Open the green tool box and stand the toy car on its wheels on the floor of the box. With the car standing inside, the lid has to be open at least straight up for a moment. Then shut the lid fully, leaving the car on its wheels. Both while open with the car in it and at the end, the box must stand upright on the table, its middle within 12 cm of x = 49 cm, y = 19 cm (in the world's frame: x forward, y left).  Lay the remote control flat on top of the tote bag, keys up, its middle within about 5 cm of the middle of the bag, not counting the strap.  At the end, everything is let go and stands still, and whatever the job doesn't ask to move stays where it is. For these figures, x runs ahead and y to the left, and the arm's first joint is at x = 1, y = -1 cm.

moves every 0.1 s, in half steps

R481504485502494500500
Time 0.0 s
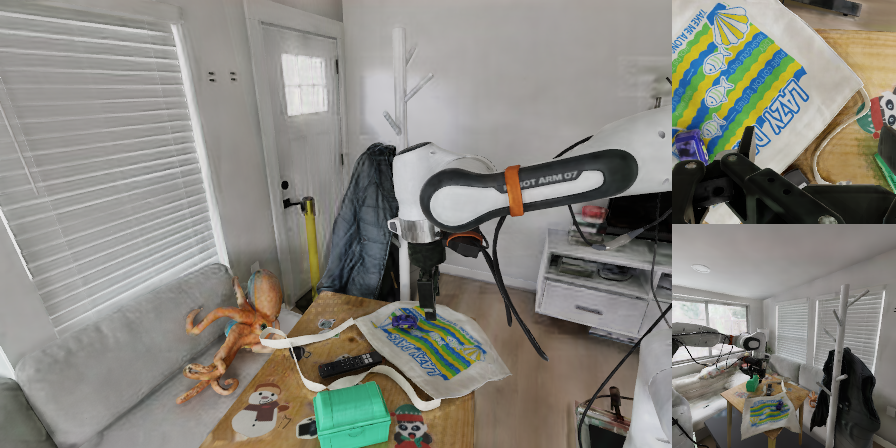C521 R546611395513599495464500407088e638533336

R460508470503488503500
R437512454507480504500
R422514447509476506500
R423514449509476506500
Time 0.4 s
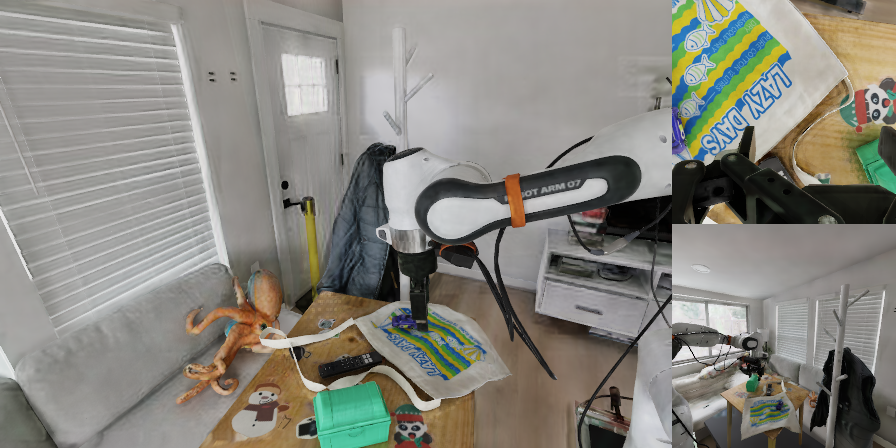C521 R538612388511599499473502404088e636533336

R423514451509476506500
R423512453511476507500
R424512456511476507500
R422510455511474507500
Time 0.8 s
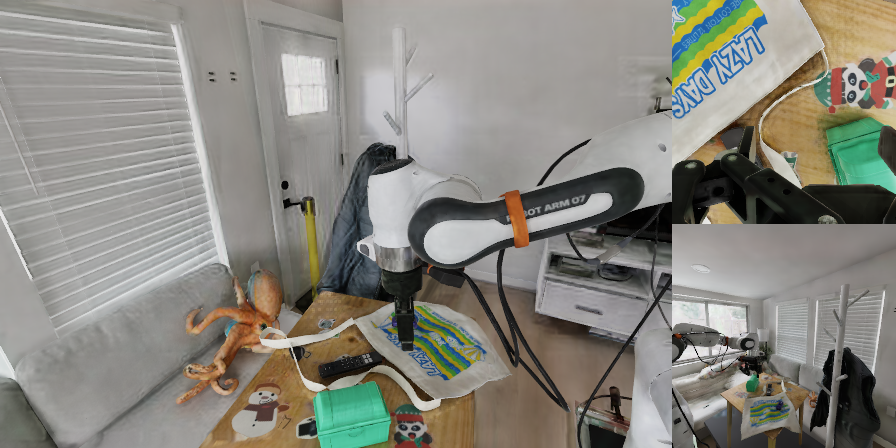C521 R527615380508600503485505401088e633533336

R420512457513474507500
R423510460513474505500
R421514459513474505500
R417516458513472505500
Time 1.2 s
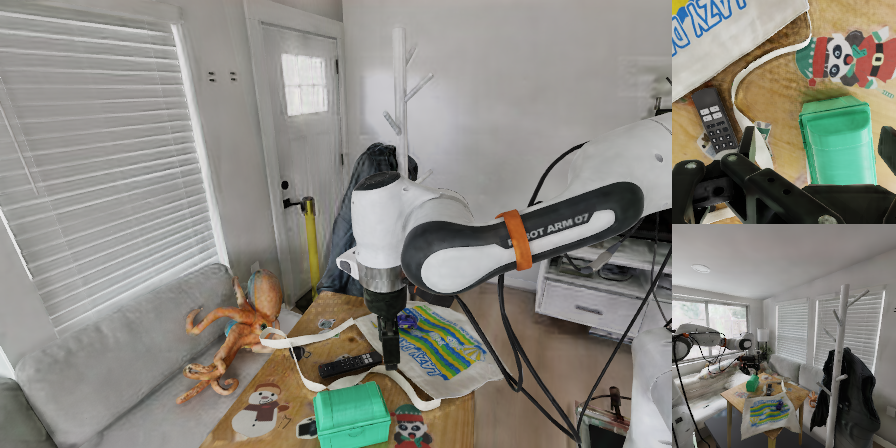C521 R518617372505600508496508400088e629533337

R419516461513474505500
R422522463511474505500
R427524469511478505500
R436524475509480504500
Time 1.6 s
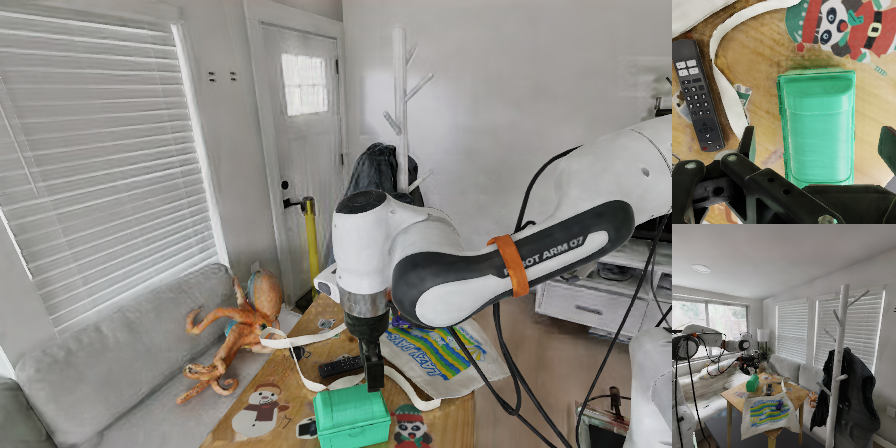C521 R506621364500599514509514401088e623533338

R445520481507484504500
R458512488507488504500
R466514496505490503500
R473514500505494503500
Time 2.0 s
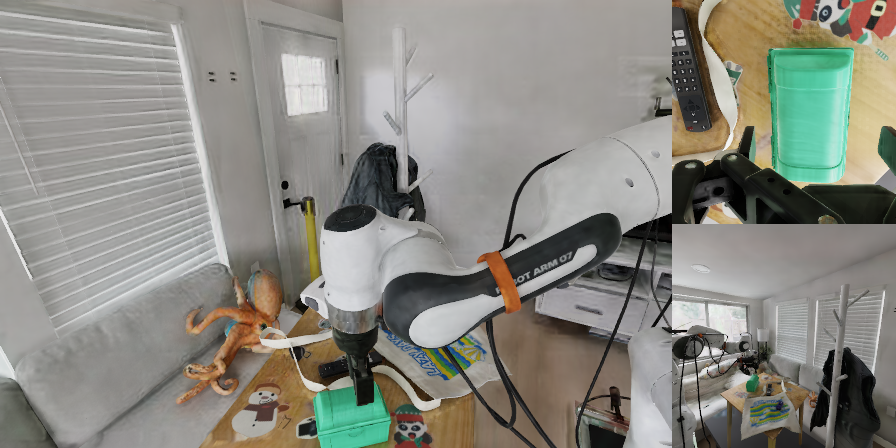C521 R501624362499599515514515402088e619534339

R479516501503496503500
R481516502504496501500
R483516502504496501500
R481516502506496501500
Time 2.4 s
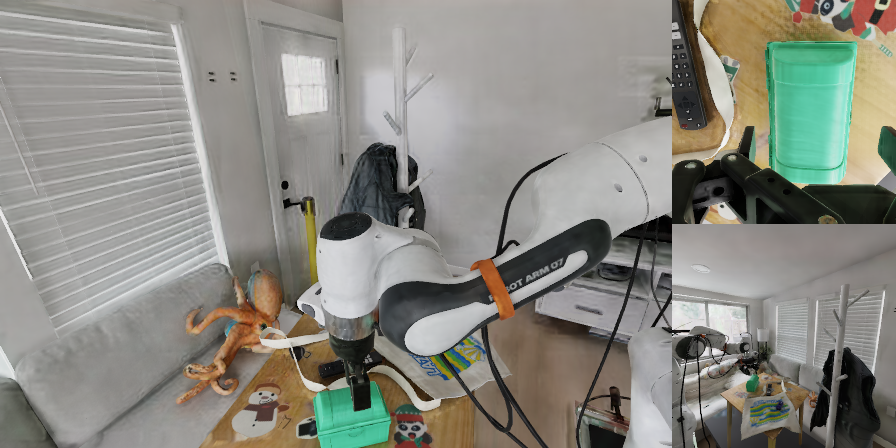C521 R500626361499599515515515402088e617534339

R482516500505498503500
R484510500
R487506501
R491502502
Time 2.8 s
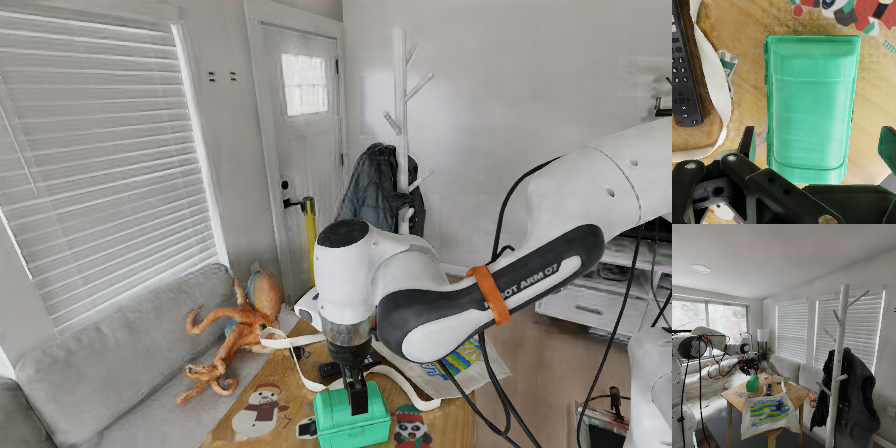C521 R498628361498599515516515402088e615534340

R493500503
R493498503
R493498503
R494500501
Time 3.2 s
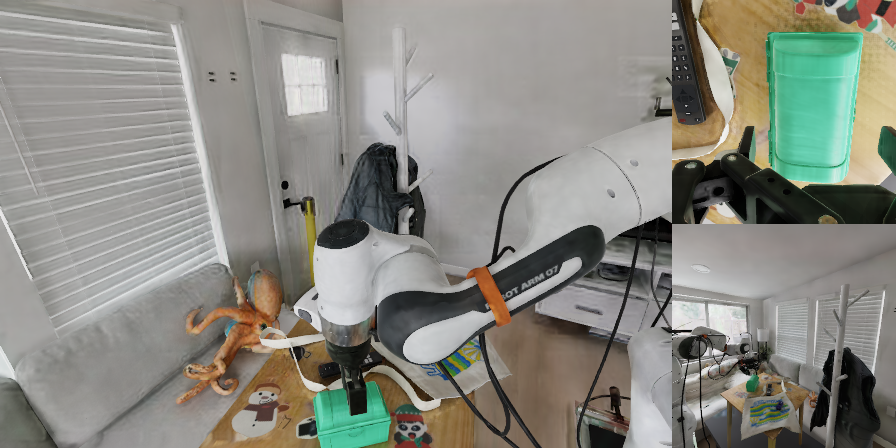C521 R498628361498599516516516403088e615534340

hold
hold
hold
hold
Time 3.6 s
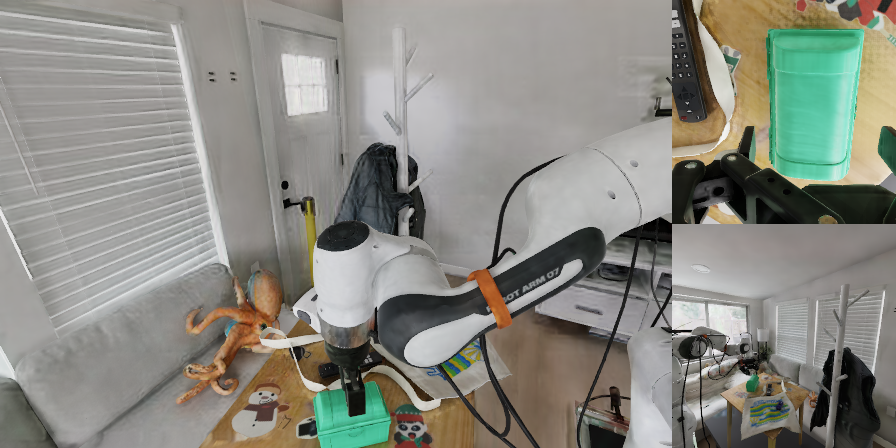C521 R497628361497598517515518403088e615534340

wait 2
R504518501500498500500
R506538499500496500500
R508550502
R507552504
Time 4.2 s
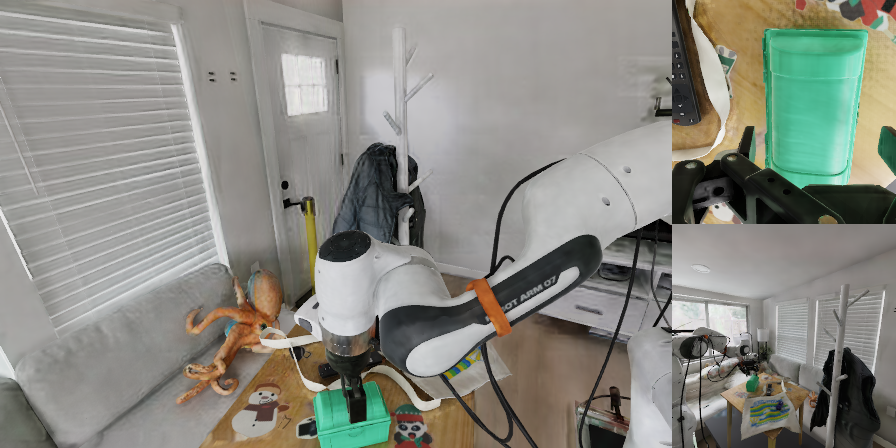C521 R497633361497598517517518403088e614535340

R505540505
R503528507
R503516507
R503510507
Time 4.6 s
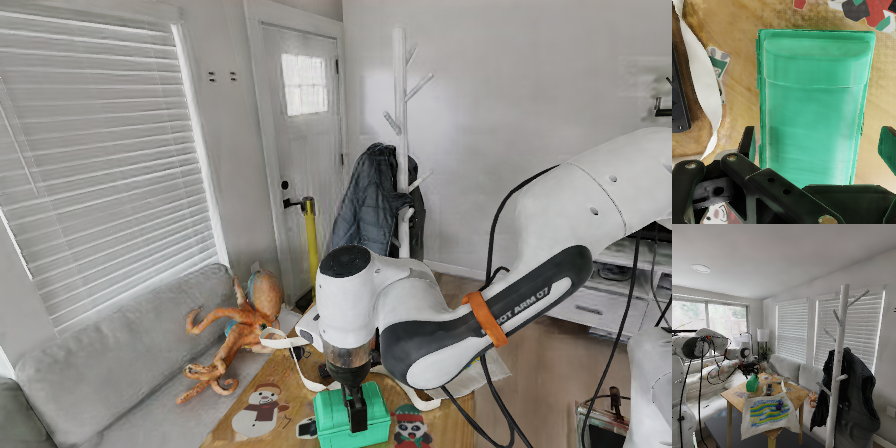C521 R497637361497598517517517403088e613535341

R504504507
R505502505
R505502505500500500460
R505500505500500500460
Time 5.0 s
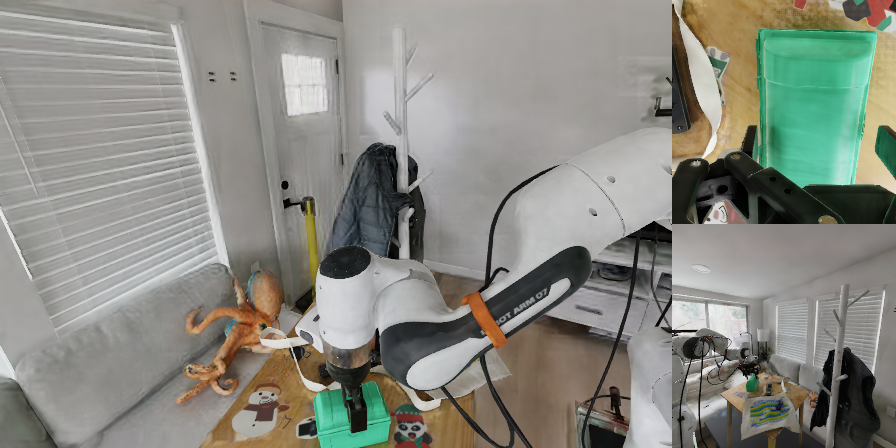C521 R497638361497598517517517403079e613535341

R505500505500500500460
R505500505500500500460
R503500503500500500460
R503500503500500500460
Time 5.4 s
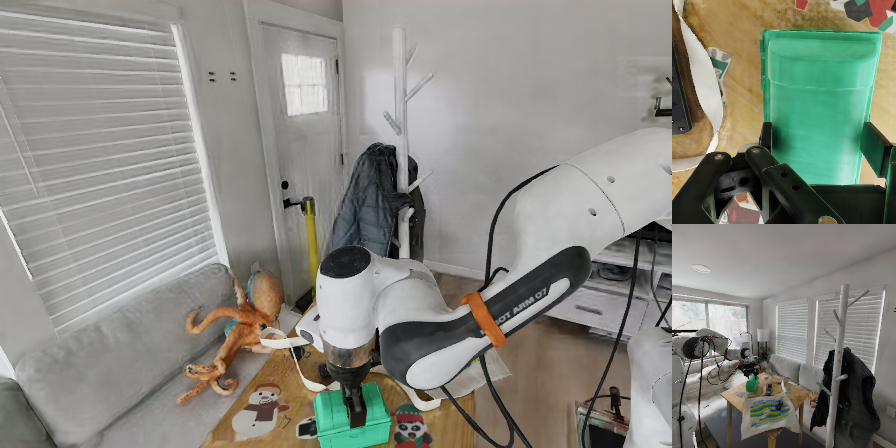C521 R497638362497598517517517403065e613535341

R503500503500500500460
R503500503
R504500501
R504500501
hold
R504496501492500498490
R501490502484500496490
R502484500468500495490
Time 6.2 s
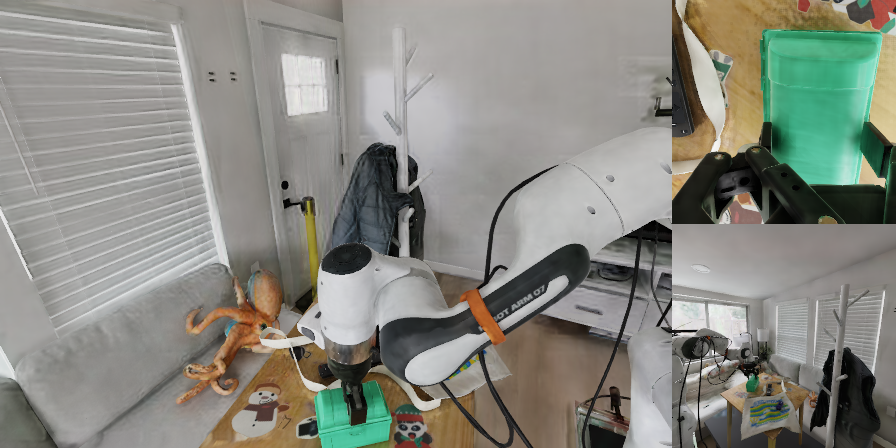C521 R498638363497599515517515403065e613535341

R501478496457498492490
R500476492449498488490
R496474489445498487490
R487474485443496489490
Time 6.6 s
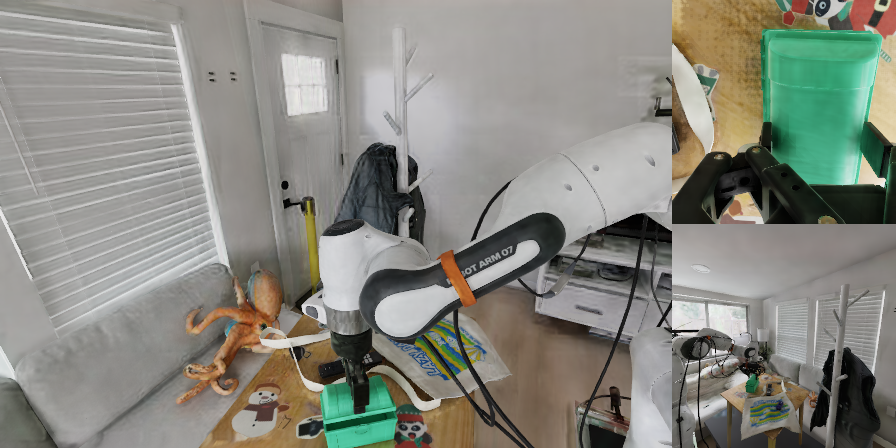C521 R501635364501600493515493401065e612535344

R481474483443496489490
R477474482443494491490
R475476482443494491490
R473476482443494491490
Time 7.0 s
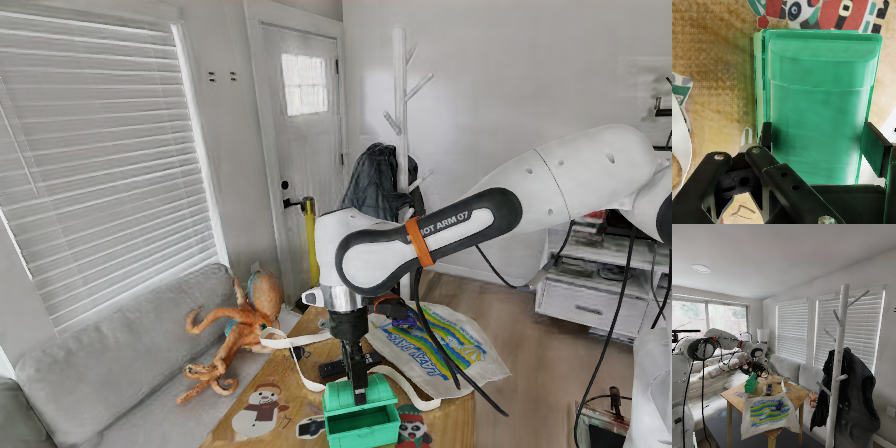C521 R501633364506594468514467407065e607537348

R473476483441494490490
R473476485440494492490
R472478487440496492490
R474478490440496492490
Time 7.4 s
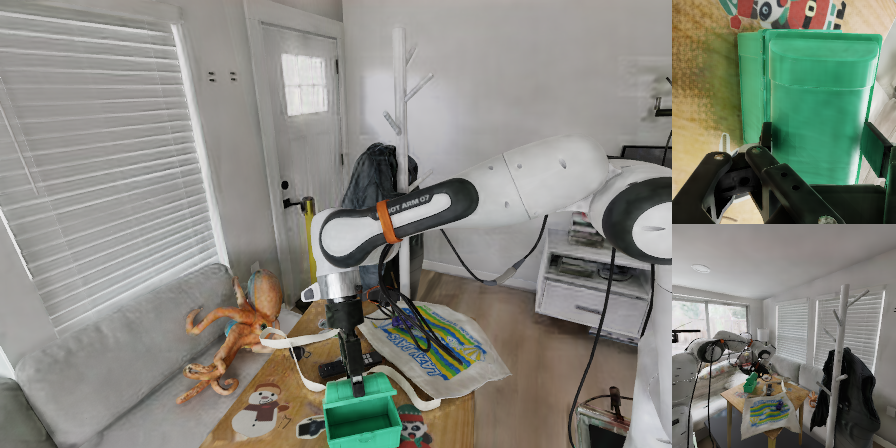C521 R501631363510583445511444418065e600541355

R474480490440494494490
R474482490440494494490
R473482492440494494490
R472484496440494494490
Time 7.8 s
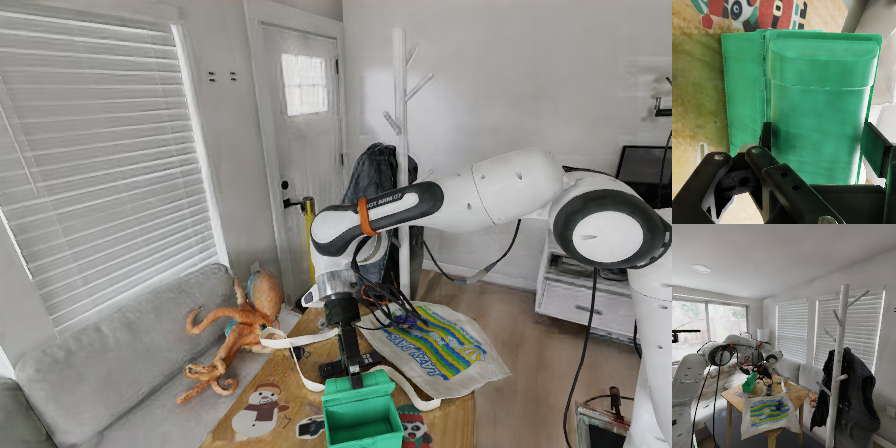C521 R501630363513565425508424436065e592547364

R473484502440494494490
R472490506443494497490
R473494508447496498490
R474496506455496498490
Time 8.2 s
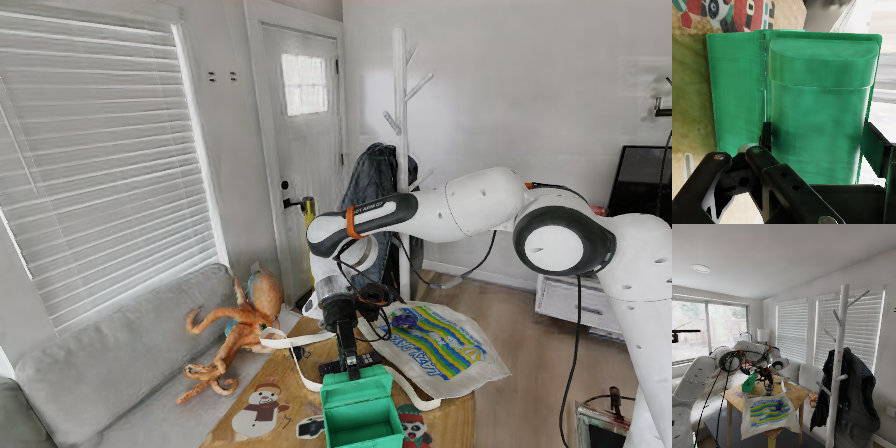C521 R500629365515546413505411454065e586554372

R474500504461496499490
R475504502465496500490
R475504500473496502490
R478504499481496504490
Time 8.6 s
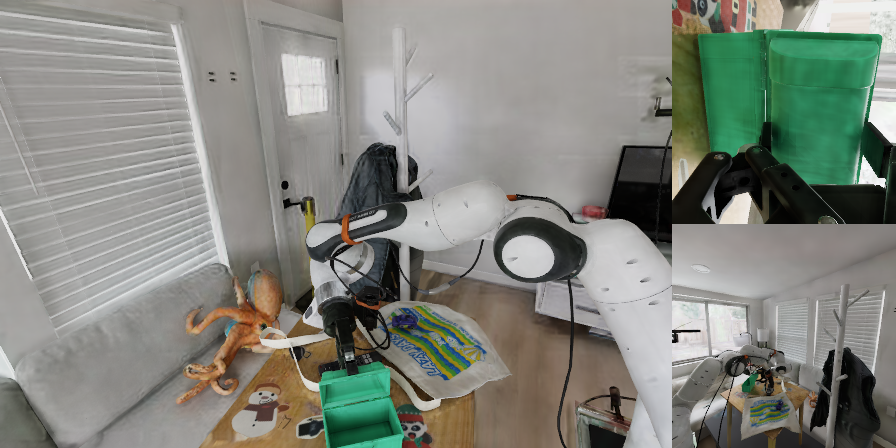C521 R500629366516532407503405468065e582561378

R478504497487496503490
R479502495491496504490
R479502493493498504490
R481502495493498504490
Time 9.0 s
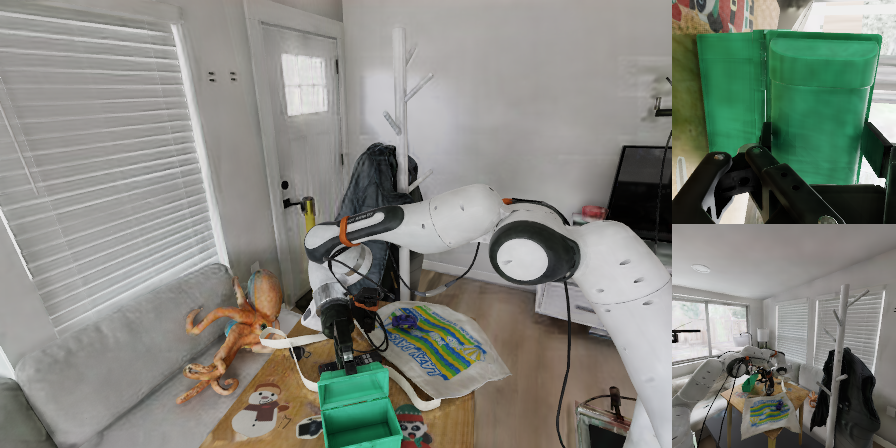C521 R499629366516530406503404471065e581563379

R484502496495498503490
R486502497
R488502497
R490502498
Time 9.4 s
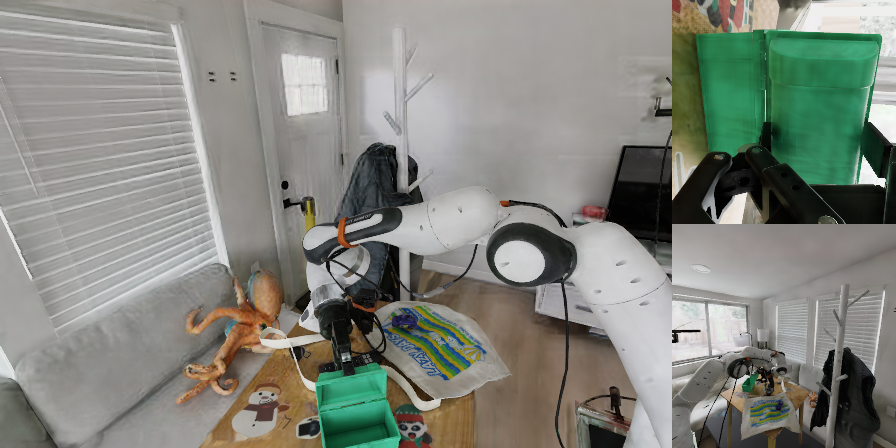C521 R498630366517528406504404472065e580564379

R492500500
R494500501
R496500501
hold
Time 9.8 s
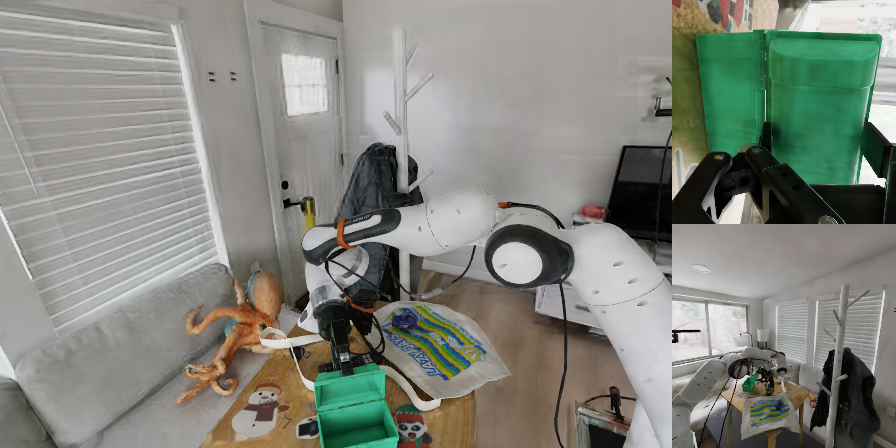C521 R497630366517528405505404473065e580565380

hold
hold
hold
R498500500500500500523
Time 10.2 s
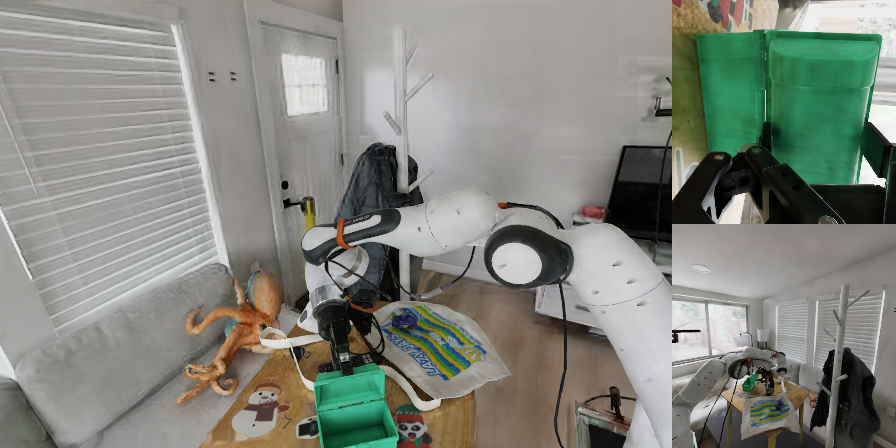C521 R497630366517528405505404473065e579565380

R498500500500500500523
R498500500500500500523
R500498498500500500515
R500492498500500500505
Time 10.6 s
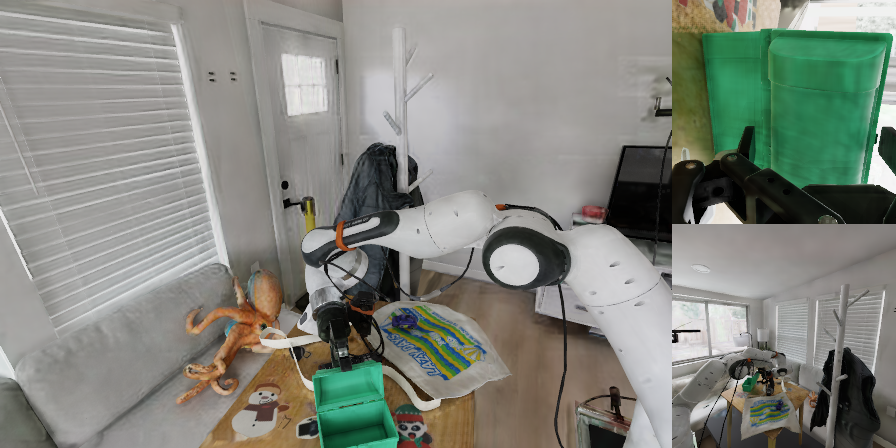C521 R497631366517527405504404473088e579566380

R500488498
R500490498
R503490497
R505492497
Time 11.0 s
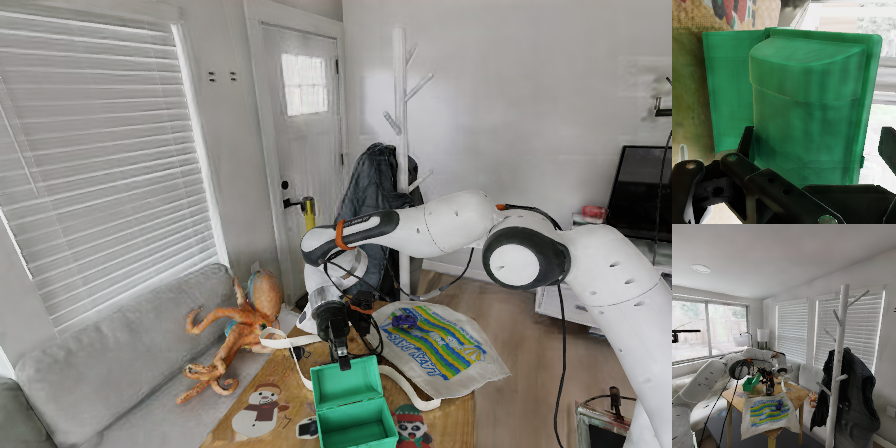C521 R497631366517528405505404473088e579566380

R505494497
R505494497
R505494497
R504494499514500501500
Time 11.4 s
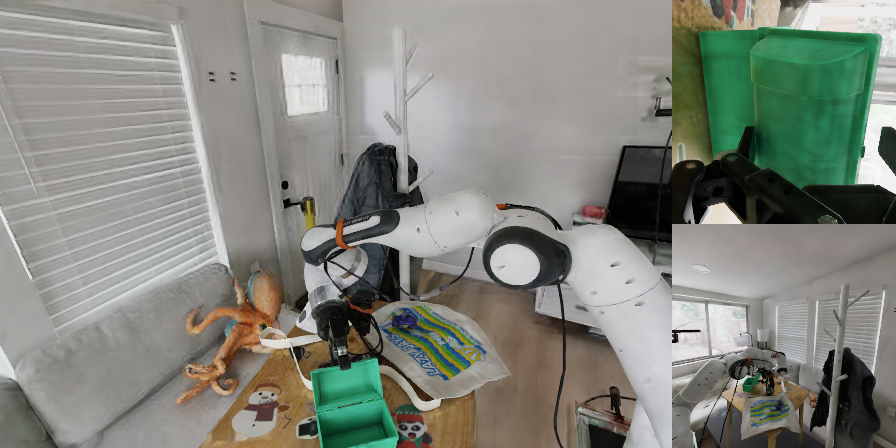C521 R497630366517528405505404472088e579565380

R503496503528500504500
R504498507542500506500
R507504512552500508500
R510520521552500506500
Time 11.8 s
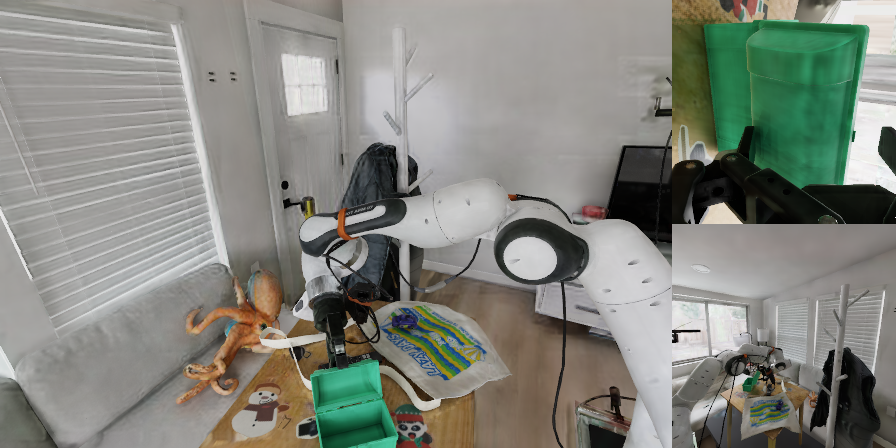C521 R495628366515540410508409460088e581561376

R512538527548500505500
R514558530544500504500
R514574528540500505500
R512572527536498504500
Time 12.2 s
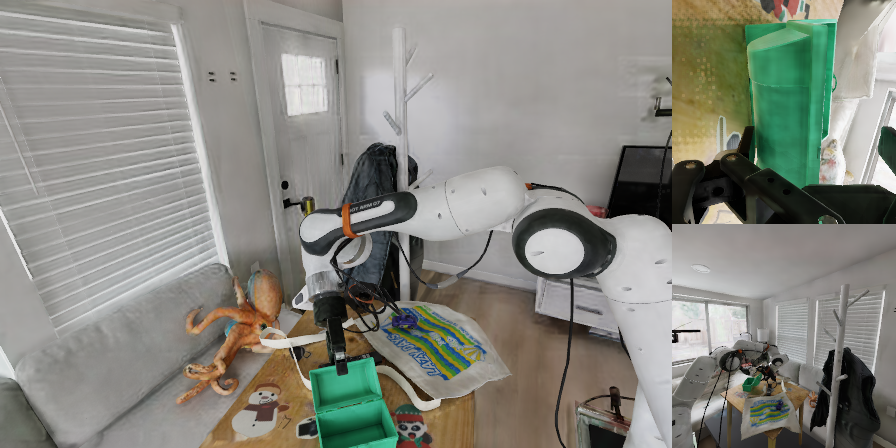C521 R494632369513559420509419442088e585555371

R513566526534496506500
R511540531537494507500
R512516538541494508500
R510486535549494509500
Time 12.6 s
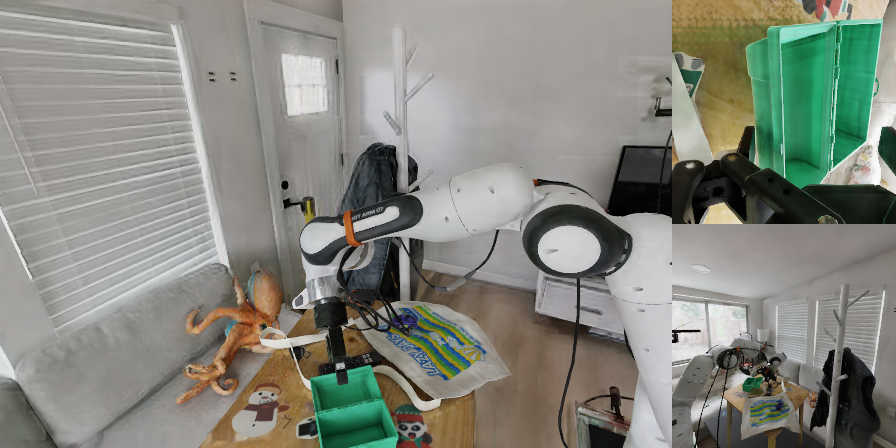C521 R494638373511573432511431428088e587551366

R512464529553496510500
R514470520541496508500
R516484512528498504500
R515506514516498500500
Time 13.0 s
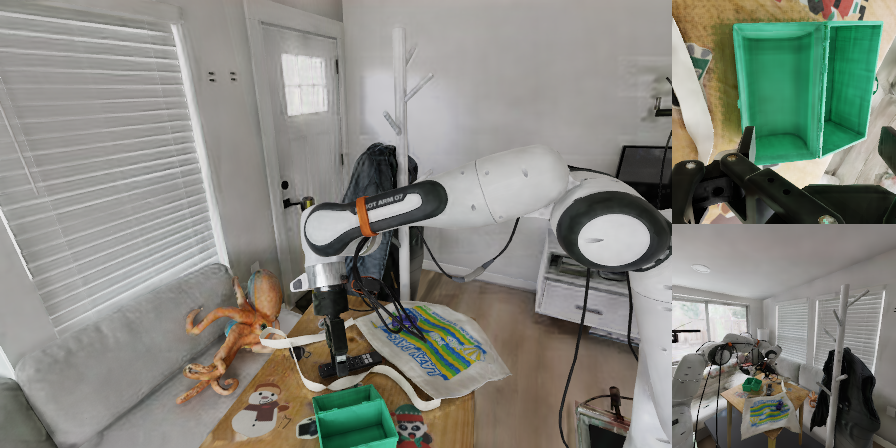C521 R494631374508583445515444418088e592546361

R514522518511498498500
R510526519509498498500
R506524518509498498500
R503516513506498499500
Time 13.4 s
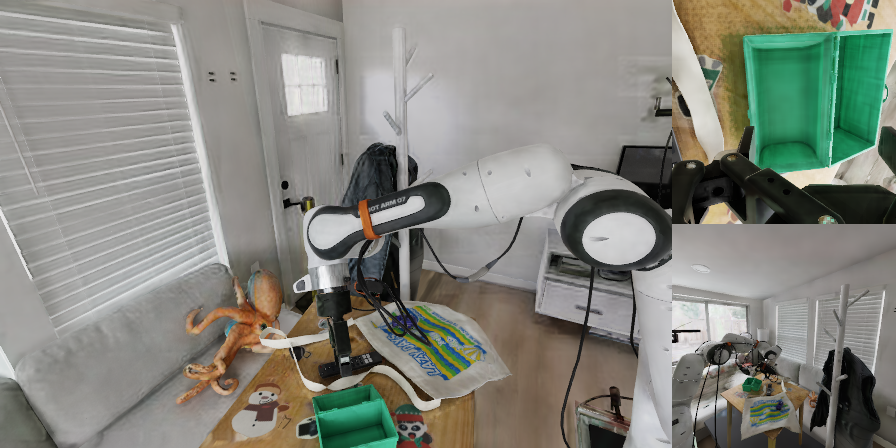C521 R496633375509585448514447416088e593545360

R499508506
R497502503
hold
hold
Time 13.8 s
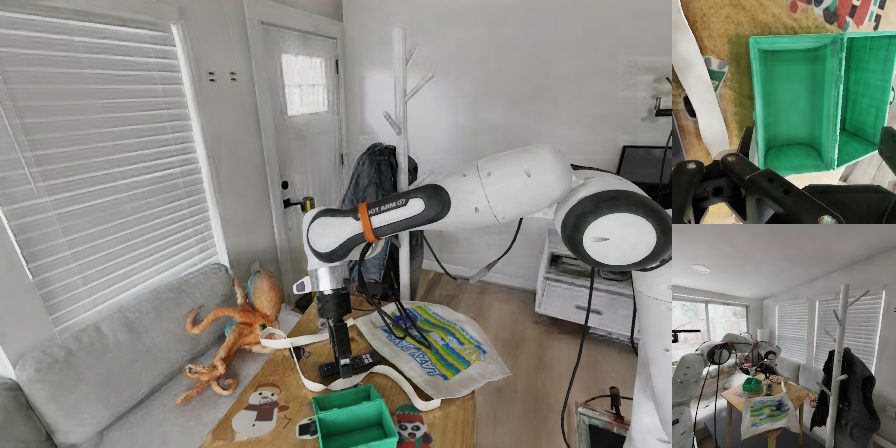C521 R496634376509586449514448416088e593545360

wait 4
R517498524506502501500
R534498549512506501500
R542496557514508501500
R555494564516510502500
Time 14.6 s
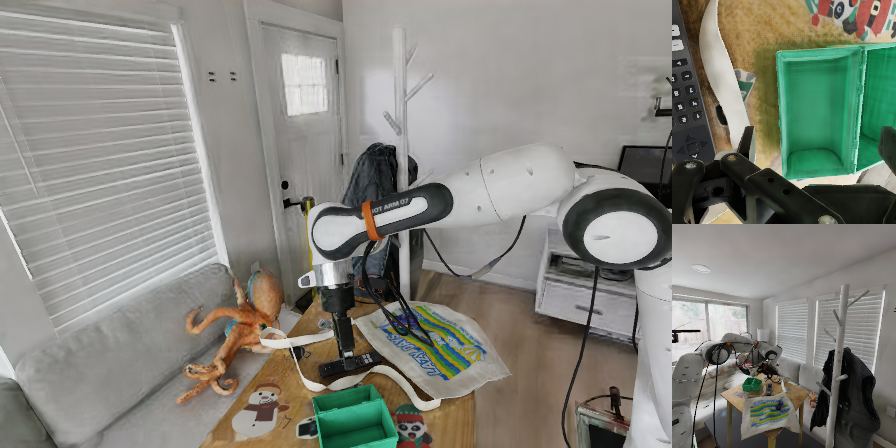C521 R498635383508588454512453412088e595544360

R563494566518510502500
R567496565518512500500
R569496565518512500489
R571498566520514501489
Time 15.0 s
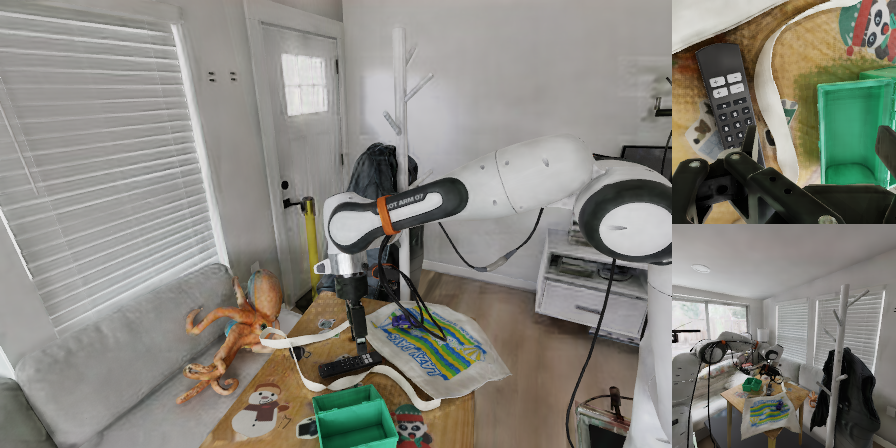C521 R505634394506592462508461408085e599542358

R568498563520514501492
R568498563520514501492
R569498563520516501492
R566498561520516501492
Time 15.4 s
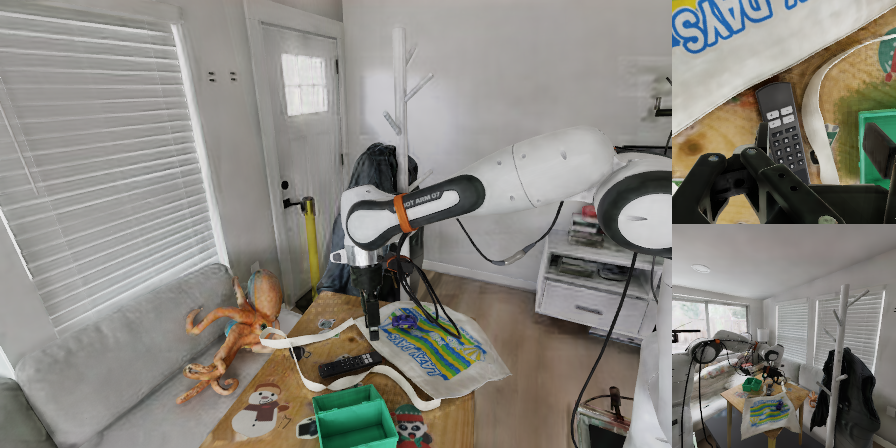C521 R513634405504596472504472404070e605539357

R568498563520516501491
R568498563520518501492
R566498561520518501495
R566500562520518501500
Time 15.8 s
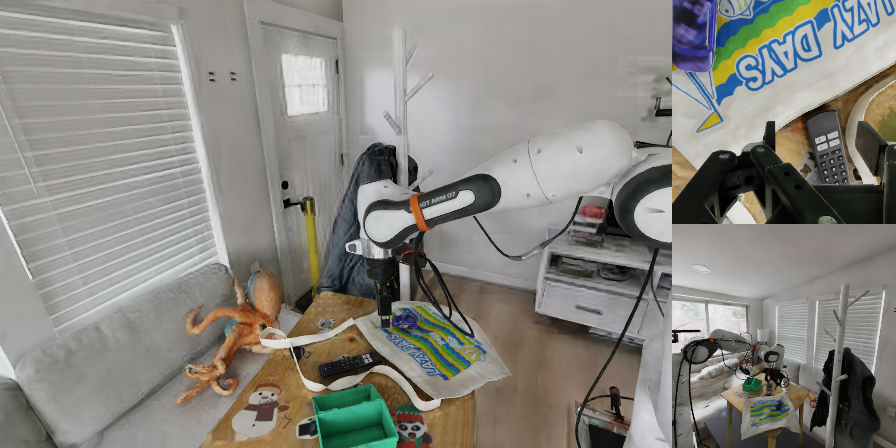C521 R523633418502599483498483401061e611537355

R565502564520518501500
R564502562520518501500
R562508560518516500500
R558510552516516502500
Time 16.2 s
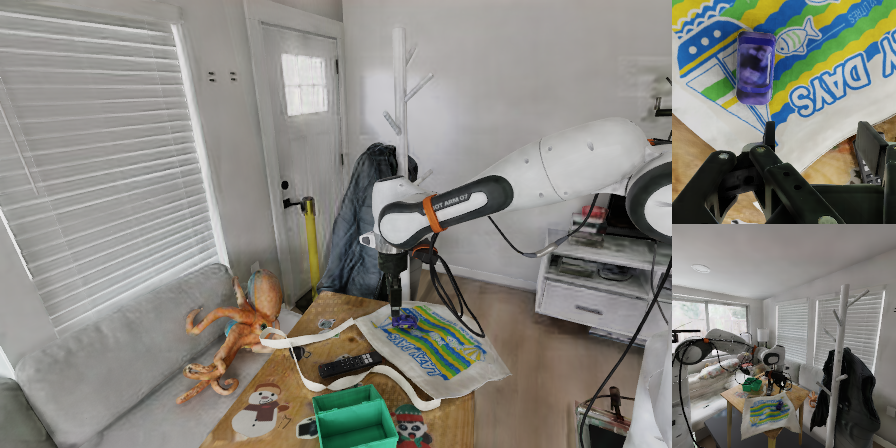C521 R531634430501600494492494400061e615536354

R549512544512514501500
R543512535510512500500
R533510524508510500500
R525514514506510499500
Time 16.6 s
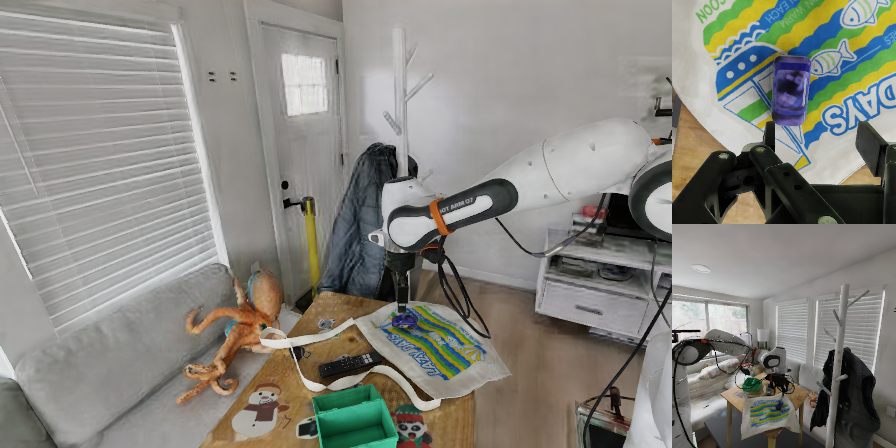C521 R536636436500600498489498401061e616536354

R521516509504508501500
R517518506502508500500
R517518506502506500500
R517518506502506500500
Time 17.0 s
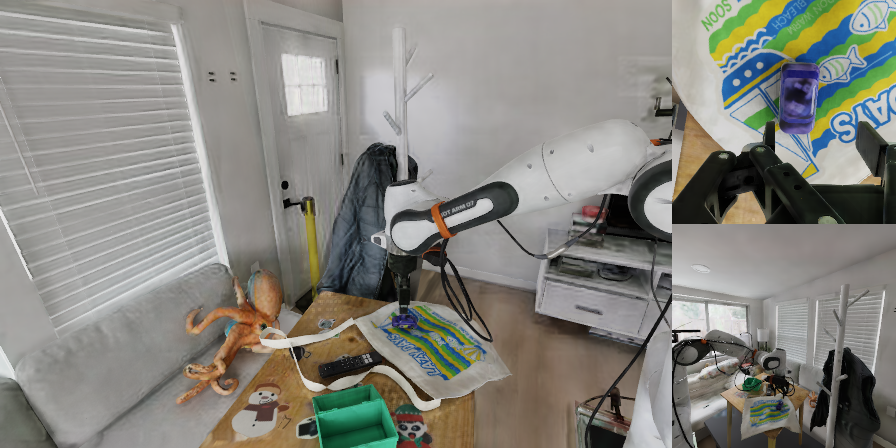C521 R538638437500600499488499401061e617536354

R517520508
R517520508
R513516507
R511512505
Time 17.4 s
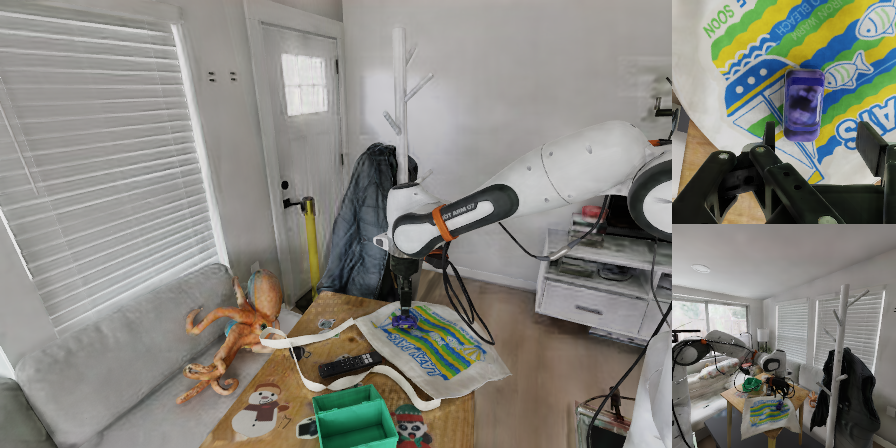C521 R539639438500600500487500401061e617536355

R507508504
R507508504
R507508504
R507508504
R505506503
R502504500
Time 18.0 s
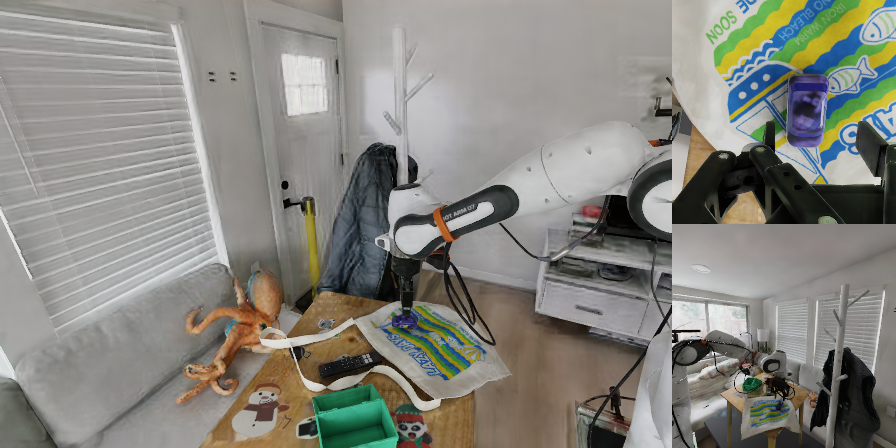C521 R540640439500600500487500401061e617536355

hold
hold
hold
hold
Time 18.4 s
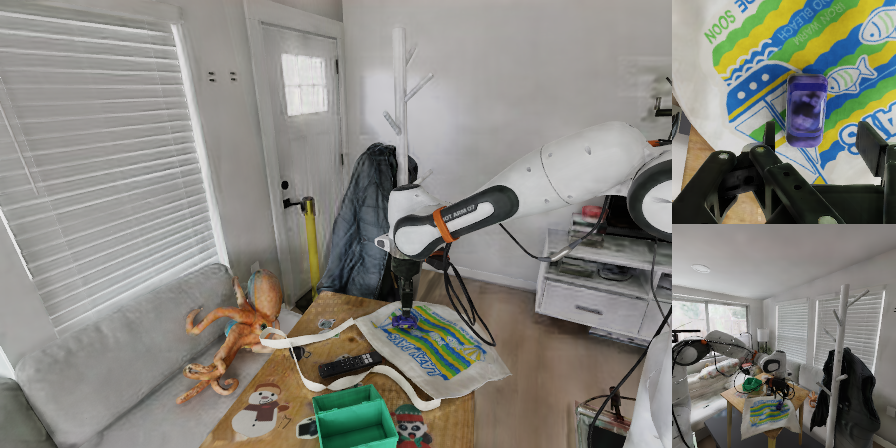C521 R540641438500600500487500401061e617536355

hold
hold
hold
R500526502
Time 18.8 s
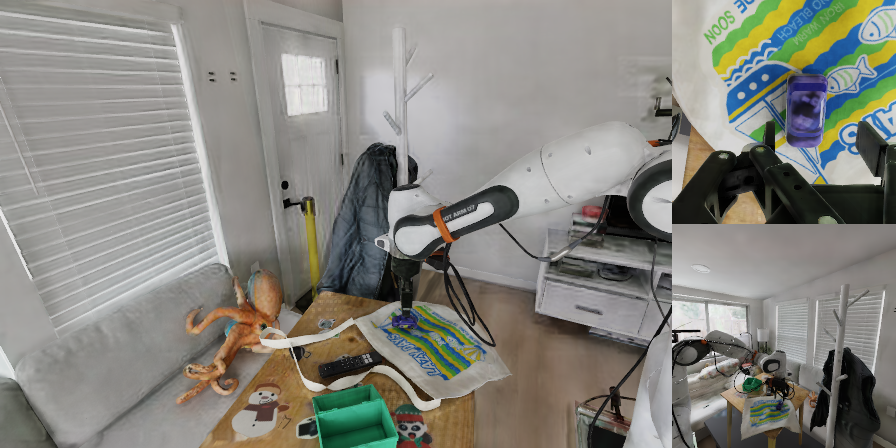C521 R540641439500600500486500401061e616536355

R497550503500502500500
R497558503
R498556501
R498538501
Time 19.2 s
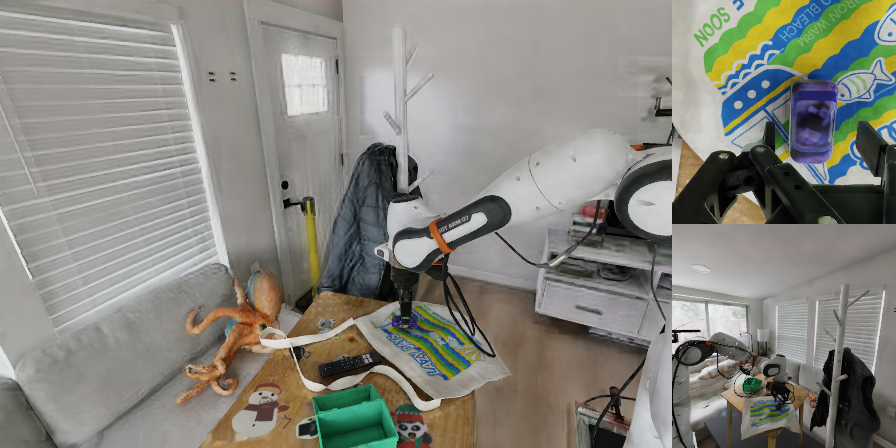C521 R539649439500600501485501401061e614536357

R498522500
R498508500
hold
hold
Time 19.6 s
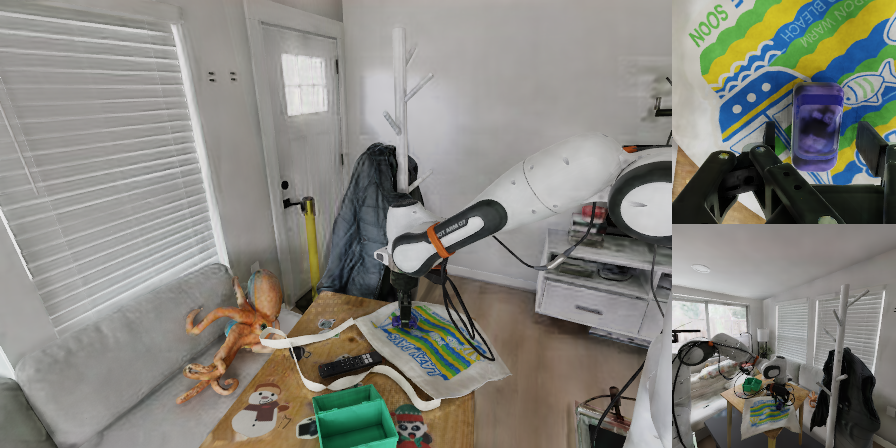C521 R539651439500600501485501401061e613537358

hold
R500498498498500501460
R501498496498500501460
R499498496498500501460
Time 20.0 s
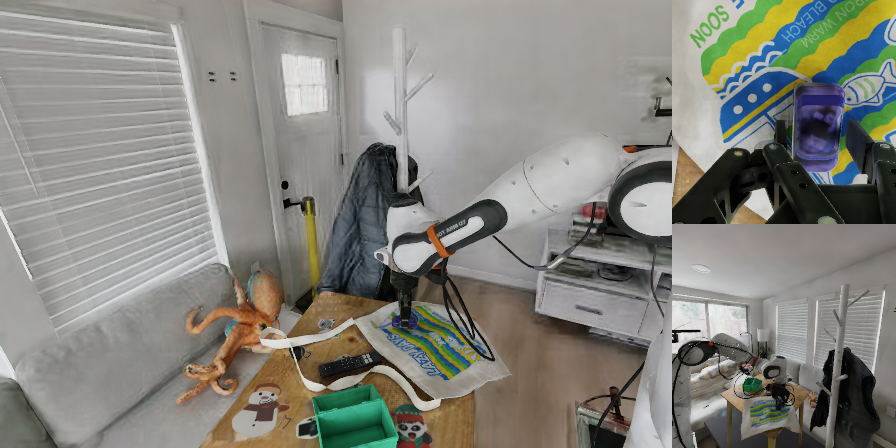C521 R539651440500600501485501401042e613537358

R499498496498500501460
R499498496498500501463
R499498496498500501466
R499498496498500500466
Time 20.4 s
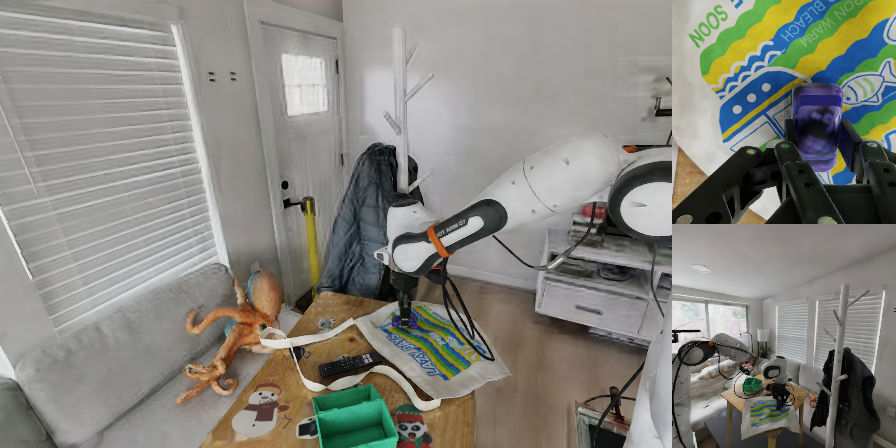C521 R539651439500600500485500401034e613537358

R501498496498500500466
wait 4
R500476498
R500452498
R494416492
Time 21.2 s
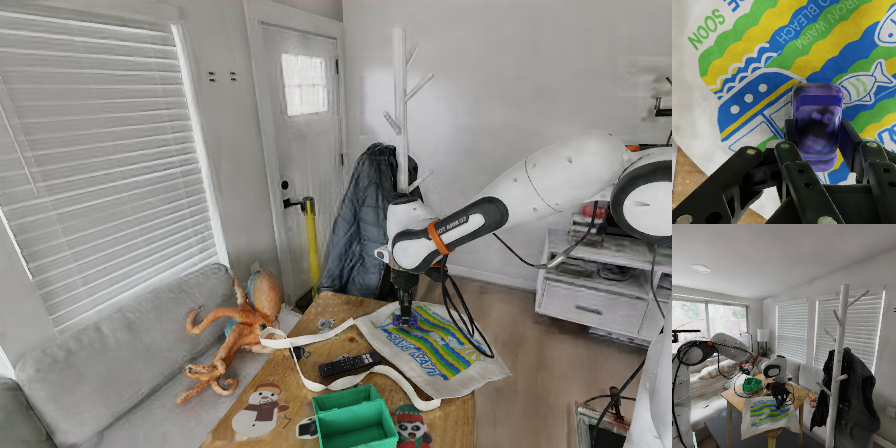C521 R540648439501600499485499401034e614536357

R489388485
R475380455502494500490
R463386430504490501490
R456422414504488501490
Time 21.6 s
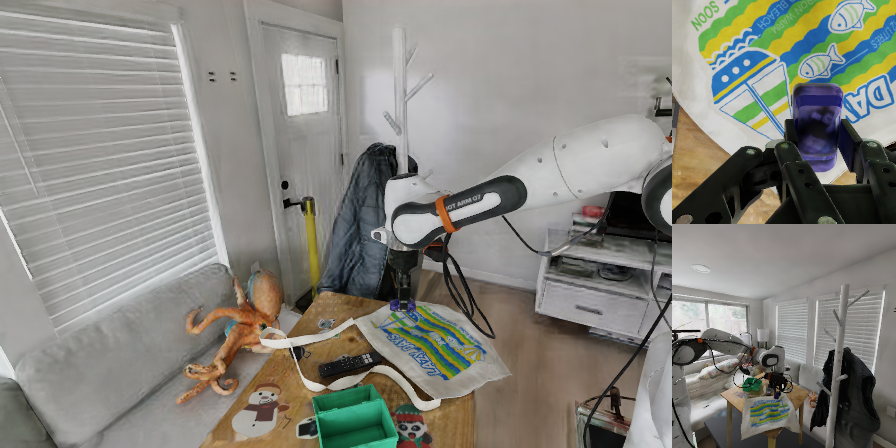C521 R537633434500600498488498401034e619535352

R455454410502490499490
R460478415502492499490
R464496418502492499490
R464504418502494499490
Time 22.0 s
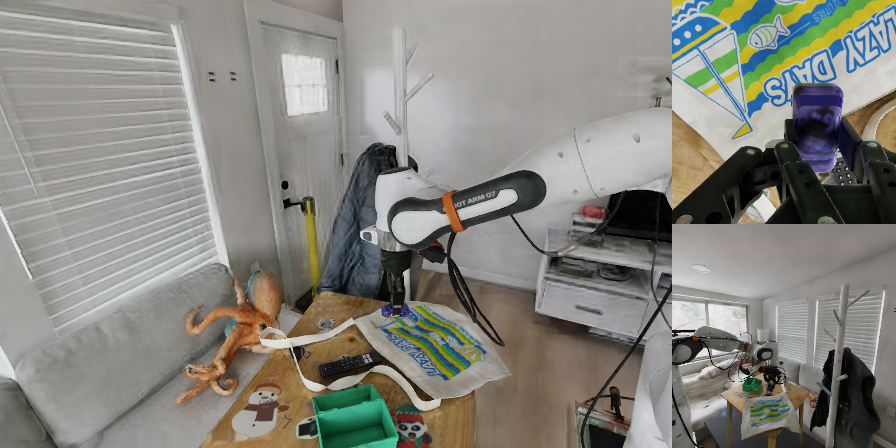C521 R529626418500600499496499400034e622534347

R465504414502494499490
R465502414502494499490
R463500411502494500490
R465500414502494500490
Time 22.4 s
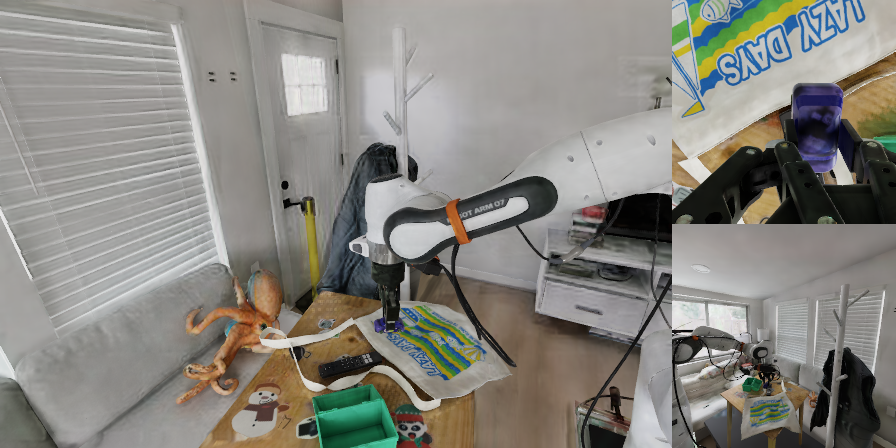C521 R523627405500600499502499400035e622534345

R465500412502494500490
R463500413502492500490
R463500413502492500490
R463500413502494500490
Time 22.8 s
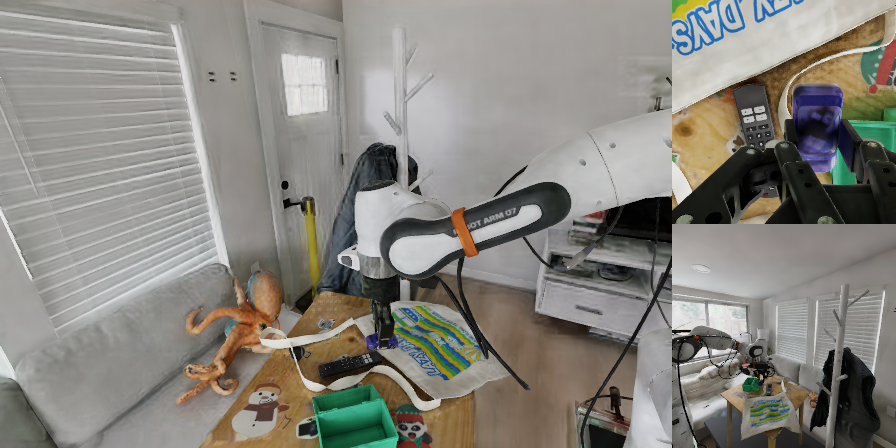C521 R516627392500600499508499400035e622533343

R463500413502494500490
R463500413502494500490
R460500415502494500490
R458500414502494500490
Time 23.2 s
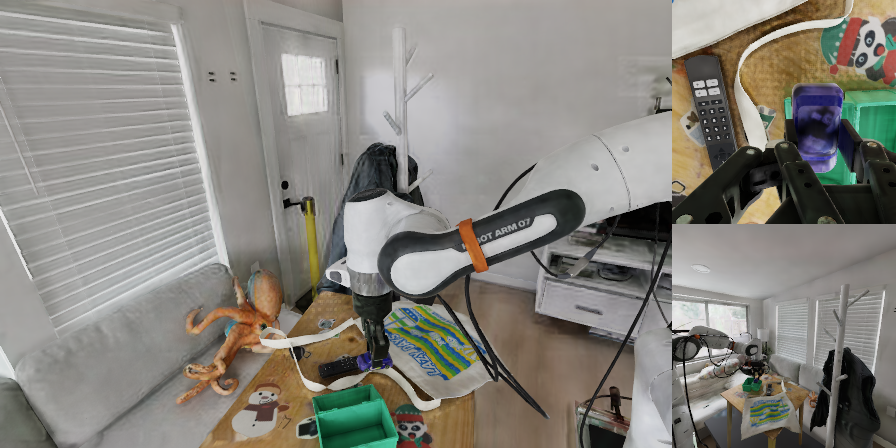C521 R512627380501600499513499401035e622533341

R456500416501494502490
R453502419501494502490
R453504428
R452508440
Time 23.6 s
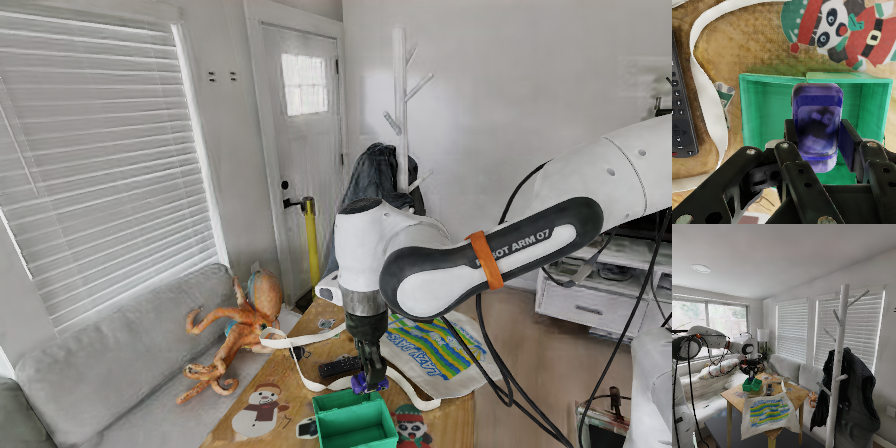C521 R507627366501600500519500402035e621534340

R454510450500500502490
R459510466
R463514475
R466516480
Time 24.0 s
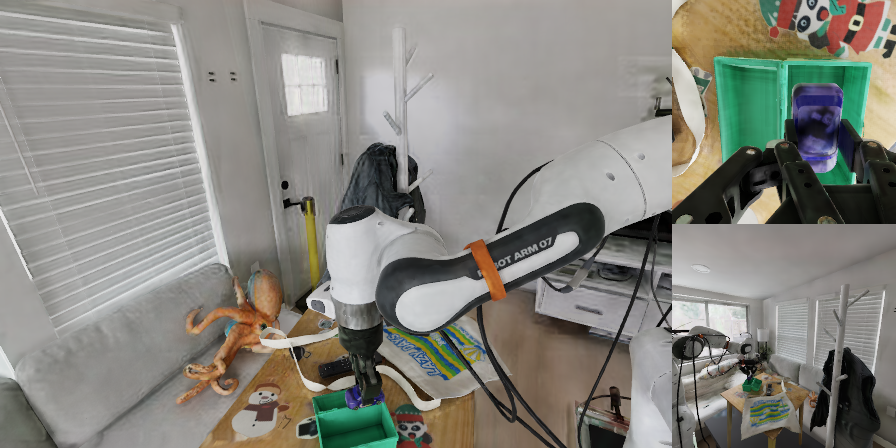C521 R504628359501600499521499402035e619534340

R467518482
R467518482
R469516485
R469516485
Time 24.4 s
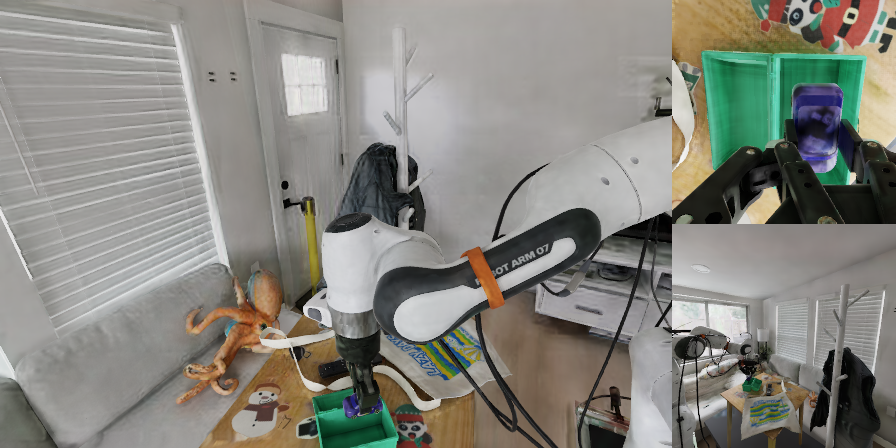C521 R503630357502600499521499402035e617534340

R469516485
R470512487
R473510492
R474506496
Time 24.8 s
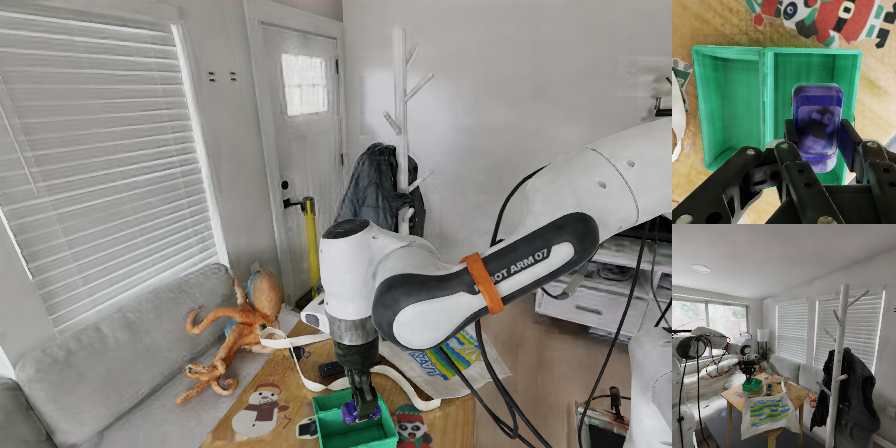C521 R502631355502600499520499402035e616534340

R476504498
R476504498
R478504499
R482504500
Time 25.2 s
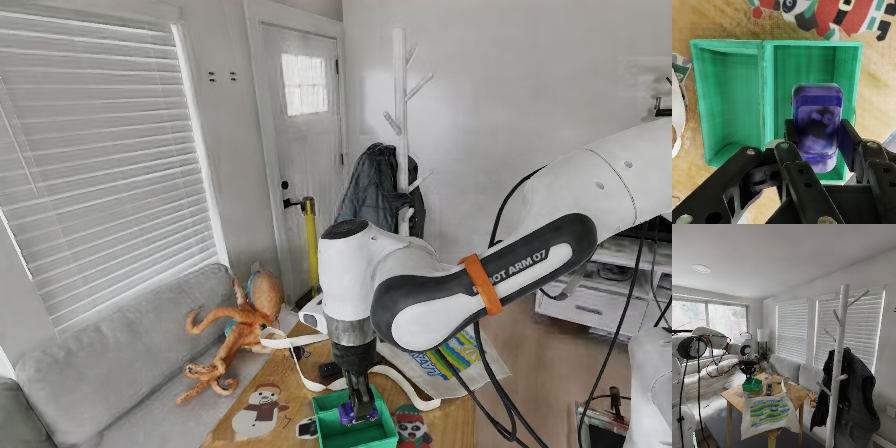C521 R501631355500600499520499402035e616534340

R487504501
R493502504
R499500506
R501498506
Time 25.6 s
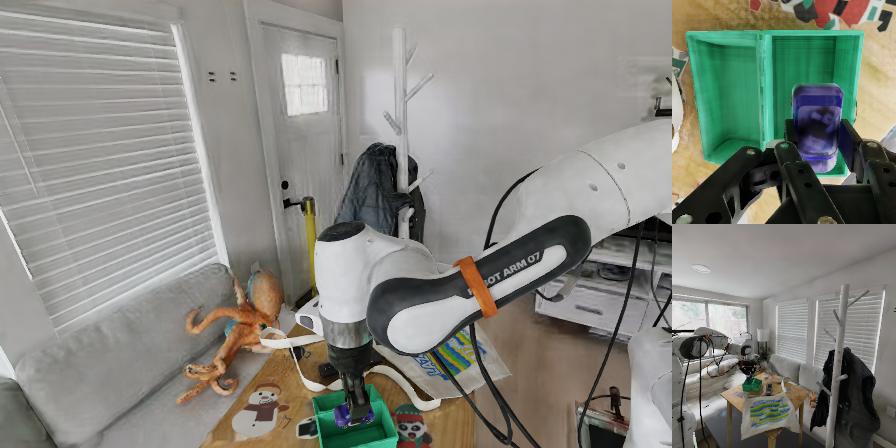C521 R499632354500600499518499402035e614535341

R503498507
R503498505
R503500503
hold
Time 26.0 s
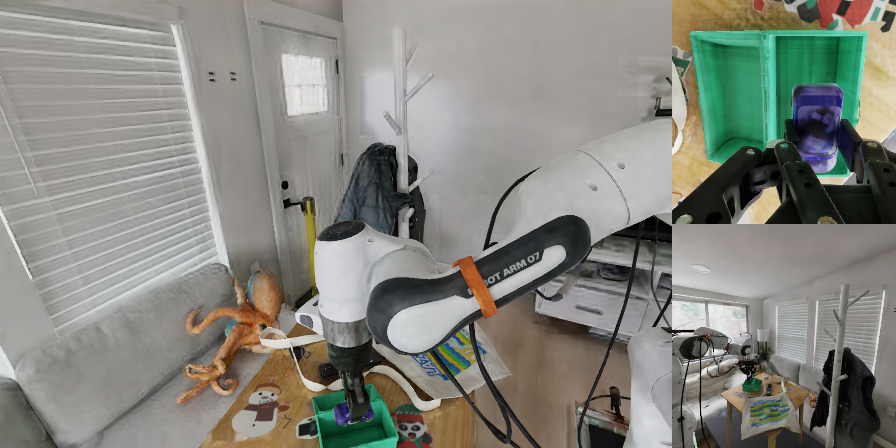C521 R499632355500600499519499402035e614535341

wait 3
R504514499
R505528495500498498490
R505550497
R503564497
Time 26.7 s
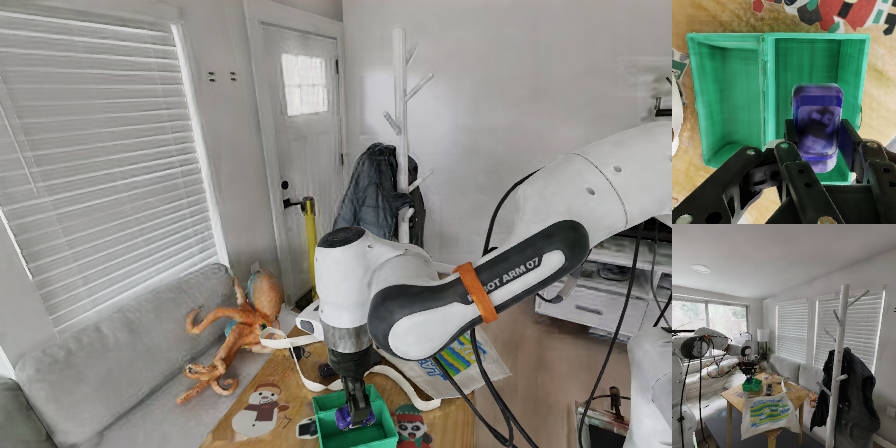C521 R499634355500600500519500402035e614535341

R502558499
R502554499
R500544498
R500538498
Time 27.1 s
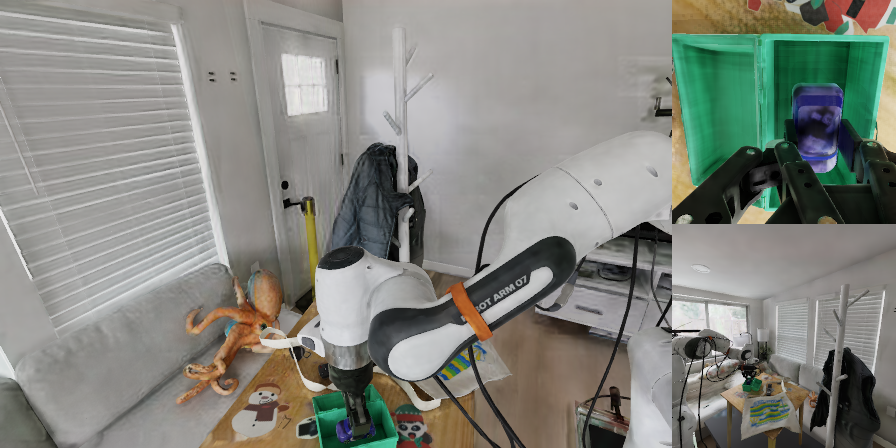C521 R499643355501600500520499402035e611535342

R500532498
R502528499
R502526500
R502524500
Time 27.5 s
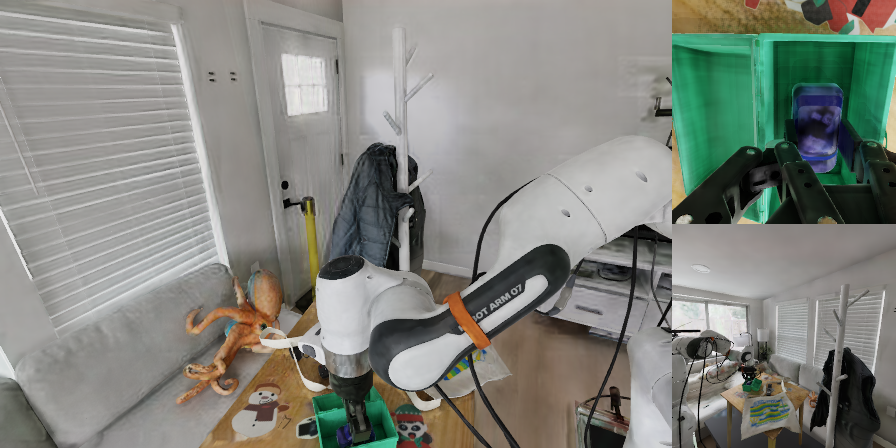C521 R499646354501600500520499402035e609536342

R502520500
R502518500
R502518499
R502516499
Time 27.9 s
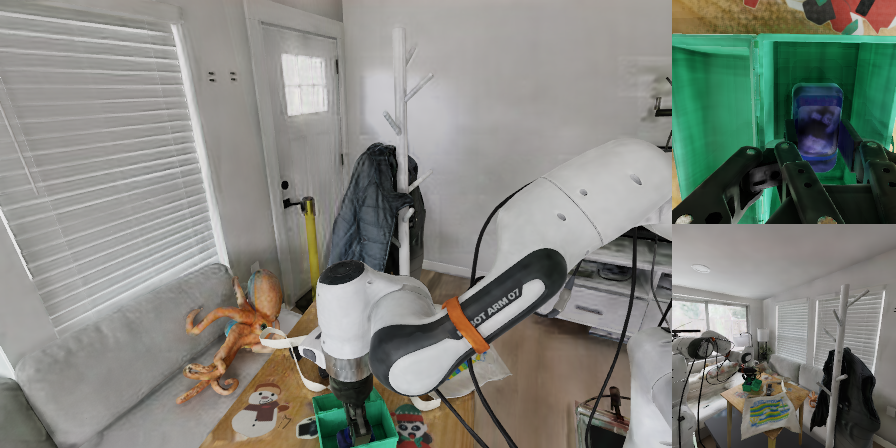C521 R499648355501600500520499402035e609536343

R502514499
R502510500
R502508500
R502506500501500502514
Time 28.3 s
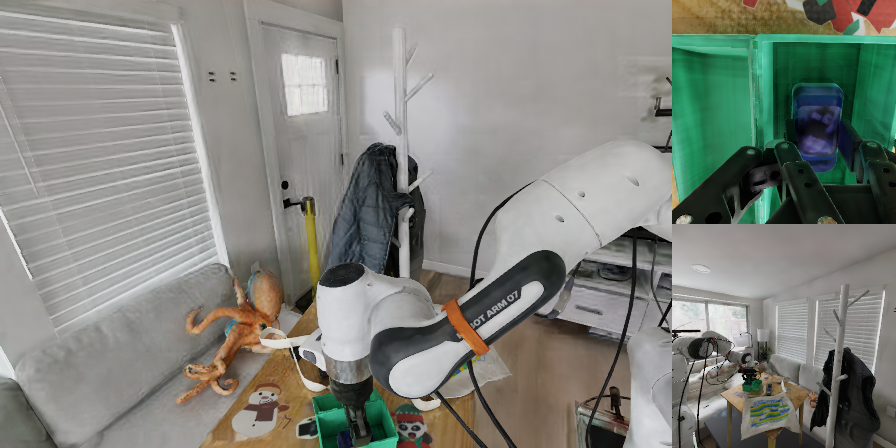C521 R499649355501600500520500402035e608536343

R502506500500500502507
R502506499500500502507
R502502499
hold
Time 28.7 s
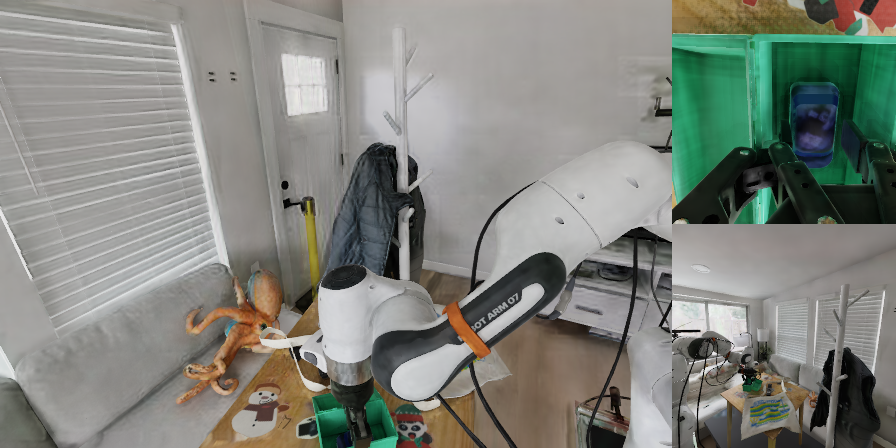C521 R499650355500600500520500402041e608536343

hold
hold
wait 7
R500476500
R500456500
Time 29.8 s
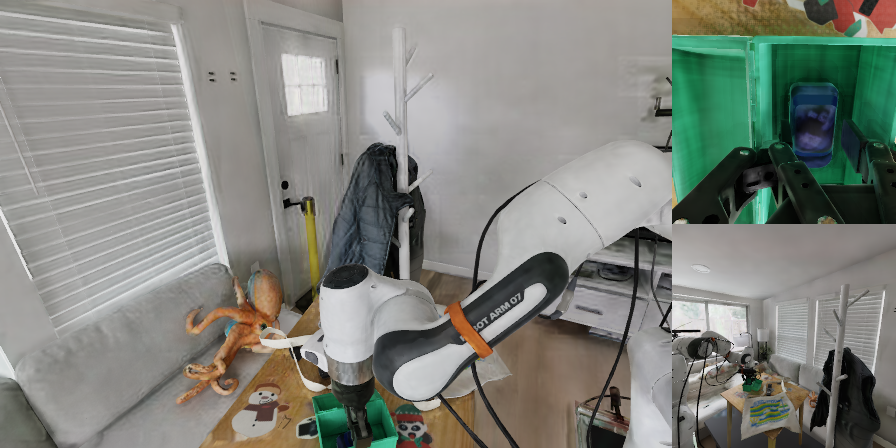C521 R500650355500600500520500402041e609536342

R500422500
R502394499
R505390503492508490500
R508396510487516485500
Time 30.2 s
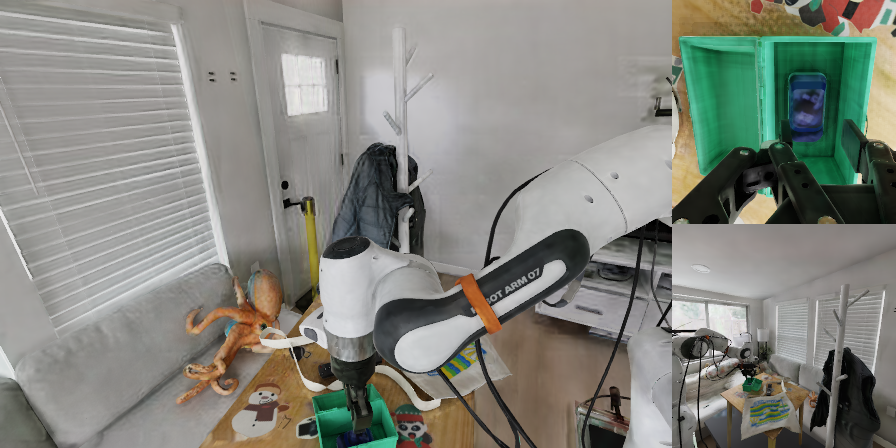C521 R500636355500600500518500402041e614535341

R509428523480526479500
R507456532477534474500
R505480540474538471500
R499496541472538469500
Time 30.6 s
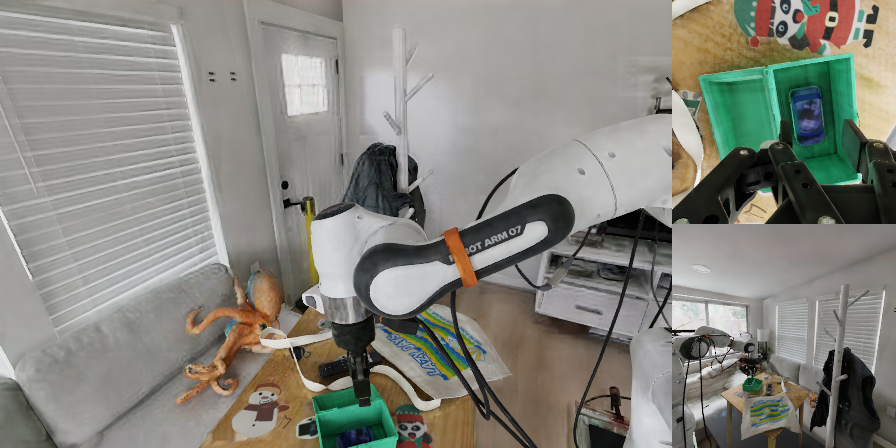C521 R504627360509599490501490401041e613535343

R497504540470540468500
R495506540470540468500
R495506540472540469493
R495502540472538469493
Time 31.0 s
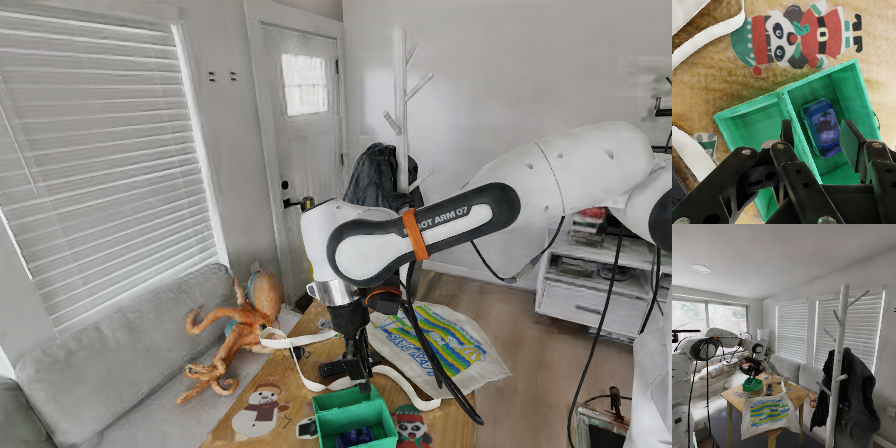C521 R507628366519595475479479405037e605538349

R495500538472538469493
R495500538472538471500
R497500540472540471500
R498500543472540469500
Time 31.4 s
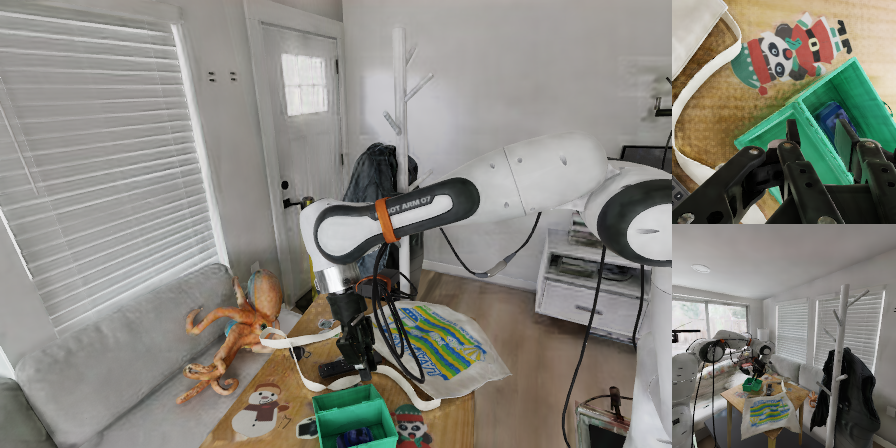C521 R509629372524588459457472414032e598541355

R498500543472538469500
R498500543472538469500
R496502542472538469500
R498502543472538469500
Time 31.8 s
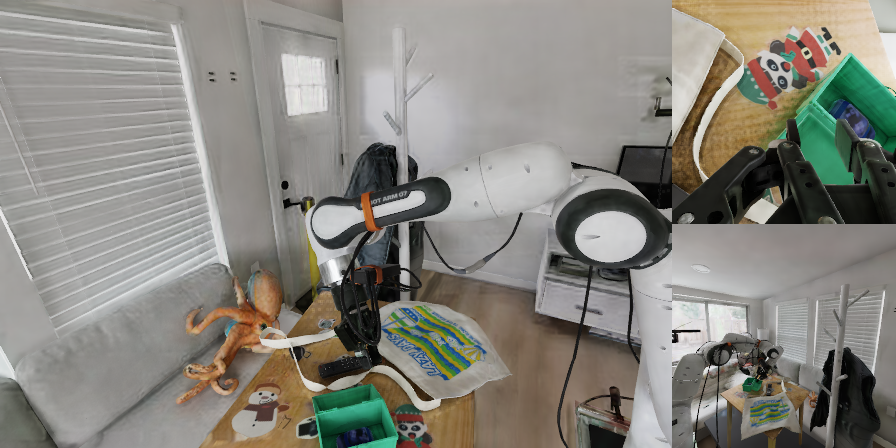C521 R510629378526580445439469427032e594545362

R499508541472538471500
R499512539472538471500
R499522531472538469500
R497530522472538469500
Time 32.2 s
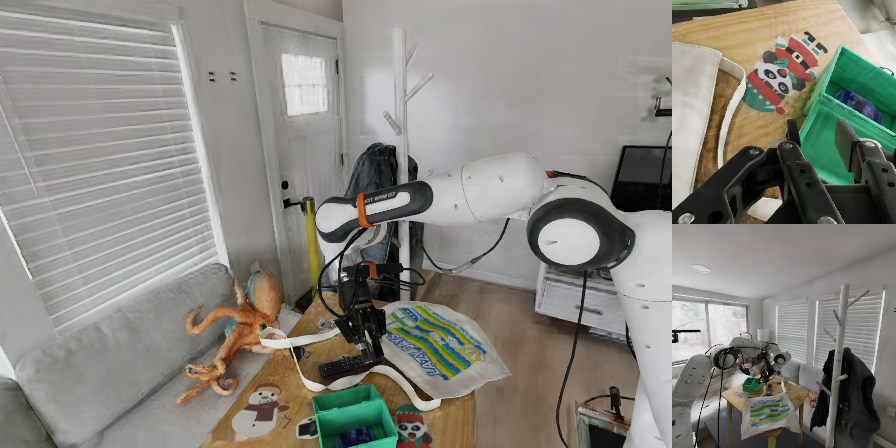C521 R512631384522567429420471448032e590551370

R494538509472538469500
R492540498472536469500
R494540490472536471500
R497536487474532471500
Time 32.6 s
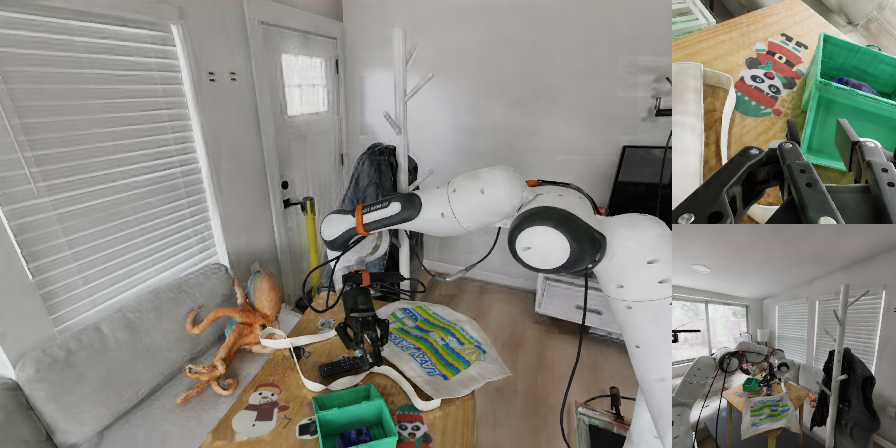C521 R511637384516557419409476465032e587555375

R499528487479526477500
R500522490482520481500
R500518490487516485500
R498516491489514487500
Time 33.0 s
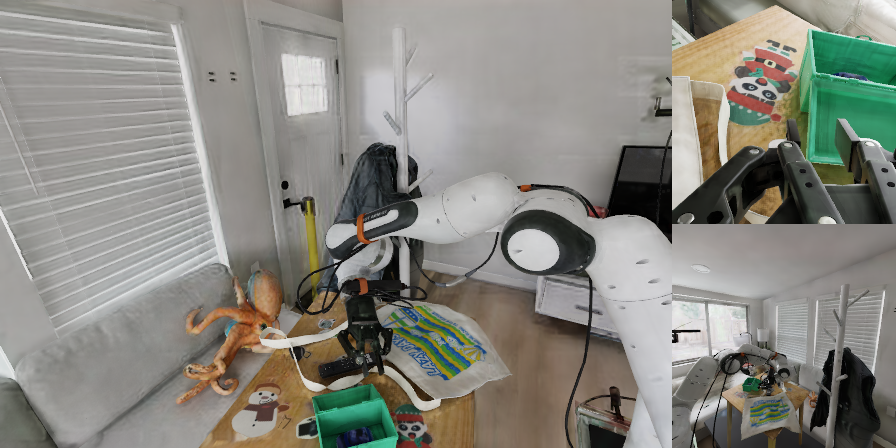C521 R512641383510548413404482479032e587557377

R498518491490512489500
R496520493490512489500
R495522495490512489500
R494518499494510492500
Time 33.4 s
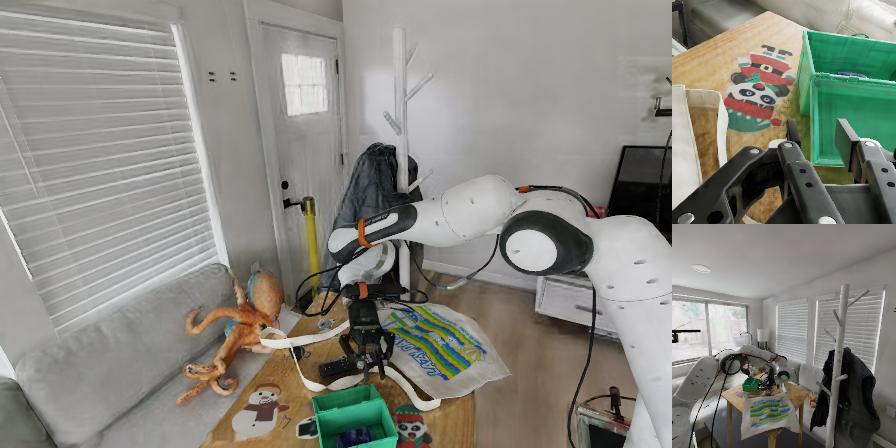C521 R512643382508545411402485484032e586558378

R494514501495508495500
R494508501497506497500
R494506501
R494506501
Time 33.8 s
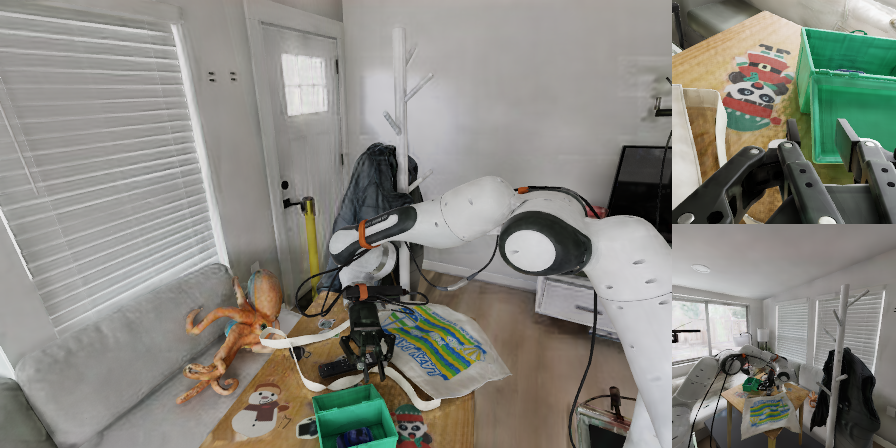C521 R512644382507544410402486485032e586558378

R496506501
R496506501
R496506501
R498504500
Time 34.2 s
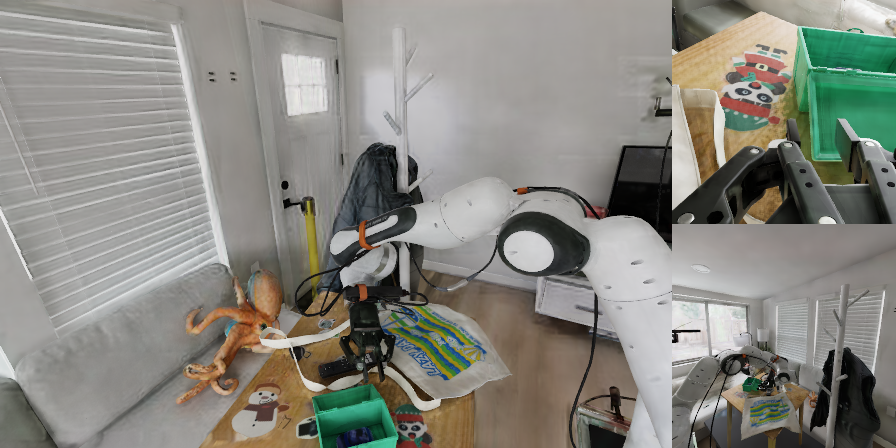C521 R512644382506543410402486487032e586558378

hold
hold
hold
hold
hold
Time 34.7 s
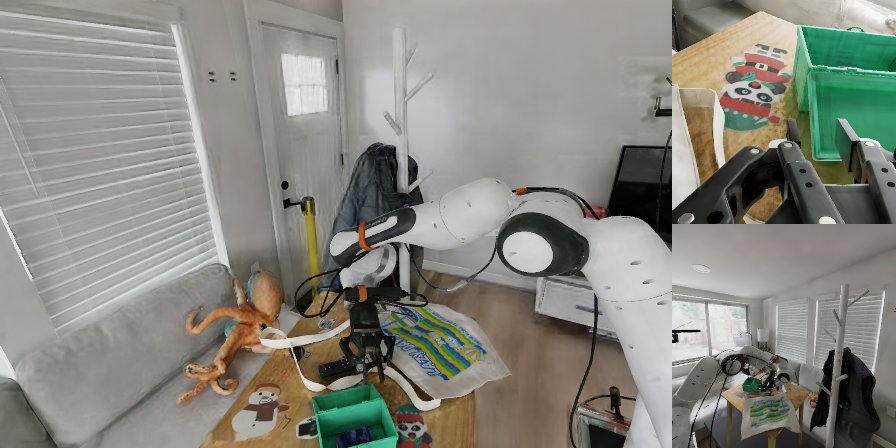C521 R512645382506543410402487487032e586558378

hold
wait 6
R501506488
R502512476
R503518462
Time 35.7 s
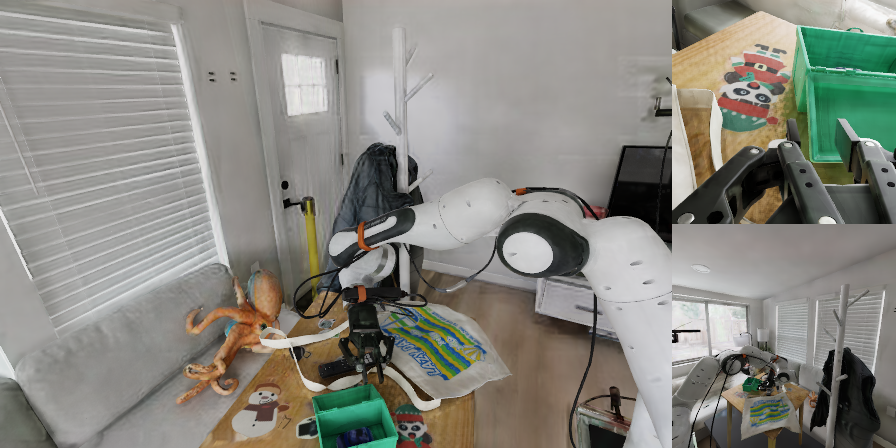C521 R511645381507543410402487486032e585558378

R505524452
R504522456
R507516463
R508508473
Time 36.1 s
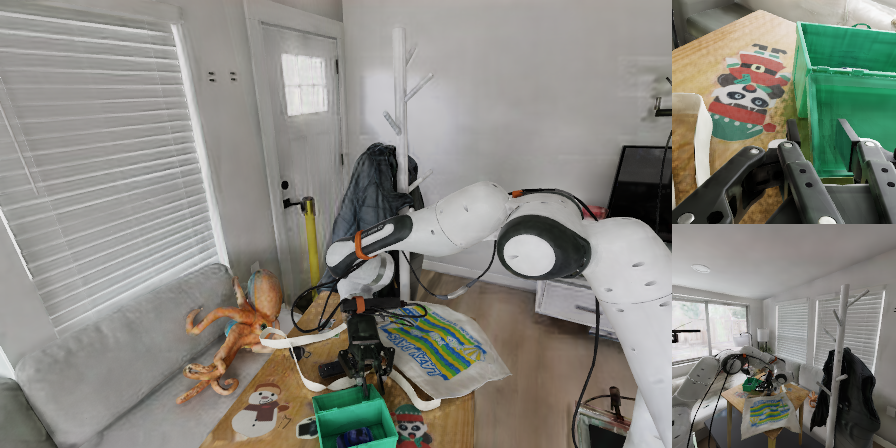C521 R511648376508542410402488486032e584558376

R509502479
R508498485
R507498487
R507498489501500504468
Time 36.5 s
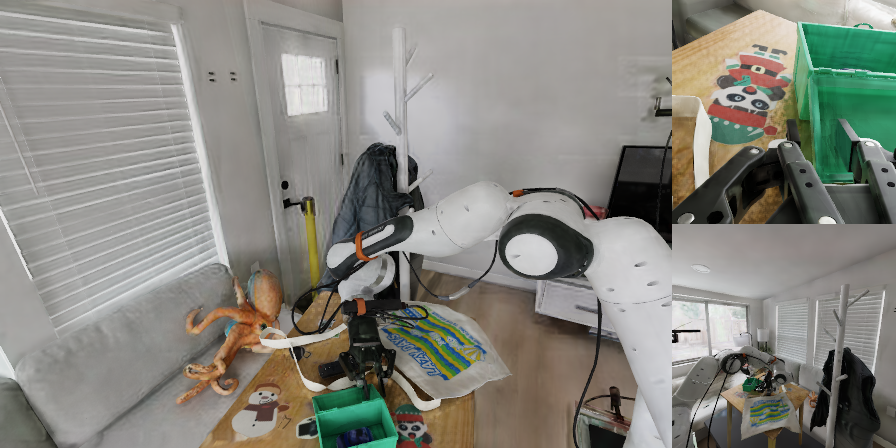C521 R511649375508542410402489486030e585558376

R507498489501500504468
R505498489501500504472
R504498491501500504482
R506498493501500504492
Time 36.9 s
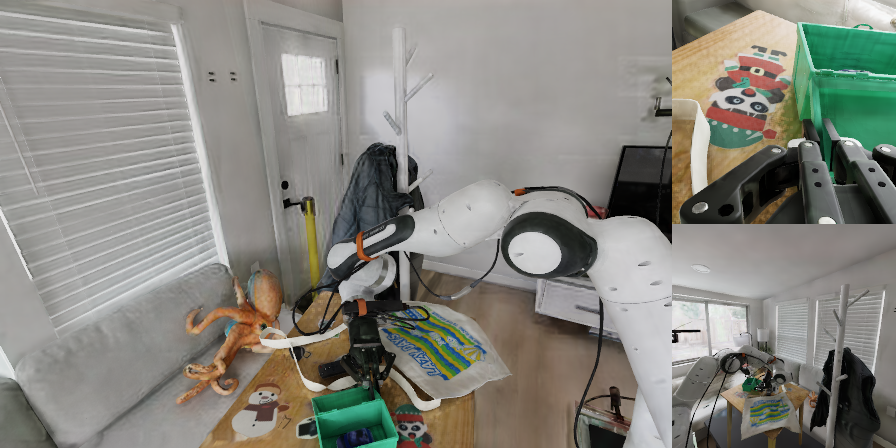C521 R511648373507543410402488486009e585557375

R505500497500500502492
R504500499500500502492
hold
hold
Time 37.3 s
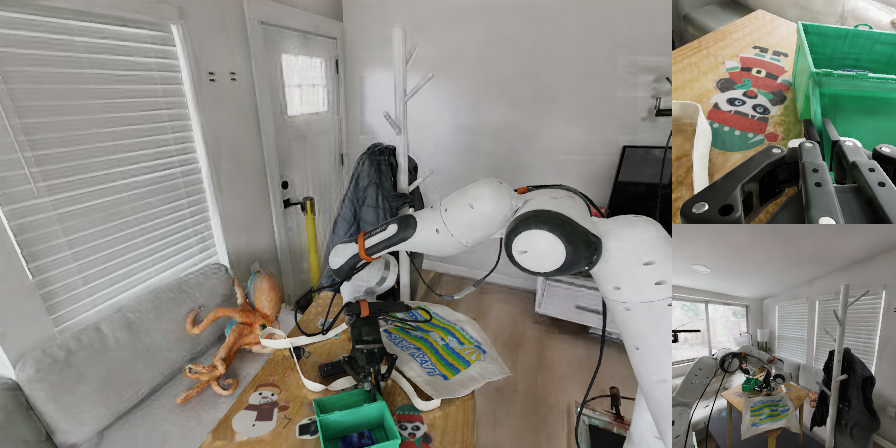C521 R512649373507543410402487486009e586556375

R499498504
R499498504
R499496506508500502492
R498492508516500502492
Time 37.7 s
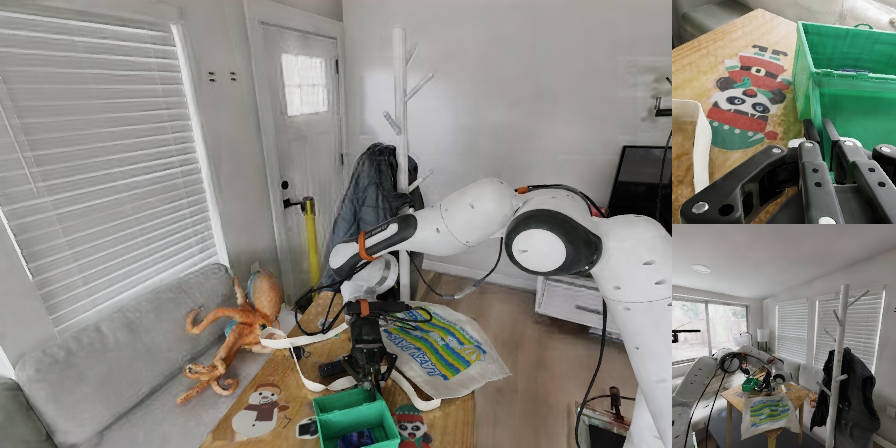C521 R511648373506544410402486487009e587555374

R498486510530500505492
R502482509544498506492
R507478506552498506492
R510476502556498507492
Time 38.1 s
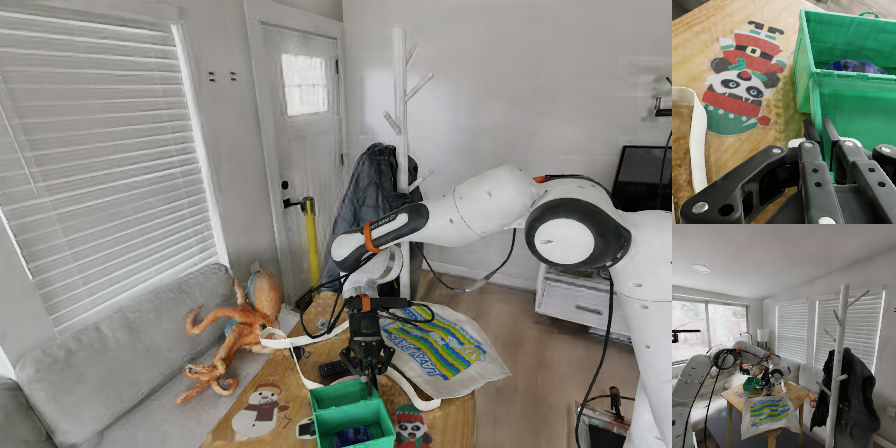C521 R510647376503557418402484485009e591550370

R512476501556498505492
R514476503556500505492
R514480503556500505492
R514480503556502507492
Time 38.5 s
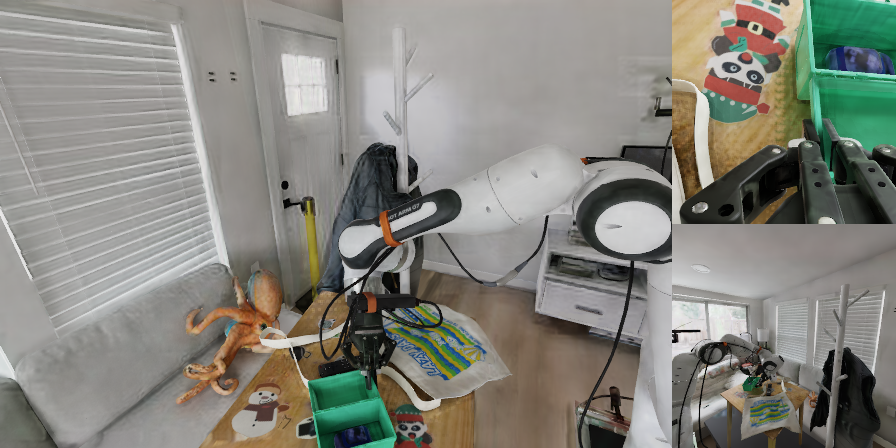C521 R509643377500578437403483480009e600542359

R512480501556502507492
R513480499556502507492
R513478499556502507492
R511478498554502506492
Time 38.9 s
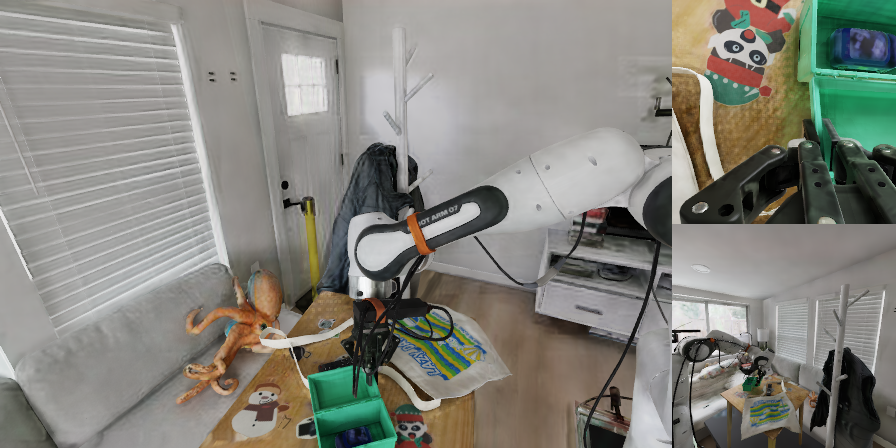C521 R510641377495592461404485476009e611536350

R511478496554502508492
R511478496554502508492
R509478496554502508492
R509476496554502508492
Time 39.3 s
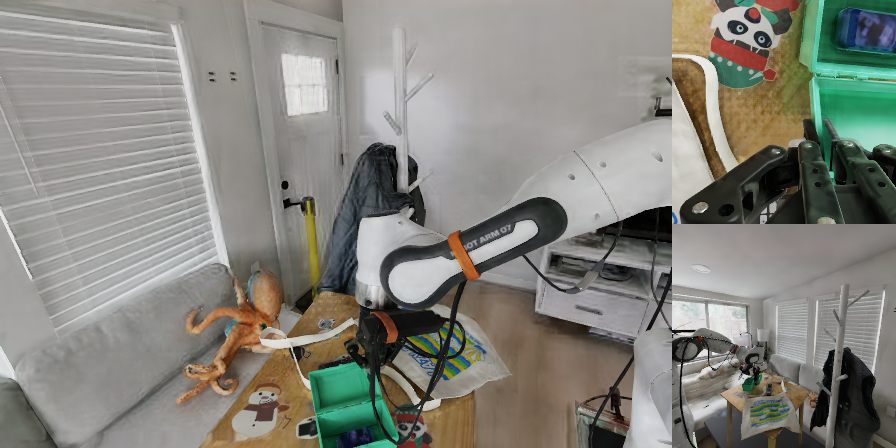C521 R510638377490599491405488471009e622534342

R507476496555502511492
R506474493555502511492
R506476493553502512492
R506476493553502512492
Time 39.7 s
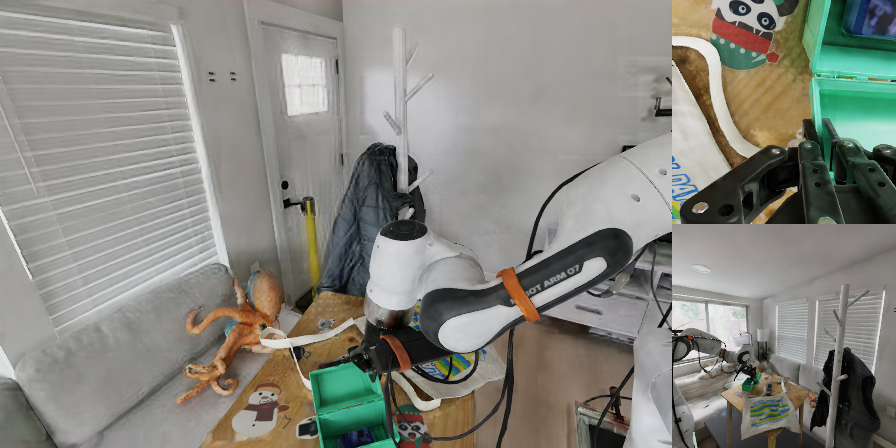C521 R511635376485597518406491468009e630533336

R503476495553502512492
R503476497553502512492
R503476497553502512492
R503478497553502512492
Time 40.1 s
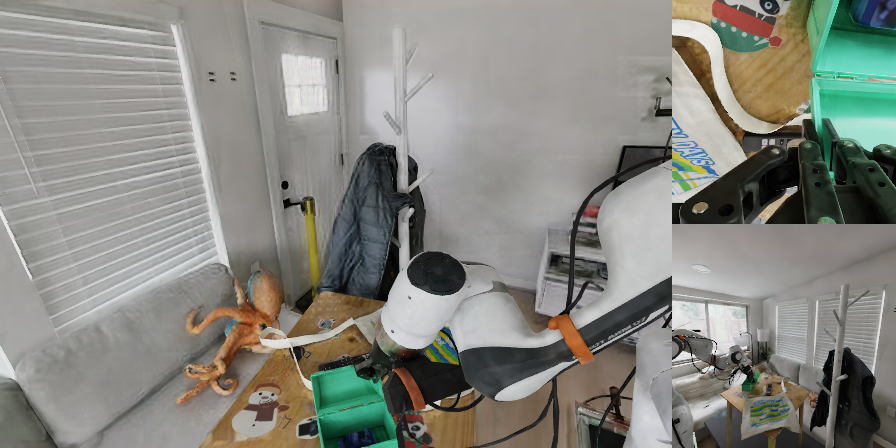C521 R512632374480589541406495467009e634534330

R501478496553502512492
R501478496553502512492
R501480496553502512492
R501480496553502512492
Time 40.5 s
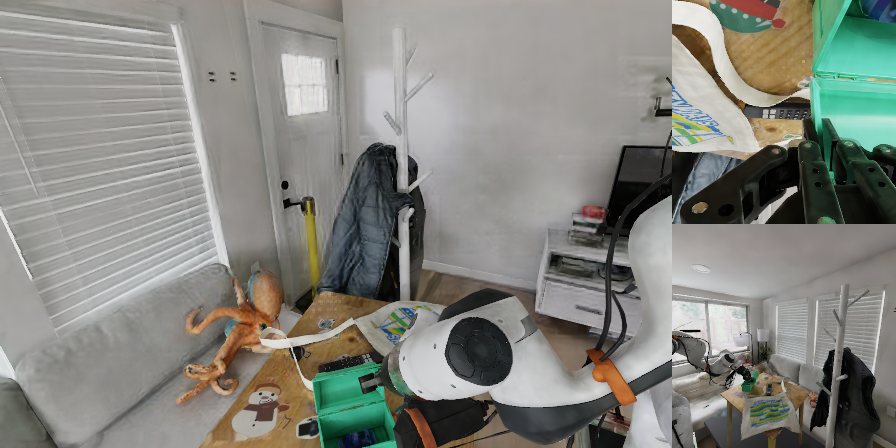C521 R512631372475574563406498465009e637535323

R499480496555502513492
R499480496555502513492
R497480493555504513492
R496480493553504512492
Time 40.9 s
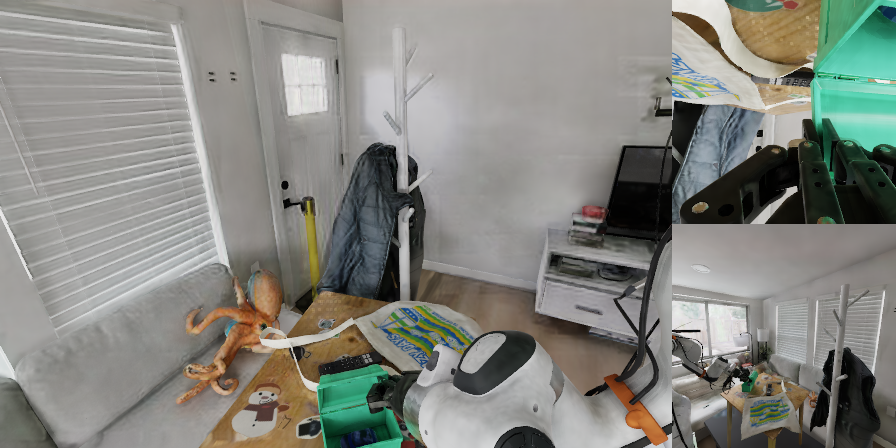C521 R515630370472549582406504466009e635536317

R489482487552502514492
R483484484550500514492
R475488482544500514492
R472494481540498515492
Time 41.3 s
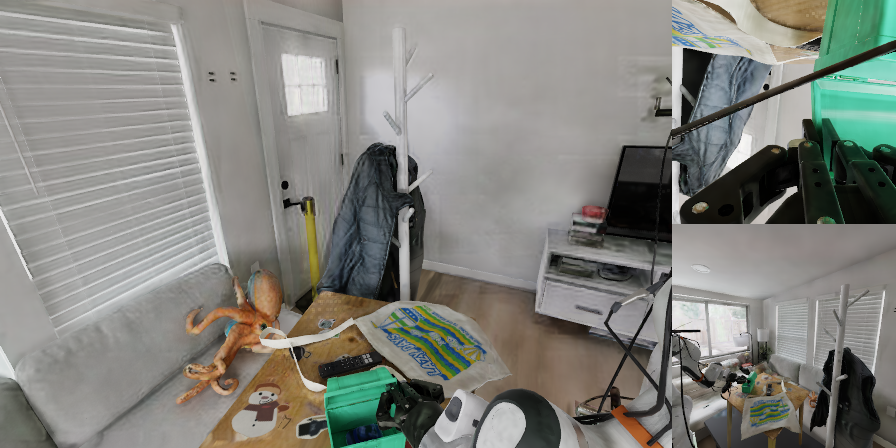C521 R518629369471522593406510468009e627536318

R467496482531498515492
R463502481524498514492
R461504481518500512492
R458506484507502512492
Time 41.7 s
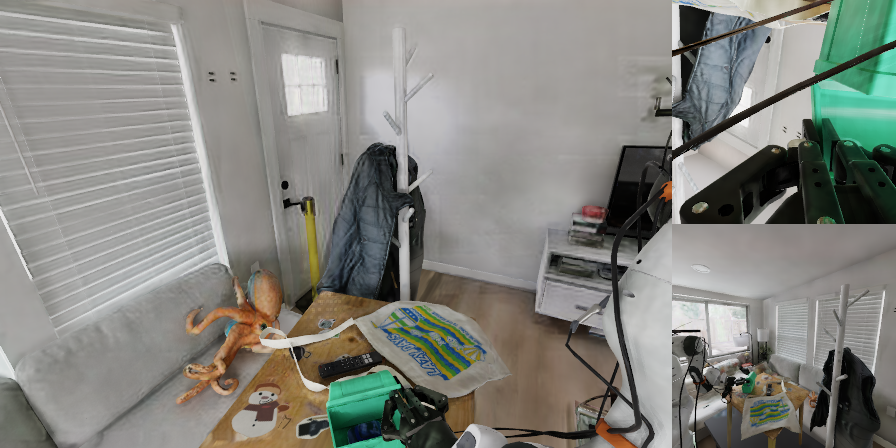C521 R518628367469504595406513468009e615535328

R460508487498502510492
R462506487494502509492
R466498486494500507492
R469498485494498507492
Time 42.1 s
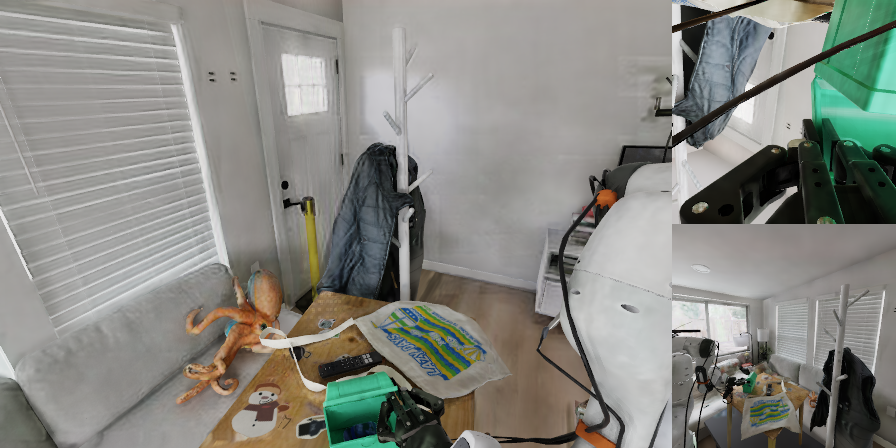C521 R517630368470502595405512470009e606537338

R471498485494498507492
R476498486495500505492
R485498492
R492498498
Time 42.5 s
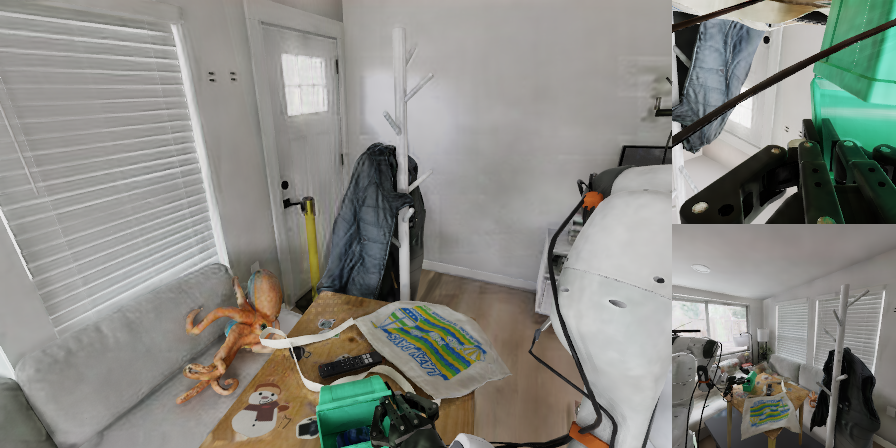C521 R514630365469504595405509469009e604538340

R497498503
hold
hold
hold
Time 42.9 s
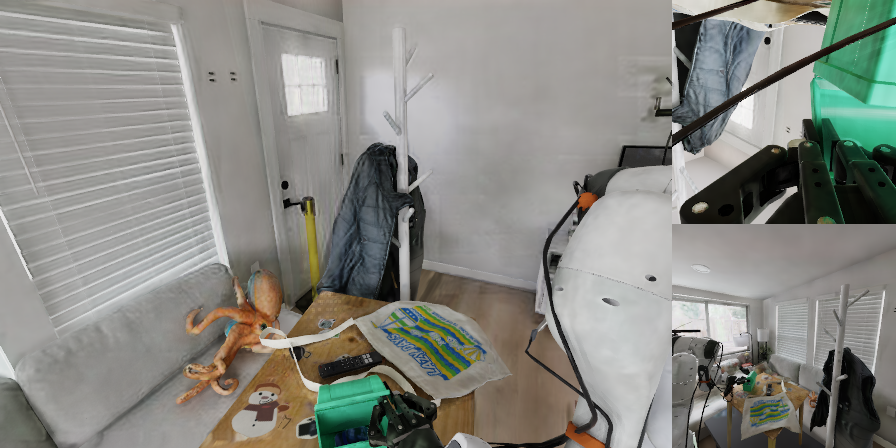C521 R513630366470504595405509469009e603538341

hold
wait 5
R502498500500498500517
R502498500500498500517
R502498500500498500516
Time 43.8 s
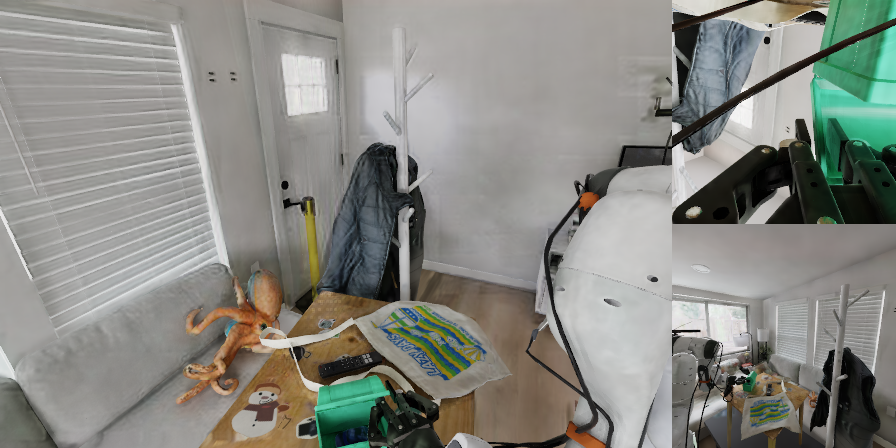C521 R513630366469504595405509469022e603538341

R502498500500500500506
hold
hold
hold
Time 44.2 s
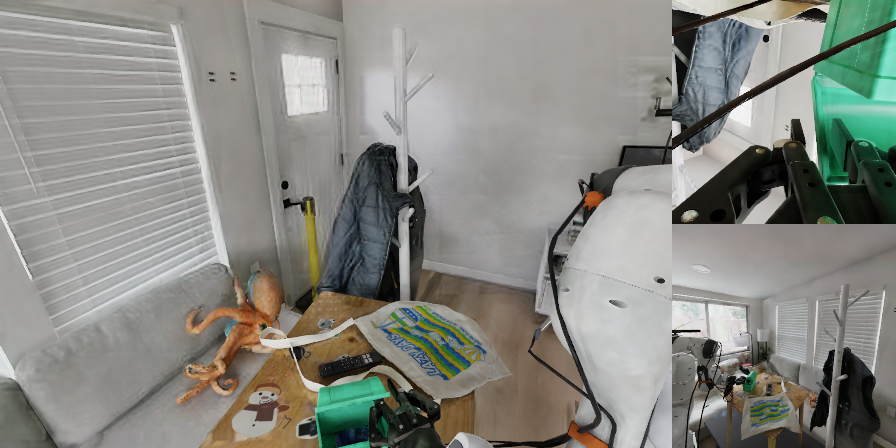C521 R513629366469504595405509469026e604538340

hold
hold
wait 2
R505514481482500496500
R509526461466500494500
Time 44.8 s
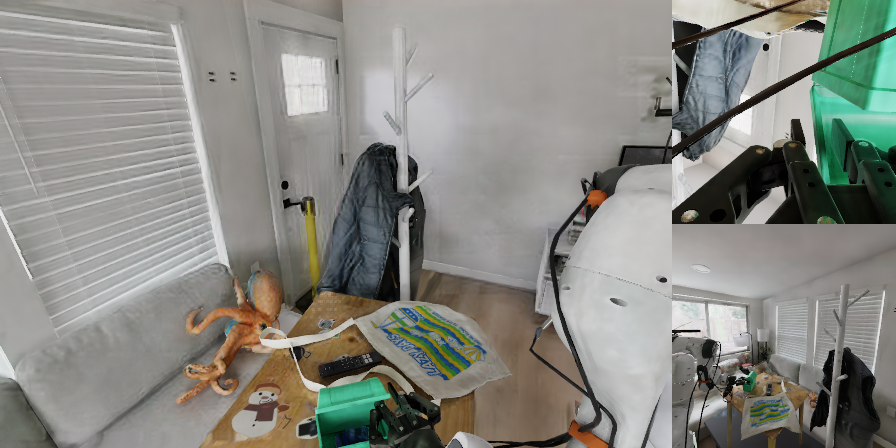C521 R514633365470511595405508469026e606537338

R511520445459500492500
R511500435459498491500
R509486434461498493500
R510482439461496493500
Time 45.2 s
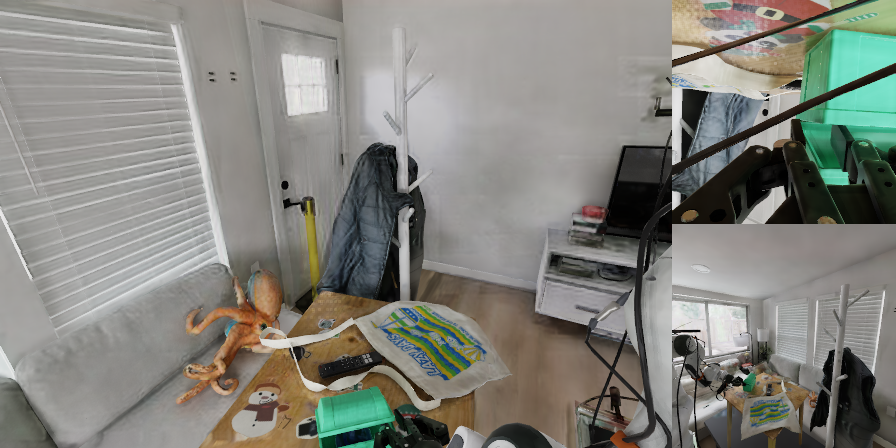C521 R515638355472537588405504468026e622536322

R514474442457496492500
R517472442455496490500
R519454445454496487500
R520442447452494487500
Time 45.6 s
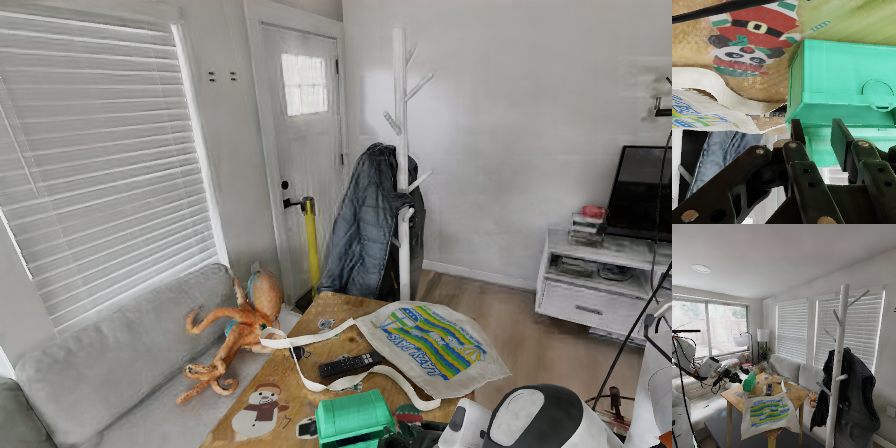C521 R516633346474559576405498468026e637537316

R517426461450494484500
R515416471450494484500
R510442484464494486500
R511474490480494487500
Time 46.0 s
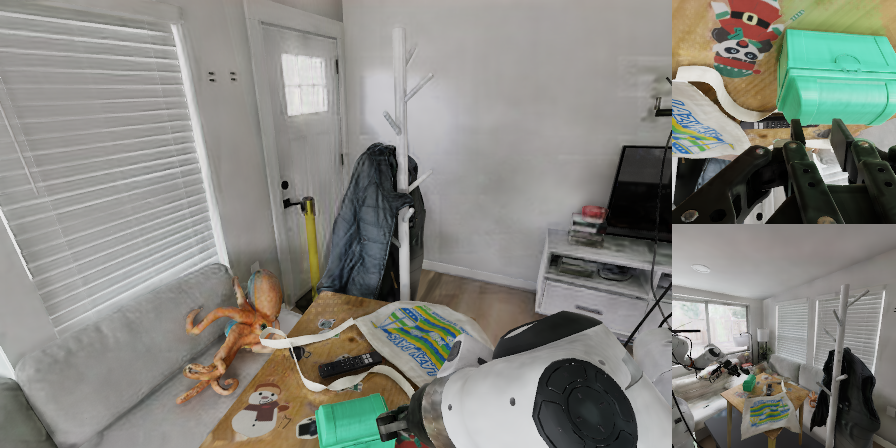C521 R516620343473575561406492468026e648538317

R514508493493496486500
R516524491497498485500
R516526493497498485500
R516526493497498485500
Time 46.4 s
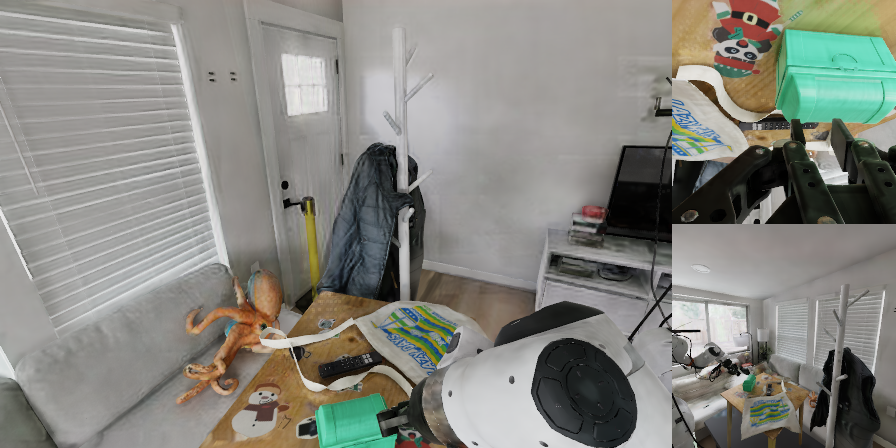C521 R517619342474577558406493467026e649538318

R513522497499498487500
R509514498498500491500
R504506501
hold
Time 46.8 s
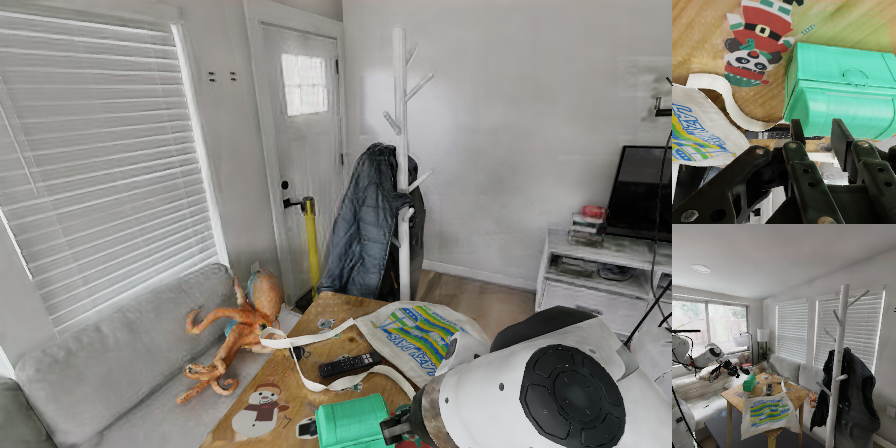C521 R518622342477579558406497466026e648537319

R498496500
R498494500
R499496498
hold
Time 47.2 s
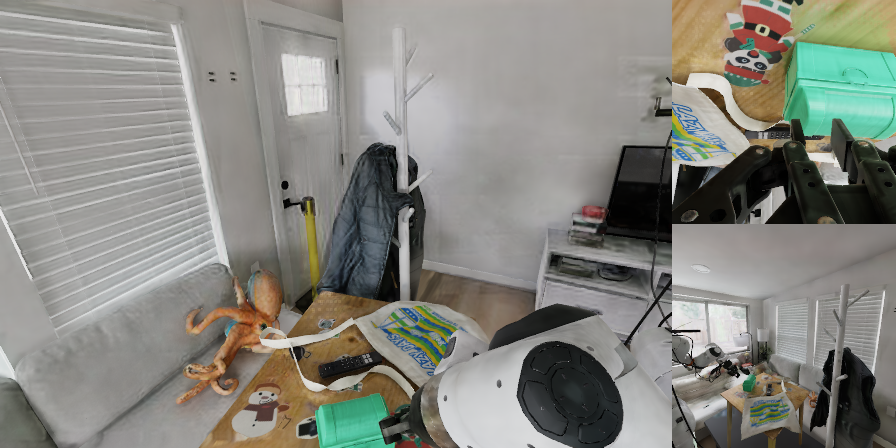C521 R518622342477579557406497467026e648537320

hold
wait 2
R492500527497486495500
R483500554494470488500
R475502572491458484500
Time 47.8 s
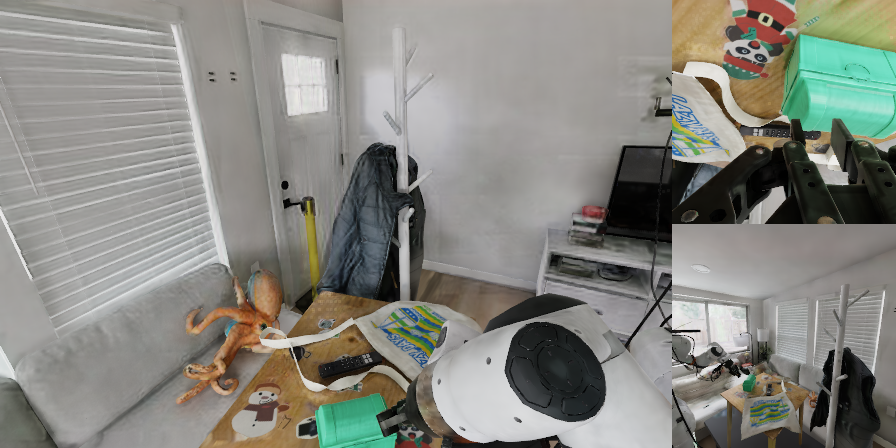C521 R517620346477580555409501459026e647537321

R473508580488452481500
R474514576488450481500
R474516570488448481500
R472516565488448481509
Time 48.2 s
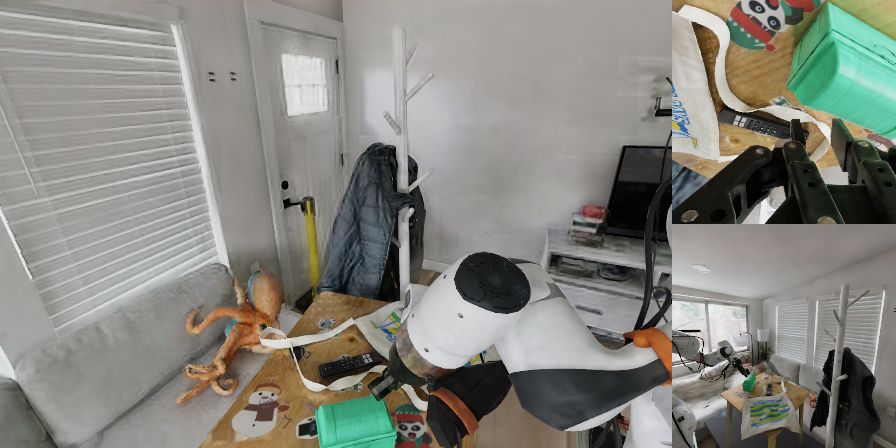C521 R514621359475586544422508438027e646535327

R473516564488446481509
R469512565488446481512
R464510566488448481505
R462508567490448481509
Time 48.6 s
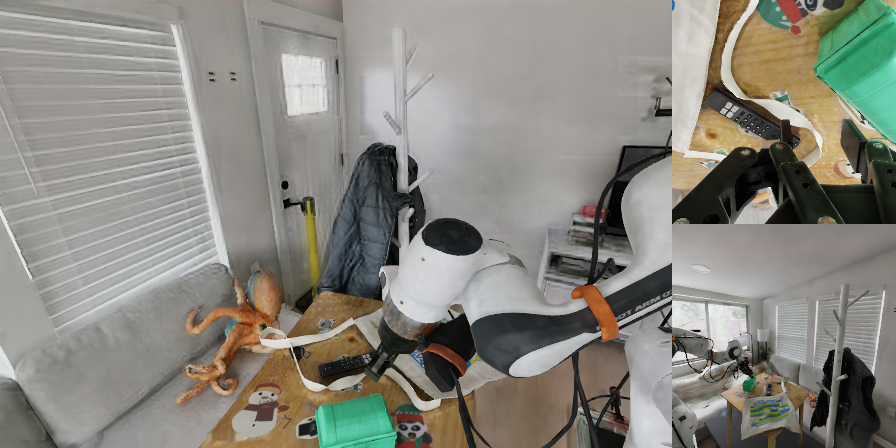C521 R512622370476592531442512420040e642534333

R459508569490448481506
R459508571490448481511
R459508571490448481506
R460510573490448479511
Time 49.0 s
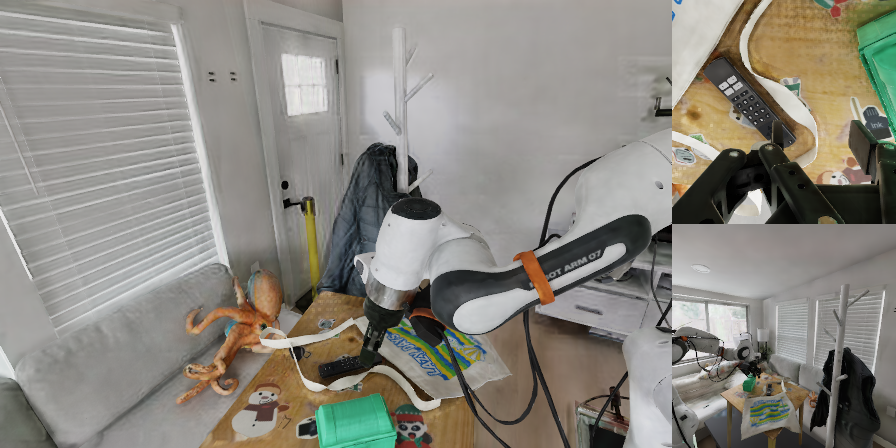C521 R508624380478595521463511408051e635533339

R462512573491450477506
R462516573491450477507
R460520573491450477500
R461530571491450477500
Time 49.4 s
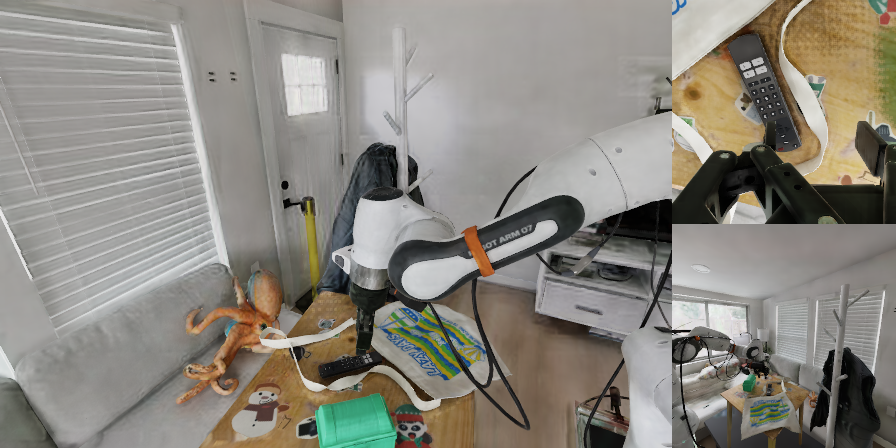C521 R505626392487599509493508401060e622534345

R463538571491450477500
R465550564490454479500
R469554554492458482500
R475552547495466485500
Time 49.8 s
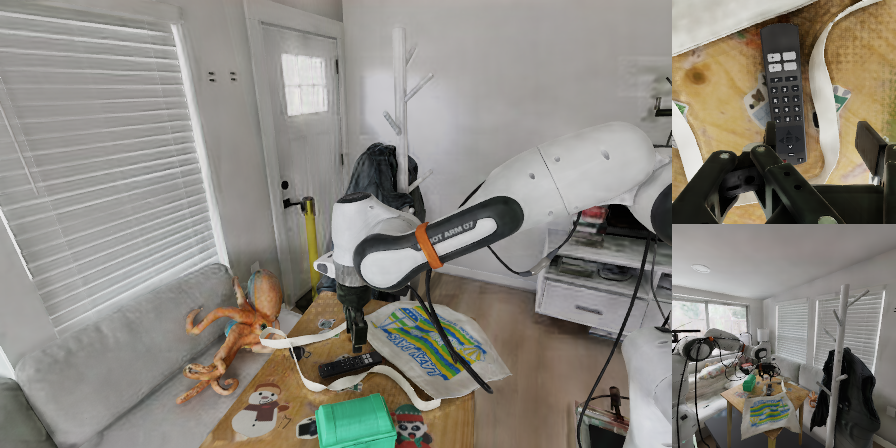C521 R501634399496600501518502402060e610536349

R481546537498478489500
R485536527499488496500
R491528521
R496520518
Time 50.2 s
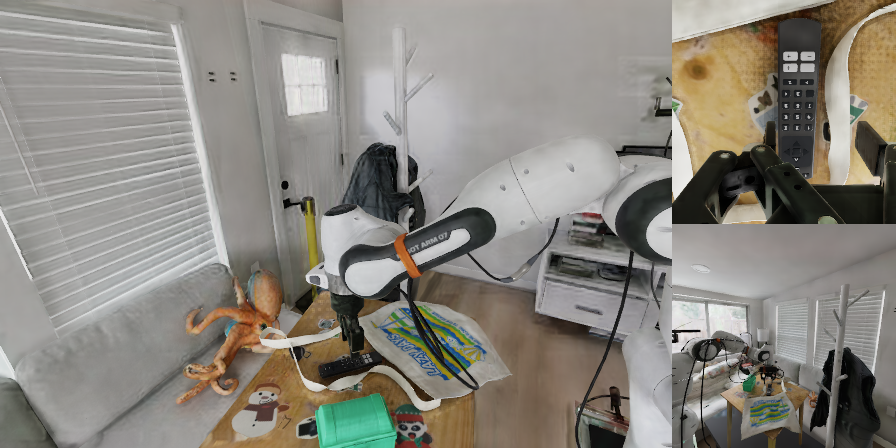C521 R500640401501600500526500403060e603539351

R496518518501500502500
R494516517
R494518517501500502500
R494520519
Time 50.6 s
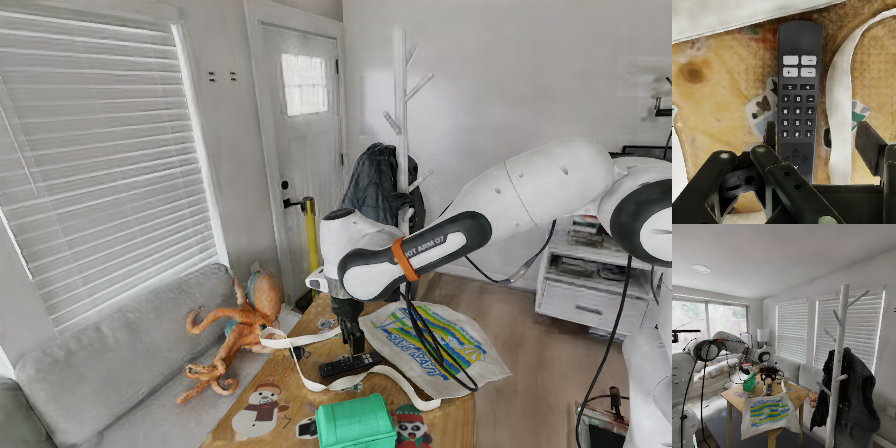C521 R500642401502600499527498404060e602539351

R492516519
R492512519
R490506518503502507500
R492502519503502507500
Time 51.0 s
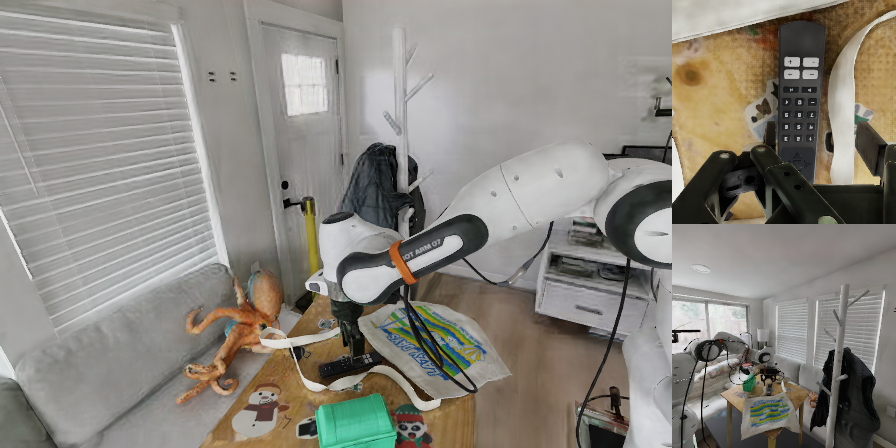C521 R500644402503600499527498404060e601540352

R492500519503502507500
R492500517503502505500
R495502513
R496504507
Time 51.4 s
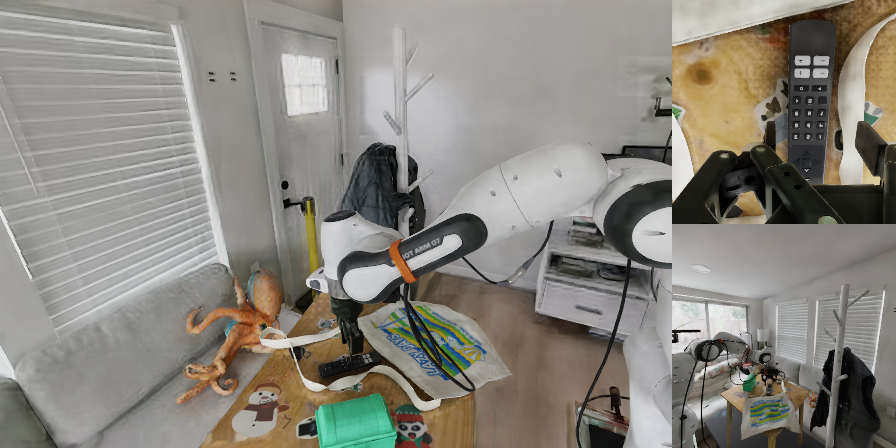C521 R499644404501600500526499403060e601540352

R498504501
hold
hold
hold
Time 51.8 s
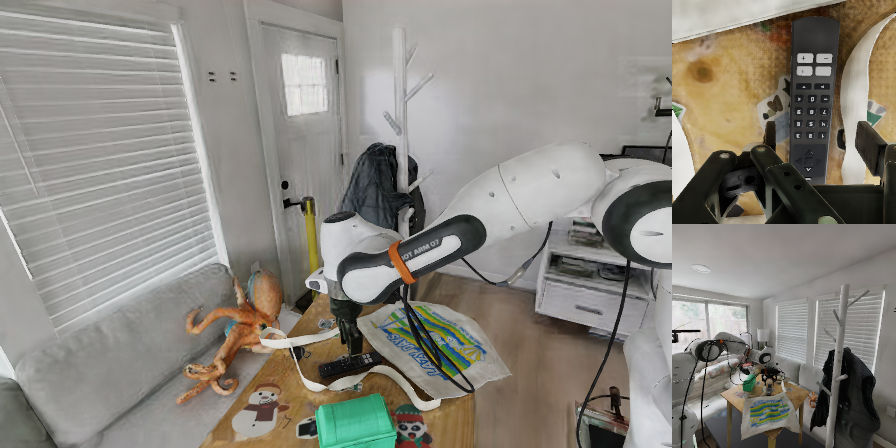C521 R499644404500600500526500404060e600540352

hold
hold
hold
R500518502500500500489
R496538501500502500489
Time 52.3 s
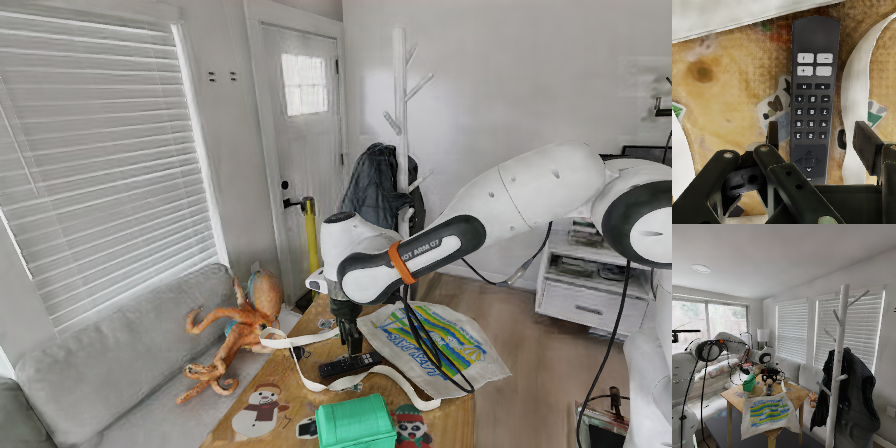C521 R499645404500600500526500404053e600540352

R496552501500502500492
R496556499
R499546498
R499532498
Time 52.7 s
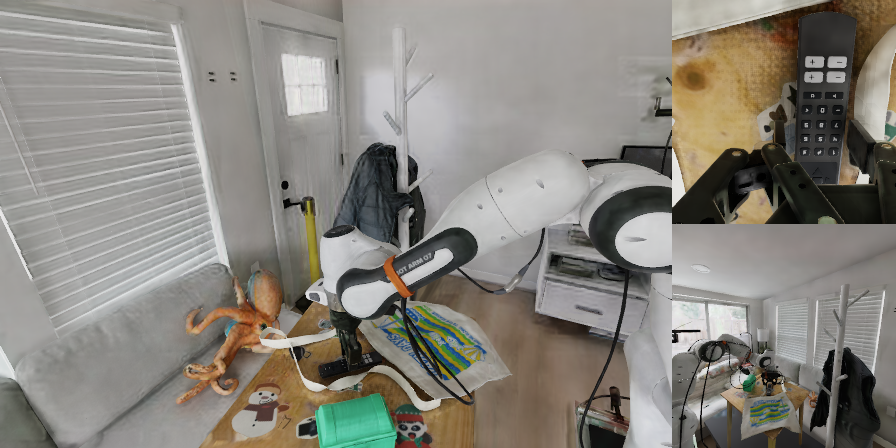C521 R498652404501600500526500404049e597541353

R499516496
R499508496
R499502496
R499500496
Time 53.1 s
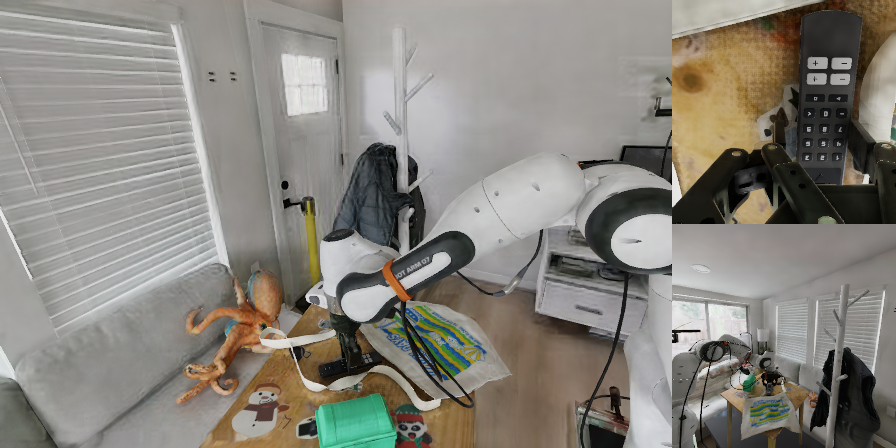C521 R498654405501600500526500404049e596542354

R501500496500502502460
R501500496500502502460
R501502496500502502460
R503500497498502500463
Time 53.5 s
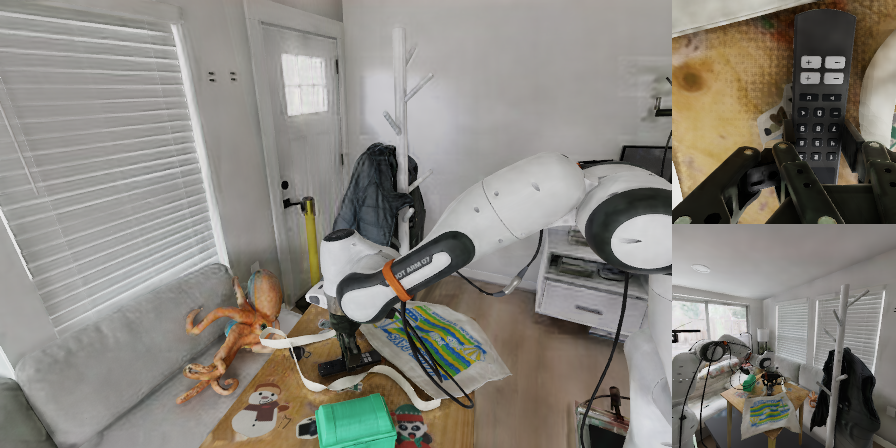C521 R498654405500600500526500404037e596542354

R503500497500502500464
R503500497500502500464
R503500497
R503500497
R503500495
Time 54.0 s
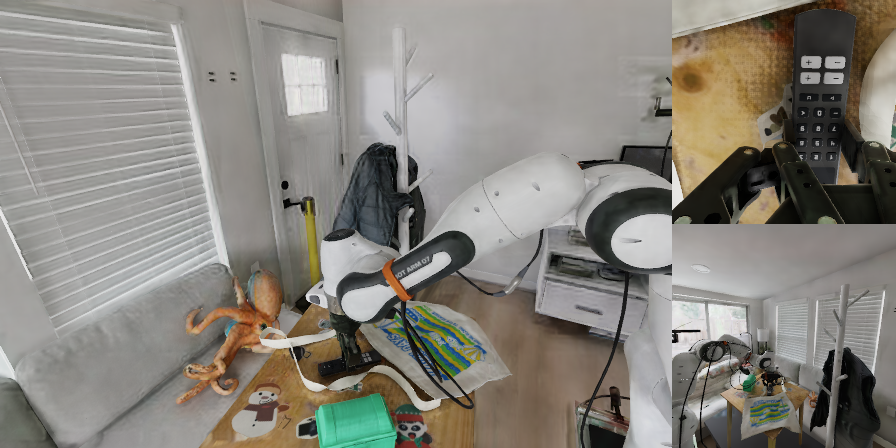C521 R498654405500600500526500403037e596542354

R503500495
R503480497
R501458496
R504422499500496500490
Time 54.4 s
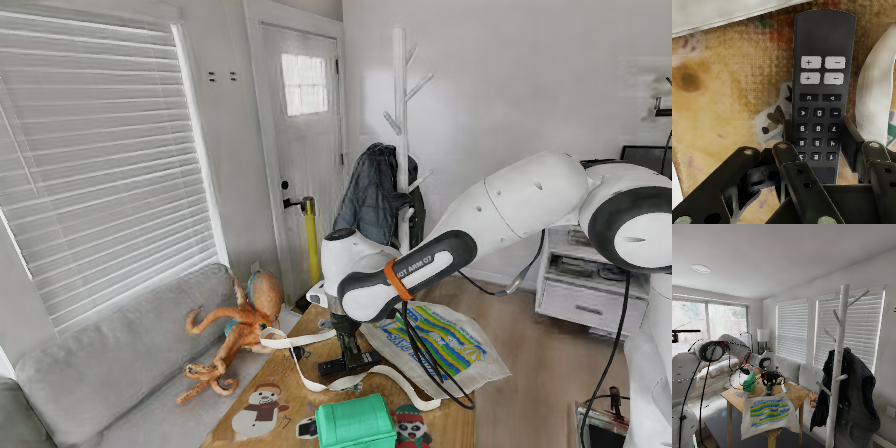C521 R498653404500600500525500403037e597542353

R508390502499492498490
R537376511500480498490
R565378521500466498490
R589414531502462499490
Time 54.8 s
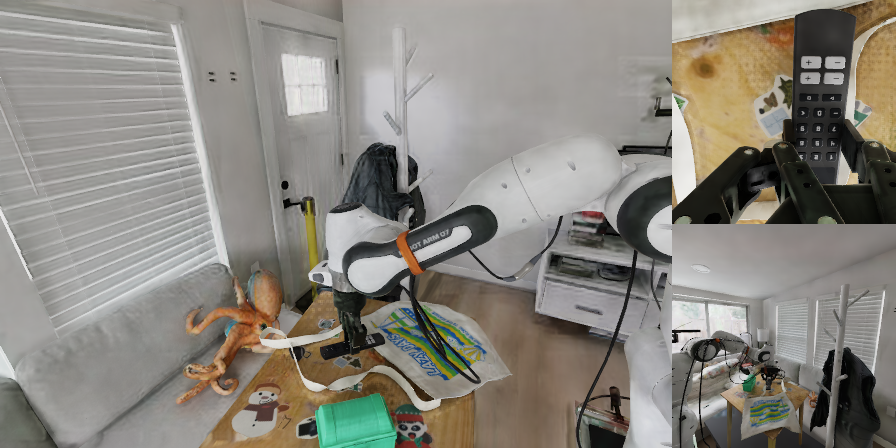C521 R502638404498600499533499405037e605538351

R606448539503462497490
R608478537503464495490
R609492534503464495490
R608496531505464495490
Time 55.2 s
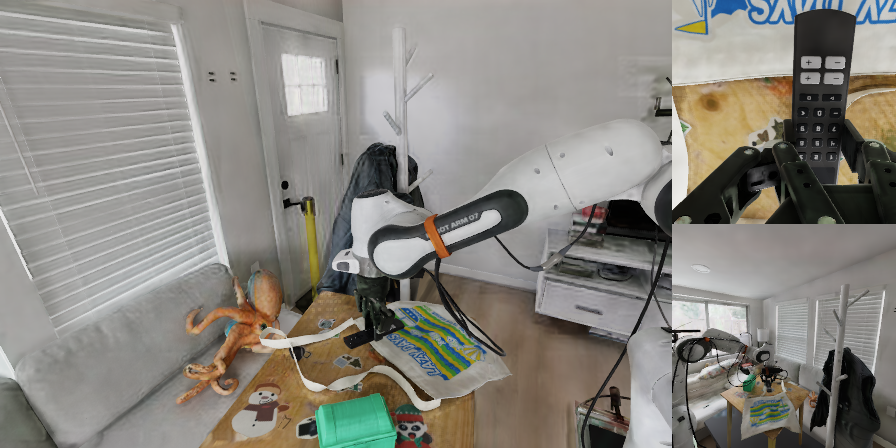C521 R516635408499600498547498412037e616535349

R601494532505466497490
R599492533506466499490
R599492535506464501490
R596492537506466501490
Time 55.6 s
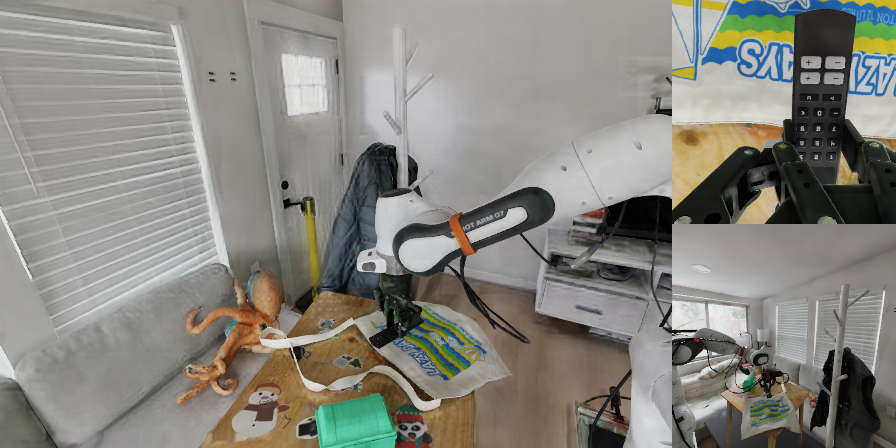C521 R530636411500600497559497419037e625534347

R592494536506466501490
R585494534506470501490
R573494531506472501490
R561494531506476501490
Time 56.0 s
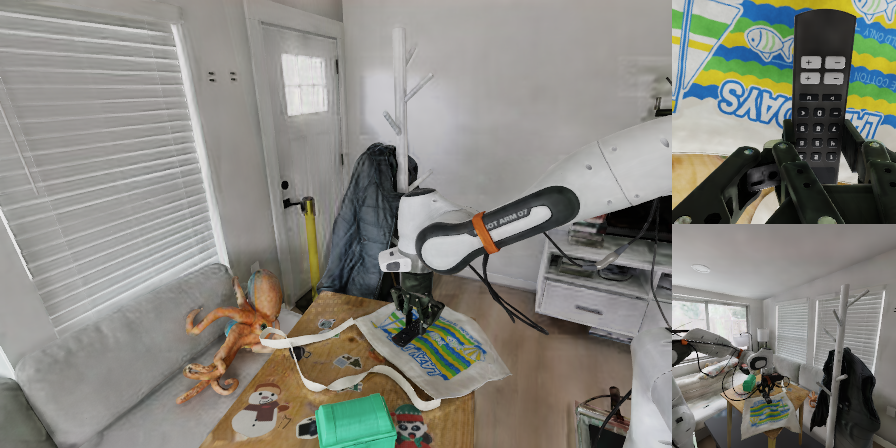C521 R541637413500600497567497426037e632533345

R545492527508480500490
R533496526508484500490
R525500524506488499490
R521502525506490499490
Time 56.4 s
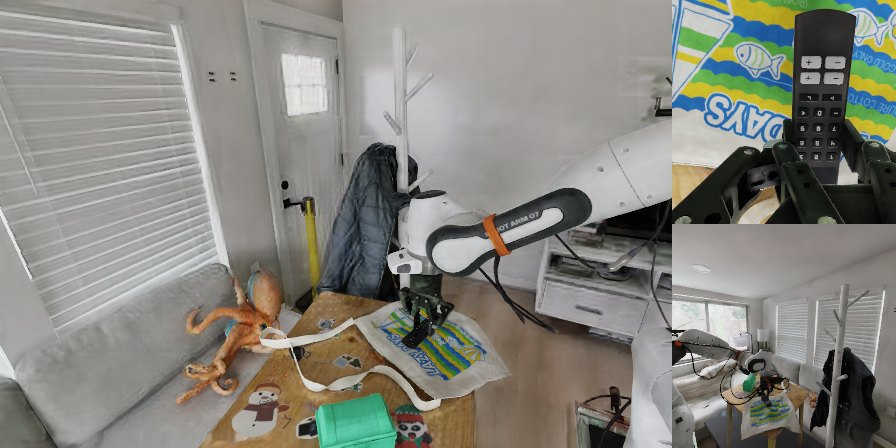C521 R546639413500600497571498430037e636533344

R520502529506492499490
R520500529506492499490
R520500529506492499490
R520498529506492499490
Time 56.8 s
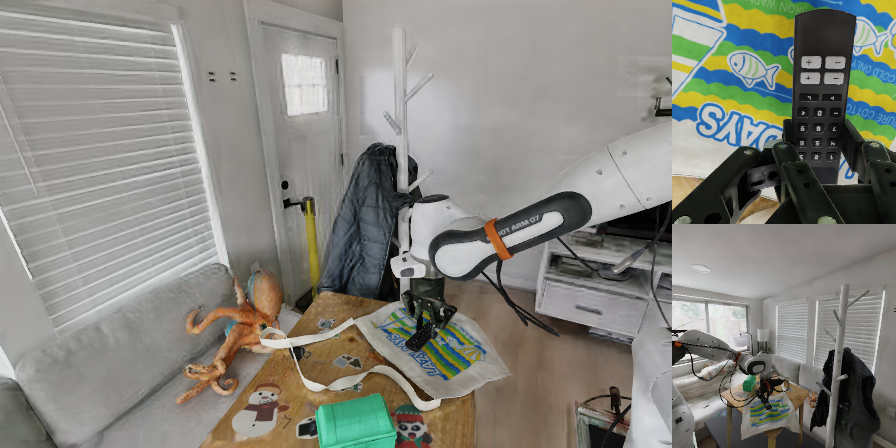C521 R548642414500600497572498430037e636533344

R516494528506492499490
R512490527506492499490
R508486527506494499490
R506484526506494499490
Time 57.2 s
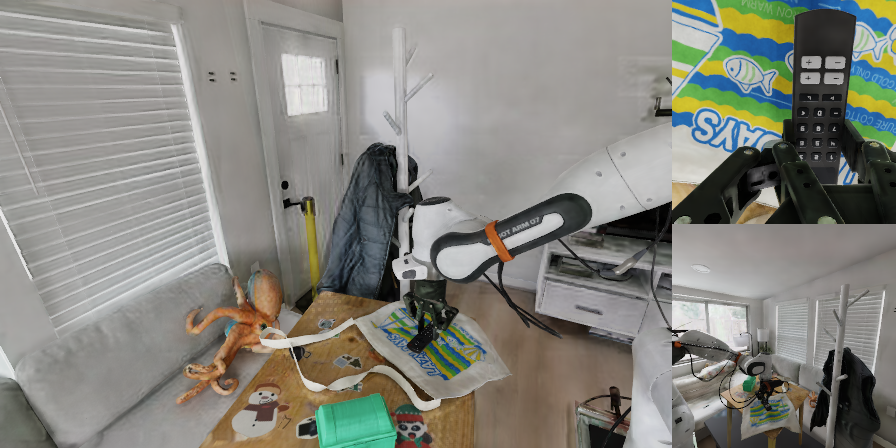C521 R549643414500600497572498431037e636533344

R506482526506494499490
R506482526506494499490
R505484524506494501490
R502488517
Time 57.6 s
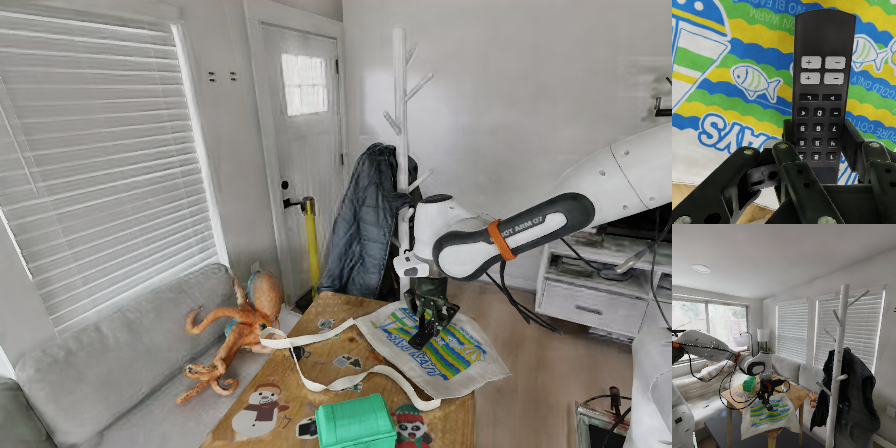C521 R550641416500600499574500432037e637533344

R500492510
R499496506
hold
hold
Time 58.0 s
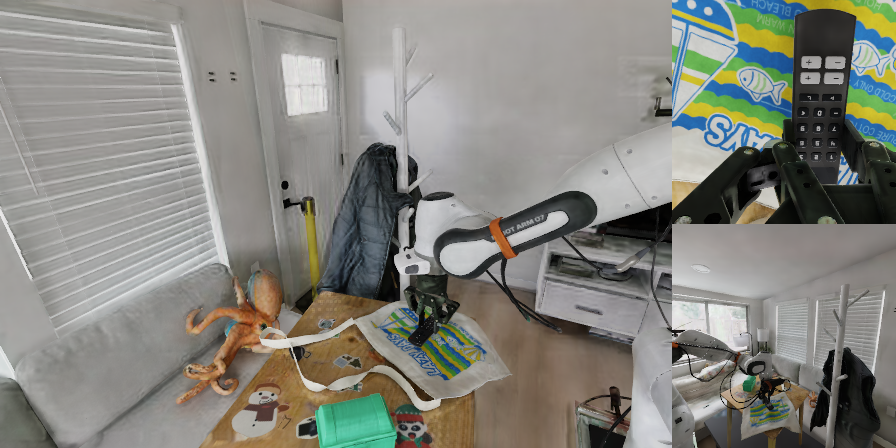C521 R550640417499600500574501433037e638533344

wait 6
R499514504
R499522506
R498528508
R498526508
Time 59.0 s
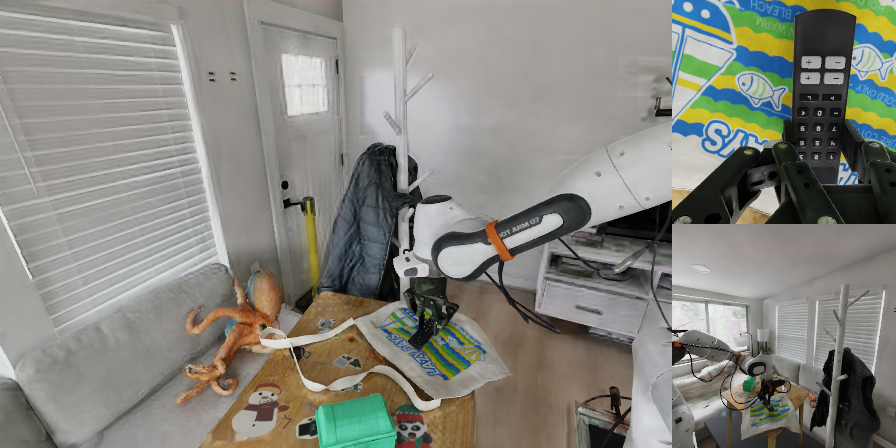C521 R551643418501600500574499433037e636533345

R497524505
R498522501
R498522500
R499520498
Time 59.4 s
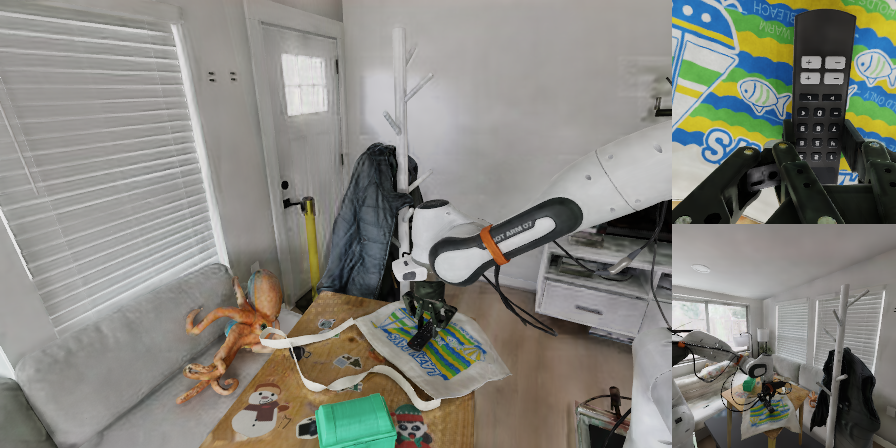C521 R550646419501600500574499433037e634533346

R499520496
R499518496
R499514494
R499510494
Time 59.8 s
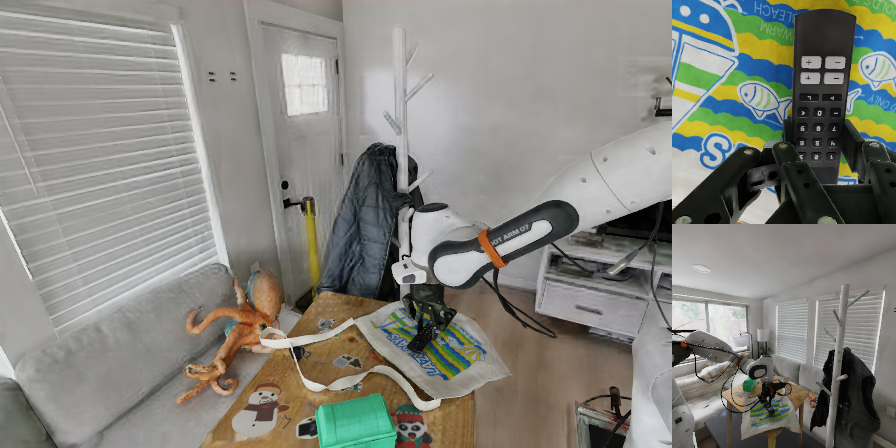C521 R550647419502600500574499433037e633533347

R499508494
R499506494
R499506494
R499504494
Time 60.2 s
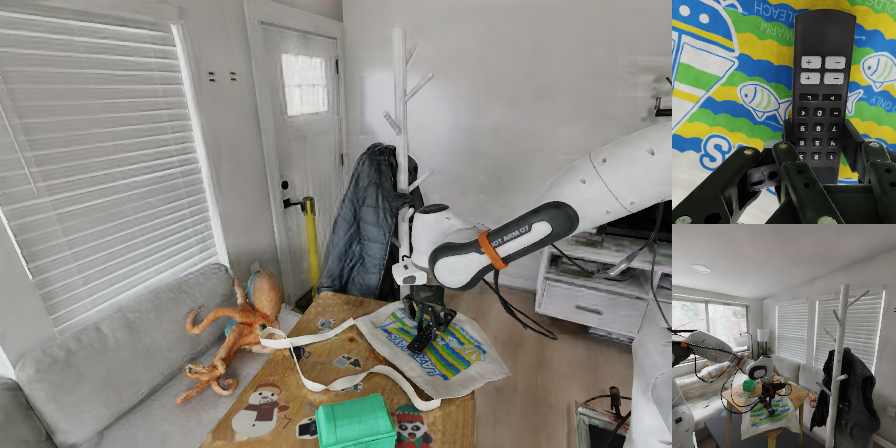C521 R550648419501600501574500433037e633533347

R499502494
R499500494
R500500492
R500500492
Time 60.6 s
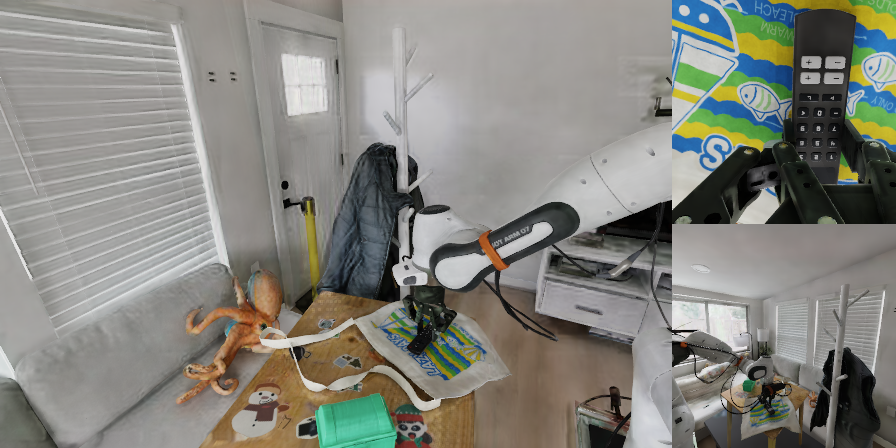C521 R550648419500600501574500433037e633533347

R499498494
R499498494
hold
hold
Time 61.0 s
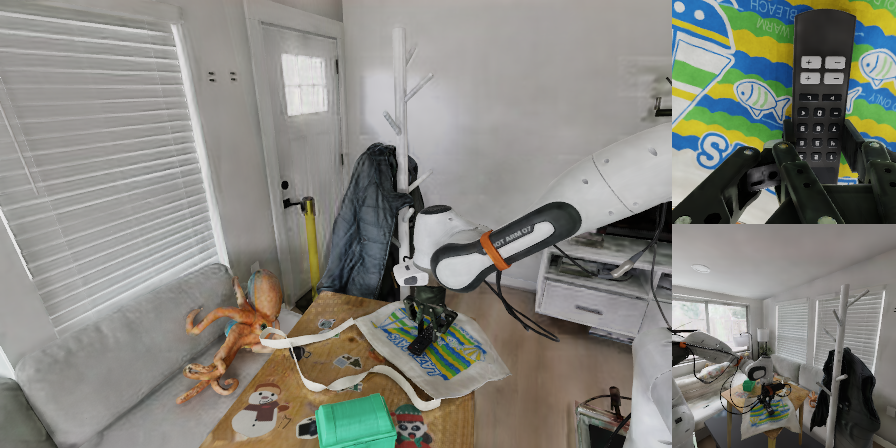C521 R550648418500600500574500433037e633533346

hold
hold
R498498500500500500520
R498498500500500500520
R498498500500500498520
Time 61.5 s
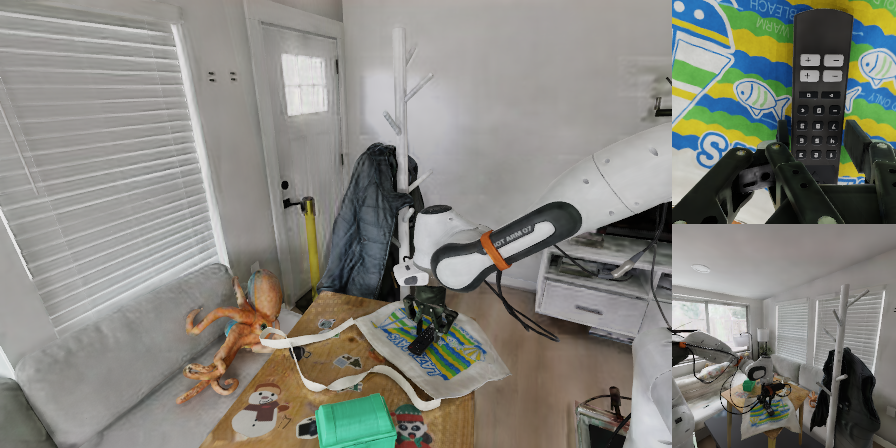C521 R550648418499600500574500433049e634533346

R500498500500500498512
R500500500
hold
hold
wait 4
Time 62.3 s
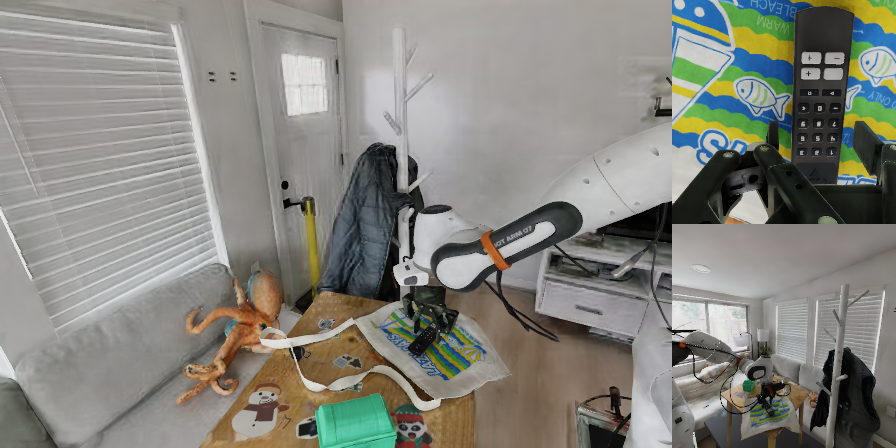C521 R550648418500600500574500433057e634533346

hold
R500478502
R499456504
R499420504500502500519
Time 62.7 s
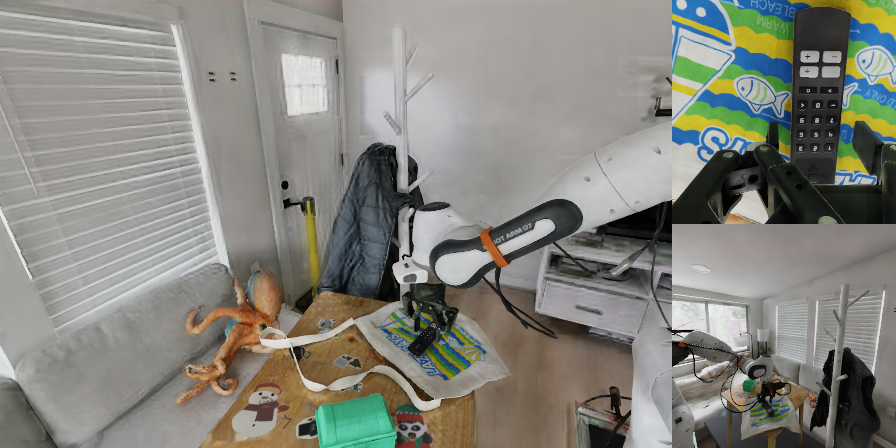C521 R550645418501600499575499433058e634533346

R501392502502502500519
R501372502501502502528
R504364501501502502518
R506404501502502500509
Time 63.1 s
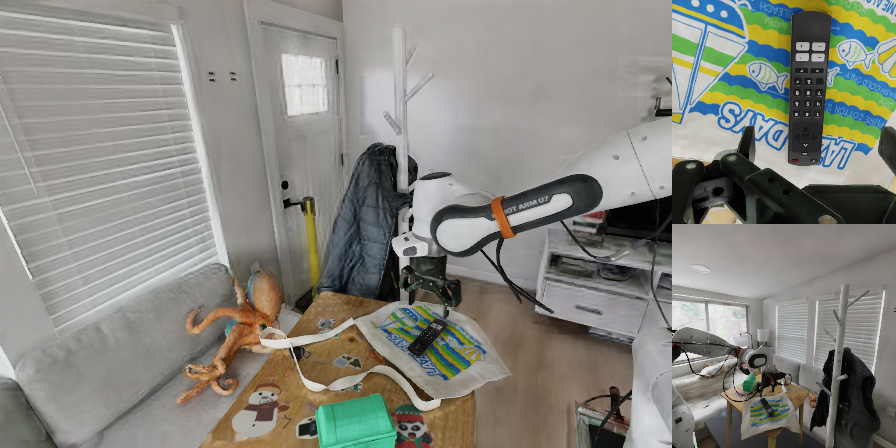C521 R550627418500600499575499434088e639533343

R504446501
R503484503
R503502503
R501506504
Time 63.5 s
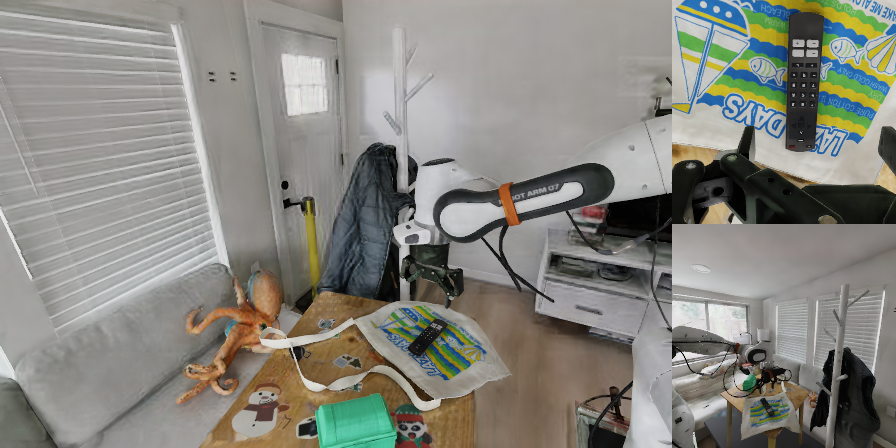C521 R550622418499600499575500434088e642534342

R501506504
R501506504
R501504504
R501502504
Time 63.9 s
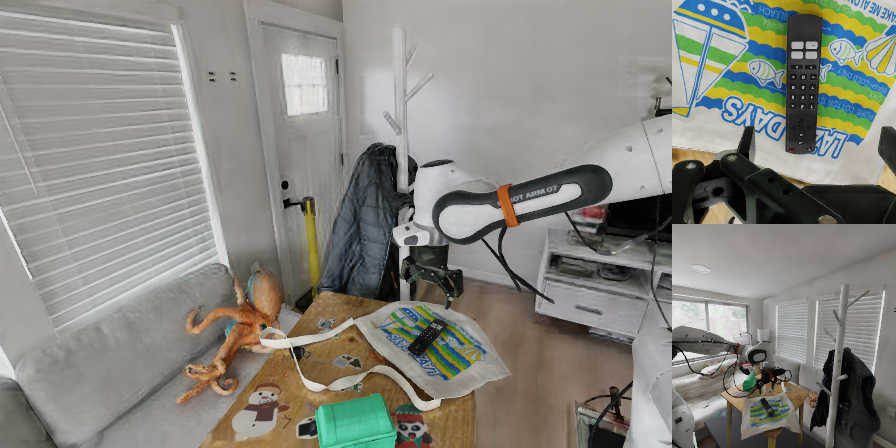C521 R550623418500600499574499433088e641534342

hold
hold
hold
hold
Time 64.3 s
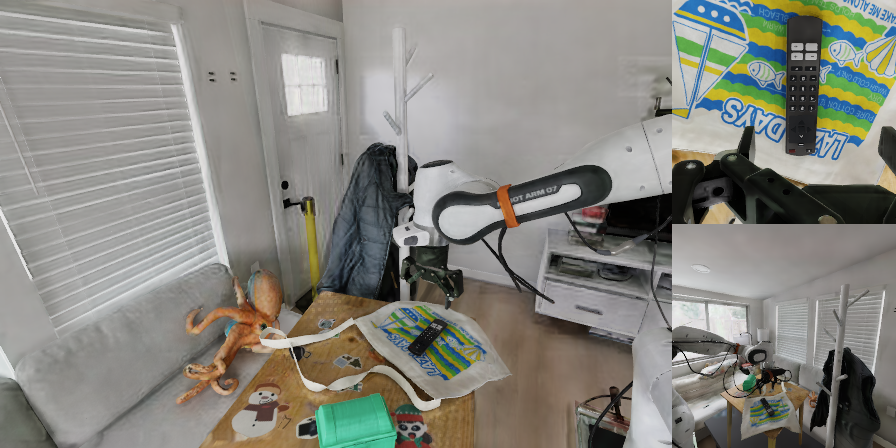C521 R550623418501600499574499433088e641534342

hold
hold
hold
hold
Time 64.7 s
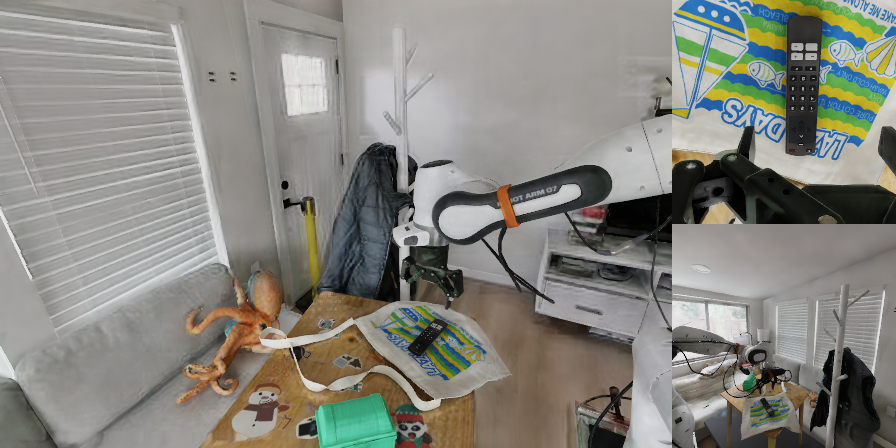C521 R550623418501600499574499433088e641534342

hold
hold
hold
hold
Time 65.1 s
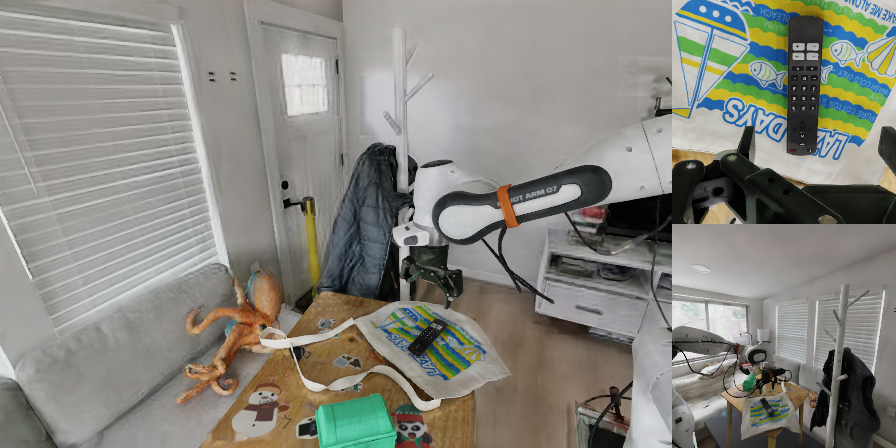C521 R550623418500600500574499433088e641534342

done
